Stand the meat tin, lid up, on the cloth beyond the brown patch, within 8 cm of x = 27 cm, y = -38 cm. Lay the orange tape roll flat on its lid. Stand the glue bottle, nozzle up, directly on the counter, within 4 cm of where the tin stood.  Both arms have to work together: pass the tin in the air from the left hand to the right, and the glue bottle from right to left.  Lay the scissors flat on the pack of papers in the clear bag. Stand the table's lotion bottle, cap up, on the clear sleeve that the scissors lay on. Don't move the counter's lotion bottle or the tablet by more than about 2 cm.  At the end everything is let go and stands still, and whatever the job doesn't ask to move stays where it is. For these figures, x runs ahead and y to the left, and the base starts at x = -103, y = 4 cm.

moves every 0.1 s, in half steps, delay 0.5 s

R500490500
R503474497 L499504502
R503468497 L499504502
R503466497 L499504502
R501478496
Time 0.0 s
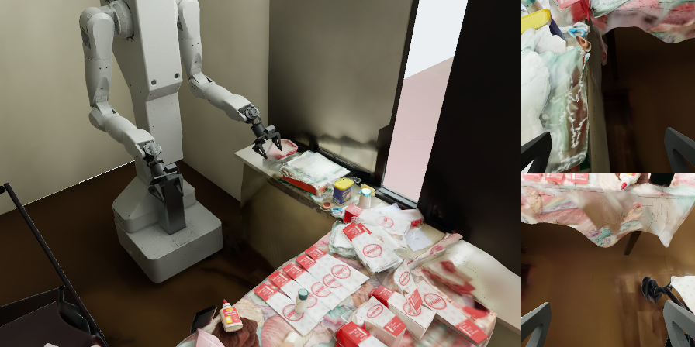C534 R416781617547561436426487434089e323749737 L520786708552565445422511439089e419749819 E500547

R503488497
R500492497
R500492497
R501492496
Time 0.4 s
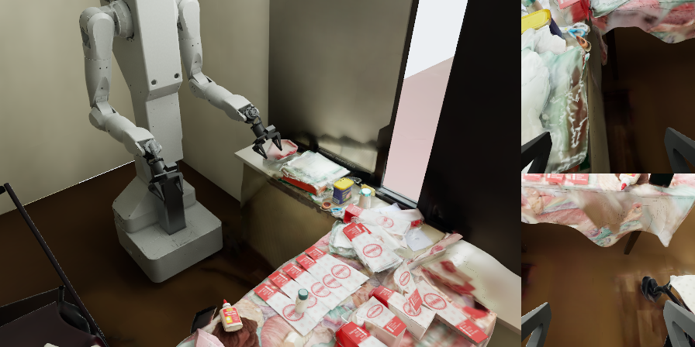C534 R416779618546562437426487434089e323749737 L520786708552565445422511439089e419749819 E500547

R501492496
R500494497
R500496497
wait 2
B505499500
B510498499
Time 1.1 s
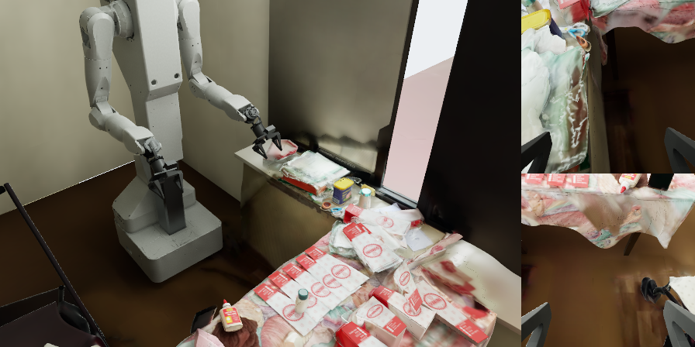C534 R416777618547561436426487434089e323749737 L520786708552565445422511439089e419749819 E500547

B515497499
B518496499
B519495499
B520495499
B520495498
B520495499
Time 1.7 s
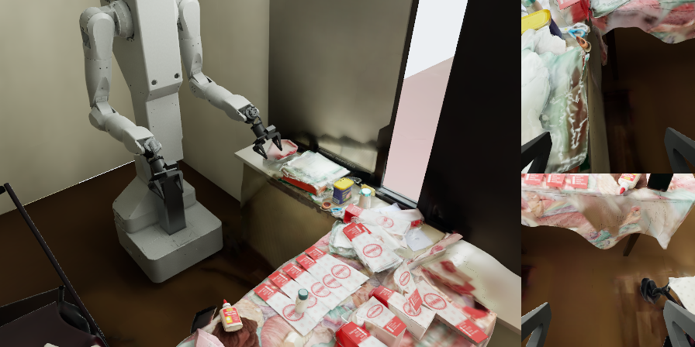C534 R416777617547561436426487434089e324749736 L521786707552565445422511439089e420749819 E500547

B519495498
B519495498
B519495498
B519495499
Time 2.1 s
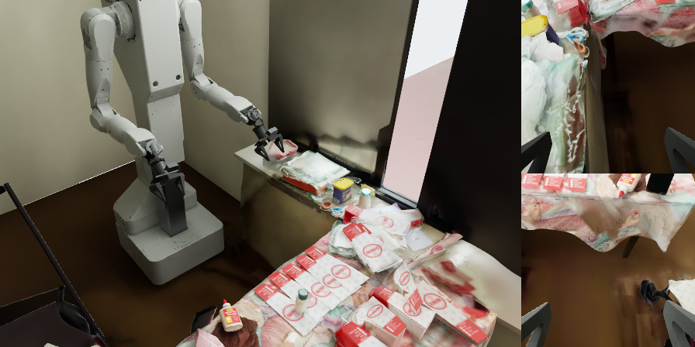C534 R418777612546561436426487434089e326749732 L523786703552565445422511439089e422749814 E500547

B520495499
B520495499
B520495498
B519495498
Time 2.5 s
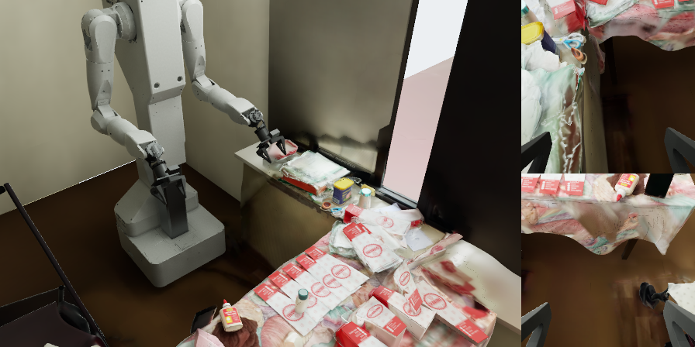C534 R420777608546561436426487434089e328749728 L525786698552565445421511439089e425749810 E500547

B519495499
B519495499
B519495498
B520495498
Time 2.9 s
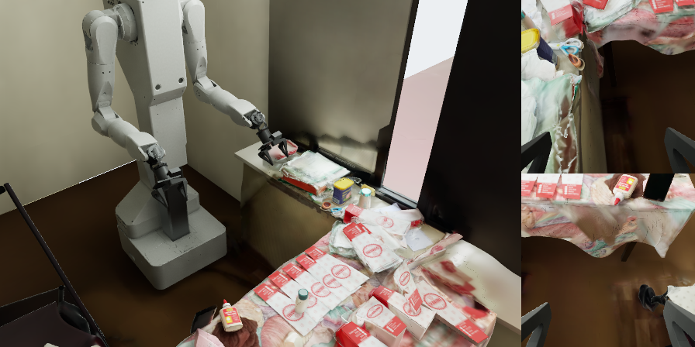C534 R422777603546561436426487434089e330749724 L527786693552565444421511439089e427749805 E500547

B520495498
B520495499
B520495499
B519495499
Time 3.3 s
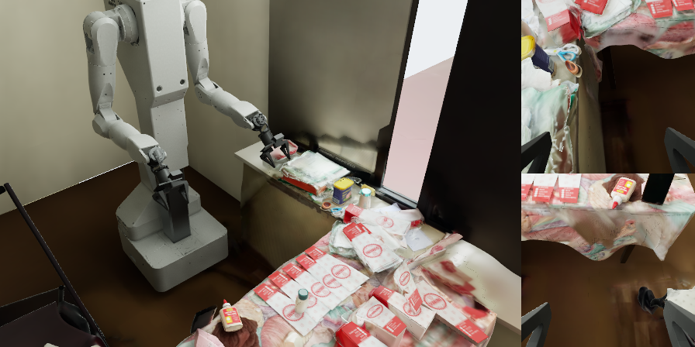C534 R424777599546561436425487435089e333749720 L529786689552565444421511439089e430749801 E500547

B519495499
B519495498
B519495498
B520495498
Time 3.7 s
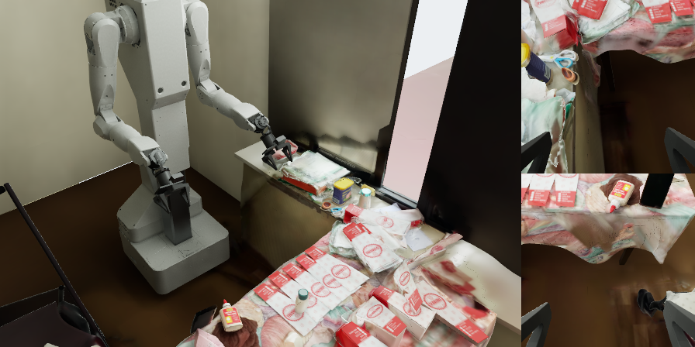C534 R426777594546561435425487435089e335749715 L532786684551565444421511440089e432749796 E500547

B520495499
B520495499
B519495499
B519495498
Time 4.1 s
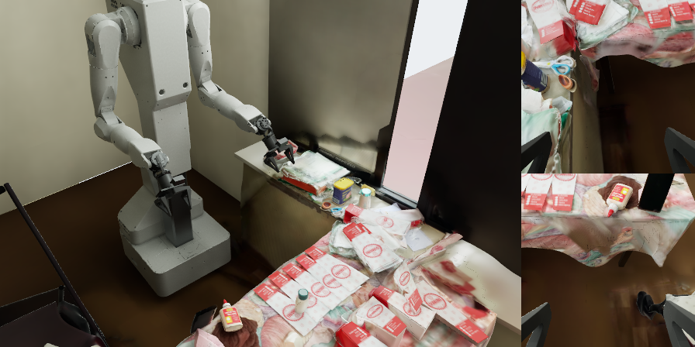C534 R427777590545561435425487435089e337749711 L534786679551565444421511440089e435749792 E500547

B519495498
B519495498
B520495499
B520495499
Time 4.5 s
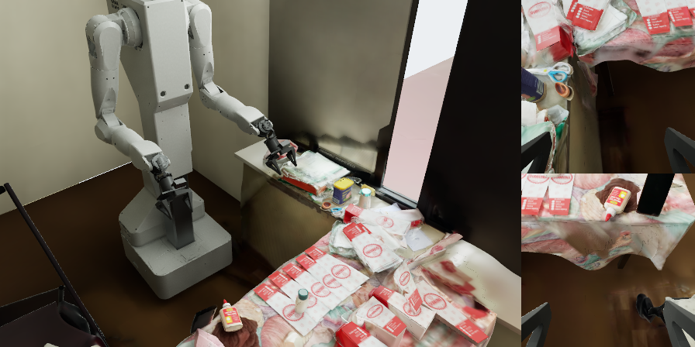C534 R429777586545561435425487435089e339749707 L535786675551565444421511440089e437749788 E500547

B520495499
B519495498
B519495498
B519495498
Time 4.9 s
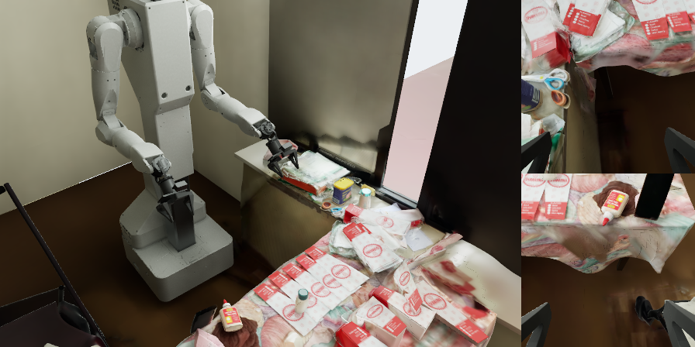C534 R431777581545561435425487436089e341749703 L538786669551565444420511440089e439749783 E500547

B519495499
B520495499
B520495499
B520495498
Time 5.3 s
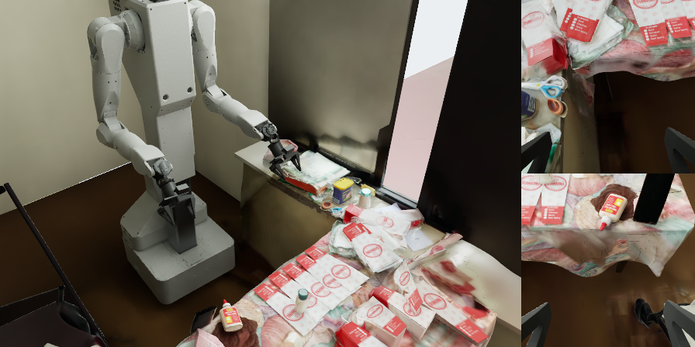C534 R433777576545561435424487436089e343749698 L540786664551565443420511441089e442749778 E500547

B520495498
B519495499
B519495499
B519495499
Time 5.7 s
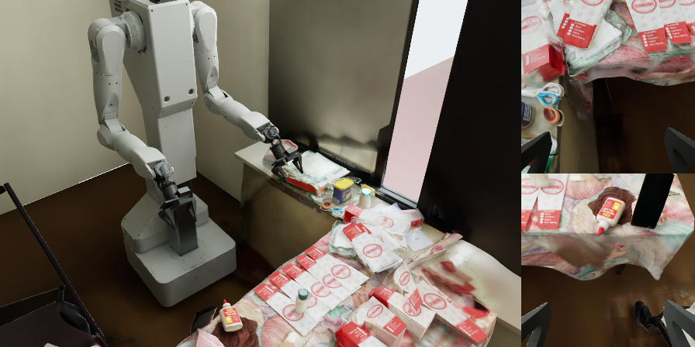C534 R434777572545561435424487436089e345749694 L542786660551565443420511441089e444749774 E500547

B519495498
B520495498
B520495498
B520495498
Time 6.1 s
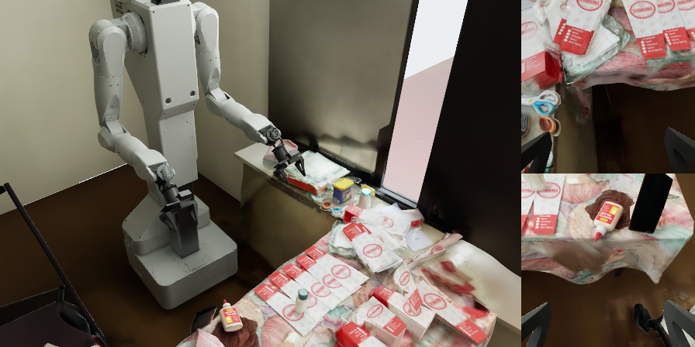C534 R436777568544561435424487436089e347749690 L543786655551565443420511441089e446749770 E500547

B520495499
B519495499
B519495499
B519495498
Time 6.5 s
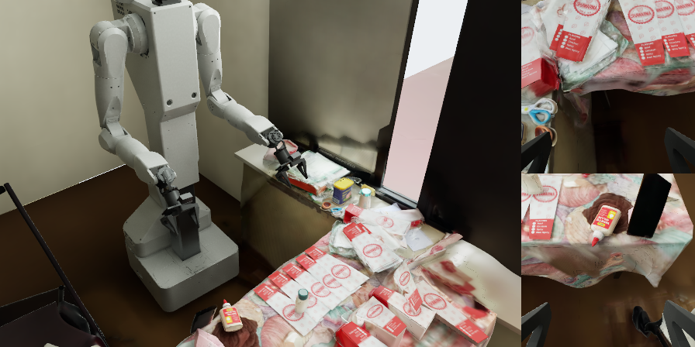C534 R438777563544561434424487436089e350749686 L546786650550565443420511441089e449749765 E500547

B519495498
B520495498
B520495499
B520495499
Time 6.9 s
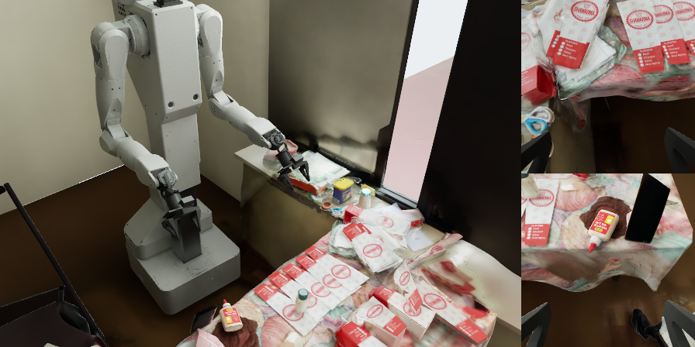C534 R440777558544561434424487437089e352749681 L548786645550565443420511442089e451749760 E500547

B520495498
B519495498
B519495499
B519495499
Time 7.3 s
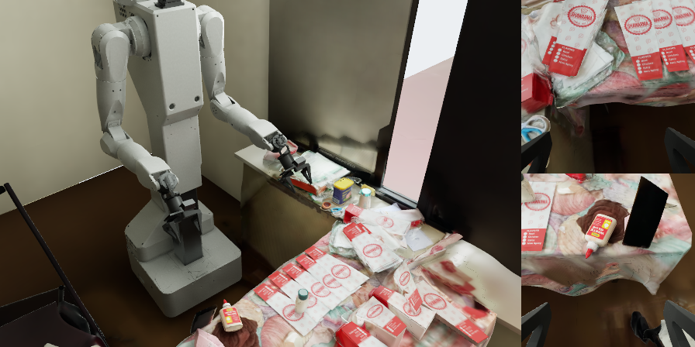C534 R441777554544561434423487437089e354749677 L549786640550565443419511442089e453749755 E500547

B519495499
B520495498
B520495498
B520495499
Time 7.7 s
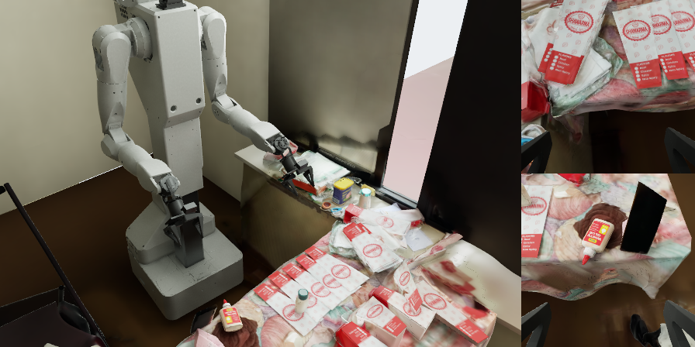C534 R443777549544561434423487437089e356749673 L551786635550565443419511442089e456749751 E500547

B520495499
B519495499
B519495498
B519495498
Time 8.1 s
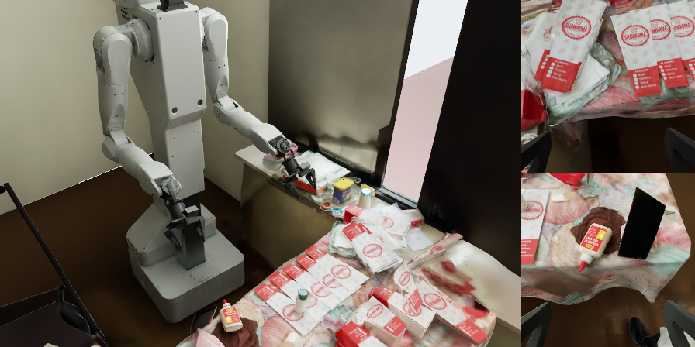C534 R445777545544561434423487437089e358749668 L553786630550565442419511442089e458749746 E500547

B519495498
B520495499
B520495499
B520495499
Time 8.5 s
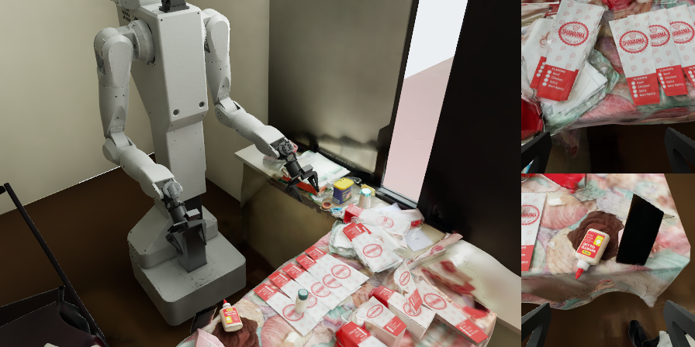C534 R446777540543561434423487438089e360749664 L555786626549565442419511443089e460749742 E500547

B520495498
B519495498
B519495498
B519495498
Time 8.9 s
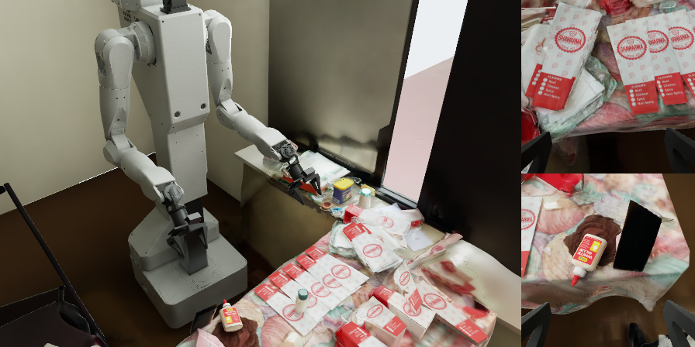C534 R448777536543561434423487438089e361749660 L557786621549565442419511443089e462749738 E500547

B519495499
B520495499
B520495499
B520495499
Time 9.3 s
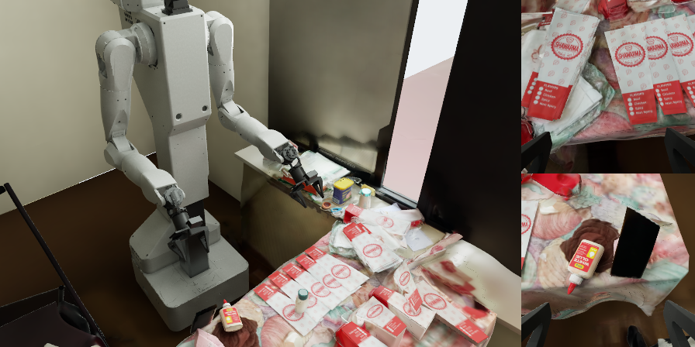C534 R449777531543561434423487438089e364749655 L559786616549565442418511443089e464749732 E500547

B520495498
B519495498
B519495498
B519495499
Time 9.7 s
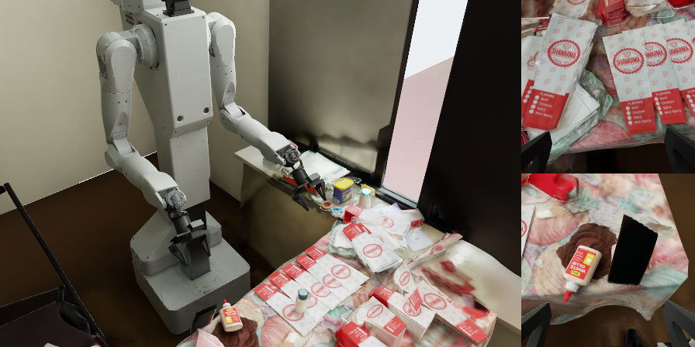C534 R451777526543561433422487438089e366749651 L561786611549565442418511443089e467749728 E500547

B519495499
B520495499
B520495498
B520495498
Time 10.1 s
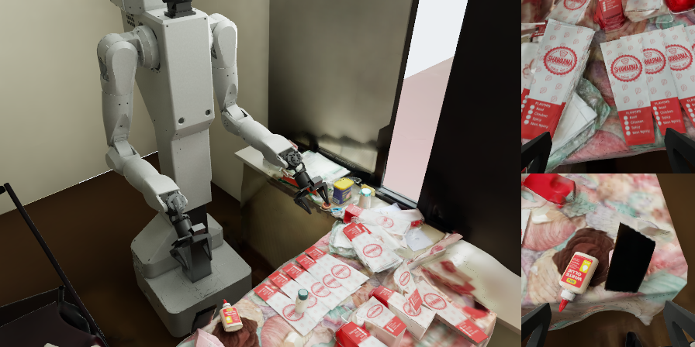C534 R453777522542561433422487439089e368749647 L563786606549565442418511444089e469749723 E500547

B520495498
B519495499
B519495499
B519495499
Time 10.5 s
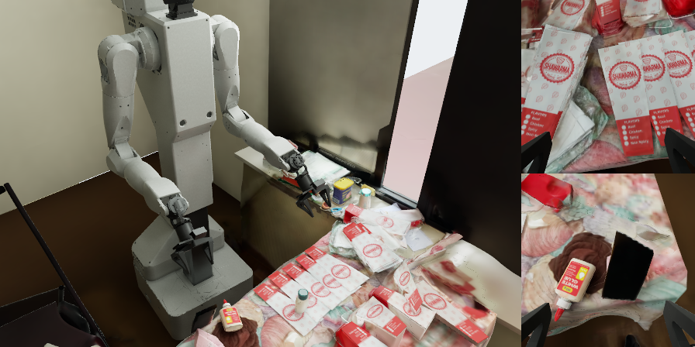C534 R454777517542561433422487439089e370749643 L564786601549565442418511444089e471749719 E500547

B519495498
B520495498
B520495498
B520495499
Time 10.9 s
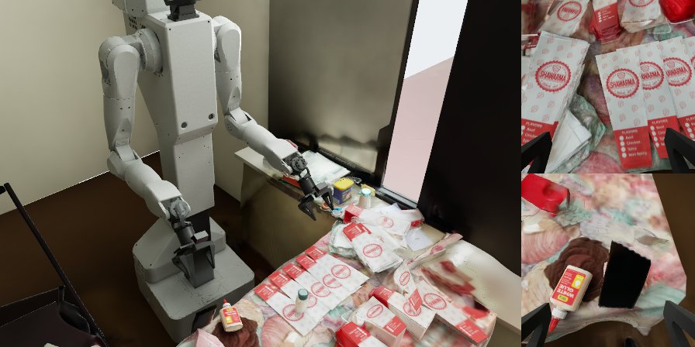C534 R456777512542561433422487439089e372749638 L566786596548565441418511444089e473749714 E500547

B520495499
B519495499
B519495498
B519495498
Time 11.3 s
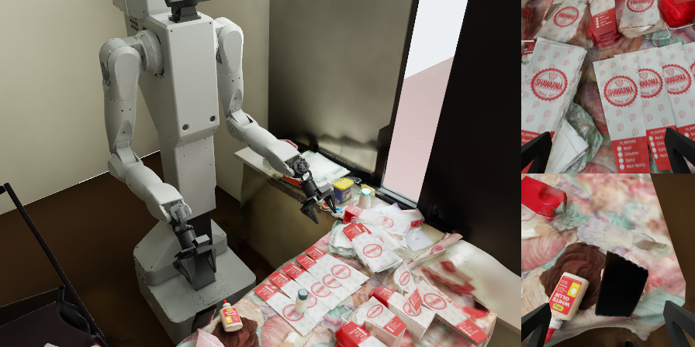C534 R457777508542561433422487439089e373749634 L568786591548565441418511444089e475749709 E500547

B520495498
B520495499
B520495499
B520495499
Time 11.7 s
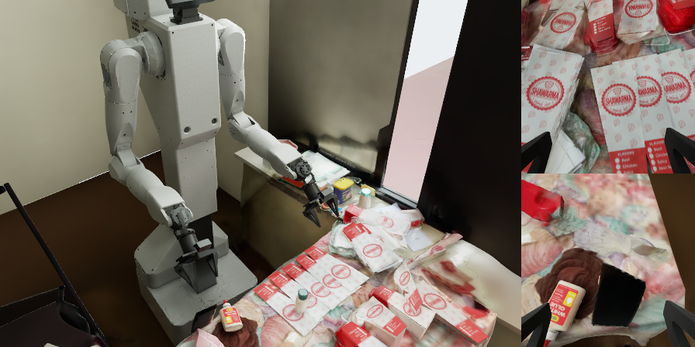C534 R459777503542561433421487439089e375749629 L570786586548565441418511445089e477749704 E500547

B519495499
B519495498
B519495498
B519495498
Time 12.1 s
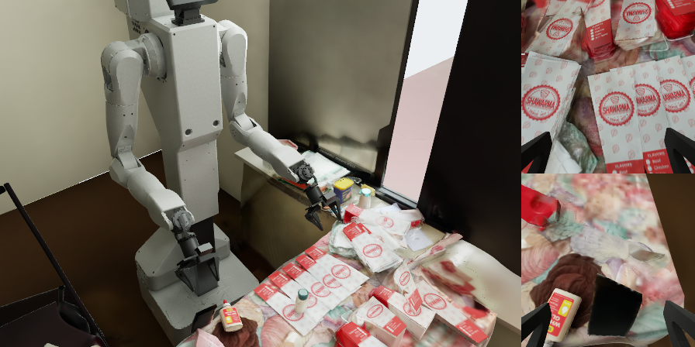C534 R460777499541561433421487440089e377749625 L572786581548565441417511445089e480749700 E500547

B520495499
B520495499
B520495499
B520495499
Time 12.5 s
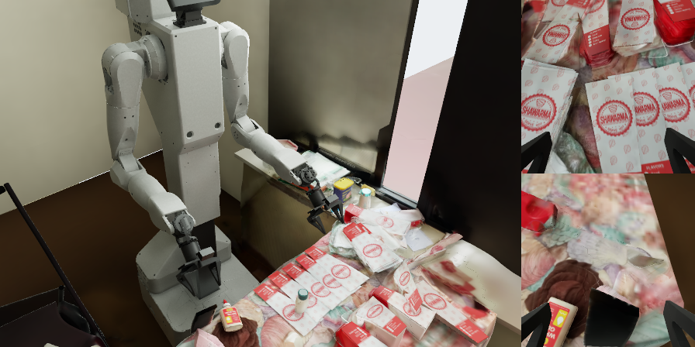C534 R462777494541561433421487440089e379749621 L573786576548565441417511445089e482749695 E500547

B519495498
B519495498
B519495498
B519495498
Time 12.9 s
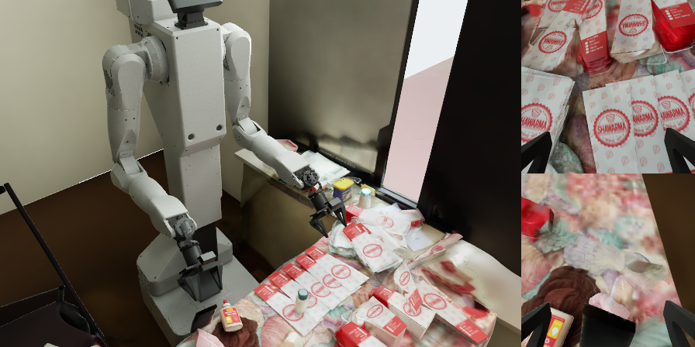C534 R463777489541561432421487440089e381749616 L575786571548565441417511445089e484749690 E500547

B520495499
B520495499
B520495499
B520495499
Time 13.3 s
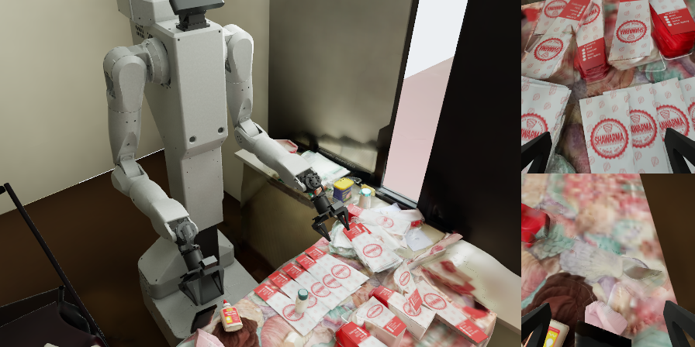C534 R465777485541561432421487440089e383749612 L577786566547565441417511446089e486749686 E500547

B519495498
B519495498
B519495498
B520496499
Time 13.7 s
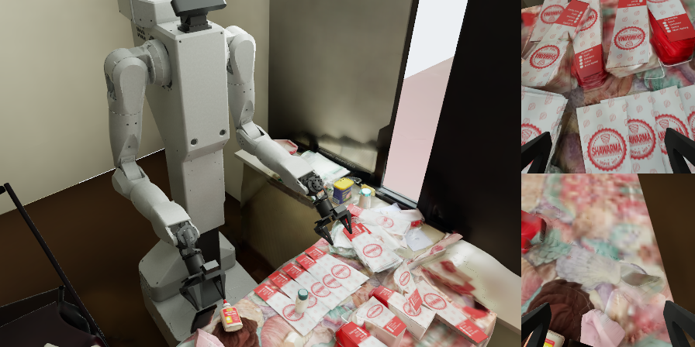C534 R466777480541561432421487441089e385749608 L578786561547565440417511446089e488749681 E500547

B520496499
B520495499
B520495498
B519495498
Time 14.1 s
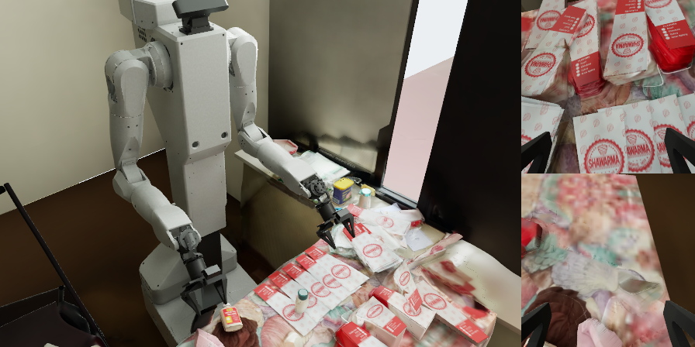C534 R468777476540561432420487441089e386749603 L580786556547565440416511446089e490749676 E500547

B519495498
B519495499
B520495499
B520495499
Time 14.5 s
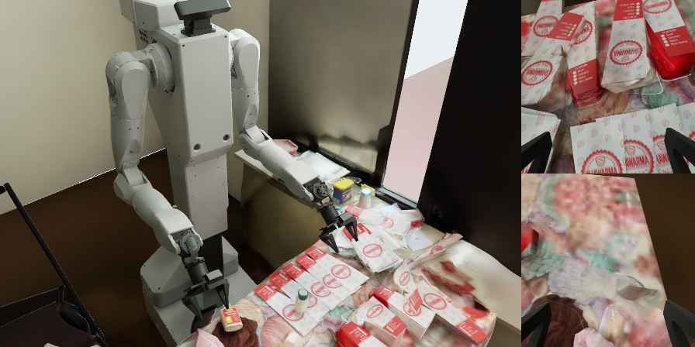C534 R469777471540561432420487441089e388749599 L582786552547565440416511446089e492749672 E500547

B515496499
B510497499
B505498499
hold
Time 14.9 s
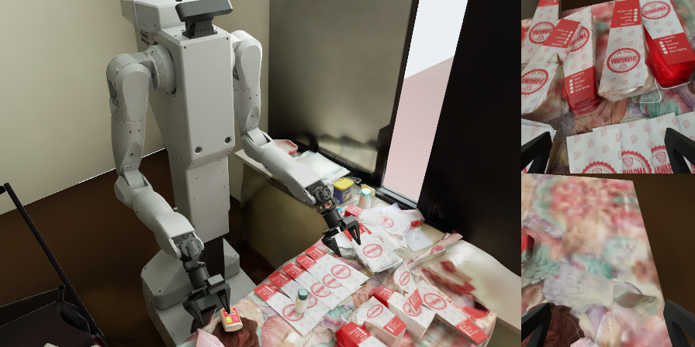C534 R471777466540561432420487441089e390749595 L584786547547565440416511447089e494749667 E500547

hold
hold
E601617
E601617
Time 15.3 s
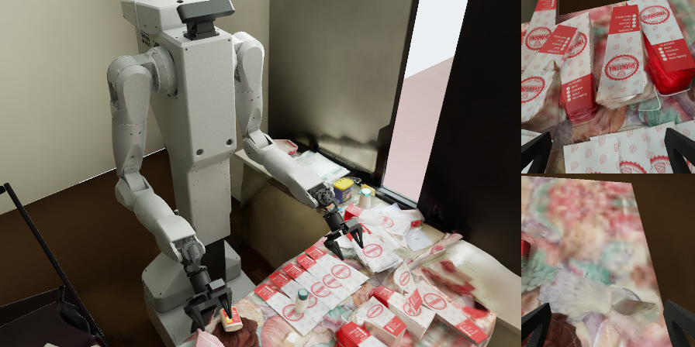C534 R472777463540561432420487442089e391749591 L585786543547565440416511447089e495749664 E500547

E563572
E514514
hold
hold
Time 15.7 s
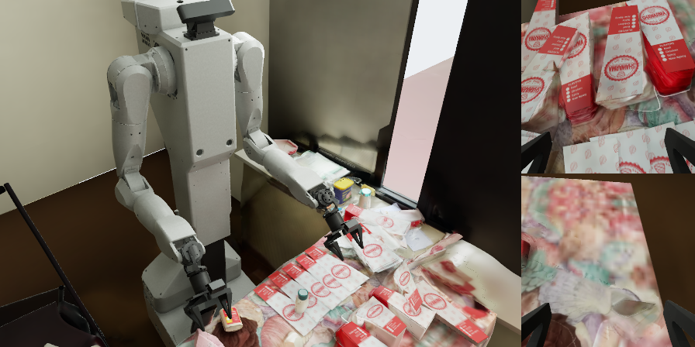C534 R472777463540561432420487442089e392749591 L585786543546565440416511447089e496749663 E503549

R506500508500496500500 L501502512502502499500
R513500518500494500500 L504502522503506500500
R524500532500488500500 L506504542506510501500
R537500547502482499500 L513506562507512500500
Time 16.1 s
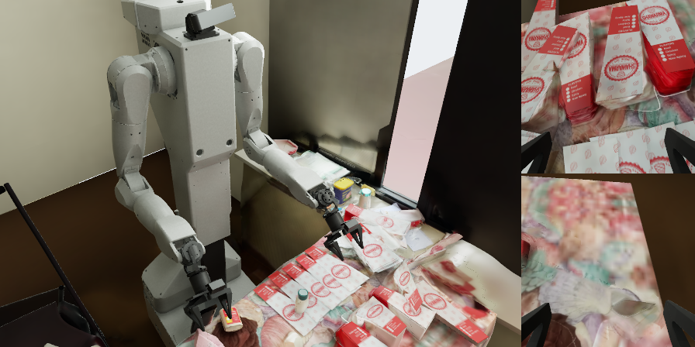C534 R472777463540561432420487442089e391749591 L585786543546565440416511447089e496749664 E520570

R538504556503478500500 L515508575510514500500
R536504556503478500500 L514510581512516499500
R536502556501478502500 L513508579512516499500
R537502557501480502500 L515508578510516500500
R538502559500480500500 L514508577510516500500
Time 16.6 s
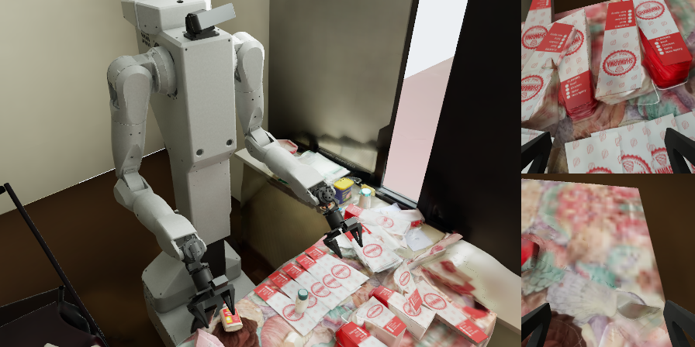C534 R476775466545561434423488437089e390749591 L585786546543566438413511452089e498748669 E520570

R535504559502478499500 L512506578509516499500
R530506562503478500500 L512506578509518499500
R525508558501478502500 L511508576510518500500
R525508561500478500500 L512508578510516500500
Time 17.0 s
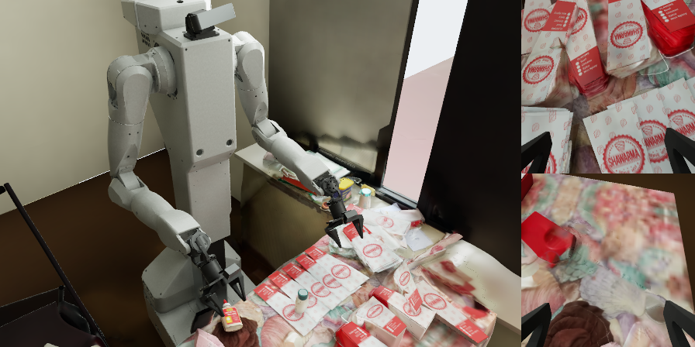C534 R485775477554562443434489426089e385749591 L587788561536571439408513462089e506745684 E520570

R523510565500478500500 L513504575509516499500
R520512565501480502500 L510506575510518500500
R518512566501478502500 L508508576510518500500
R518510566500478500500 L512506578510516500500
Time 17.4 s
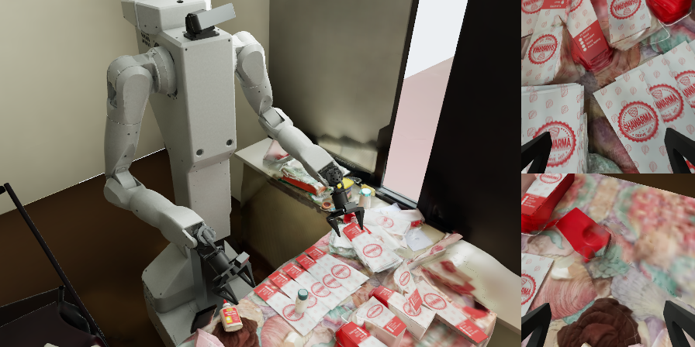C534 R493776490563562453447491416089e381748591 L589789576528574439405515474089e513738698 E520570

R517510564500478500500 L509510577510516500500
R518512566501478502500 L508510576510518500500
R518512566502478499500 L509510577510518500500
R519510563502480499500 L512510581510516500500
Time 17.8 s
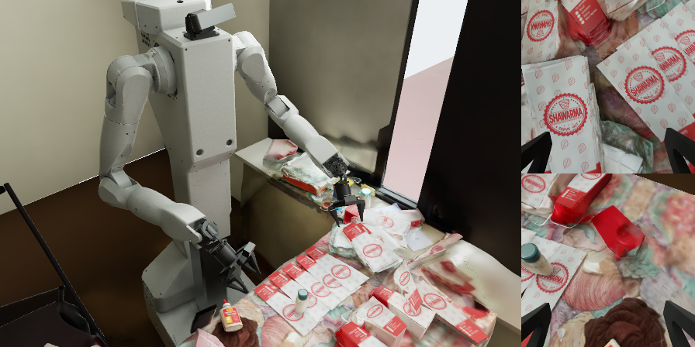C534 R498778504570562465460492409089e376747591 L591790590521578441402516487089e520730711 E520570

R517512564500480500500 L510512579511516502500
R519510567500478500500 L507514577511516502500
R521508566500478500500 L509510577510518500500
R519510560500478500500 L509508577510518500500
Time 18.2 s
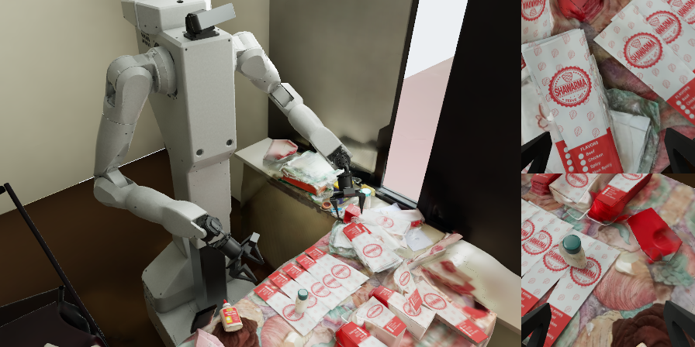C534 R503780518575562477476494403089e371746590 L593791604514581444401516499089e525720721 E520570

R520510562502478499500 L509510580511516502500
R521508559500478500500 L510512579511516502500
R521508559500480500500 L509512577510516500500
R520508562500480500500 L509510577512518499500e494478519
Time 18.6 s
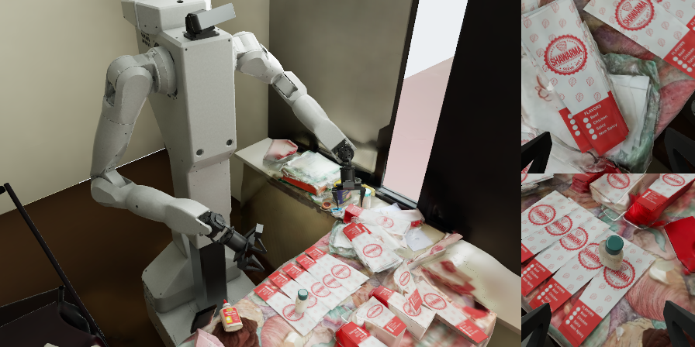C534 R507782532578562490491495401089e369745589 L595793619507585447402515512089e529710729 E520570

R520510562500478500500 L508510579511518502500e487488517
R523510562502478499500 L508512576508514501500
R522510558500480500500 L505512575508514501500
R524510560500478500500 L504512581511516502500
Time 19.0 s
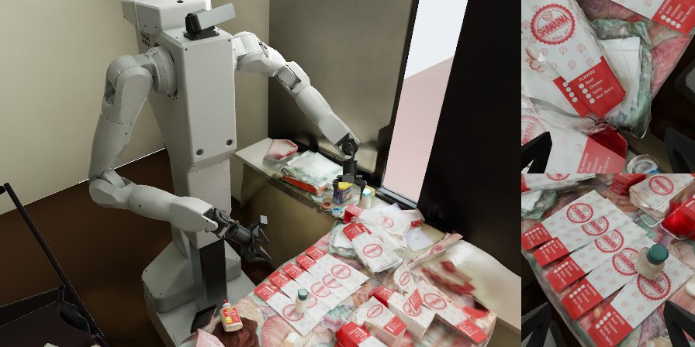C534 R511784547578562503507497400089e369745587 L597794633500588452404514524089e532702735 E520570

R524508564502478499500 L509510580511518502500e478508506
R524506560502480499500 L514506577510516500500e467522502
R525506561500478497500 L512508568507512500500
R527506564500478497500 L500514572508514504500
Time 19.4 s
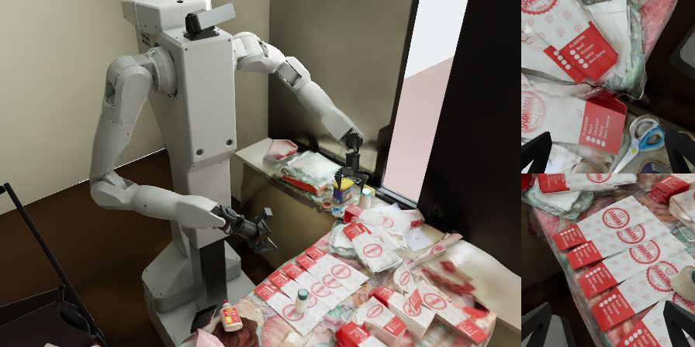C534 R515786561577562516522498402089e370745585 L600795647496590457407512536089e532698738 E520570

R528508562502480499500 L506512580511516502500e478514501
R525504551502482499500 L513506575510516500500e472526496
R520502537499486498500 L512506553504510499500
R515500521499492498500 L497510540504508502500
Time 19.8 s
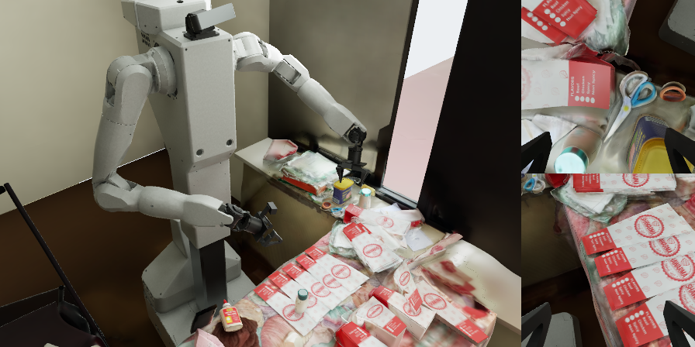C534 R519789574573561529537499407089e374746583 L603796662491593465413509548089e529697740 E520570

R508500511 L502506540506508501500e476528490
R505502506 L504504536504508502500e469542485
R502500503 L507504520499504498500
R504500505500498500500 L496508515
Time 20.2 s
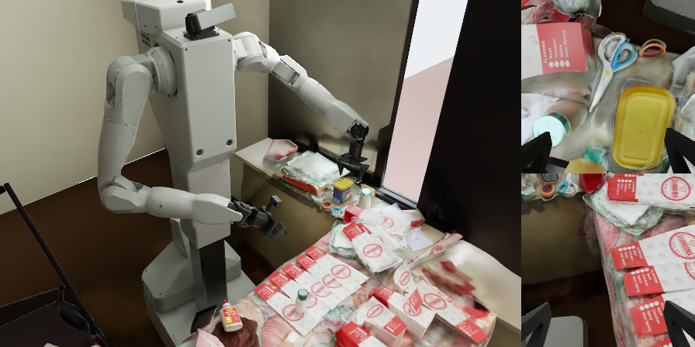C534 R523790587569560540550501413089e378747581 L605798677487595473419505558089e526699740 E520570

R504500505 L498504521503504500500e479530485
R504500502 L499504516e475542479
L500506503498500501500
L494508505
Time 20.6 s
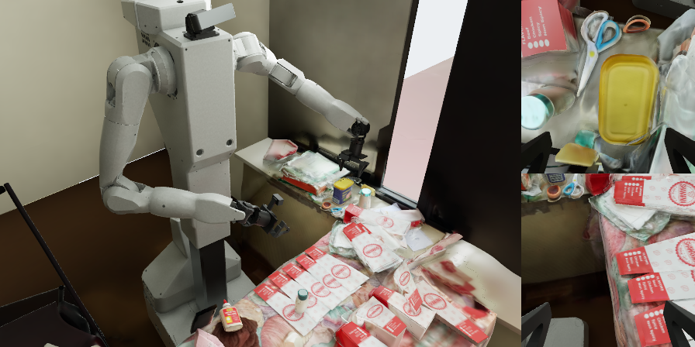C534 R524790589568560542552500415089e380747581 L606798685485596477422503563089e523702739 E520570

L502502516501504502500e487524485
L506500515e483530480
L503504500
L492508496
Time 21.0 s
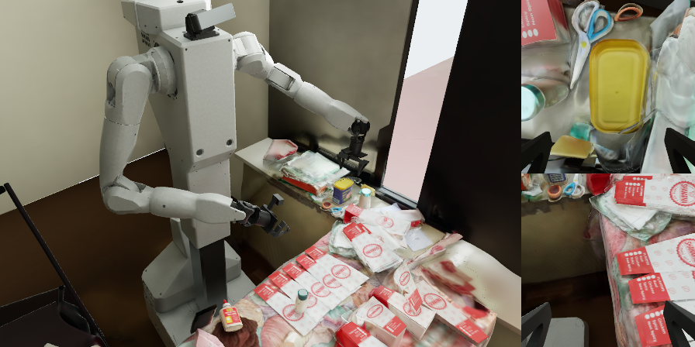C534 R525791589568560542552500415089e380747581 L606799689485597479424502565089e520707737 E520570

L496502501e489516491
Le490516490
L498502497
hold
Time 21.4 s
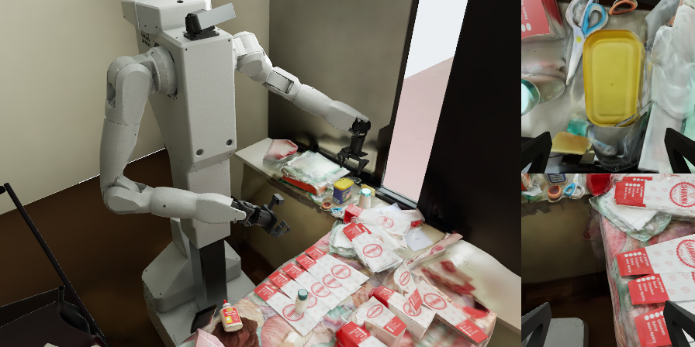C534 R525791589568560542553500415089e381747581 L607799691484597480425501566089e518710734 E520570

hold
hold
L500506500502502499491
L500512497502502499491
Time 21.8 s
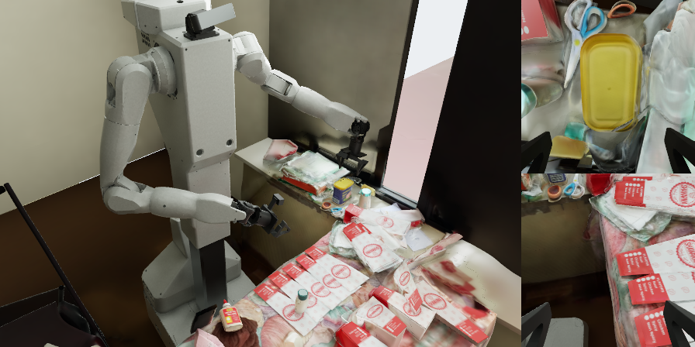C534 R525791589568560542553500415089e381747581 L606799691483596480425501566089e516713733 E520570

L499514496500502500495
L500514497e490524480
L503514500e489528478
L496516495
L496518498
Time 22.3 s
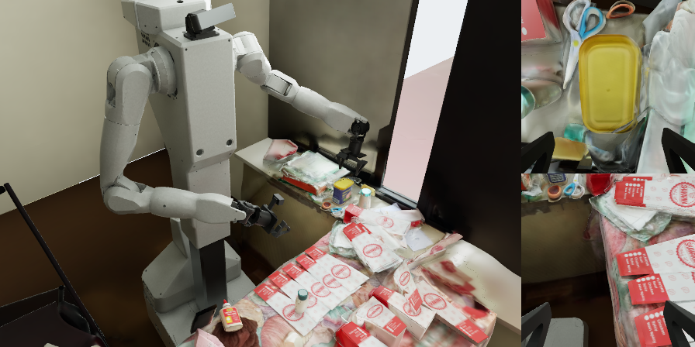C534 R525791589568560542553500415089e381747581 L606800691483597480425501567082e516713733 E520570

L497516500500502500500
L497518500
L499516498e497516485
L500516500e495518484
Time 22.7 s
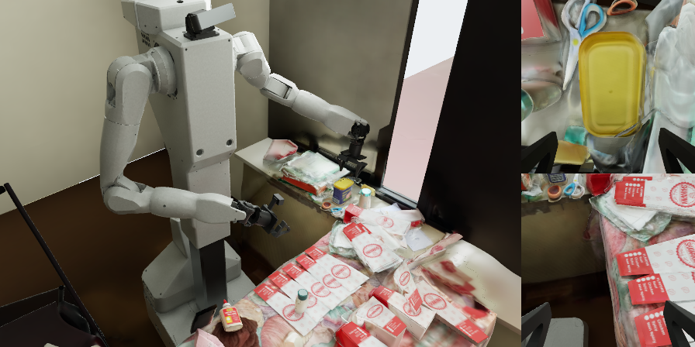C534 R525791589568560542553500415089e381747581 L606802690483597480426501567080e516716730 E520570

L496514495
L497514500
L500514500502502499500
L500518500
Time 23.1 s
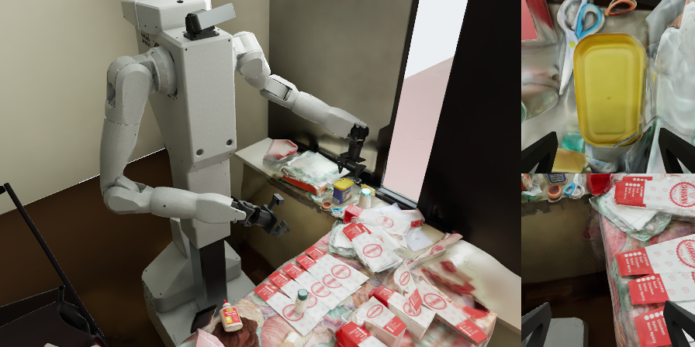C534 R525791589568560542553500415089e381747581 L605806690483597480427501568080e516717729 E520570

L499516498
L500516500
L500516500
L499518498
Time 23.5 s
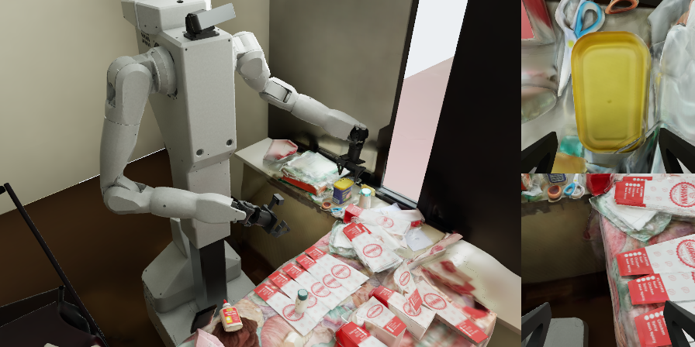C534 R525791589568560542553500415089e381747581 L605808690483597480427501568080e515719727 E520570

L500510500
L500510500
L500514500
L500518500
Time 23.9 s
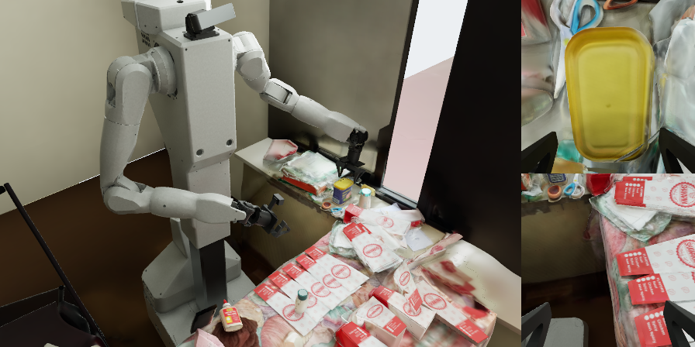C534 R525791589568560542553500415089e381747581 L605811690483597481427501569080e515720726 E520570

L500518497
L500512497
L500508500
L500506500
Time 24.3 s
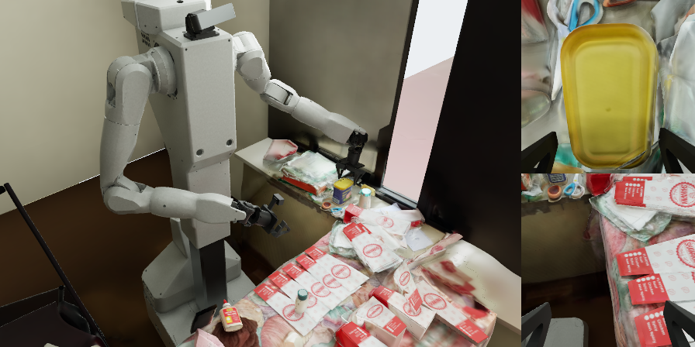C534 R525791589568560542553500415089e381747581 L605813690483597481427501569080e516721725 E520570

L498506501501500502460
L499504498500500500460
L500502497500500500460
L500502497500500500460
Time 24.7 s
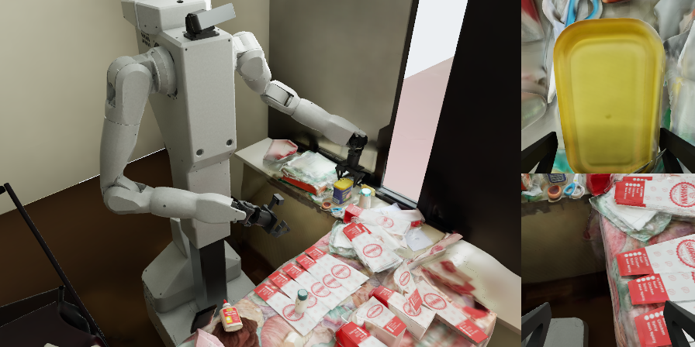C534 R525791589568560542553500415089e381747581 L605816690483597481427501569080e516721724 E520570

L500502497500500500460
hold
hold
hold
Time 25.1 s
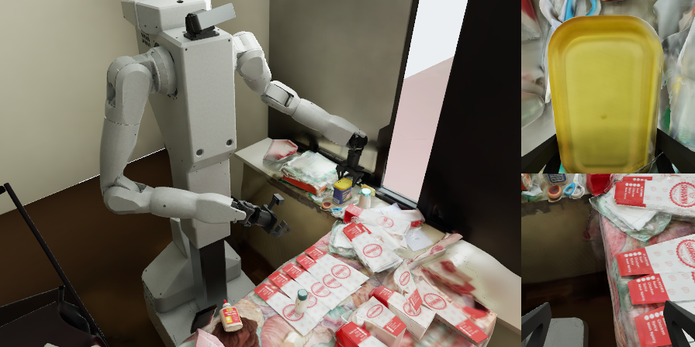C534 R525791589568560542553500415089e381747581 L605816691483597481427500569069e517722724 E520570

hold
L499490498
L498480497
L494458495
L491440491
L485436483
L483440473
L469456458497502502490
L464470450495504504490
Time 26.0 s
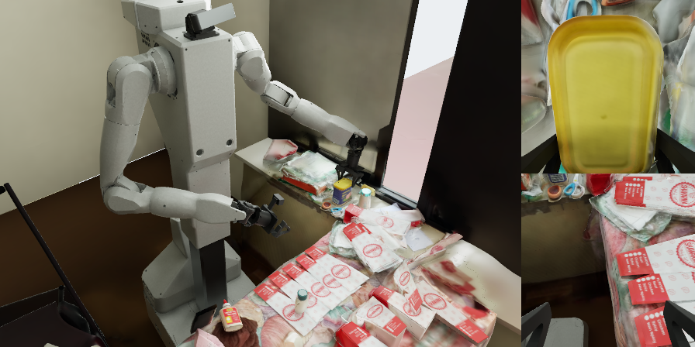C534 R525791589568560542553500415089e381747581 L604815689482597481428500569069e516721724 E520570

L459482443495504504490
L459486441496506505490
L459490441496506505490
L461490439496504505490
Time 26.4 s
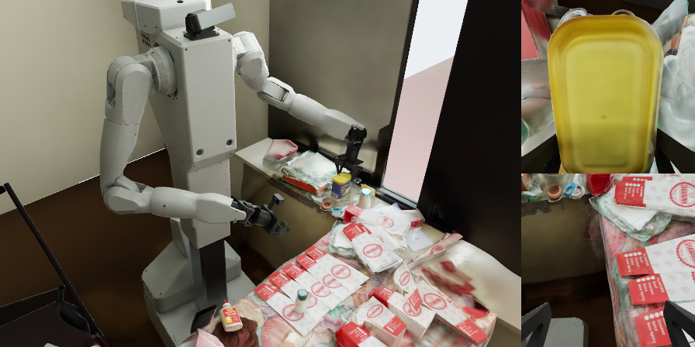C534 R525791589568560542553500415089e381747581 L601804685483597482428500569069e512719728 E520570

L466488436495504504490
L467488435494506505490
L466490436494506505490
L466490436495504504490e506498501
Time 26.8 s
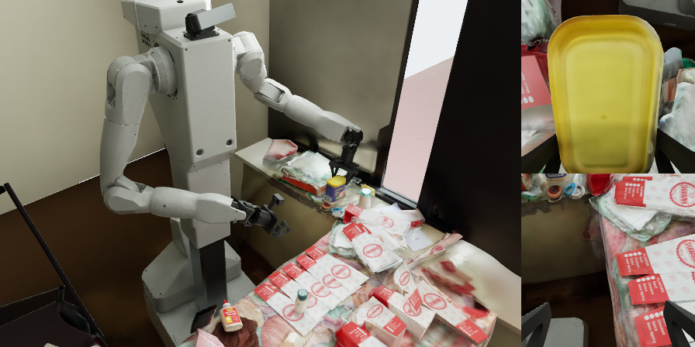C534 R525791589568560542553500415089e381747581 L592802674479596480430499572069e508721727 E520570

L465488434495504504490e510496503
L467488438495506504490
L470486442495506504490
L468488439495506504490
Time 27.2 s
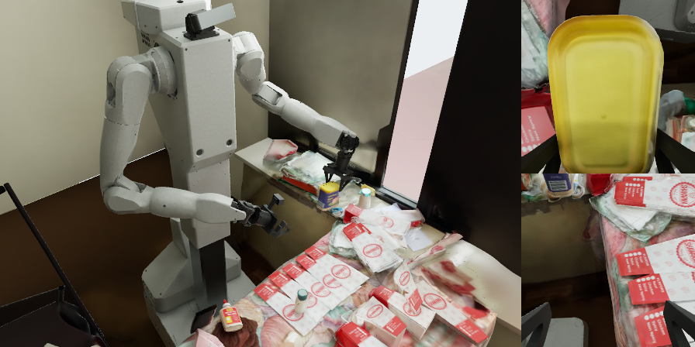C534 R525791589568560542553500415089e381747581 L584802662475594478433499574069e506723725 E520570

L466488433495506504490e514502495
L465490434495506504490e518500497
L464488437494506505490
L472484438494504502490
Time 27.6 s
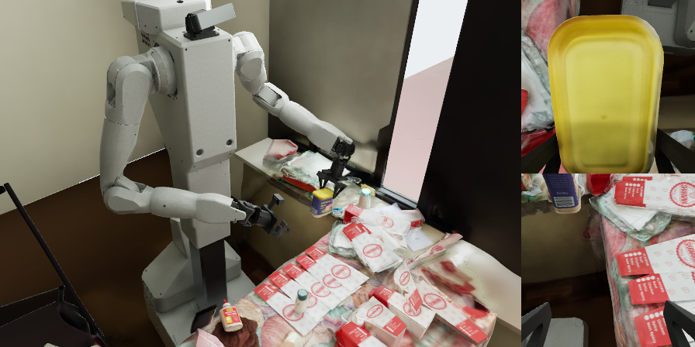C534 R525791589568560542553500415089e381747581 L576802650471593477435499576069e507724724 E520570

L471484432494504502490
L465486431494506505490e518506484
L462488434495506506490e521506485
L466488436494506505490
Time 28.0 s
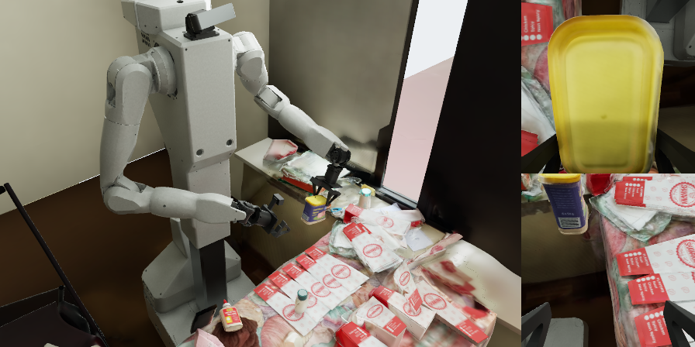C534 R525791589568560542553500415089e381747581 L567802637467591476439498579069e508725722 E520570

L478484439494504502490
L479486444495504504490
L479488454e517504485
L481490464e517500493
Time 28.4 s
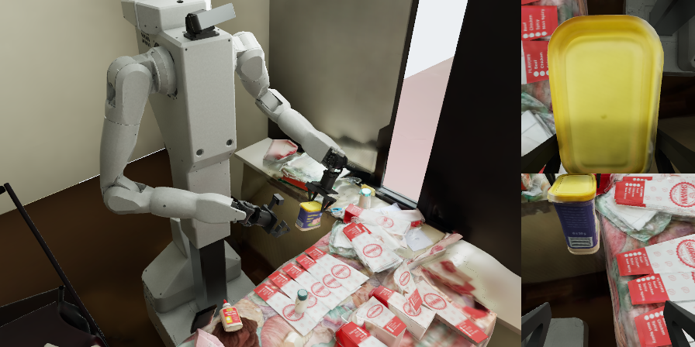C534 R525791589568560542553500415089e381747581 L559802625463589474442499581069e509728718 E520570

L487488472497502502490
L495486476
L495488476
L490490480497502502490
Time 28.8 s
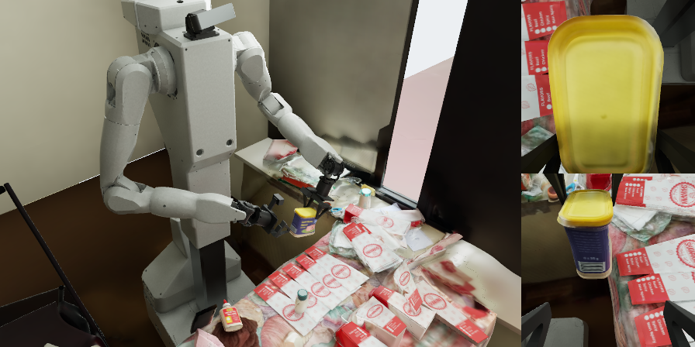C534 R525791589568560542553500415089e381747581 L554801614461588473444500583069e512730714 E520570

L492490486
L495490486e513496501
L494490485e514496499
L493490483497502502490
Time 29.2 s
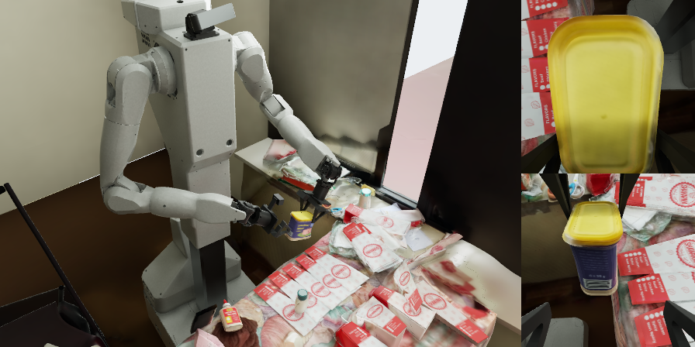C534 R525791589568560542553500415089e381747581 L550801610460587473445500583069e513731712 E520570

L498488487
L503488490
L501490494
L500492497
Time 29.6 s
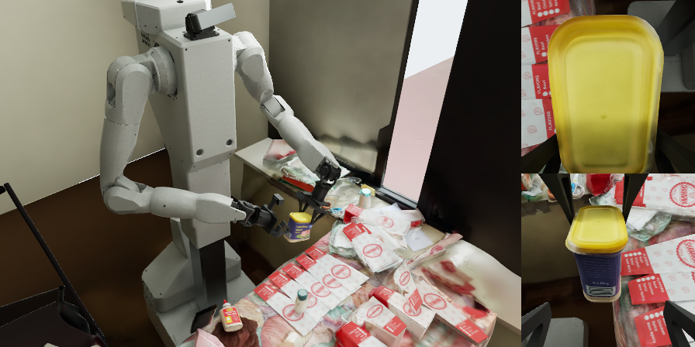C534 R525791589568560542553500415089e381747581 L549801607459587473446500584069e514731711 E520570

L500492497
L500490497
L502492499
L502494499
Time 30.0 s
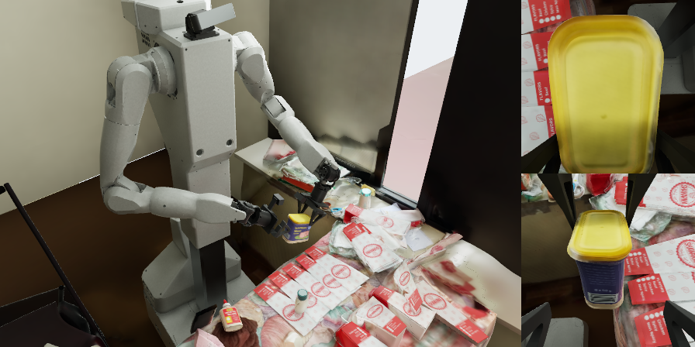C534 R525791589568560542553500415089e381747581 L548801606458587473446500584069e515731711 E520570

hold
hold
hold
hold
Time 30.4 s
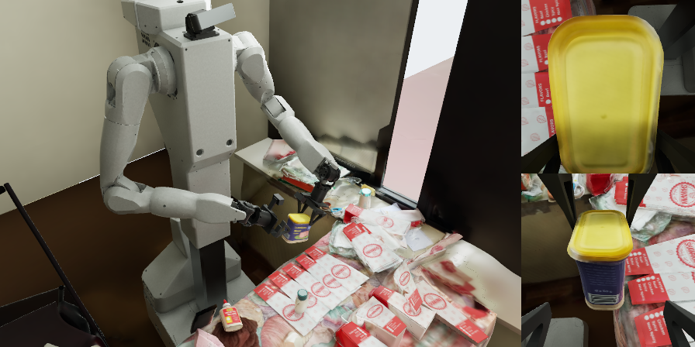C534 R525791589568560542553500415089e381747581 L548800605458586472446501584069e515731711 E520570

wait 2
R508506507
R514510512497498500500
R528520524
R536524529
R527516517
R523512515500498500500
R524516512
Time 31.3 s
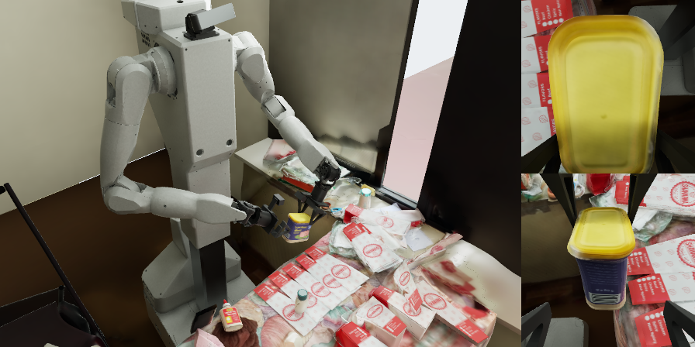C534 R525791590567561542553500415089e382747581 L548800605458586472446501584069e515731711 E520570

R523520508
R516510508
R513508508
R510510507
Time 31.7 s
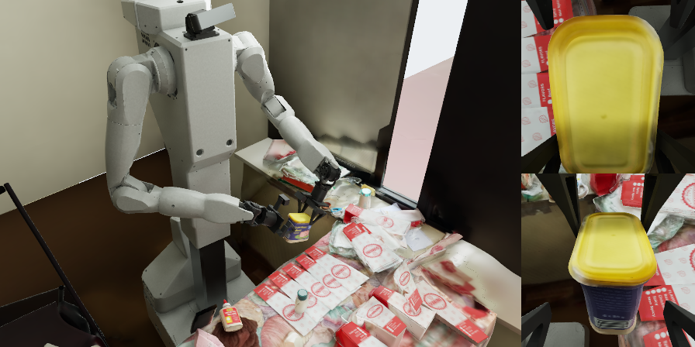C534 R531795596567561544555500416089e387748584 L548800605458586472446501584069e515731711 E520570

R512510506
R512508506
R511508505
R511508505
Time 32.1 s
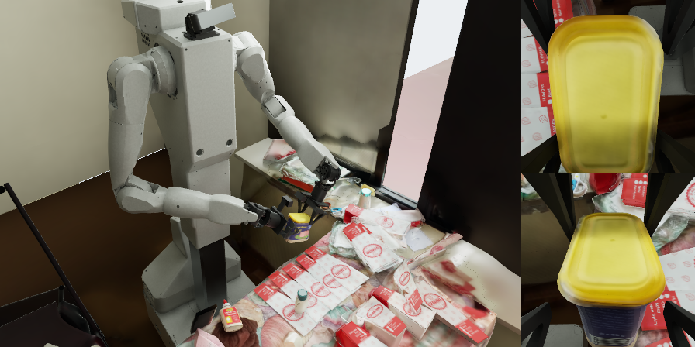C534 R534799597566561543555500416089e391749585 L548800605458586472446501584069e515731711 E520570

R510506503
R506504501500500500460
R503500500500500500460
R502500499499500498460
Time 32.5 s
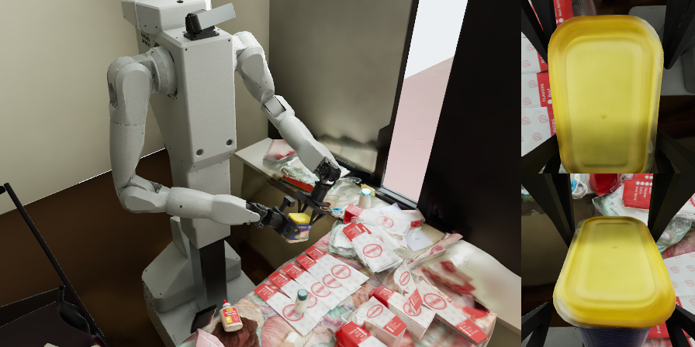C534 R536800599566561543555500416089e393749586 L548800605458586472446501584069e515731711 E520570

R500500500500500500460
R500500500500500500460
R500500500500500500460
hold
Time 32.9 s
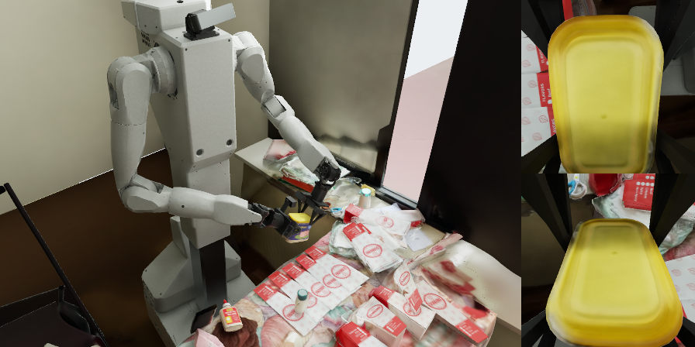C534 R537801599567561543555500416068e394749586 L548800605458586472446501584069e515731711 E520570

hold
hold
hold
L500502500500500500522
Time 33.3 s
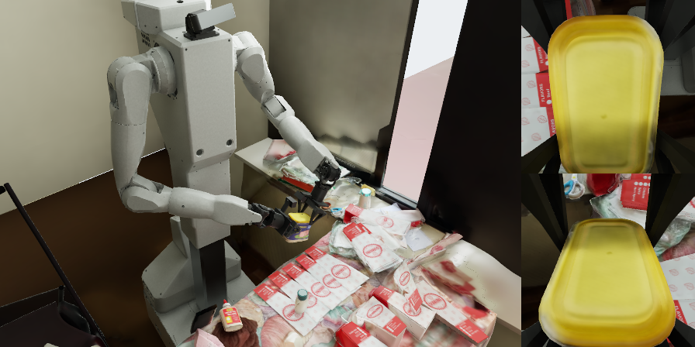C534 R537801599567561543554499416063e394749586 L548800605458586472446500584069e515731711 E520570

L500502500500500500522
L500502500500500500520
R504492502 L501504504
R508488504 L501504502
R507490502 L501504502
R506494501
R503496500 L501500504
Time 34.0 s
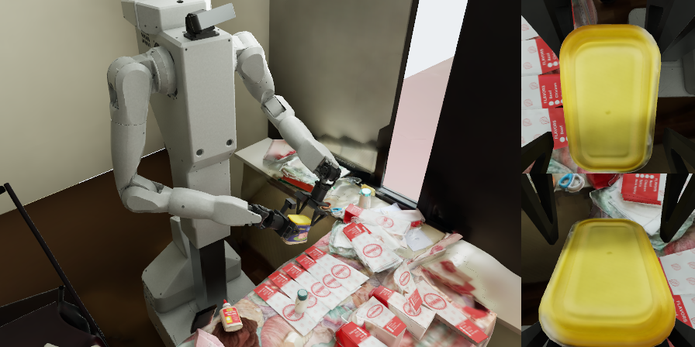C534 R537803599566563542554499416063e394749586 L548799605457586472446501584086e515731711 E520570

L504496505
R492498493 L508480507
R483496487 L513466511
R467494472500502500490 L523454521500502497500
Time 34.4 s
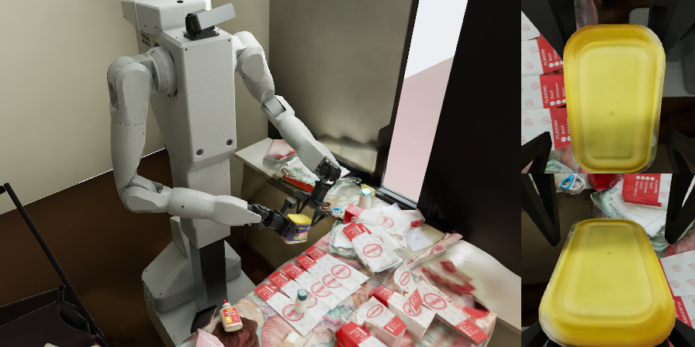C534 R537803599566562542554499416063e394749586 L548799604457586471446501584089e515731711 E520570

R455496456498504501490 L527454530e536464536
R456496440497512500490 L532472544505506494500e541456542
R459498431497518500490 L539490553507508490500
R468498429499524498490 L540510558507510485500
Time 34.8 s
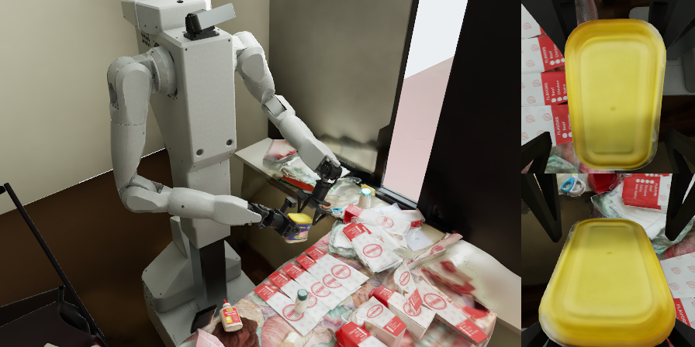C534 R537802599566561543555499416063e393749586 L549797605458586472446501584089e516730712 E520570

R477496438500526497490 L535522559505512486500
R482494439499528496490 L530532562508512487500e520464530
R485494435499528496490 L533536562508510487500e518466529
R483496433500528497490 L538534562509512486500
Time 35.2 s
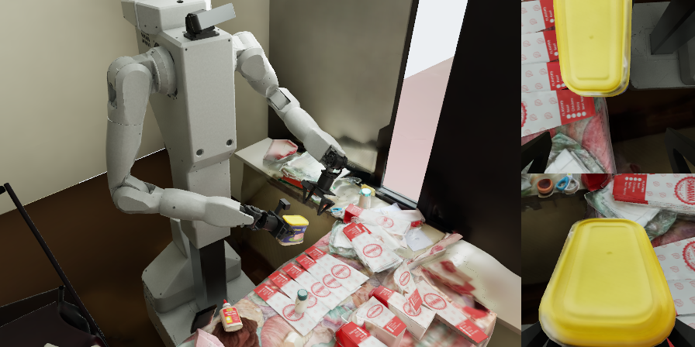C534 R531799590569561539550498414063e387748584 L556789611460588474448502585089e522725717 E520570

R485496432500528497490 L536534560508510487500
R486494433499528496490 L535534559506510488500
R489490437501528494490 L535534561508512487500
R490490438501528494490 L535534561508512487491
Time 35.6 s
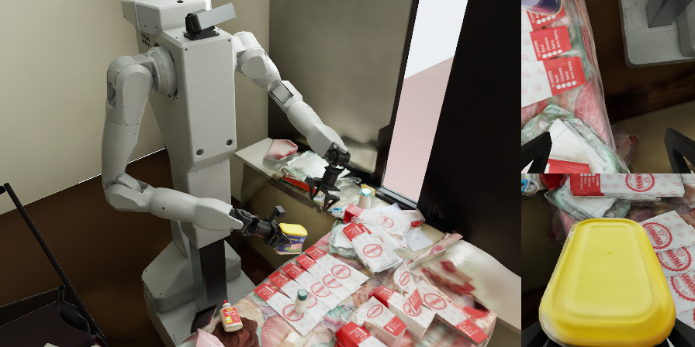C534 R527797576578558524533496406063e381748587 L563793622467592479455504589089e525719723 E520570

R490490435498528494490 L535534559507510485491
R492490434498528494490 L535534561507510485495
R492490434499528496490 L533534562508510487500
R491490433499528496490 L535534561508510487500
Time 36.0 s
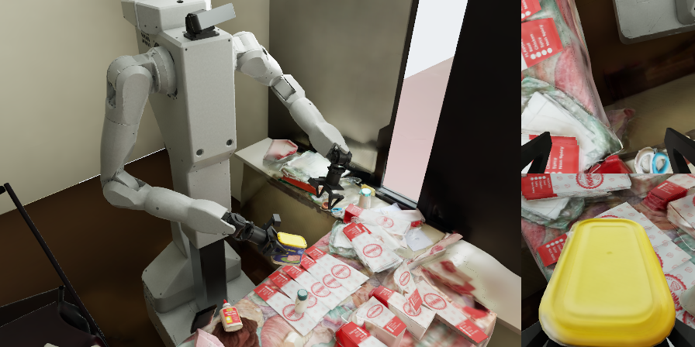C534 R525795560583556507512495401063e379748592 L571799633475596486462504593089e527714727 E520570

R491490433498528494490 L535532559508512487500
R488492432498528494490 L534532560506512488500
R488496432499528496490 L534532560506510488500
R489498434499528496490 L525530551507508490500
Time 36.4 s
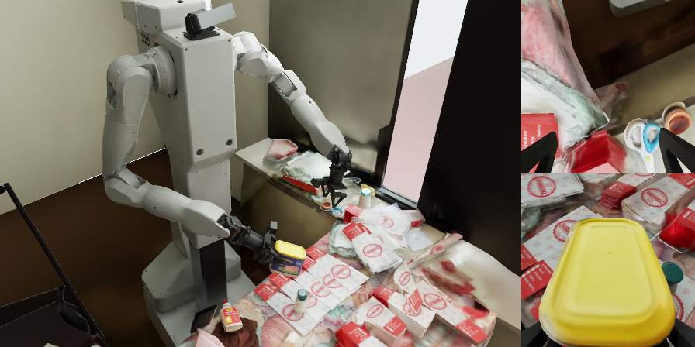C534 R523793546584553489491494401063e379748597 L579806644485599491470504595080e528710730 E520570

R488496432498528494490 L518524541507506492500
R486496433498528494490 L508514521
R485498432498528494490 L504506512
R485500432498528494490 L499502506
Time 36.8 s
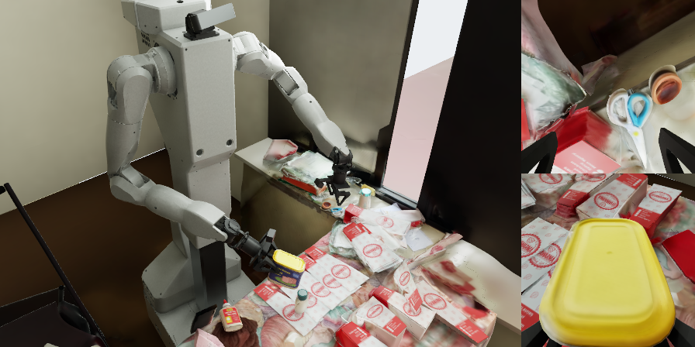C534 R521791531582549471471494405063e383748602 L587812654495600495478503597080e530707732 E520570

R487500431498528494490 L498502504e487508499
R487496428498528494490 L498502504e484510499
R489494427496528495490 L497504502
R489494427496528495490 L494504502
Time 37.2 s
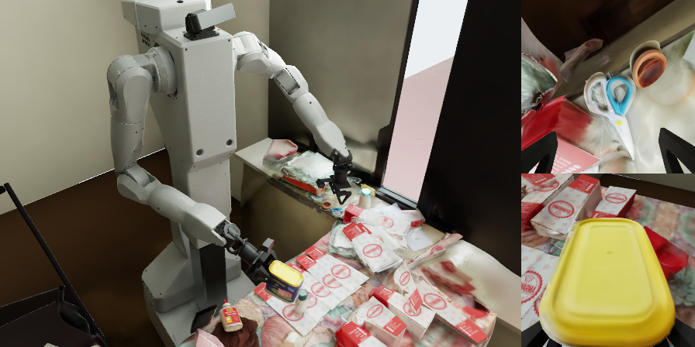C534 R518790517576546454451495413063e389749605 L591816661500600499481501598080e530706733 E520570

R489494427498528494490e534502478
R487496428496526495490e528502467
R486498423495524496490
R486508426496516498490 Le485512496
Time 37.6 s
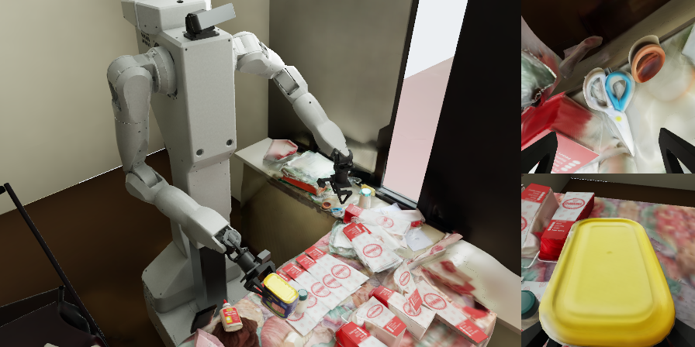C534 R514791503567543439434497425063e397749607 L592815661500600499481501598080e529706733 E520570

R485518429497512500490e512500449 Le485514496
R491530440e499502441
R489538444
R484550450
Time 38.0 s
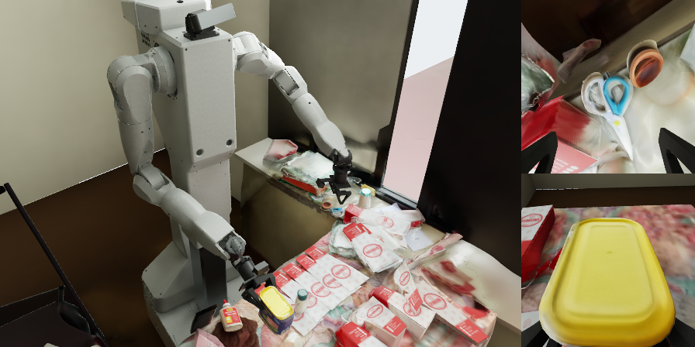C534 R511791490555541427420500440063e404749604 L591816661500600499481501598080e529706733 E520570

R485550462
R491538474
R495528479 Le485512496
R496522481e495498469 Le483514497
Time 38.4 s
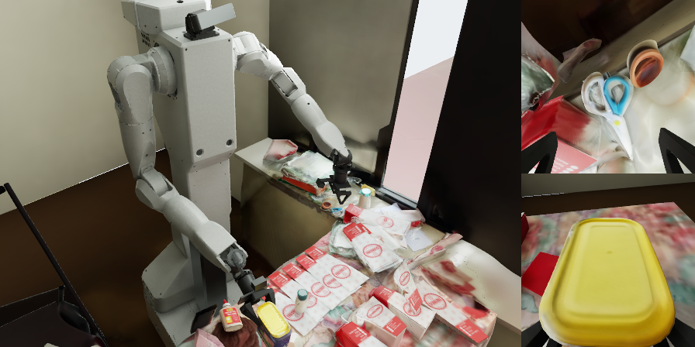C534 R509796478550540423416502446063e408749596 L591816661500600499481501598080e527708732 E520570

R497518482e495498469 L496502498
R494514482
R489512478
R491506481
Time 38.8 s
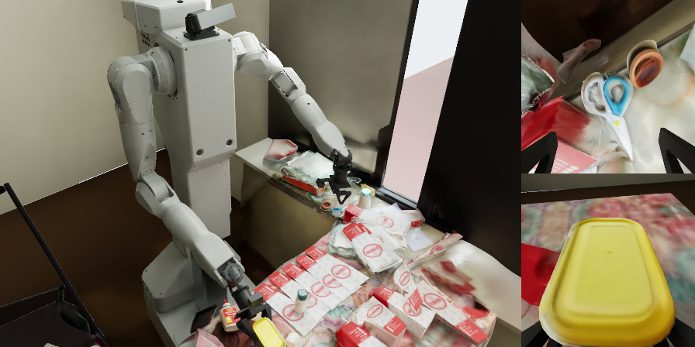C534 R506806472549540422415500447063e409749590 L591816662500600499482501598080e527708732 E520570

R493504483
R494506485 Le486512495
R494508485 Le484514495
R492508486
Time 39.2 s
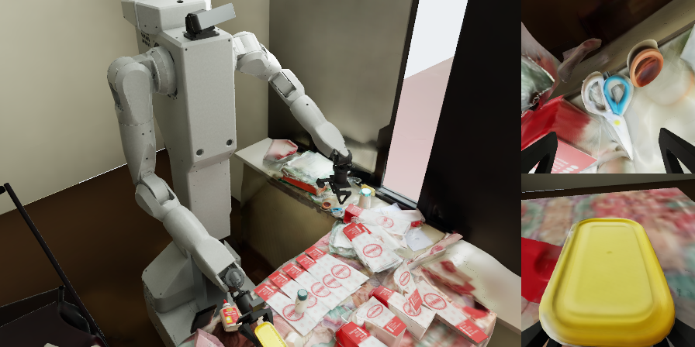C534 R507811472550540423416501446063e410749587 L591816661500600499481501598080e525710732 E520570

R493502488e493500483
R496496488e491500484
R495492486
R493494488
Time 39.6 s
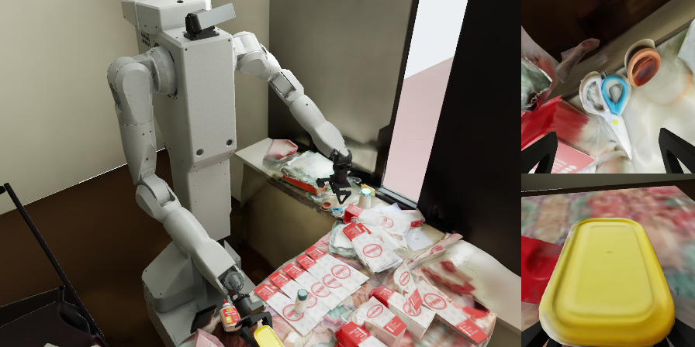C534 R507813471550540423416501446063e411748585 L591816662500600499482501598080e525710732 E520570

R495496489
R495494489
R496496491
R495498494
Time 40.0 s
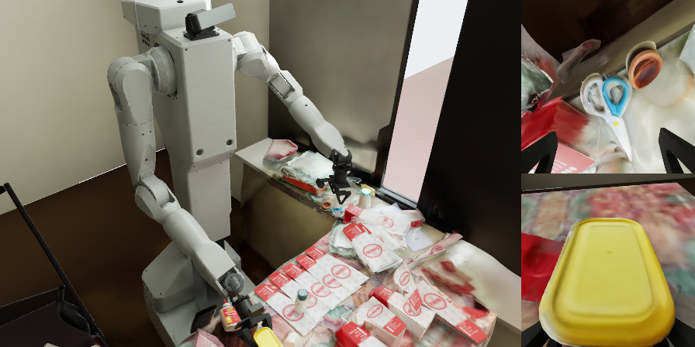C534 R507814471550540423416501446063e410748584 L591816662500600499481501598080e523711731 E520570

hold
hold
hold
hold
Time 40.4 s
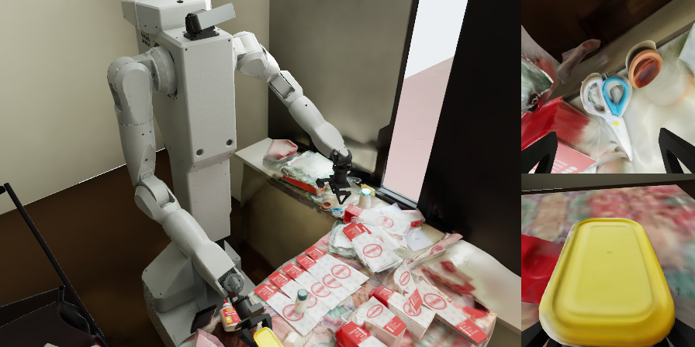C534 R507814470550540423416500446063e410748583 L591816662500600499481501598080e523711731 E520570

L502506499500502500495
R500504500 L503512500500500500495
R501506502 L504516499
R501506502 L502514499
R503504500 L500514497
R503504500 L502514499
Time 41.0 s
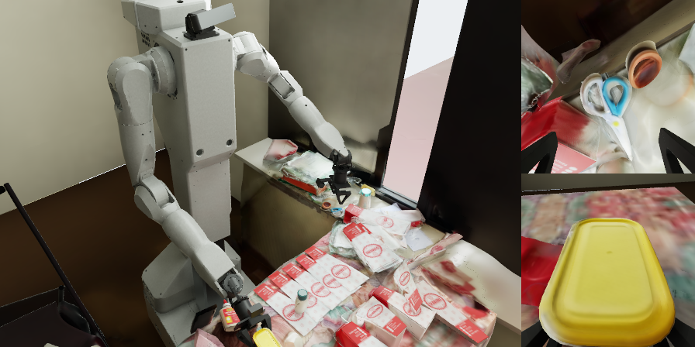C534 R506814469550539423416500446063e410748583 L591816662500600499482501598079e523711731 E520570

R503504500 L500516500
R501506502 L500518500
R501506502 L500518500
R501506502 L502516499
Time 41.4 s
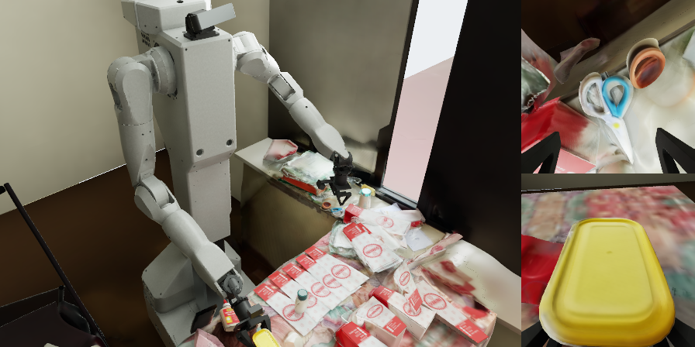C534 R506815469550539423416499446063e410748583 L592818662500600500482500598075e524712730 E520570

R503506500 L502516499e493514490
R503504500e496500491 L502510499e494512492
R503504500e495500489 L498512497
R506504501 L499514498
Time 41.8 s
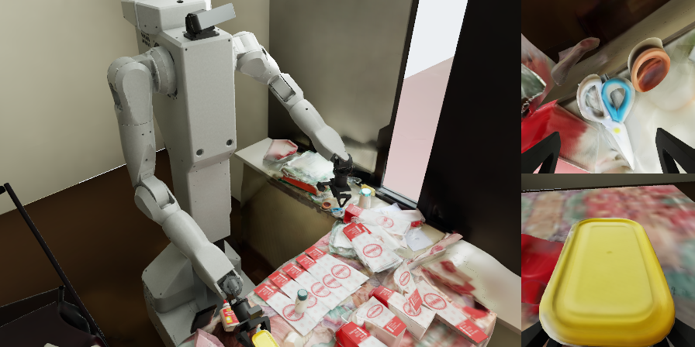C534 R505816469549539422416499446063e410748582 L592821662500600500481500598075e524714729 E520570

R499506498 L502516499
R497508500 L499518498
R499508498 L499518498
R500508500 L499516498
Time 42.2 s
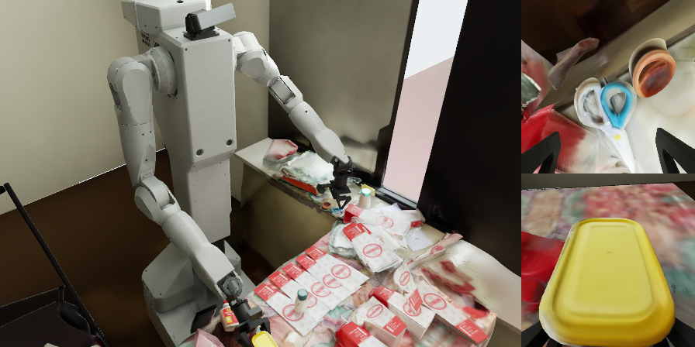C534 R505817469549539422416499446063e411748582 L592823662500600500482500598075e523715727 E520570

R500506500 L499514498
R500506500 L500516500
R500508500500500497490 L500518500
R501508502 L499516498
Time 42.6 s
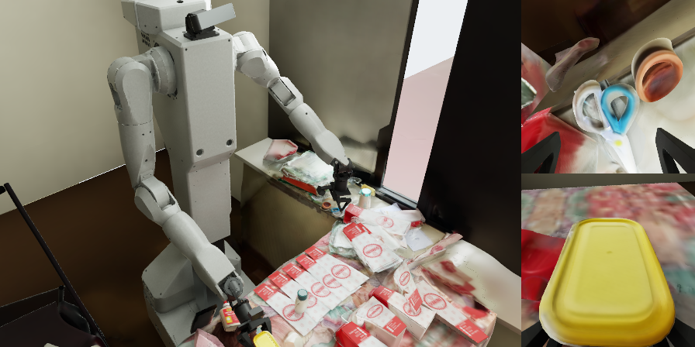C534 R506818469550539423416499445063e411748581 L592826662500600500481500598075e523717726 E520570

R500508500 L499516498
R503508500 L499516498
R501508502 L500512500
R501510504 L499512498
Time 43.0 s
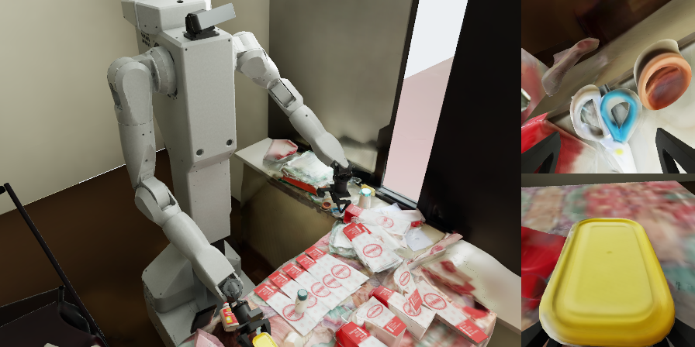C534 R506819469550539422416499446063e411748580 L592829662500600500481500598075e523718725 E520570

R501510504 L499512498
R501510504503500500528 L499510498500498500460
R502510506503500500528 L499504498500498500460
R500510507503500500525 L500502500498498501460
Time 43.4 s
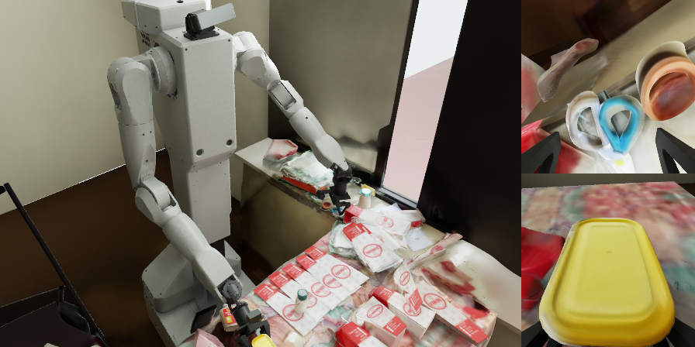C534 R505820468550538422416499446063e412748580 L592832662500600500481500598075e523719723 E520570

R497518512504500502506 L498502501498500501460
R495518511 L498504501500500500460
R496510505
R498508504
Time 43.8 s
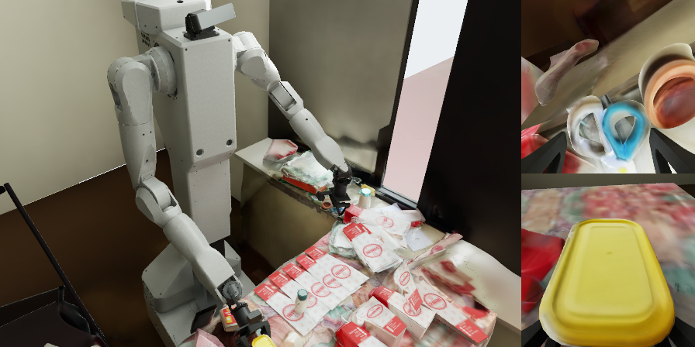C534 R506819467550536421416499446075e412747579 L592833662500600500481500598065e523720722 E520570

R500504503
hold
hold
hold
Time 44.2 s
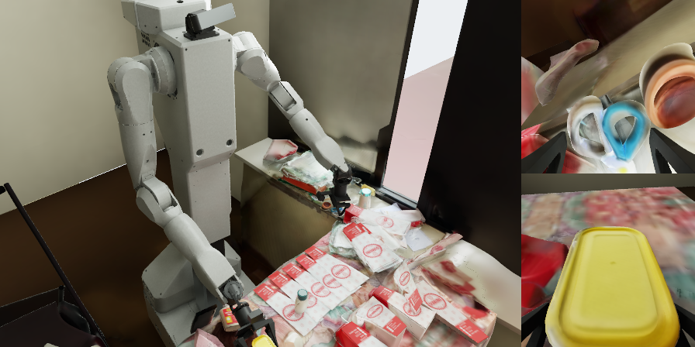C534 R507819467550536421416500446089e413747579 L592834661500600500481500598065e523720722 E520570

L500496500
L500490497
L502474496
L501460494
L494444502
L490432510
L474424519
L462422523
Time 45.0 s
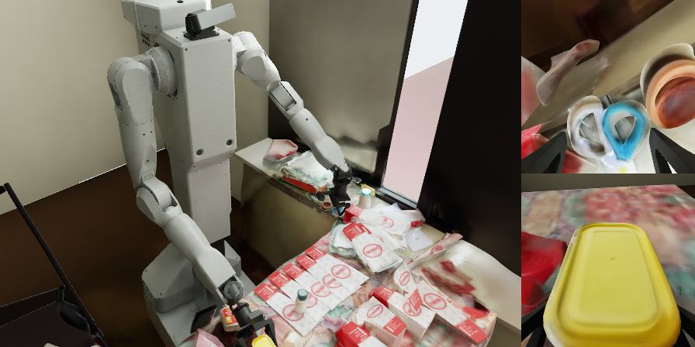C534 R506819467550536421416500446089e413747579 L592833661500600499481500598065e523720722 E520570

L458426523
L459434522
L470456517
L480474510e459506508
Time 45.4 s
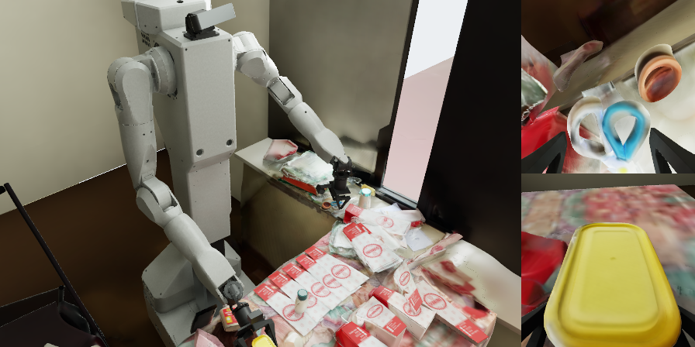C534 R506819467550536421416500446089e413747579 L591821661500600499480501598065e521715728 E520570

L489490505e466516498
L492498496
L496498495
L505494496
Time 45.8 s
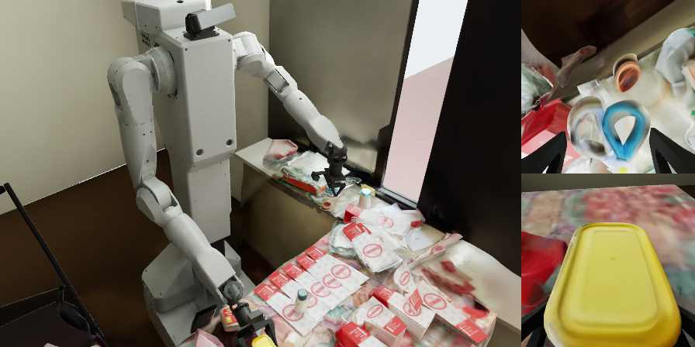C534 R506819467550536421416500446089e413747579 L585807665500600499481501598065e517708737 E520570

L505494496
L504494495
L502494496
L503496498
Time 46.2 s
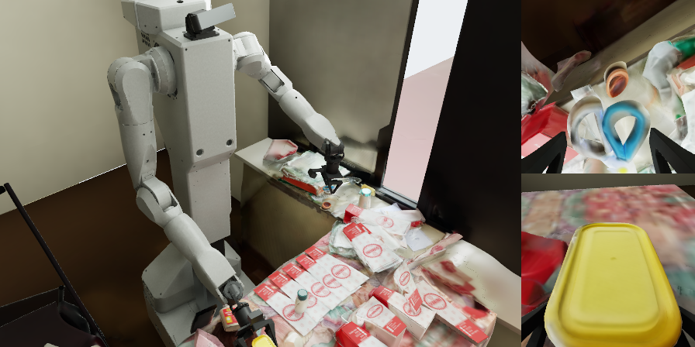C534 R506819467550536422416500446089e413747579 L581806667499600500480500598065e512709738 E520570

hold
hold
hold
R498496504 L495498511
R495492506 L493494520
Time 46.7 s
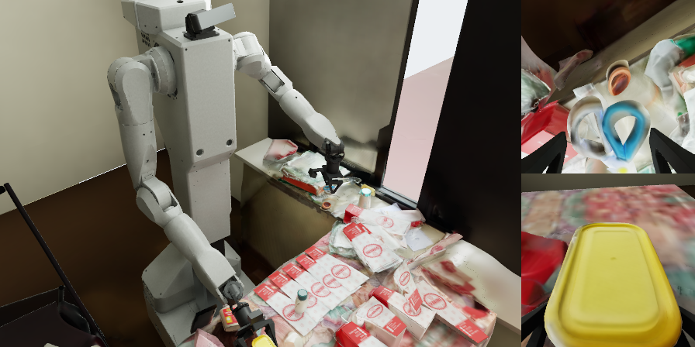C534 R506819467550536422416500446089e413747579 L582805666499600500480500598065e512708738 E520570

R489484513 L482490540e445504510
R482484523 L470492557e422506512
R477484529 L457498566
R471486528 L447504573
R472486530502502503500 L457502576e419492515
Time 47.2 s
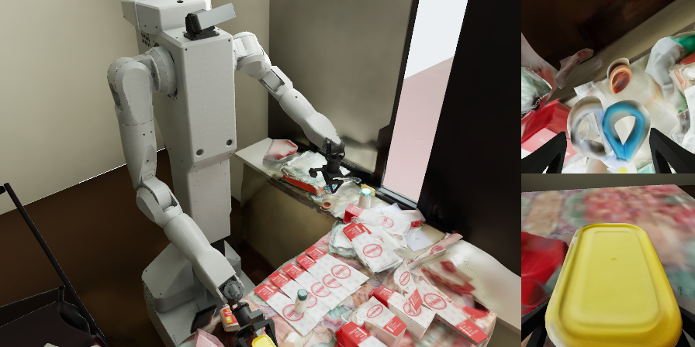C534 R507819467550537422416500446089e413747579 L582805666500600499481501598065e512708738 E520570

R474486529504502505500 L467500576e415500505
R476488532509504506500 L462504570e415500502
R475492533513506508500 L451510568
R473494534514508509500 L455510575
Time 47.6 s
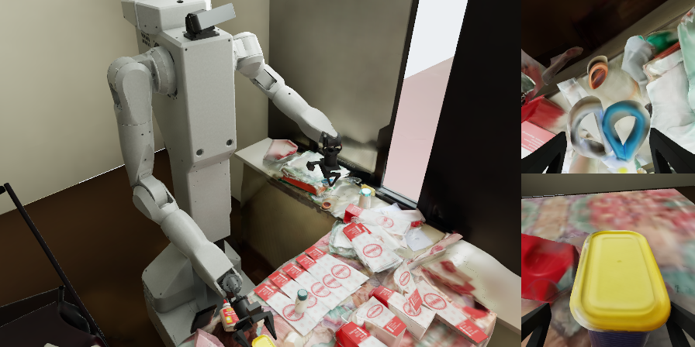C534 R505814472551536422416501446089e408749584 L579802676500600499481501598065e501708741 E520570

R474498536517508510500 L462506577e428498496
R477500536520510510500 L465510575e422510485
R480500537520510510500 L458520568
R483498537517508510491 L456530562
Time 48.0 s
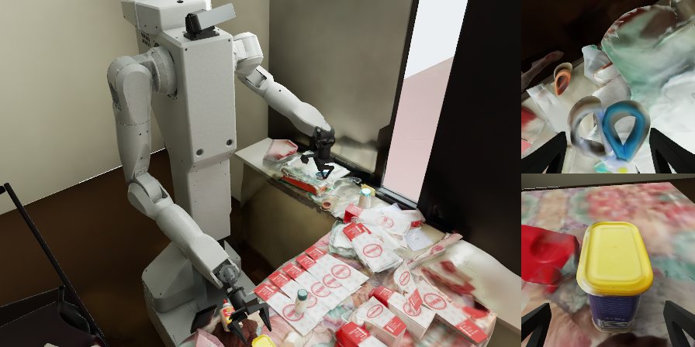C534 R501812478548542423415500447089e402749591 L574801689500600499482501598065e488706743 E520570

R481500539517508510491 L464532559
R476504538520510510500 L473532552
R477504537520510510500 L477532537
R481502539520508510500e499498518 L487522522
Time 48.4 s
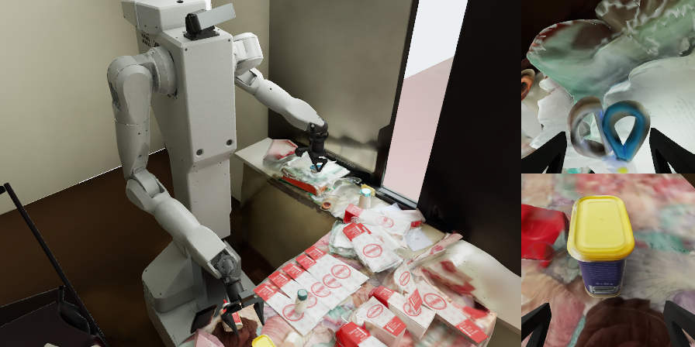C534 R495811484538555426412498453089e399750597 L569802703501600500482500598065e476705743 E520570

R483502537520508510500e499498516 L491514511
R479502533517508510500 L493510508500498500518
R478504534517510510500 L493508508500498500518
R479504540518510511500 L494494505501500502517
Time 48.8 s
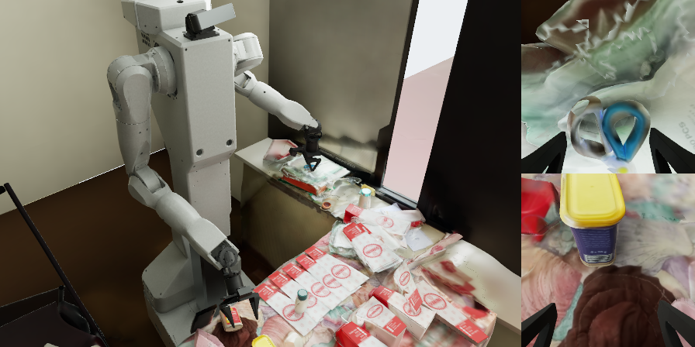C534 R490812491529567431409497459080e400750603 L564807713501600499481501598065e469706741 E520570

R483502542520508510500e506498515 L496482498
R485502541519508509500e503498510 L499466486
R479502533517508510500 L505456476500500503500
R474504526515508511500 L515464459497502510500
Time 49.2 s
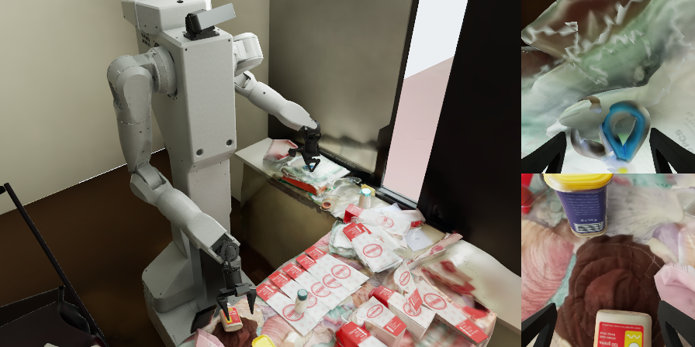C534 R485812497518577439407494464080e401749607 L563809714500600499481501598072e468706740 E520570

R487502527515506507500 L526474451498504514500
R501500522508504501500e505500506 L541486438497508517500e589508510
R501500512e496500498 L547492436499510518500e615496518
R496500501 L548498440500510520500
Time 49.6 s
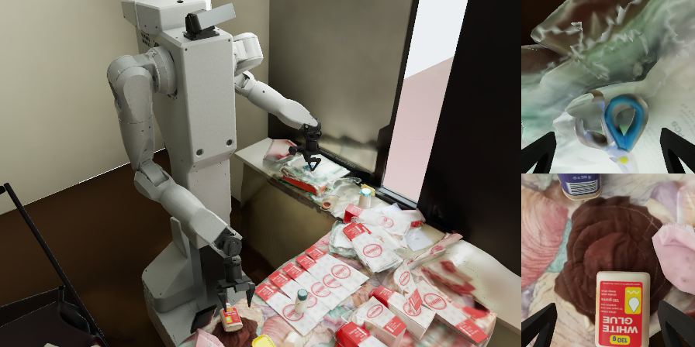C534 R482813506509586450405492469080e404749611 L563805713500600500481500598082e469706740 E520570

R489500495 L549502442499510523500
R493500498 L550504436498508521474e637484502
R496500498 L551502438500508520474e639478498
Re490502490 L551504441501510522487e644476487
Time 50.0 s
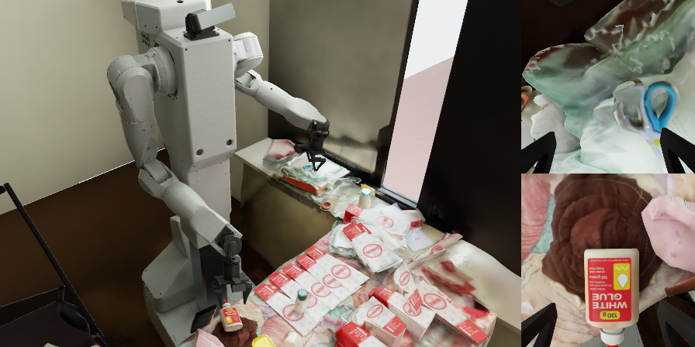C534 R479813510503590457404490473080e407748614 L566800705490599498483500598082e475707741 E520570

Re489502488 L555506436500510524500e650478472
R498500497 L560510429499510526500e655482459
L563514430499510526500e664472447
R504500502 L559526438500510524500e680450441
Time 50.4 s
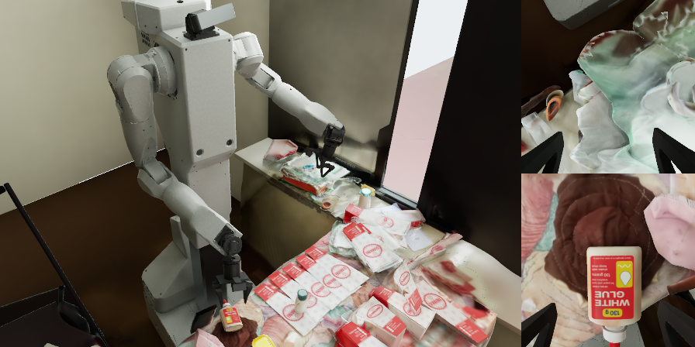C534 R480813511503590457404490472080e406748613 L573801691473596497490501599062e500707741 E520570

R504500502 L554534448499508523500e689426434
L548532460501508519500e685412432
L548532475501506514500e672414427
L550530484503504510500e655420424
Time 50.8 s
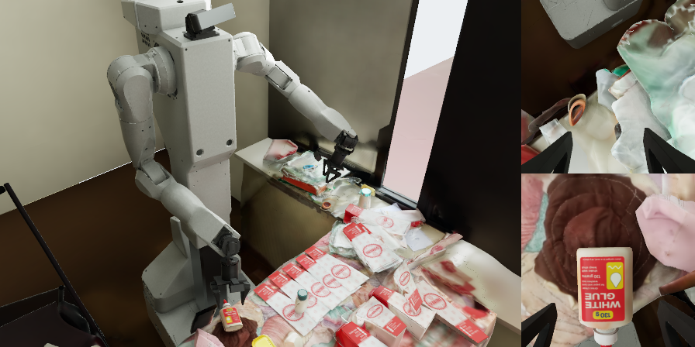C534 R477813510502590456404489473080e404748612 L579803681460591497494500600056e522703738 E520570

L552528494505502506500e635428427
L556520499e612440433
L554514500503500500500e592450440
L547508500e567462453
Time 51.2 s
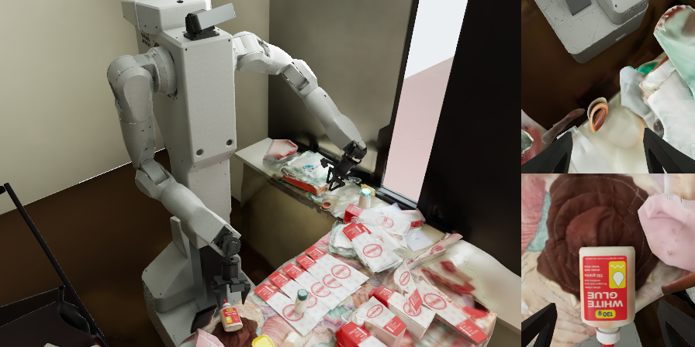C534 R478813510502590456404489473080e404748612 L581808673450586498499502600056e541698732 E520570

Re493502490 L539508499e549474462
Re493502490 L534510495e533486471
L527510490
R495500496 L519504486
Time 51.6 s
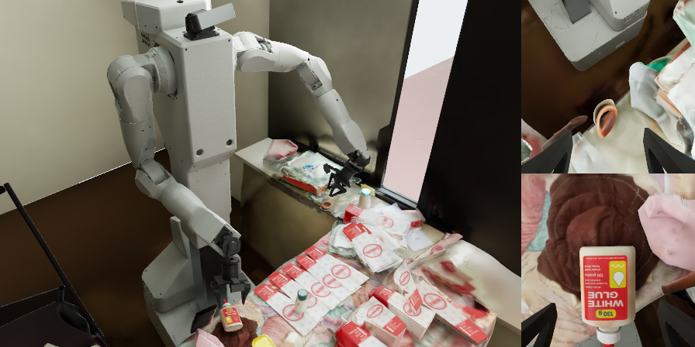C534 R478813510502590456404489473080e404748612 L582814670445583500501501600056e556691724 E520570

L510502490
hold
L498502504
hold
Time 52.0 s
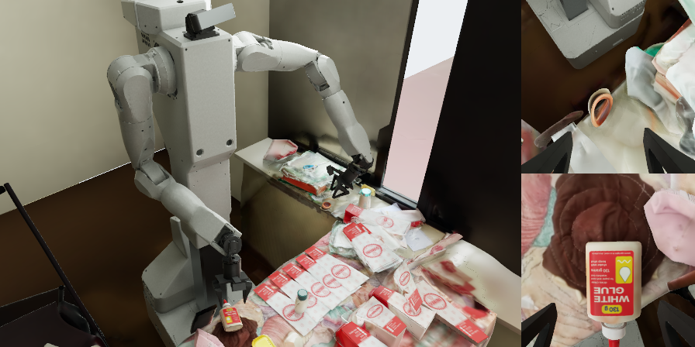C534 R479814511503590457404490472080e404749612 L586816671444583501501500600056e564687718 E520570

hold
hold
hold
R502510496 L496510501
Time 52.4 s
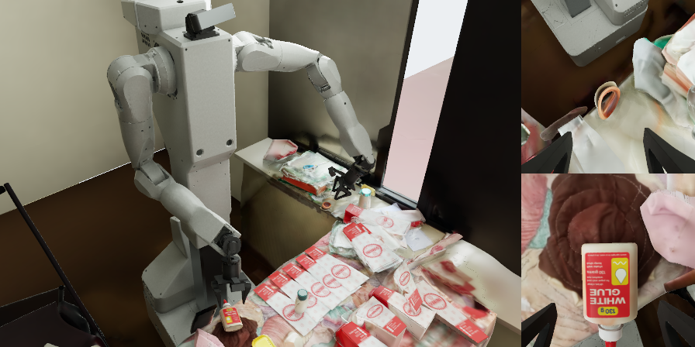C534 R478814511502590457404489473080e404749612 L587817669445583500501501600056e565688716 E520570

R501520492 L490518500
R501536484501500502500 L477534499
R502542476 L465546493
R504526482 L473534493
R503522483 L476530495e497516490
R504526485 L481530494e501514487
R502528486 L494524495
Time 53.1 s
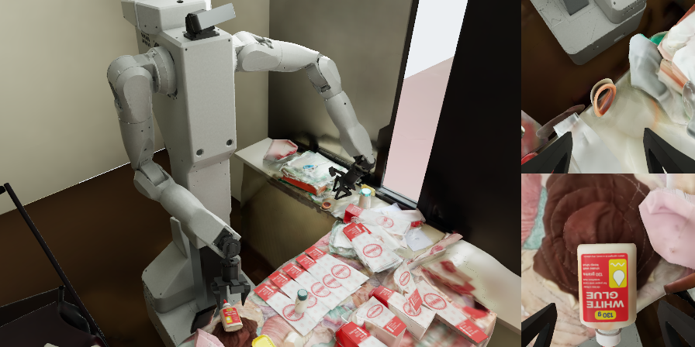C534 R478817510502590457404489473080e403749611 L588818670446584500501500600056e565689716 E520570

R499522486 L497520490
R502516489 L492518493
R503514490 L486518495
R503514490 L485516496e504504492
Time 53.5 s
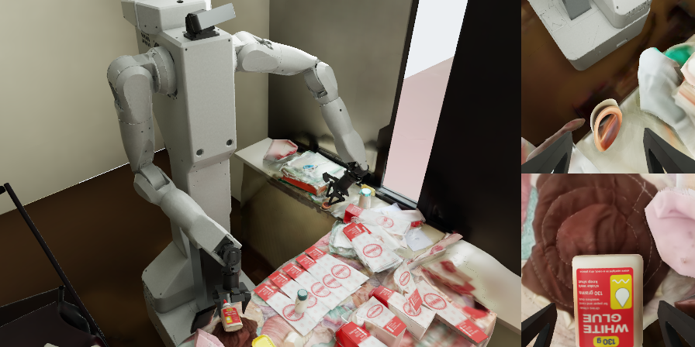C534 R478823507502590457404489473080e404749606 L580826670444583500501501600056e562694715 E520570

R501510492 L490514497e507500490
R501510492 L498508494
R502510493 L506508491
R501508494 L501508494
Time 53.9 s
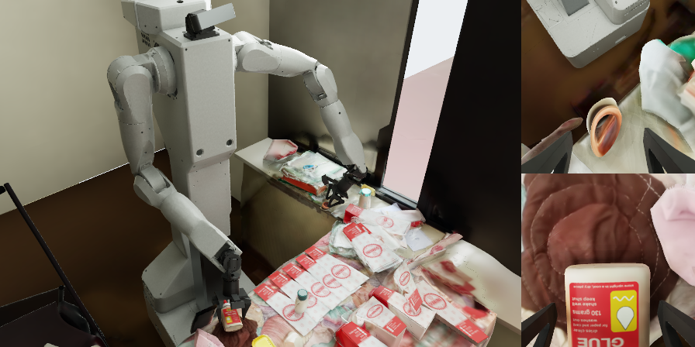C534 R478827505501591457404489473080e405749603 L580829670445584500501501600056e562696714 E520570

R502504496498500501460 L497506500500500500460
R503502498498500501460 L495504496500500500460
R503500498500500500460e495500489 L496504495500500500460e510496493
R502500499500500500460e493500490 L498502497500500500463e510496493
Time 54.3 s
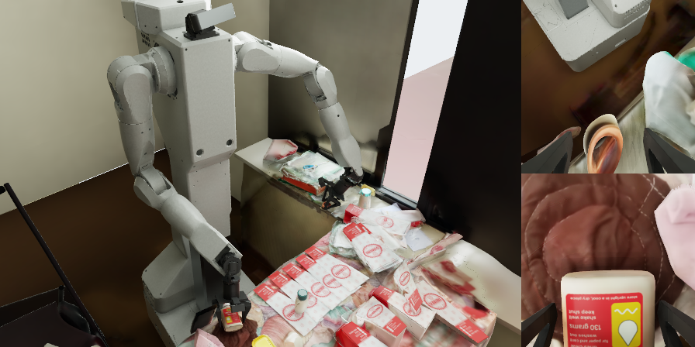C534 R478830504501591457404489473080e405749601 L577831670444583500501501600056e562697713 E520570

R500500497500500500460 L500502497500500500463
R500500500500500500460 L498504497500498500463
L493504500
L497502502
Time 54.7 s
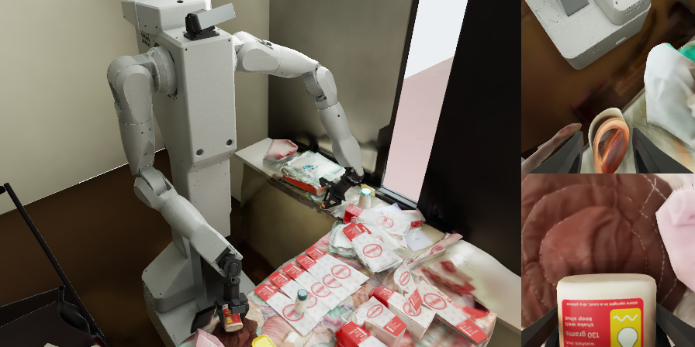C534 R478831503501590457404488473065e406749600 L578832670445583500501501600039e562697713 E520570

L495502504
L497502502
hold
hold
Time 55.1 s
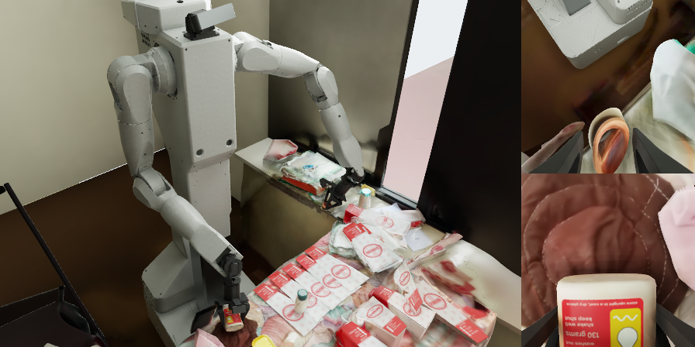C534 R478831503501590457405488473064e405750600 L579832669445584499501501600039e563697712 E520570

R502492499 L498492497
R502484499 L496482491500498500490
R501470502 L495460484500494500490
R500456500 L498444477500490500490
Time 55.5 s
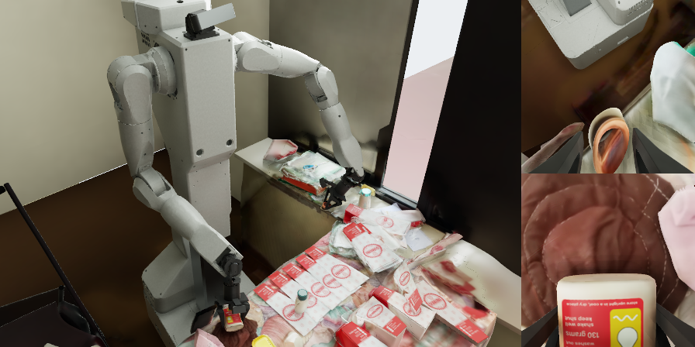C534 R478831503501590457405488473064e405750600 L579832669445583499500501600039e563696712 E520570

R500450500 L505432476502490499490
R504448505 L508430470500492497490
R505450514500496497490 L502436459499492498490
R504452519499492496490 L497444455500490500490
R497456527495484494490 L493456446500490500490
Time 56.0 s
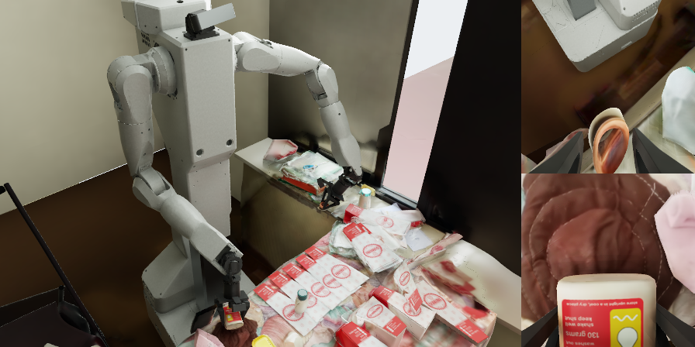C534 R478827503501590457405488472064e404750600 L575828666444583497496501600039e564693713 E520570

R493462535494476492490 L491464437500490500490
R482474540494468492490 L491472430497490500490
R477476536491466491490 L491476420497490500490
R476476535491466491490 L488482419497490500490
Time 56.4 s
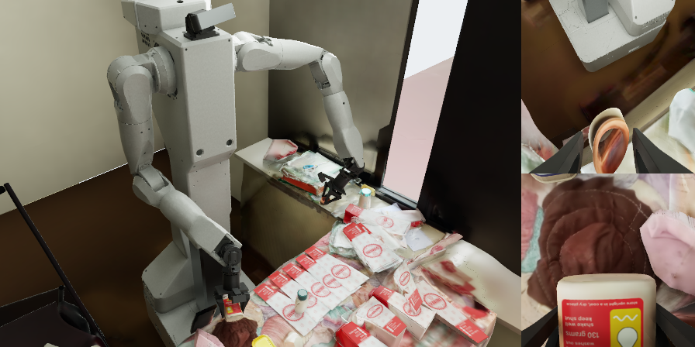C534 R479816503503590457405489471064e402749603 L575816659445583493488500599039e569683715 E520570

R479476535491466491490 L484486417496488501490
R481478539490466490490e382470443 L483488419496488501490
R487476539489466488490e385464433 L486488419497490500490
R486474542489464488490e388458431 L486486416497490500490
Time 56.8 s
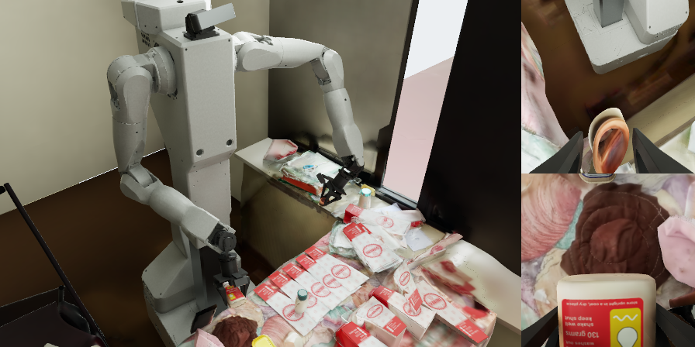C534 R481809512518588456411495454064e389749604 L572811649446584490480499598039e570680715 E520570

R484472546489460488490e391452431 L486484416496490501490
R484476539490464490490e409456440 L486484416496490501490
R485482531491470491490e429462450 L486486416497488500490
R485486521494480495490 L486486416497488500490
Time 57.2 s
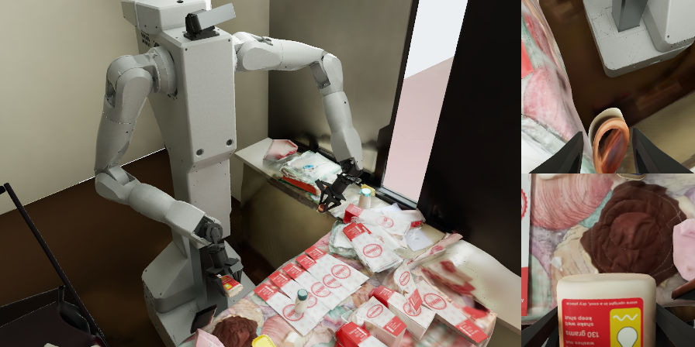C534 R478805520534584458424498435064e368745598 L569809635448584486472499596039e570685712 E520570

R490492507496490498490 L484484417496490501490
R501492502 L484484417496490501490
R503496500 L486484419497488500490
R504494499 L486484416497488500490
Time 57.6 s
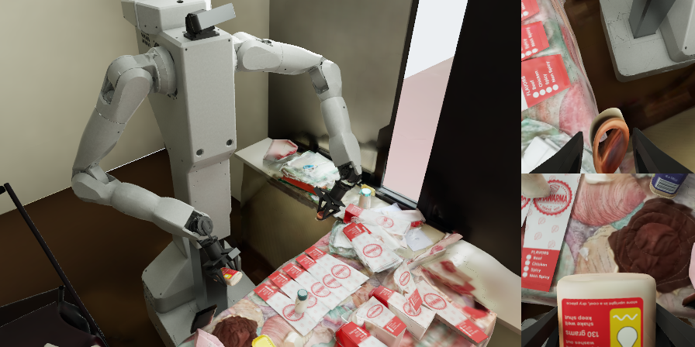C534 R478801528550579463440500420064e353739587 L566808620449584481464499593039e568691709 E520570

R504494499e497496485 L486484416497490502490
R504494499e495496484 L486482416497490502490
R503496498 L488482415496488501490
R497498492 L487484418497488500490
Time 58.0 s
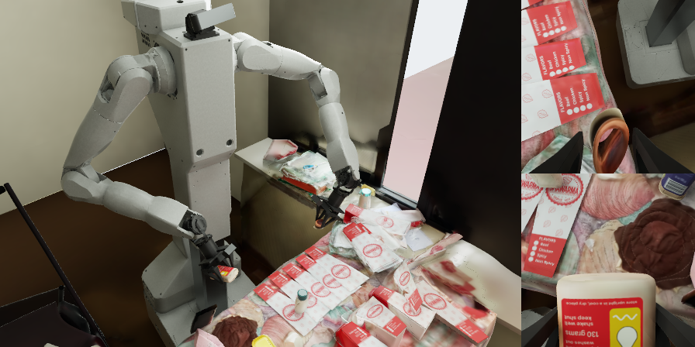C534 R475801530552578465446499416064e347735584 L563807608451584477458500591039e567697705 E520570

L487484421497490500490
L486484419496490501490
L488484419497488500490
L490486421497488500490
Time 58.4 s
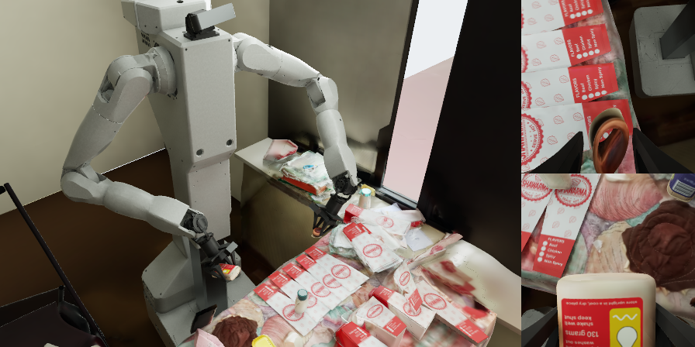C534 R477800531554577467447501415064e347735583 L559805591453584473449499586039e564706698 E520570

Re497496485 L488486419497490500490
Re495496484 L488486419497490500490
L488486419497488500490
L486486419497488500490
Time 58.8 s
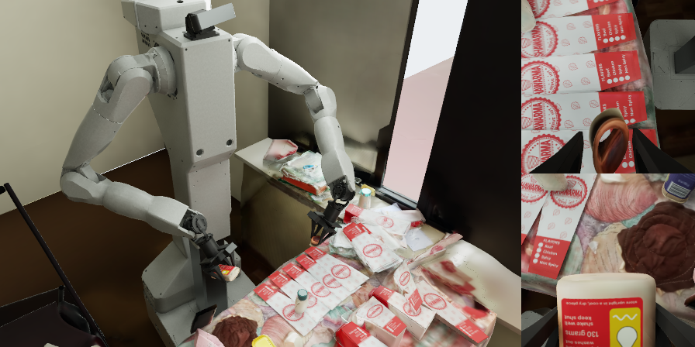C534 R476800530554577466446500416064e346735582 L556803576455584469442500581039e562712691 E520570

L486486419496488498490
L482486421496490498490
L479488424497490500490
L478490422497488500490
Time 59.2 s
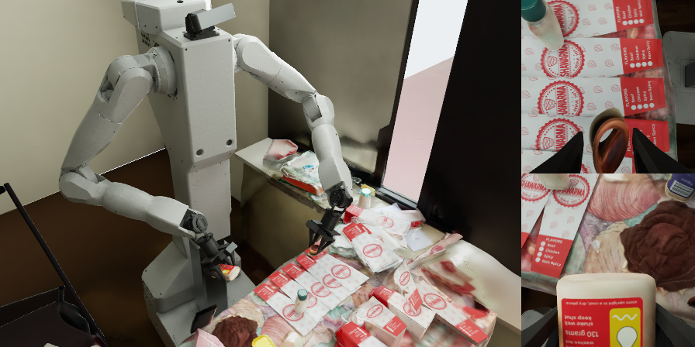C534 R476800531554577466447500415064e346734580 L553802564458584466436499577038e560718684 E520570

L478490422497488500490
Re497496485 L473492423497490500490
Re497496485 L472492424497488500490
L473492426497488500490
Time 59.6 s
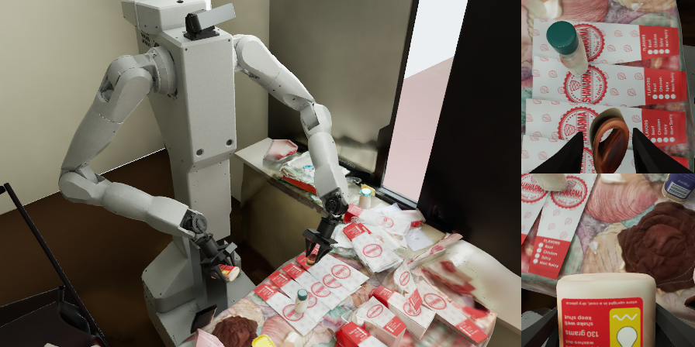C534 R476800530554577466446500416064e346734580 L549800548461584462430500571038e556725673 E520570

L470492428497488500490
L471492427497488500490
R501502504 L471492427497490502490
L470492425497490500490
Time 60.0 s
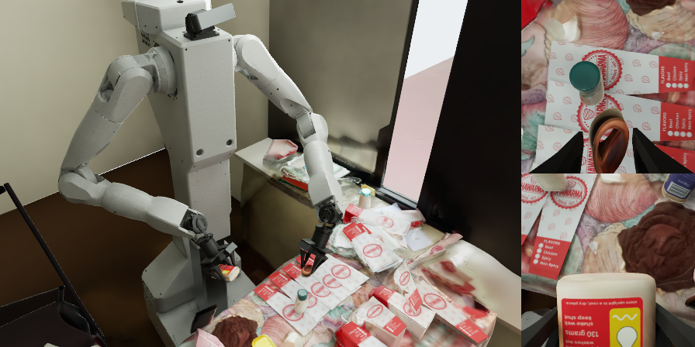C534 R476800531554577466446500416064e346734579 L544800535465584459424500565038e551730662 E520570

L472492424497488500490
L469492426497488500490
L469492426498488501490
Re498496487 L469492426498488501490
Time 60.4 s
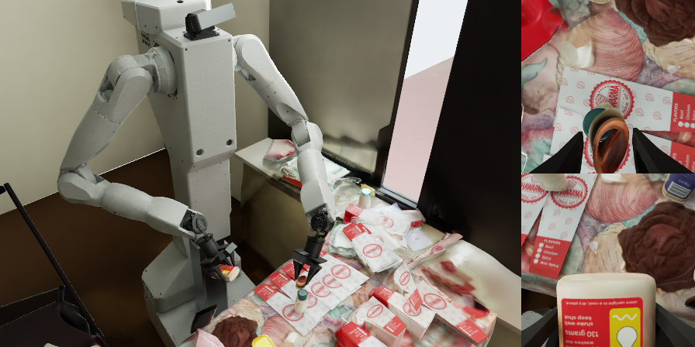C534 R476800530554577466446500416064e346734578 L537800522468584455418500558038e544734652 E520570

Re497496485 L471490427497488500490
L470488425497490500490
L470490425497490500490
L473490426497488500490
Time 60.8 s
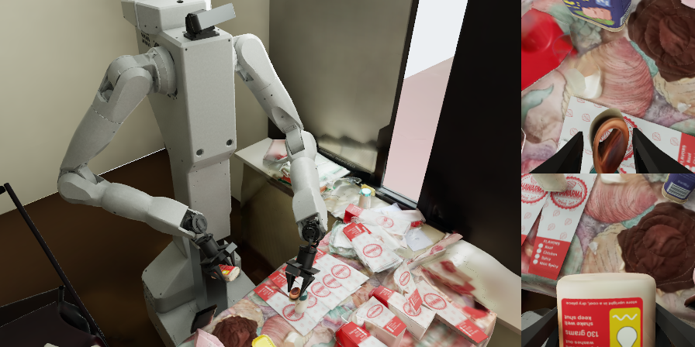C534 R476800530554577466446500416064e346733578 L531800508472584453414500551038e537737641 E520570

L471490427498488501490
L469494426498488501490
L471494427497488500490
L469494426497488500490
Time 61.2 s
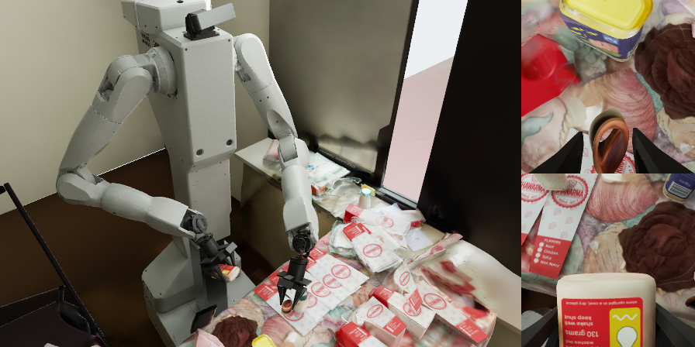C534 R476800531554577466446500416064e345733577 L524800495476584451410500544038e529738629 E520570

L471496432498490501490
L474496440498490501490
L484494450497492500490
L488496459498494501490
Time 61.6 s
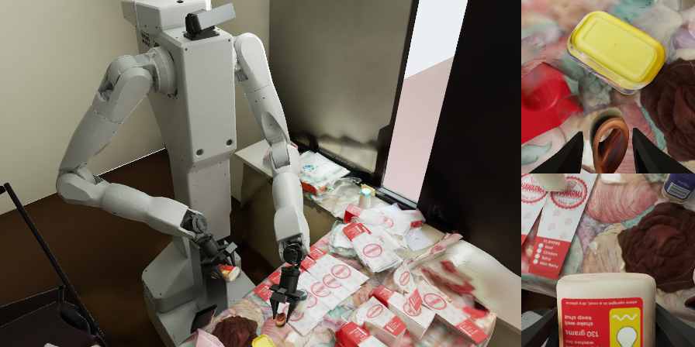C534 R476800530554577466446500416064e345733577 L518800482481584449407501536038e520737617 E520570

Re497496490 L491498467
Re498496487 L497496472497496500490
L500496476
L499496478497496500490
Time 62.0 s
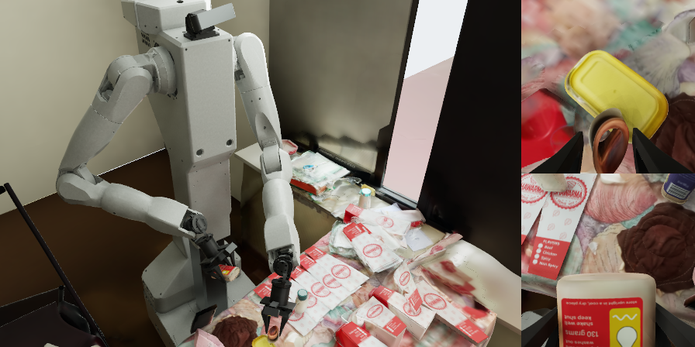C534 R476800530554577466446500416064e345733576 L513801471485584448404501529038e511734605 E520570

L501496482
L500494483e508490487
L500496483498496501490e509488486
L507494482
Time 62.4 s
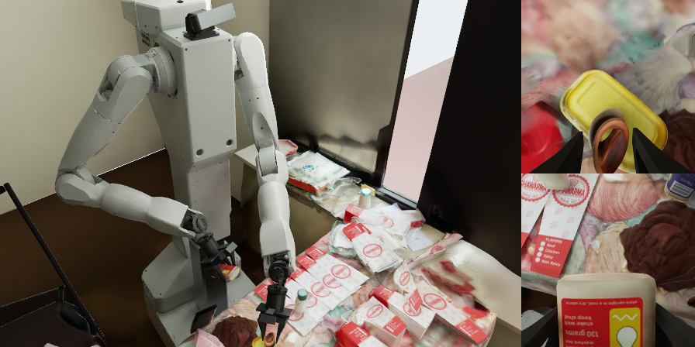C534 R476800531554577466447500415064e345732575 L510802466486584448404501527038e507731599 E520570

L513494488
L510494493
L508496494
L508496494
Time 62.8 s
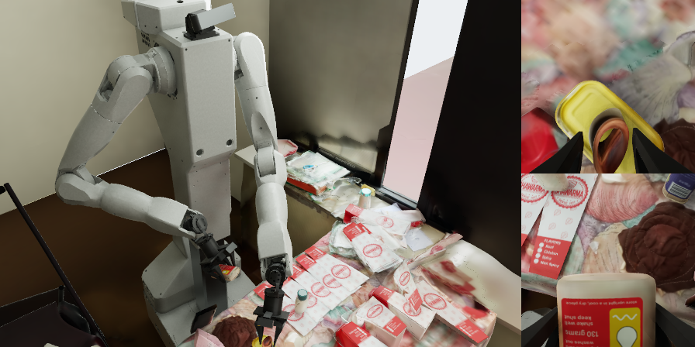C534 R476800530554577466446500416064e345732575 L508802463486584447403500525038e506729597 E520570

L508496494
L508494494
L506494495
L504498499
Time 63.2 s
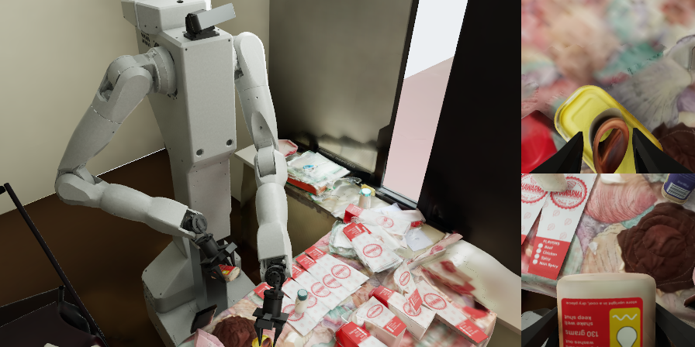C534 R476800530554577466446500416064e345732575 L508802462487584447403500524038e506728595 E520570

hold
hold
hold
L500506503
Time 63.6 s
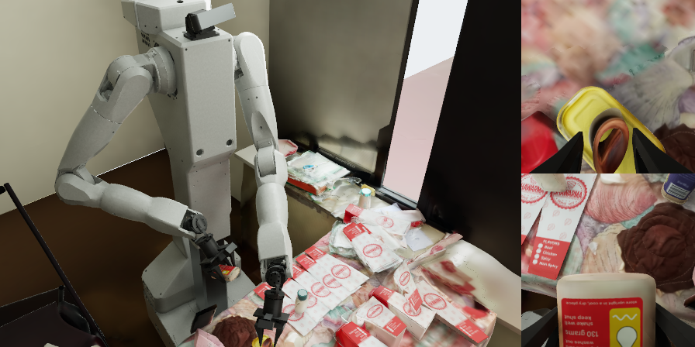C534 R476800530554577466446500416064e345732575 L509802461487584447403500524038e506728595 E520570

L499512506
L499520508
L500526510
L498526511
L499520508
L497510502500500500529e513498501
L496504501500500500529e516498501
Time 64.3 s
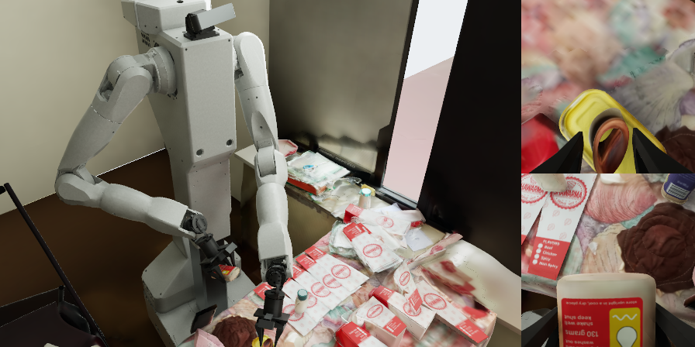C534 R476800530554577466446500416064e345732575 L509802461487583446403501524038e506728595 E520570

L502488506500502500525
L513474508499500498507
L518468524
L515470541
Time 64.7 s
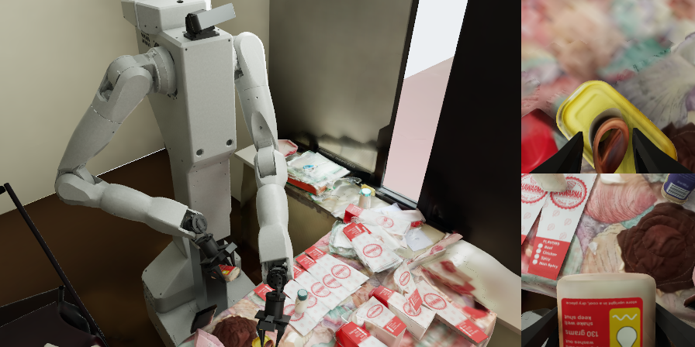C534 R476800530554577466446500416064e345732575 L510806462488583446403501524038e506728595 E520570

L524484560
L531494569501496502500
L537506575498494501500
L534514577e534530584
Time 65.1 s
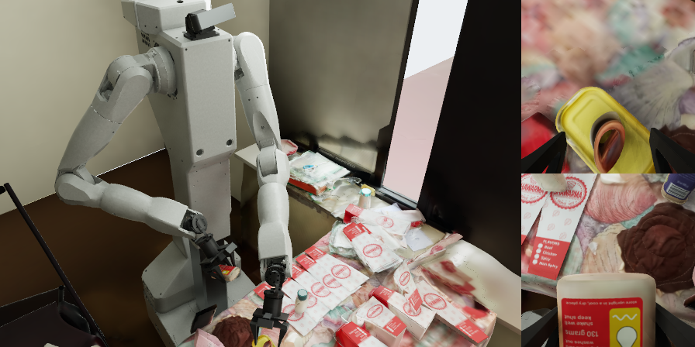C534 R476800530554577466446500416064e345732575 L508801462487582445403501524066e509729598 E520570

L530520579498496501500e531526584
L537516577497496500500
L537516577497494500500
L531516576498496501500
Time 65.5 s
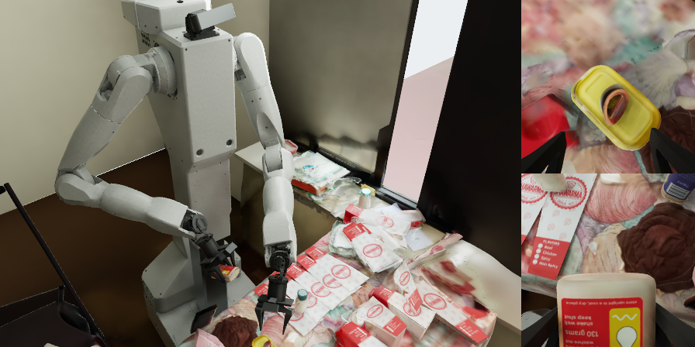C534 R476800530554577466446500416064e345732575 L513795471488582443403502523066e515735610 E520570

L530514575497496502500
L530514575497496502500
L530514575498496501500
L530516575497496500500
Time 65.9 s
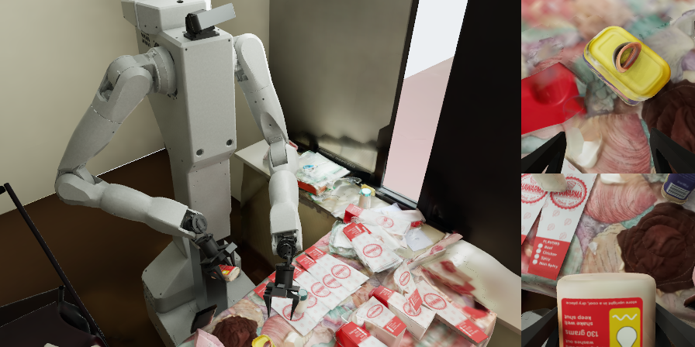C534 R476800530554577466446500416064e345732575 L519797483489580441402502520066e519739623 E520570

L529514573496496501500
L528514576497496502500
L529516578498496501500
L527514572498496501500
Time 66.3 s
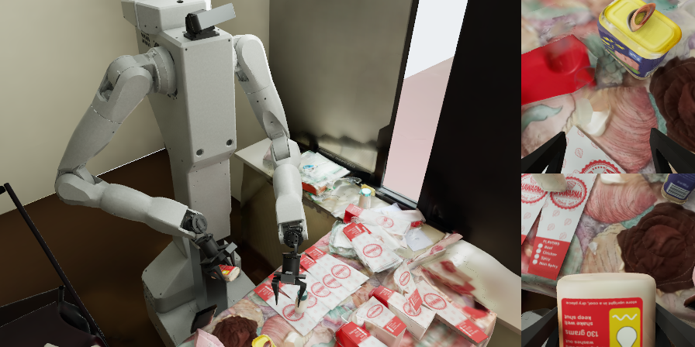C534 R476800530554577466446500416064e345732575 L526798498491578438401501516066e523743640 E520570

L516512550
L511510539500498500500
L513504535
L511502532497498500500e513492535
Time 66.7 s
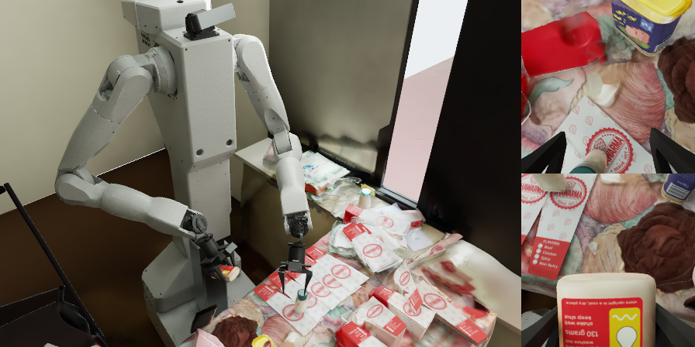C534 R476800530554577466446500416064e345732575 L532799511492576435401501513066e525743653 E520570

L511508532
L512508526
L504506519500500503500
L502502516
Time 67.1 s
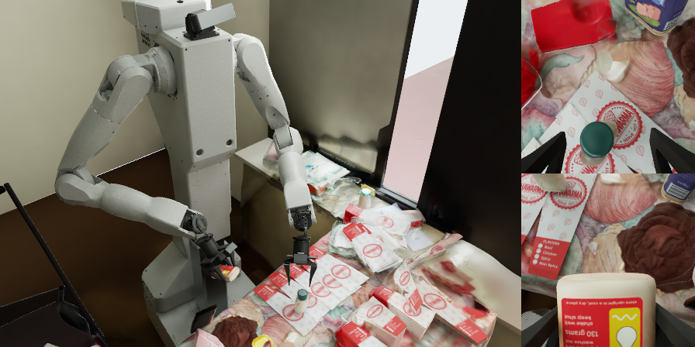C534 R476800530554577466446500416064e345732575 L537801520494575434401502511066e526743663 E520570

L503504518
L501504519
L503504518500498500500
L502504513
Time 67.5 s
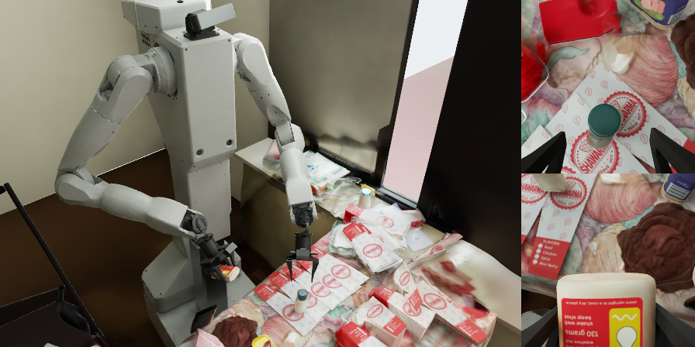C534 R476800530554577466446500416064e345732575 L539801525495574433401502510066e528742668 E520570

L497506510
L498504507
L498502507
L498502504
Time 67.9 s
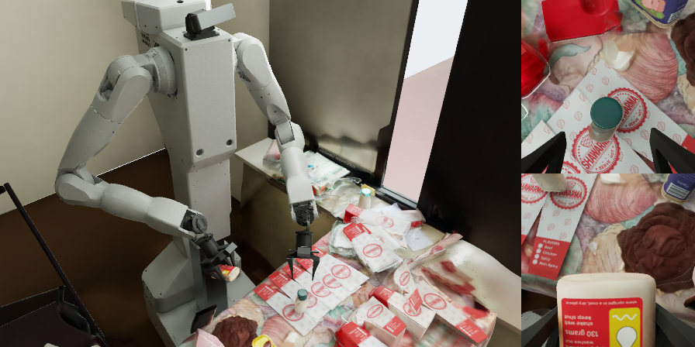C534 R476800530554577466446500416064e345732575 L540801527495574432400502509066e528741670 E520570

hold
hold
hold
L498510497
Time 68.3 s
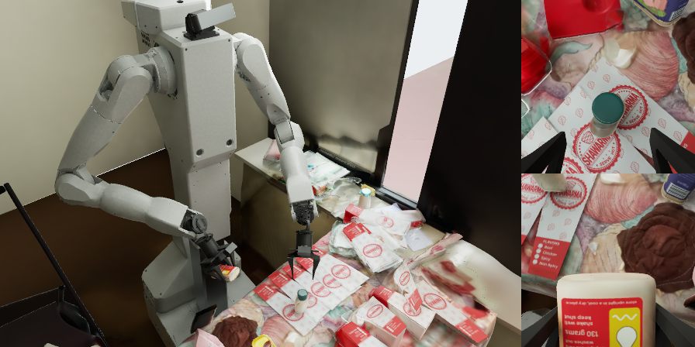C534 R476800530554577466446500416064e345732575 L540801528495573432400502509066e527741671 E520570

L499520491501496502500
L499532481501494502500
L493536473500494503500
L491520474
L496516478
L499516478
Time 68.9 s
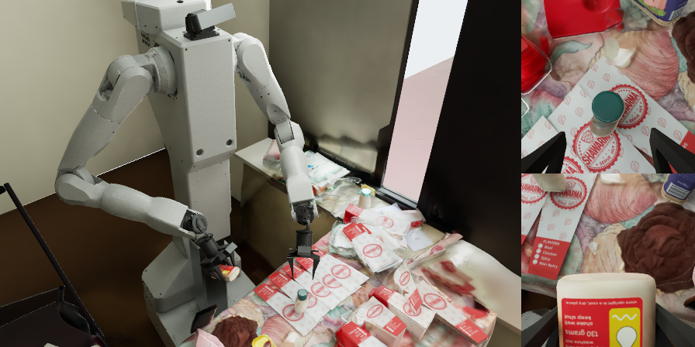C534 R476800530554577466446500416064e345732575 L541802529495574432400501508066e527742671 E520570

L503518480500498500500
L499512481
L494510482
L497510485
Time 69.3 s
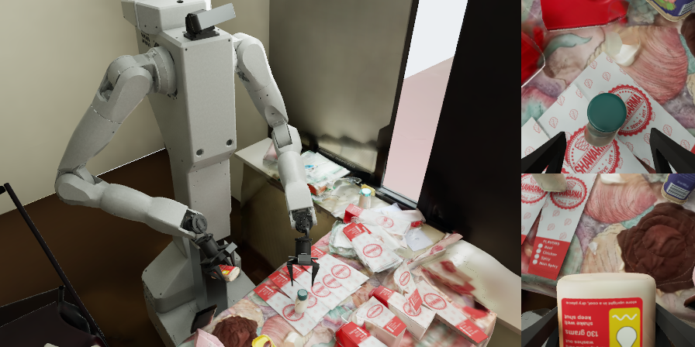C534 R476800530554577466446500416064e345732575 L540808526496574433400500505066e524743667 E520570

L499510486
L501508487
L499506488
L497504490
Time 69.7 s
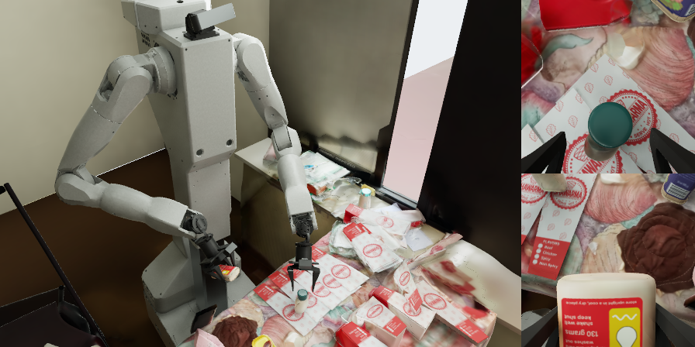C534 R476800530554577466446500416064e345732575 L540812523496574433400499504066e524744663 E520570

L497500492500500497460
L496498495499500498460
L498498497500500500460
L498500497500500500467
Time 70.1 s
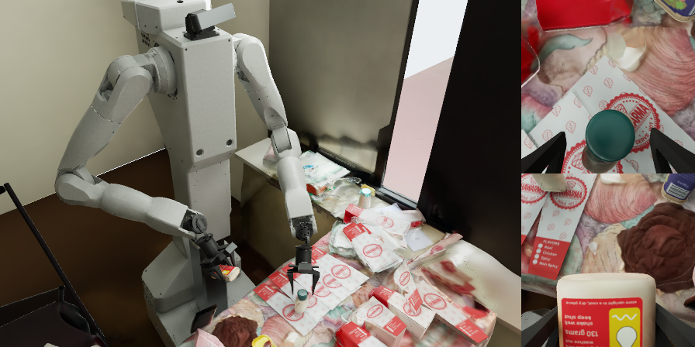C534 R476800530554577466446500416064e345732575 L540814521497574433400499504066e523744661 E520570

L498500497500500500467
L498500497500500500467
hold
hold
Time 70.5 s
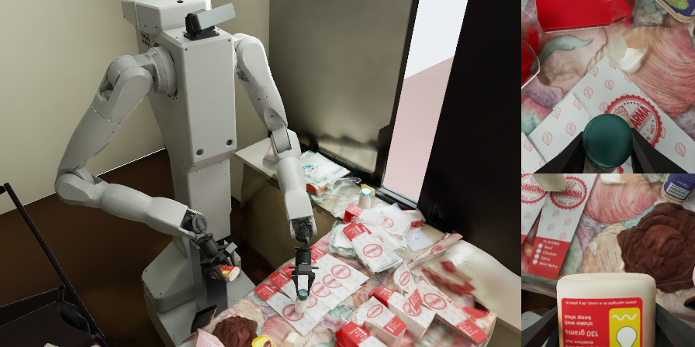C534 R476800530554577466446500416064e345732575 L540814521497574433400500504034e523744660 E520570

hold
hold
L502488499
L500476500
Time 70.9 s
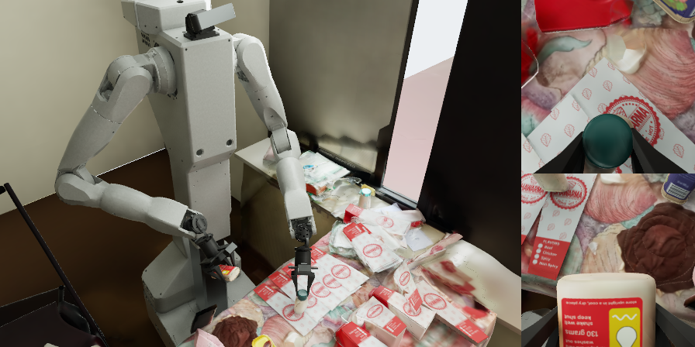C534 R476800530554577466446500416064e345732575 L540814520497574432400500504034e523744660 E520570

L502458506500504500490
L507446512
L520452535499504498490
L525462548
L524480567503504500490
L524490574503506500490
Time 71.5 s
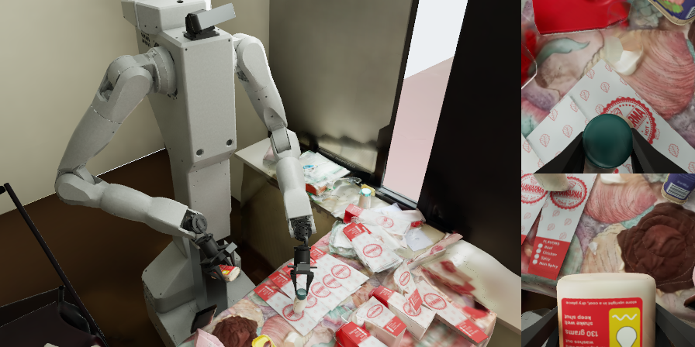C534 R476800530554577466446500416064e345732575 L539811520497574433400500505034e523744661 E520570

L528494576
L532498578500504500490
L528498576
L526498577501504502490
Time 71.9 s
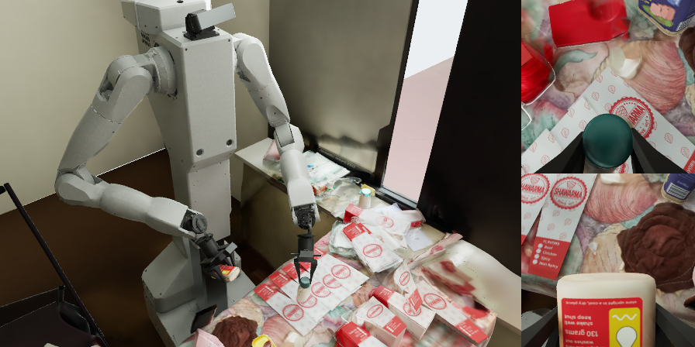C534 R476800530554577466446500416064e345732575 L542801525496573432400501507034e527742668 E520570

L525498576503506500490
L526496573502506499490
L529496573
L527496574500504500490
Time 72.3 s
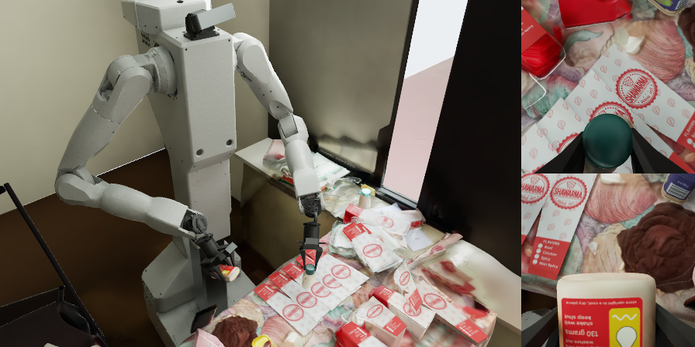C534 R476800530554577466446500416064e345732575 L548799538494573432401501510034e532737680 E520570

L524498577501506502490
L525498576501506502490
L530496575
L527496574500504500490
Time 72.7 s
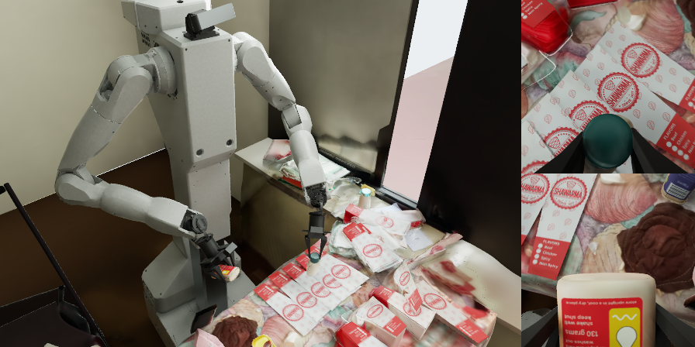C534 R476800530554577466446500416064e345732575 L553799550492574433401501513034e536732690 E520570

L521498576503506500490
L521500576503506500490
L523498575501506502490
L523500575
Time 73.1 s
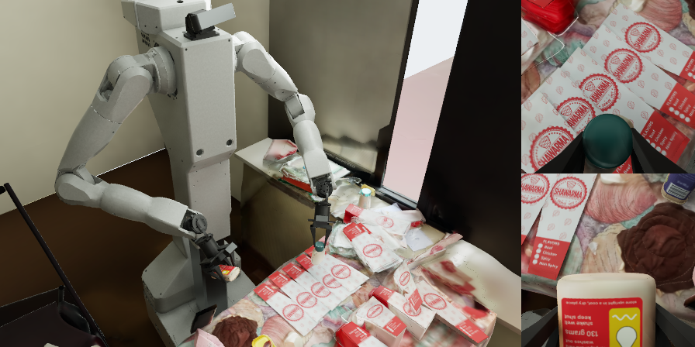C534 R476800530554577466446500416064e345732575 L559797565490573433401501515034e541724703 E520570

L519502577503506500490
L516502577502506499490
L516502577501506502490e505452541
L516504577
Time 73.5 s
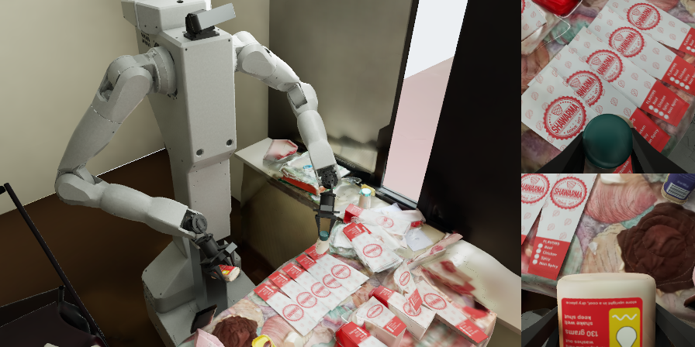C534 R476800530554577466446500416064e345732575 L565796579488573433402501518034e544715713 E520570

L515506578501504502490
L514510581503506500490
L517508581503506500490
L519506577
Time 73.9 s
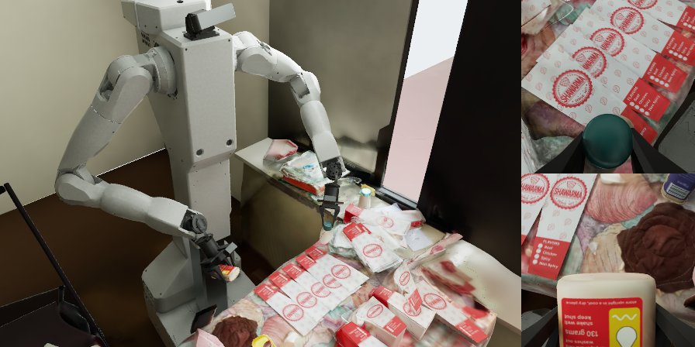C534 R476800530554577466446500416064e345732575 L569796591487574434402501521034e547707720 E520570

L518506579504504502490
L513508579504506502490
L516506580503506500490
L518506579
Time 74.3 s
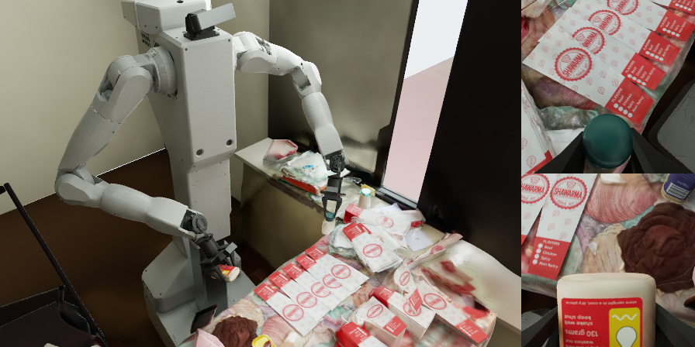C534 R476800530554577466446500416064e345732575 L574796606484573434403501525034e548697727 E520570

L515508578502504503490e483478525
L513508579502504503490e474490526
L516508577500504500490
L512510578
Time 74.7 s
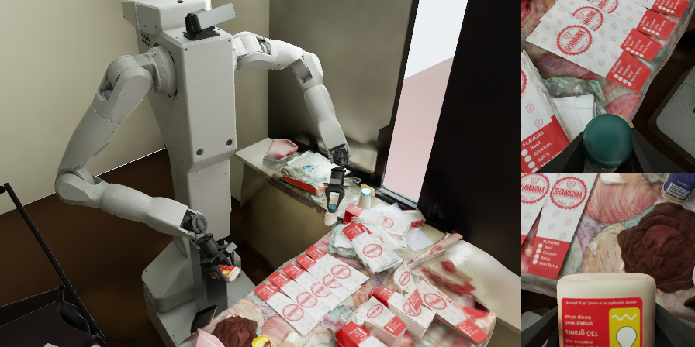C534 R476800530554577466446500416064e345732575 L578796620482573434404501527034e549689732 E520570

L515514578502504503490e461512521
L520514575e451528518
L530518565500500500490
L532522561500502500490
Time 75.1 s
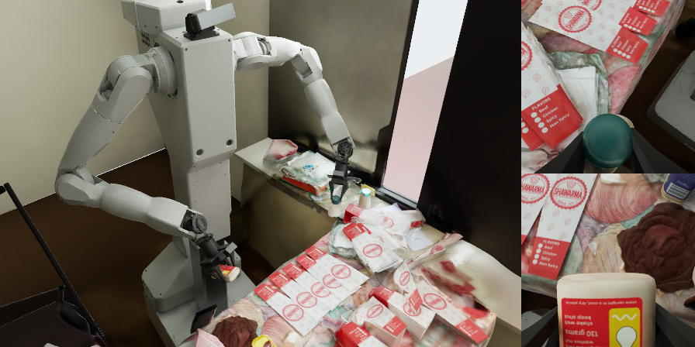C534 R476800530554577466446500416064e345732575 L583796634480573435405501530034e546684736 E520570

L539524553e479540491
L544520540499504498490e473552487
L534514520
L519516519
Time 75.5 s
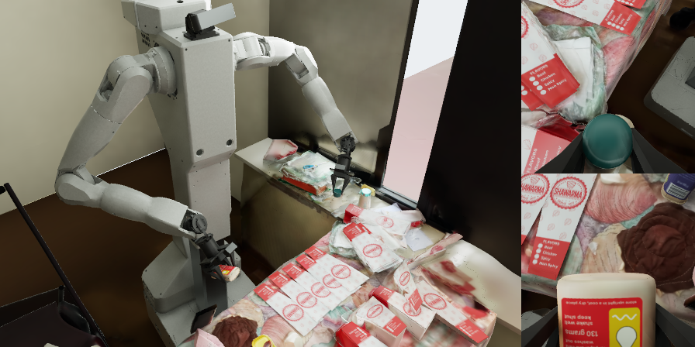C534 R476800530554577466446500416064e345732575 L587798649478574436406500533034e540686740 E520570

L514516519
L522512516500502500490e489532485
L520506510e485534486
L517506503
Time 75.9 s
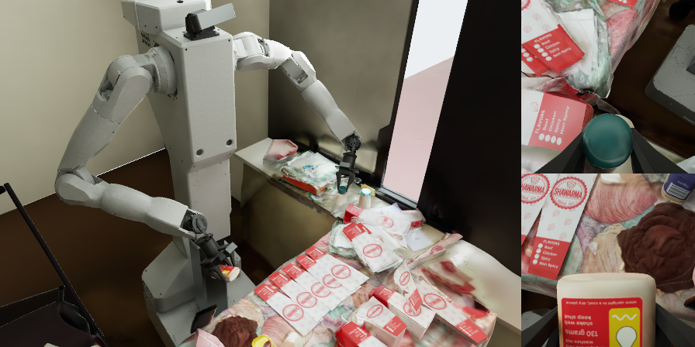C534 R476800530554577466446500416064e345732575 L595803659477574437406501535034e537692739 E520570

L505506504
L504506509
L507504507e491518491
L512504506499502498490e492522489
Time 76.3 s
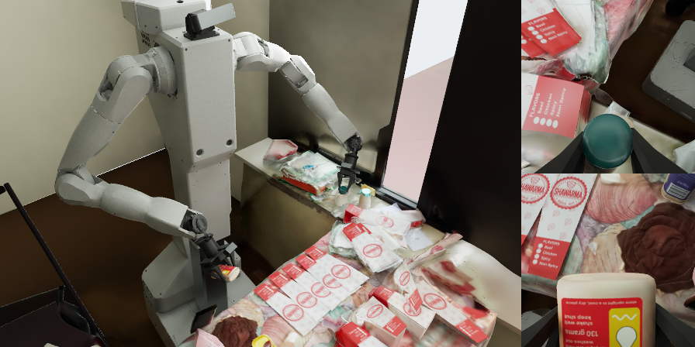C534 R476800530554577466446500416064e345732575 L597806663475575438407499537034e536696736 E520570

L511506505
L505502504
hold
hold
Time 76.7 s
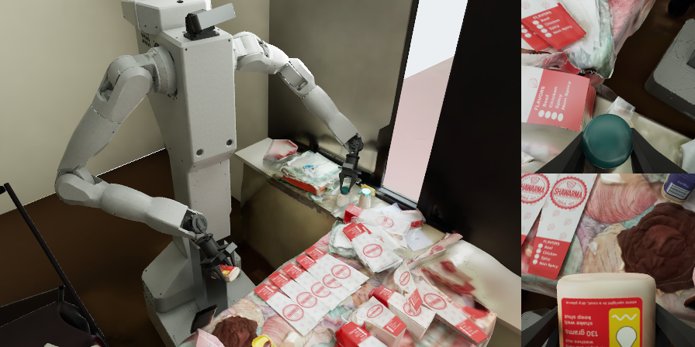C534 R476800530554577466446500416064e345732575 L599808665475574438407499537034e535699735 E520570

Le495510496
Le495510496
hold
hold
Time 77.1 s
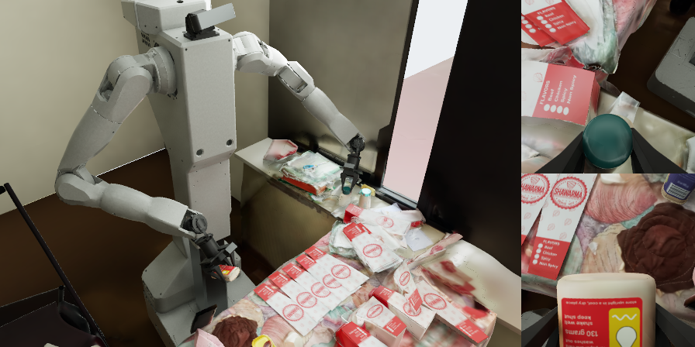C534 R476800530554577466446500416064e345732575 L600808666476574438407501537034e534702734 E520570

hold
hold
hold
hold
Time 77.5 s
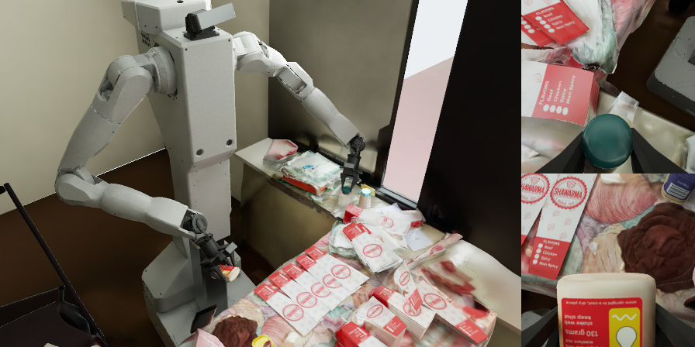C534 R476800530554577466446500416064e345732575 L600808666475574438407500538034e533702733 E520570

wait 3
L499508498
L499516498
L500526497
L499534498
L500528497
L502522496
L503514498e495518486
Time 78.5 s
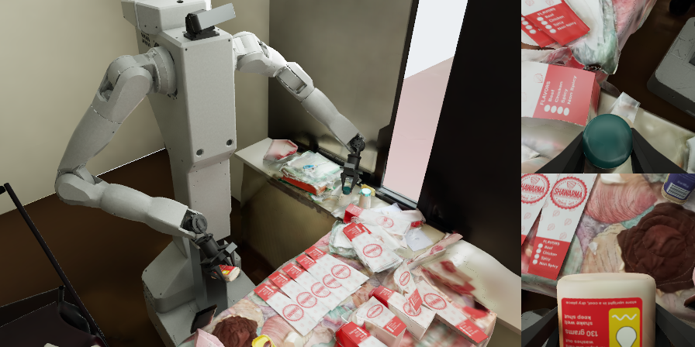C534 R476800530554577466446500416064e345732575 L601809666476574438407501537034e533703733 E520570

L504508499e496514491
R503500500 L502502499500500500530
R507500502502500499490 L501498502500500500530
R525500507509500499490 L500484500500500500526
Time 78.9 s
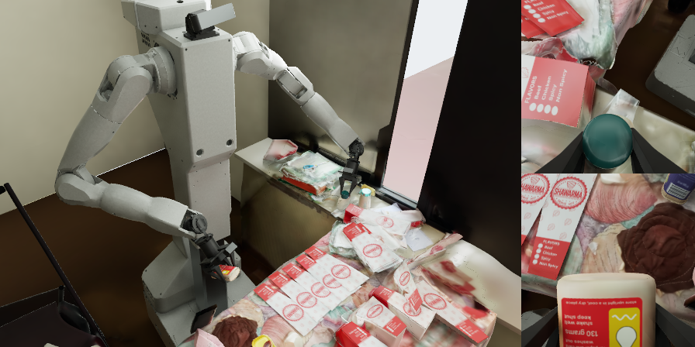C534 R476800530554577466446500416064e345732575 L599815666474574438407500538034e533707730 E520570

R537500510515500497490 L498470501500500500507
R561496515520500493490 L490454497
R574494520523500491490 L485446493
R579494517524500492490 L475452476501498494500e462486533
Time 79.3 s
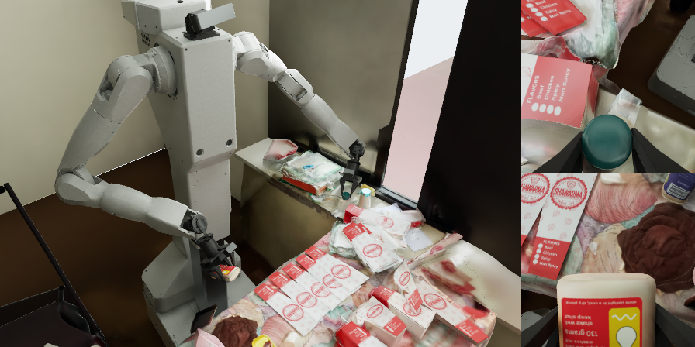C534 R476800530554577466446500416064e346733575 L600815665475574437407500538046e533708729 E520570

R581492516524500492490e564526486 L469464464499494488500e443504527
R578492515524500492490e564520478 L454480450494490482500
R577490511522500494490 L440494448494490482500
R574494513522500494490 L446496450495490479500e406538504
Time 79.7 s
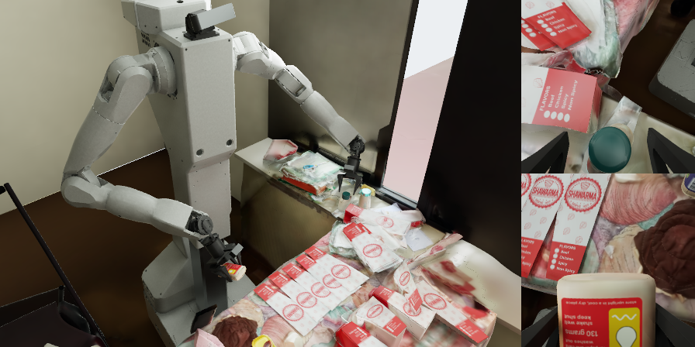C534 R483801533555579474446510416064e351736575 L600808663476573436407502537062e531706732 E520570

R580492521526500491490 L454492444492490479500e401548493
R580492525526500491490e565512480 L460488435488486474500e397552484
R580492521524500492490e562508470 L454488427488486474500e400548481
R578488512523498491490 L452490431490488475500
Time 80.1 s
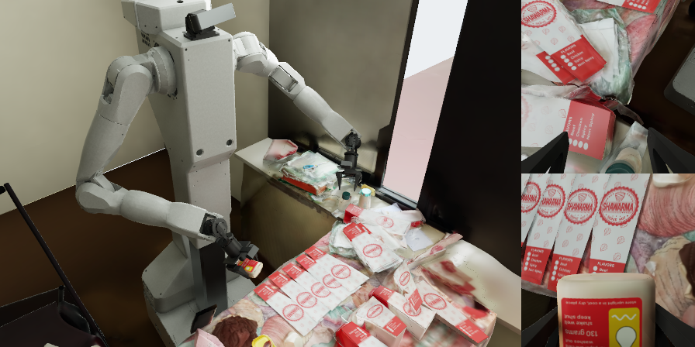C534 R498800537559580488447527420064e363741573 L597799654487574434407514533062e522705737 E520570

R575490505522500494490 L457490435491488477500
R579490517524500492490 L460490438492488476500e414540466
R582490527526498491490e567500473 L464486437492488476500e411542459
R579490527527498493490e563494464 L462484431490486475500e409542453
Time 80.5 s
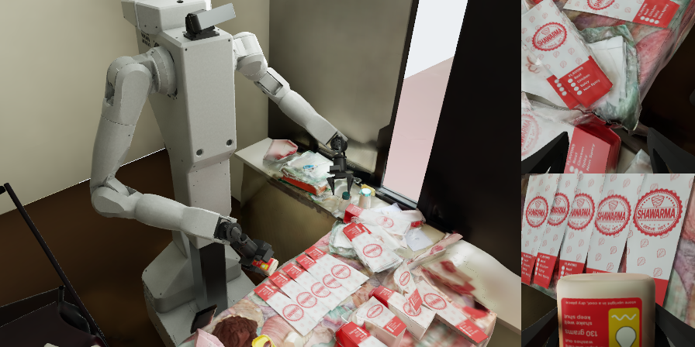C534 R511800541562579501448542426064e374744573 L591797645502572430408528527062e508711737 E520570

R575488512524498492490 L455488429488488477500
R576488499521502492490 L458490436491488477500
R580490518524500492490 L464488440492488476500
R581488530529498492490e571488475 L465484439491488474500
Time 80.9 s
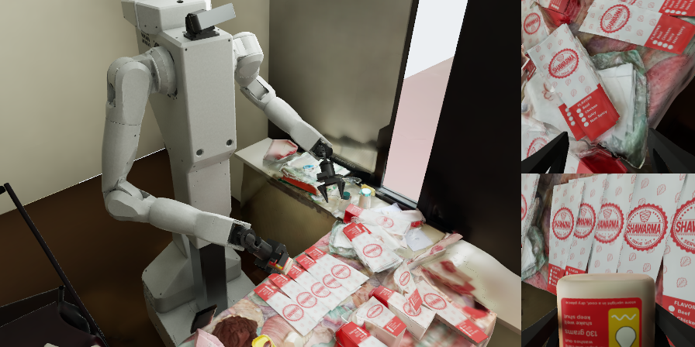C534 R524800543565575513450555433064e387745569 L582796632519566427413546519062e492717733 E520570

R581488533529498492490e569484469 L466484436491488477500e431524446
R578486512524498492490 L462488438491488477500e433524442
R578486502521502492490 L464486437490486475500
R580486518524500492490 L461488437491488477500
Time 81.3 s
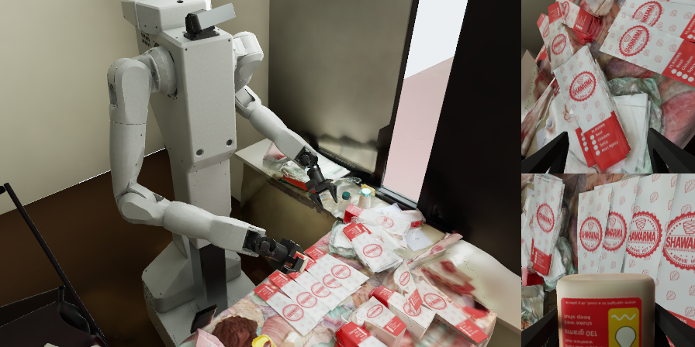C534 R540799547569567527453569445064e401745564 L574792618539554426424564507062e474725724 E520570

R580486531527498493490e582476487 L465490439492488479500
R578488532527498493490e581470483 L466492440494488478500
R575484515523498491490 L464494440492488476500
R561484502517500493490 L462496438492488479500e495516469
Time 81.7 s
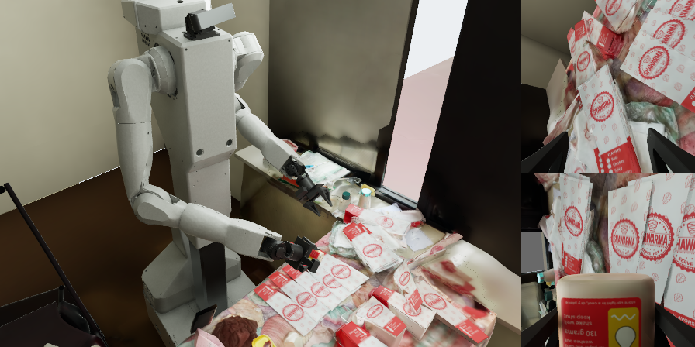C534 R554799552572558539457580459064e414742561 L568789606554541426437578497062e463729715 E520570

R543486508512500496490 L465500441494490482500e511516477
R524490512508500497490e523484484 L481500464497496490500
R511494512e507486475 L495500479500496493500
L487502475501496494500e515508494
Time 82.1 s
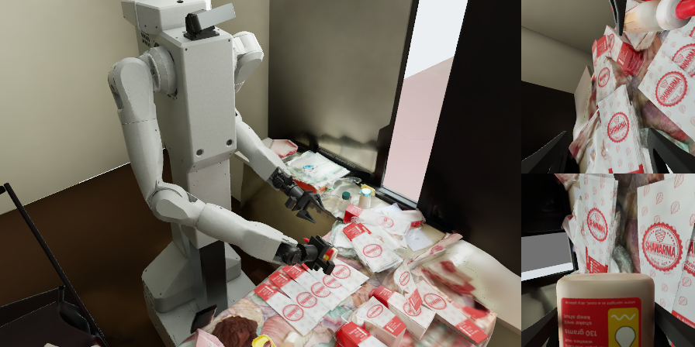C534 R568798558573547549461588474064e429738560 L561786593566525429453587488062e455732706 E520570

R500496483 L478506469499498496500e520508497
R501496487 L479502471
R502496499e502490479 L495502486
Re501488474 L495502489
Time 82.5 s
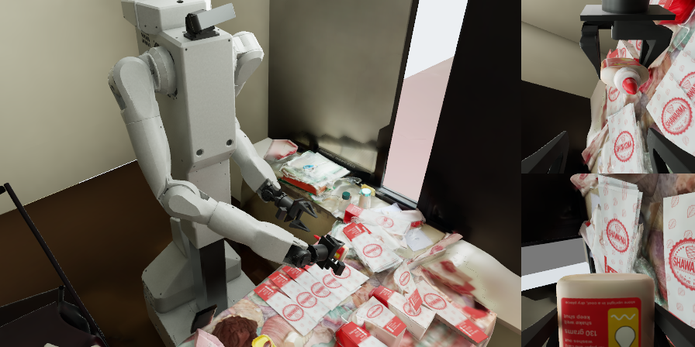C534 R576796560575541552464591480064e438735559 L554785583571515431463591481062e454734700 E520570

R501496494 L491502487e519504506
R504494492 L489500485e523504508
L493502488
R498506507 L503502498
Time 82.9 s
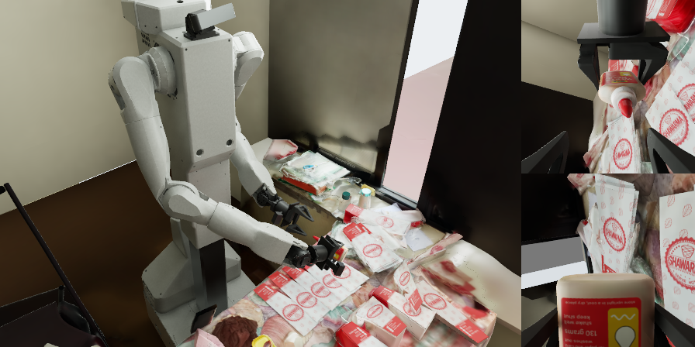C534 R576797559575541552464591480064e438734556 L550785577572513432465591480062e456736699 E520570

R498502504e500488476 L496502495
Re500486473 L495502496
R502496489 L498502497e515502507
R502496486 Le516502508
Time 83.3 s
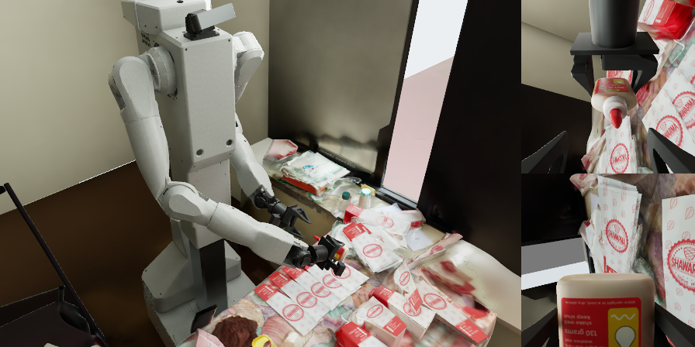C534 R576796558575541552464591480064e438733554 L548785574572513432464591480062e458736698 E520570

R498504501
R497506510 L504502505
R499504508 L501502504
hold
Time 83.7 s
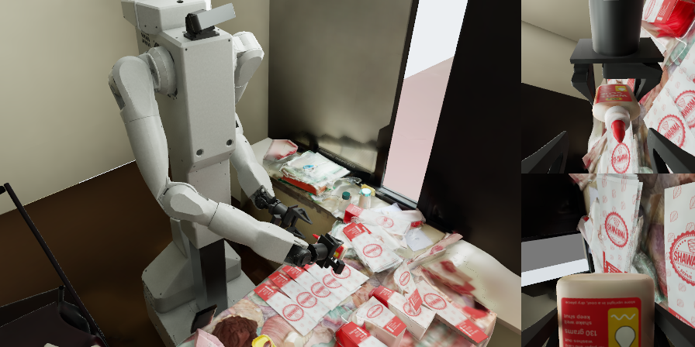C534 R576796560575541553464591480064e438732552 L548785574573513433465591480062e459737698 E520570

hold
hold
hold
hold
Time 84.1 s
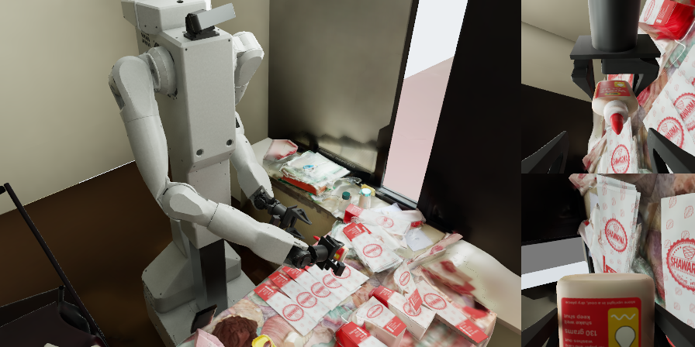C534 R576796558575541552464591480064e437731550 L548785573572513432465592480062e460737699 E520570

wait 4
L506508501
L508516501
L520522493
L531522485
L540512476
L536504474e536518479
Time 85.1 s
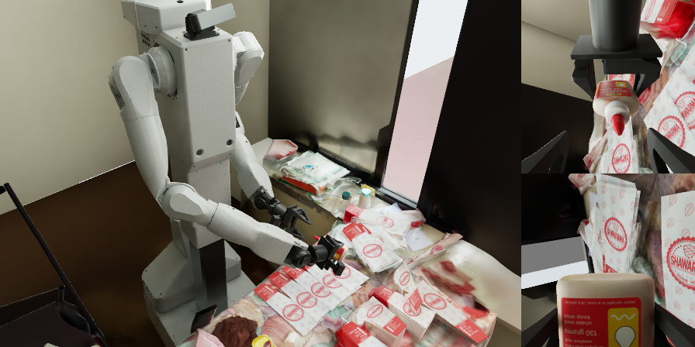C534 R576796559575541552464591480064e437731550 L548785573573513432465592480062e460737699 E520570

L528500477e531514485
L524502482
L518504484
L515504487
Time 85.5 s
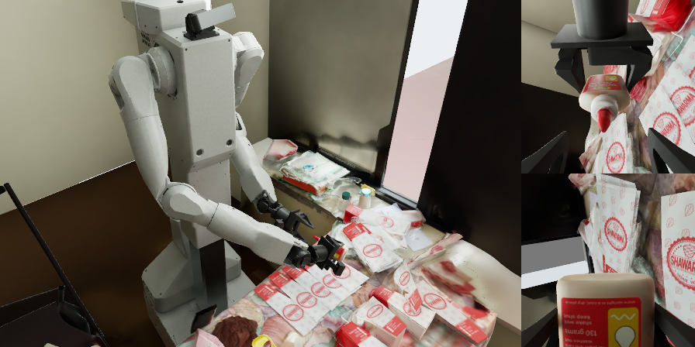C534 R576796559575541552464591480064e437731550 L552791573573514433465592481062e463739696 E520570

L513502488
L510502490
L510502490
L512502489
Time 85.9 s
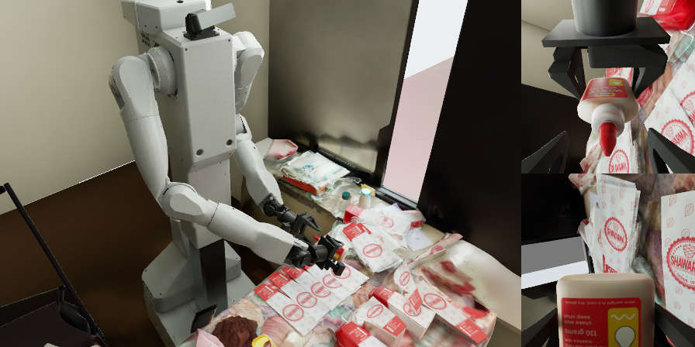C534 R576796559575541552464591480064e437731550 L557791569573513433466592480062e468741693 E520570

L510500490
L505498494499502498460
L500500497499502498460
L499502498500500500460
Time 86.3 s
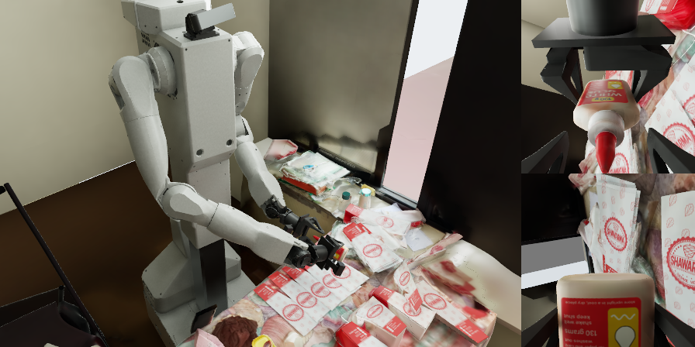C534 R576796559575541552464591480064e437731550 L560792568573513433466592480062e470742691 E520570

L499500496500500500473
L499500496500502500473
L500500497500502500473
hold
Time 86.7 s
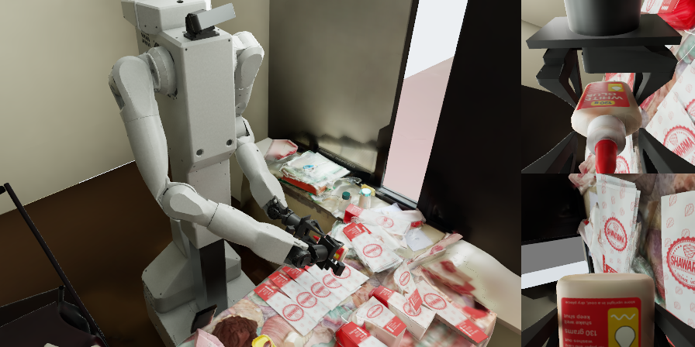C534 R576797559575541552464591480064e437731550 L561792567573512433466592480038e471743690 E520570

hold
hold
hold
hold
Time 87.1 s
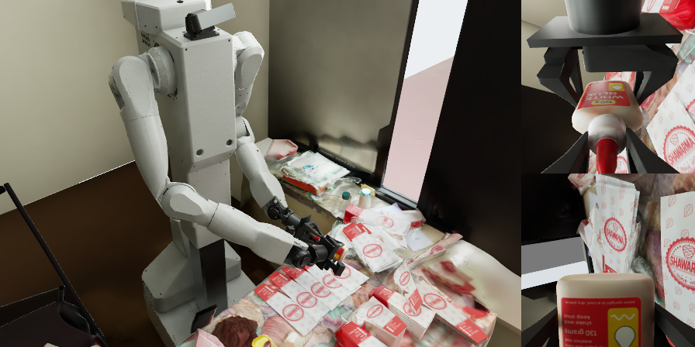C534 R576797558575541552464591480064e437731550 L561792567573512433466592480028e471743690 E520570

hold
R500500500500500500528
R498500501500498500528
R498500501500498500524
R499506498498500501505 L501494502
R499506498 L503492500
R497506502 L502494499
R497504500 L500496500
R495502496 L500496500
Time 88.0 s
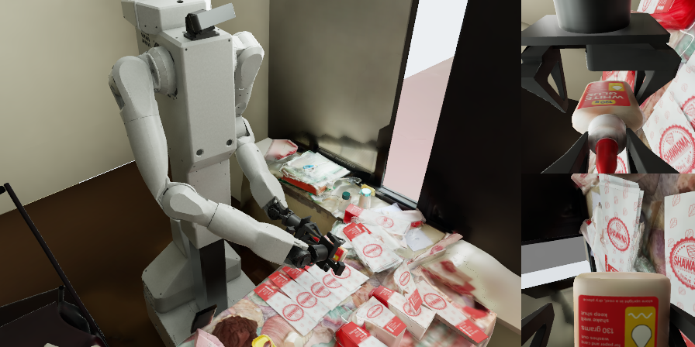C534 R576796559575540552465592481087e437731550 L561794566572514432465592481028e471743690 E520570

R494500495
R481492487 L501498502
R466488478 L502498503
R450482465 L505498516501498502490
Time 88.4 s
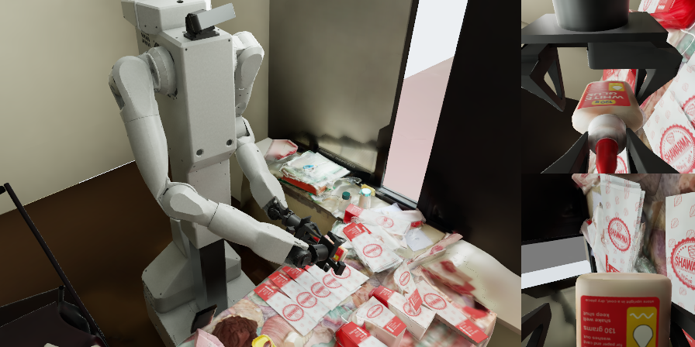C534 R576795559575540552465592481089e438731550 L561793567573513432465592481028e471743690 E520570

R436482460e428498451 L508498529
R425484475e416498452 L516494553505496511490
R419490480 L519492567507492520490
R424484484 L522482571504490519490
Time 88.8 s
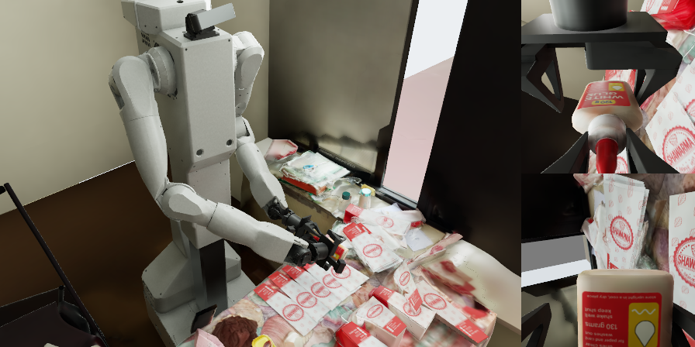C534 R575793558575540553465592480089e435731549 L561792566573512432466592480028e471743690 E520570

R425488495 L517486567505490521490
R422492502 L517488567506490525490
R425494505 L519484570507488527490
R429494505 L519482570506488525490
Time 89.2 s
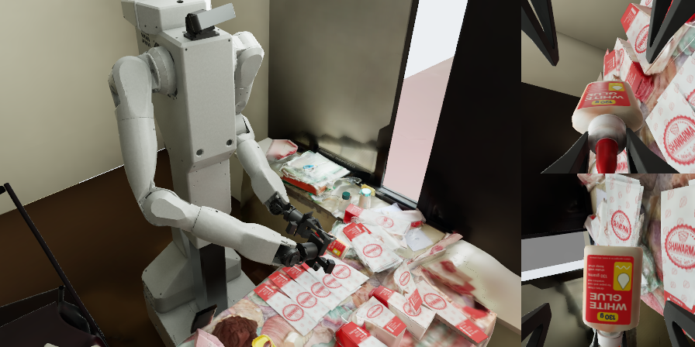C534 R564788553575539553466592480089e422731541 L564791572573517434461590481028e470741694 E520570

R448496500e448490483 L518484569506488525490
R463498500e465488483 L516488570507488527490
R480502500 L515490571507488527490
R494498495 L512490571506488525490
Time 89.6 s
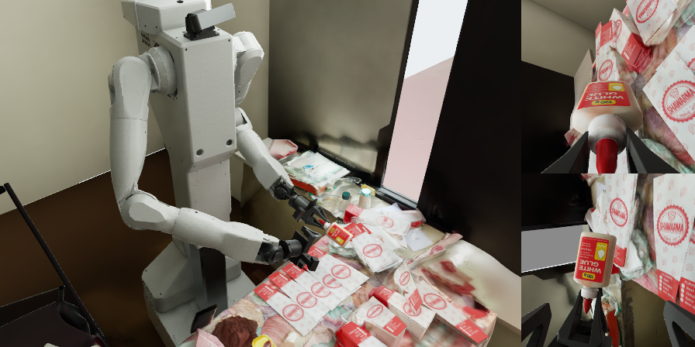C534 R551784553576539553466592480089e407731538 L568788586574532441448583480028e467737702 E520570

R503494498 L509494573506488525490
R503496498 L507496571507488527490
L507498574507488527490
L507498574506488528490
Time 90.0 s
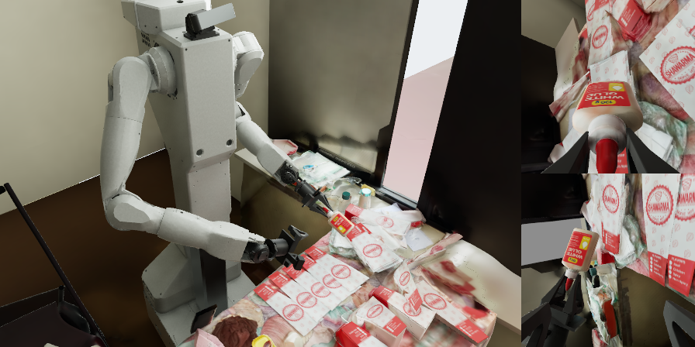C534 R540785554575540552464591480089e397731536 L573785600571549449434572478028e465733708 E520570

L506500572506490528490
L504500574507490527490
L506500572506488525490
L506500572507488527490e498494507
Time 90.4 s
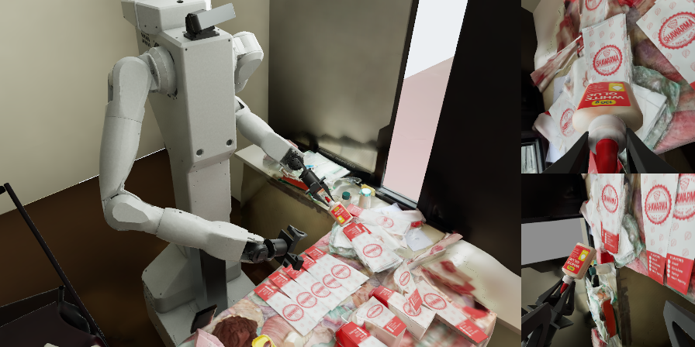C534 R540785554575540552464591480089e396730535 L575784613565562456425561475028e464730713 E520570

L503500572507488527490e498498501
L506498572506486525490
Re501494492 L502500570506488528490
Re500494490 L500504572507490530490
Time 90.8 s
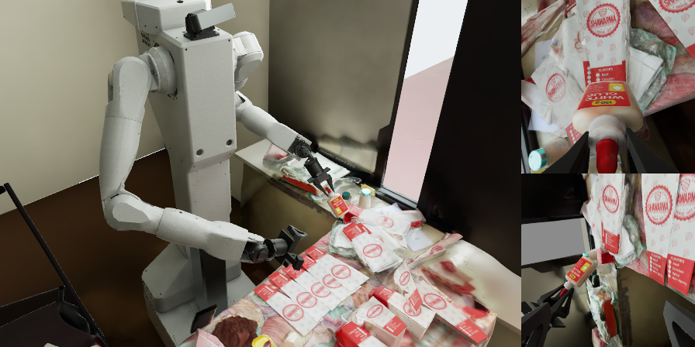C534 R540785554575540552465591480089e396730535 L577784630553577465416545470028e466727719 E520570

L509502577507488527490e517500507
R497504500 L508502579507488527490e513504498
R497504502 L507504571507486527490
L503508565505486531490
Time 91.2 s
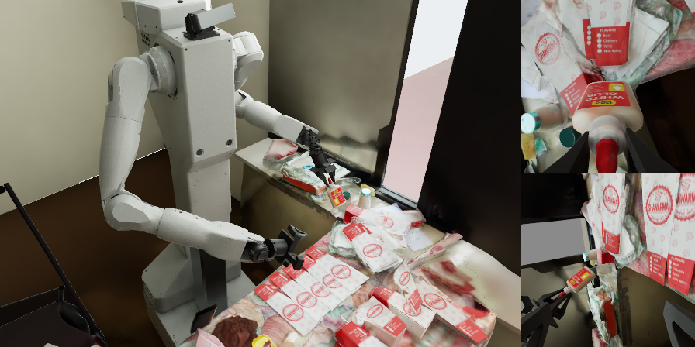C534 R540784554575540552465592481089e396730535 L578783644540587473412530464028e468726721 E520570

L521504569505490524490e536498509
L536504577506492515490e528506497
L534510564503492510490
L532518544498498511490
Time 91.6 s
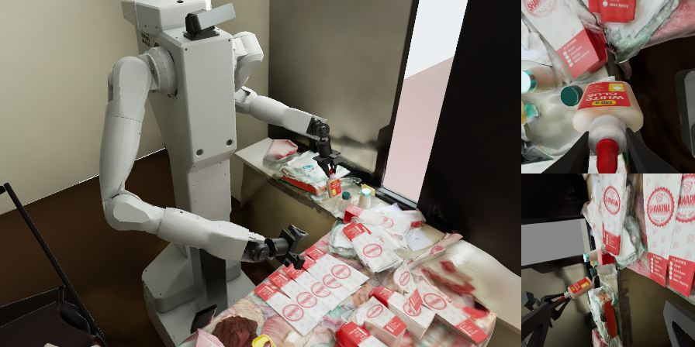C534 R541784554575540552465591480089e397730534 L580783660525595480411515457028e473724724 E520570

L546518543
L557516548e528528470
L551530537e519540451
L544550523
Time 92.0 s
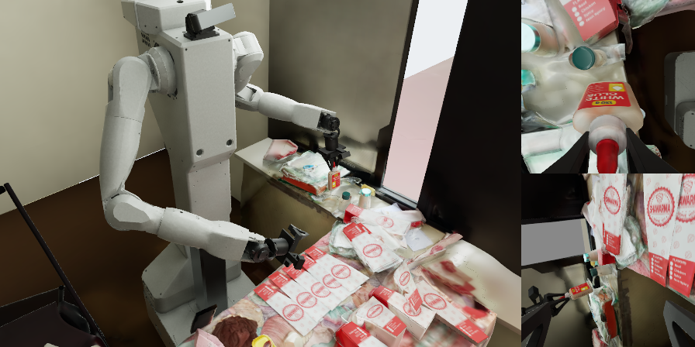C534 R541784554575540552465592480089e397730534 L585783673514598486413506452028e479723726 E520570

L527556513495498504490
L521558515
L518566514
L512568506e511528457
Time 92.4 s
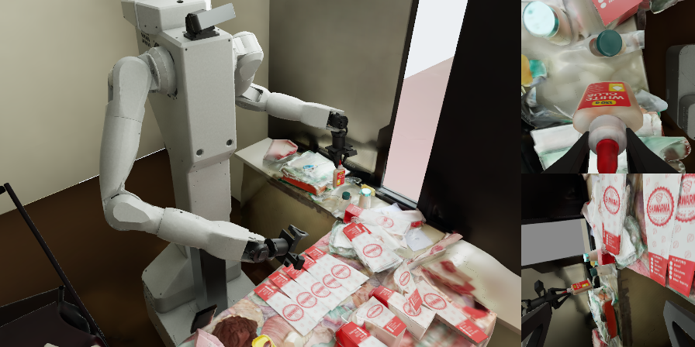C534 R541784554575540552465591480089e397729534 L595786684510599487412503452028e486725725 E520570

L504558502e508526460
L500550497
L496538498
L496528501
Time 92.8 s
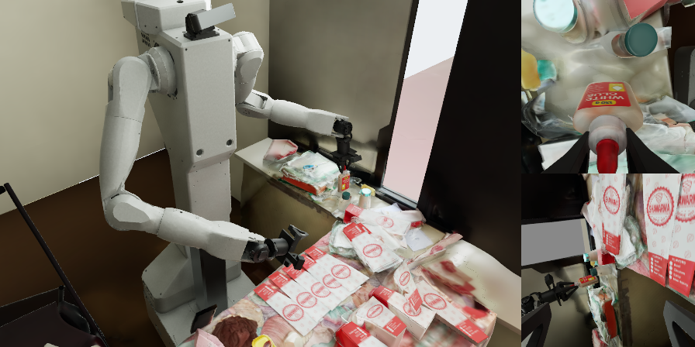C534 R541784554575540552465591480089e397729534 L600798688510598486413502451028e490730718 E520570

L494518499
L496512498
L494504499500500503536
L494500499500500503536
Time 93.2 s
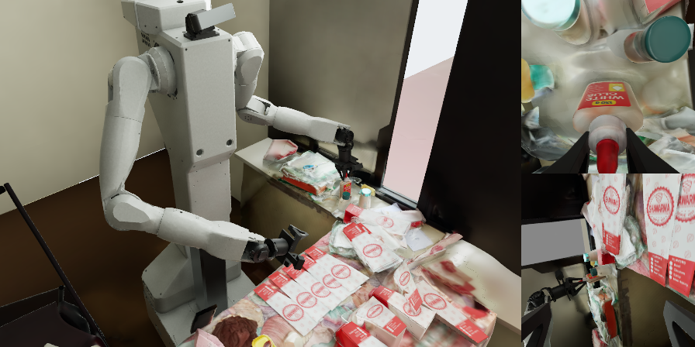C534 R541784554575540552465591480089e397729534 L603808688510598486412502452028e492734712 E520570

L494478502500498503540e493502498
L493456500498498501538e491498504
L496442501498498501525
L491448501500500503511
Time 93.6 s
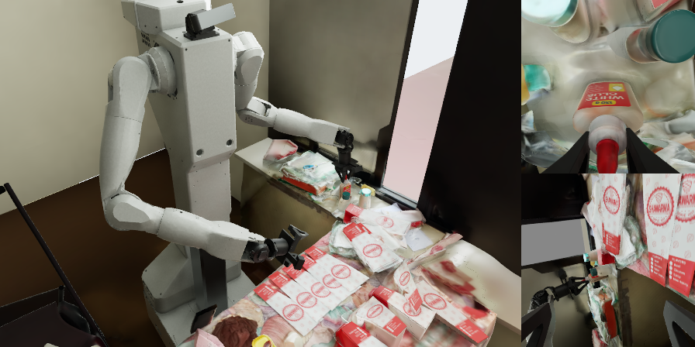C534 R541784554575540552465591480089e397729534 L603810689510598486413502452028e492735711 E520570

L489458505
L494464505
L496470505e497502500
L495478504e497506492
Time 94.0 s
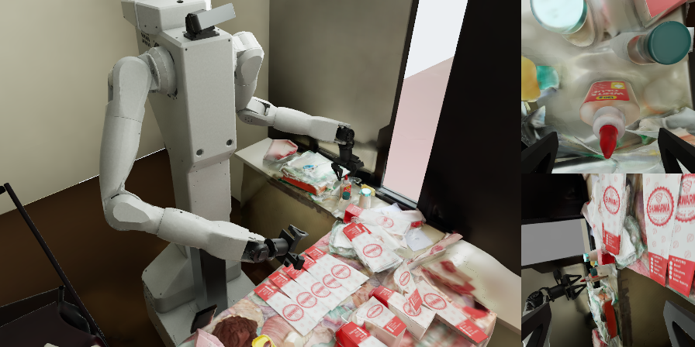C534 R541784554575540552465591480089e397729534 L604804688511598485413503451083e492735712 E520570

L496484501
L489490495
L489490498
L490490500e496506491
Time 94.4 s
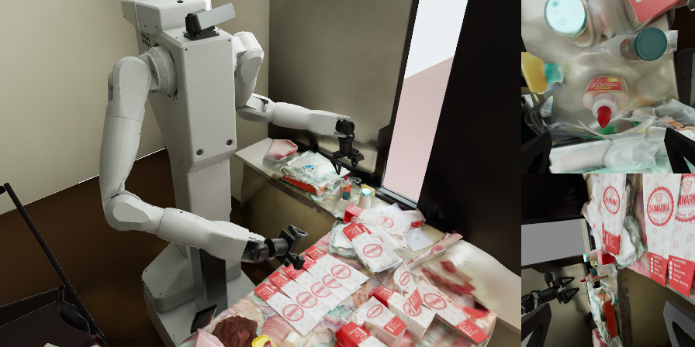C534 R541784554575540552465591480089e397729534 L603795688510598485412502452089e491733715 E520570

L491494501e496508488
L494496502
L493496498
L493500498
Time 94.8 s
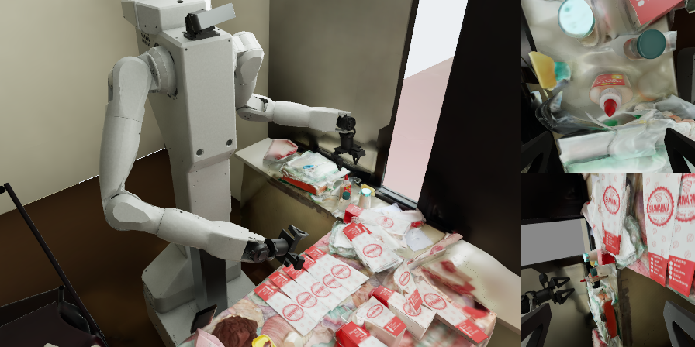C534 R541784554575540552465591480089e397729534 L604791689511598486412503452089e491733715 E520570

L493502500
L493504500
L493504500
L493504500
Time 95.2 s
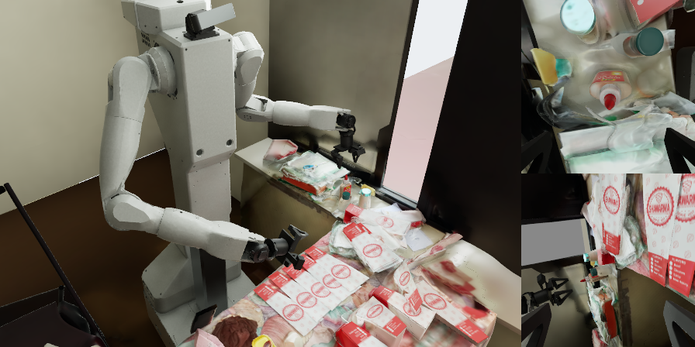C534 R541784554575540552465591480089e397729534 L603789689511598486413503451089e490733714 E520570

L493504500
L496502501
L496502501
hold
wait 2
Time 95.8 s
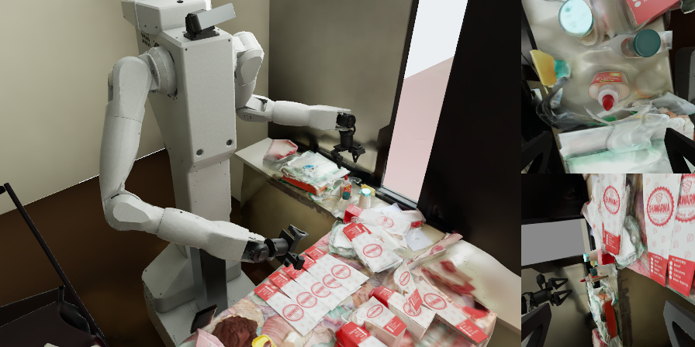C534 R541784554575540552465591480089e397729534 L603788689510598486413502452089e490733714 E520570

hold
hold
hold
hold
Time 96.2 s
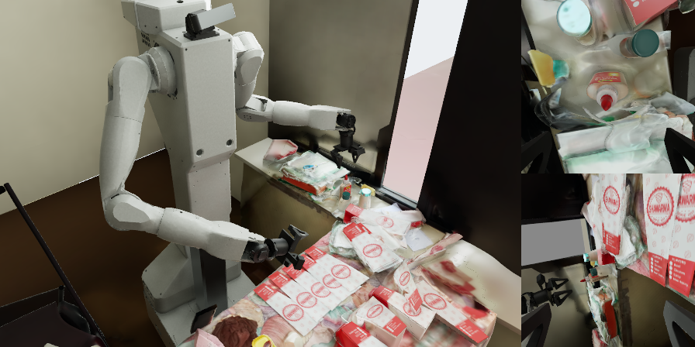C534 R541784554575540552465591480089e397729534 L603788688510598486413502452089e490733714 E520570

hold
hold
hold
hold
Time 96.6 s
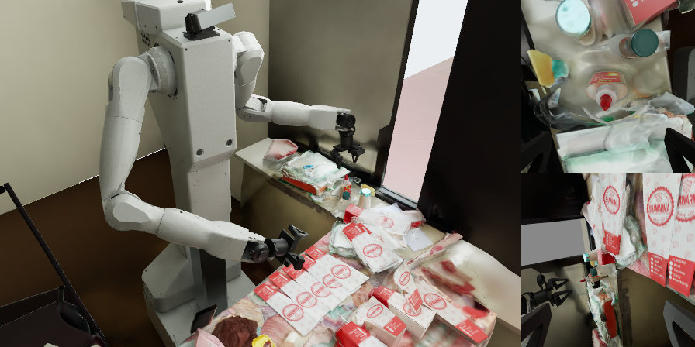C534 R541784554575540552465591480089e397729534 L602788688510598486413502452089e490733714 E520570

hold
hold
hold
hold
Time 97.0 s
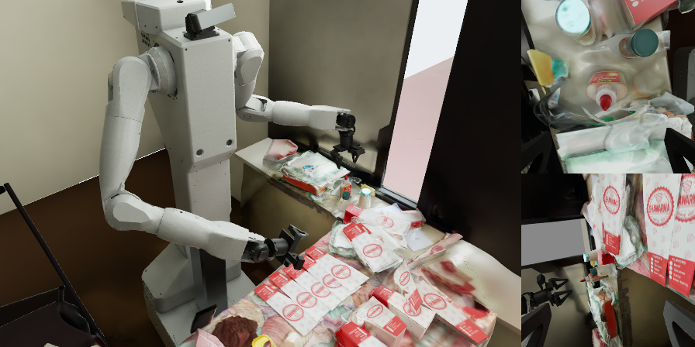C534 R541784554575540552465591480089e397729534 L602788688510598485413502451089e490733714 E520570

done
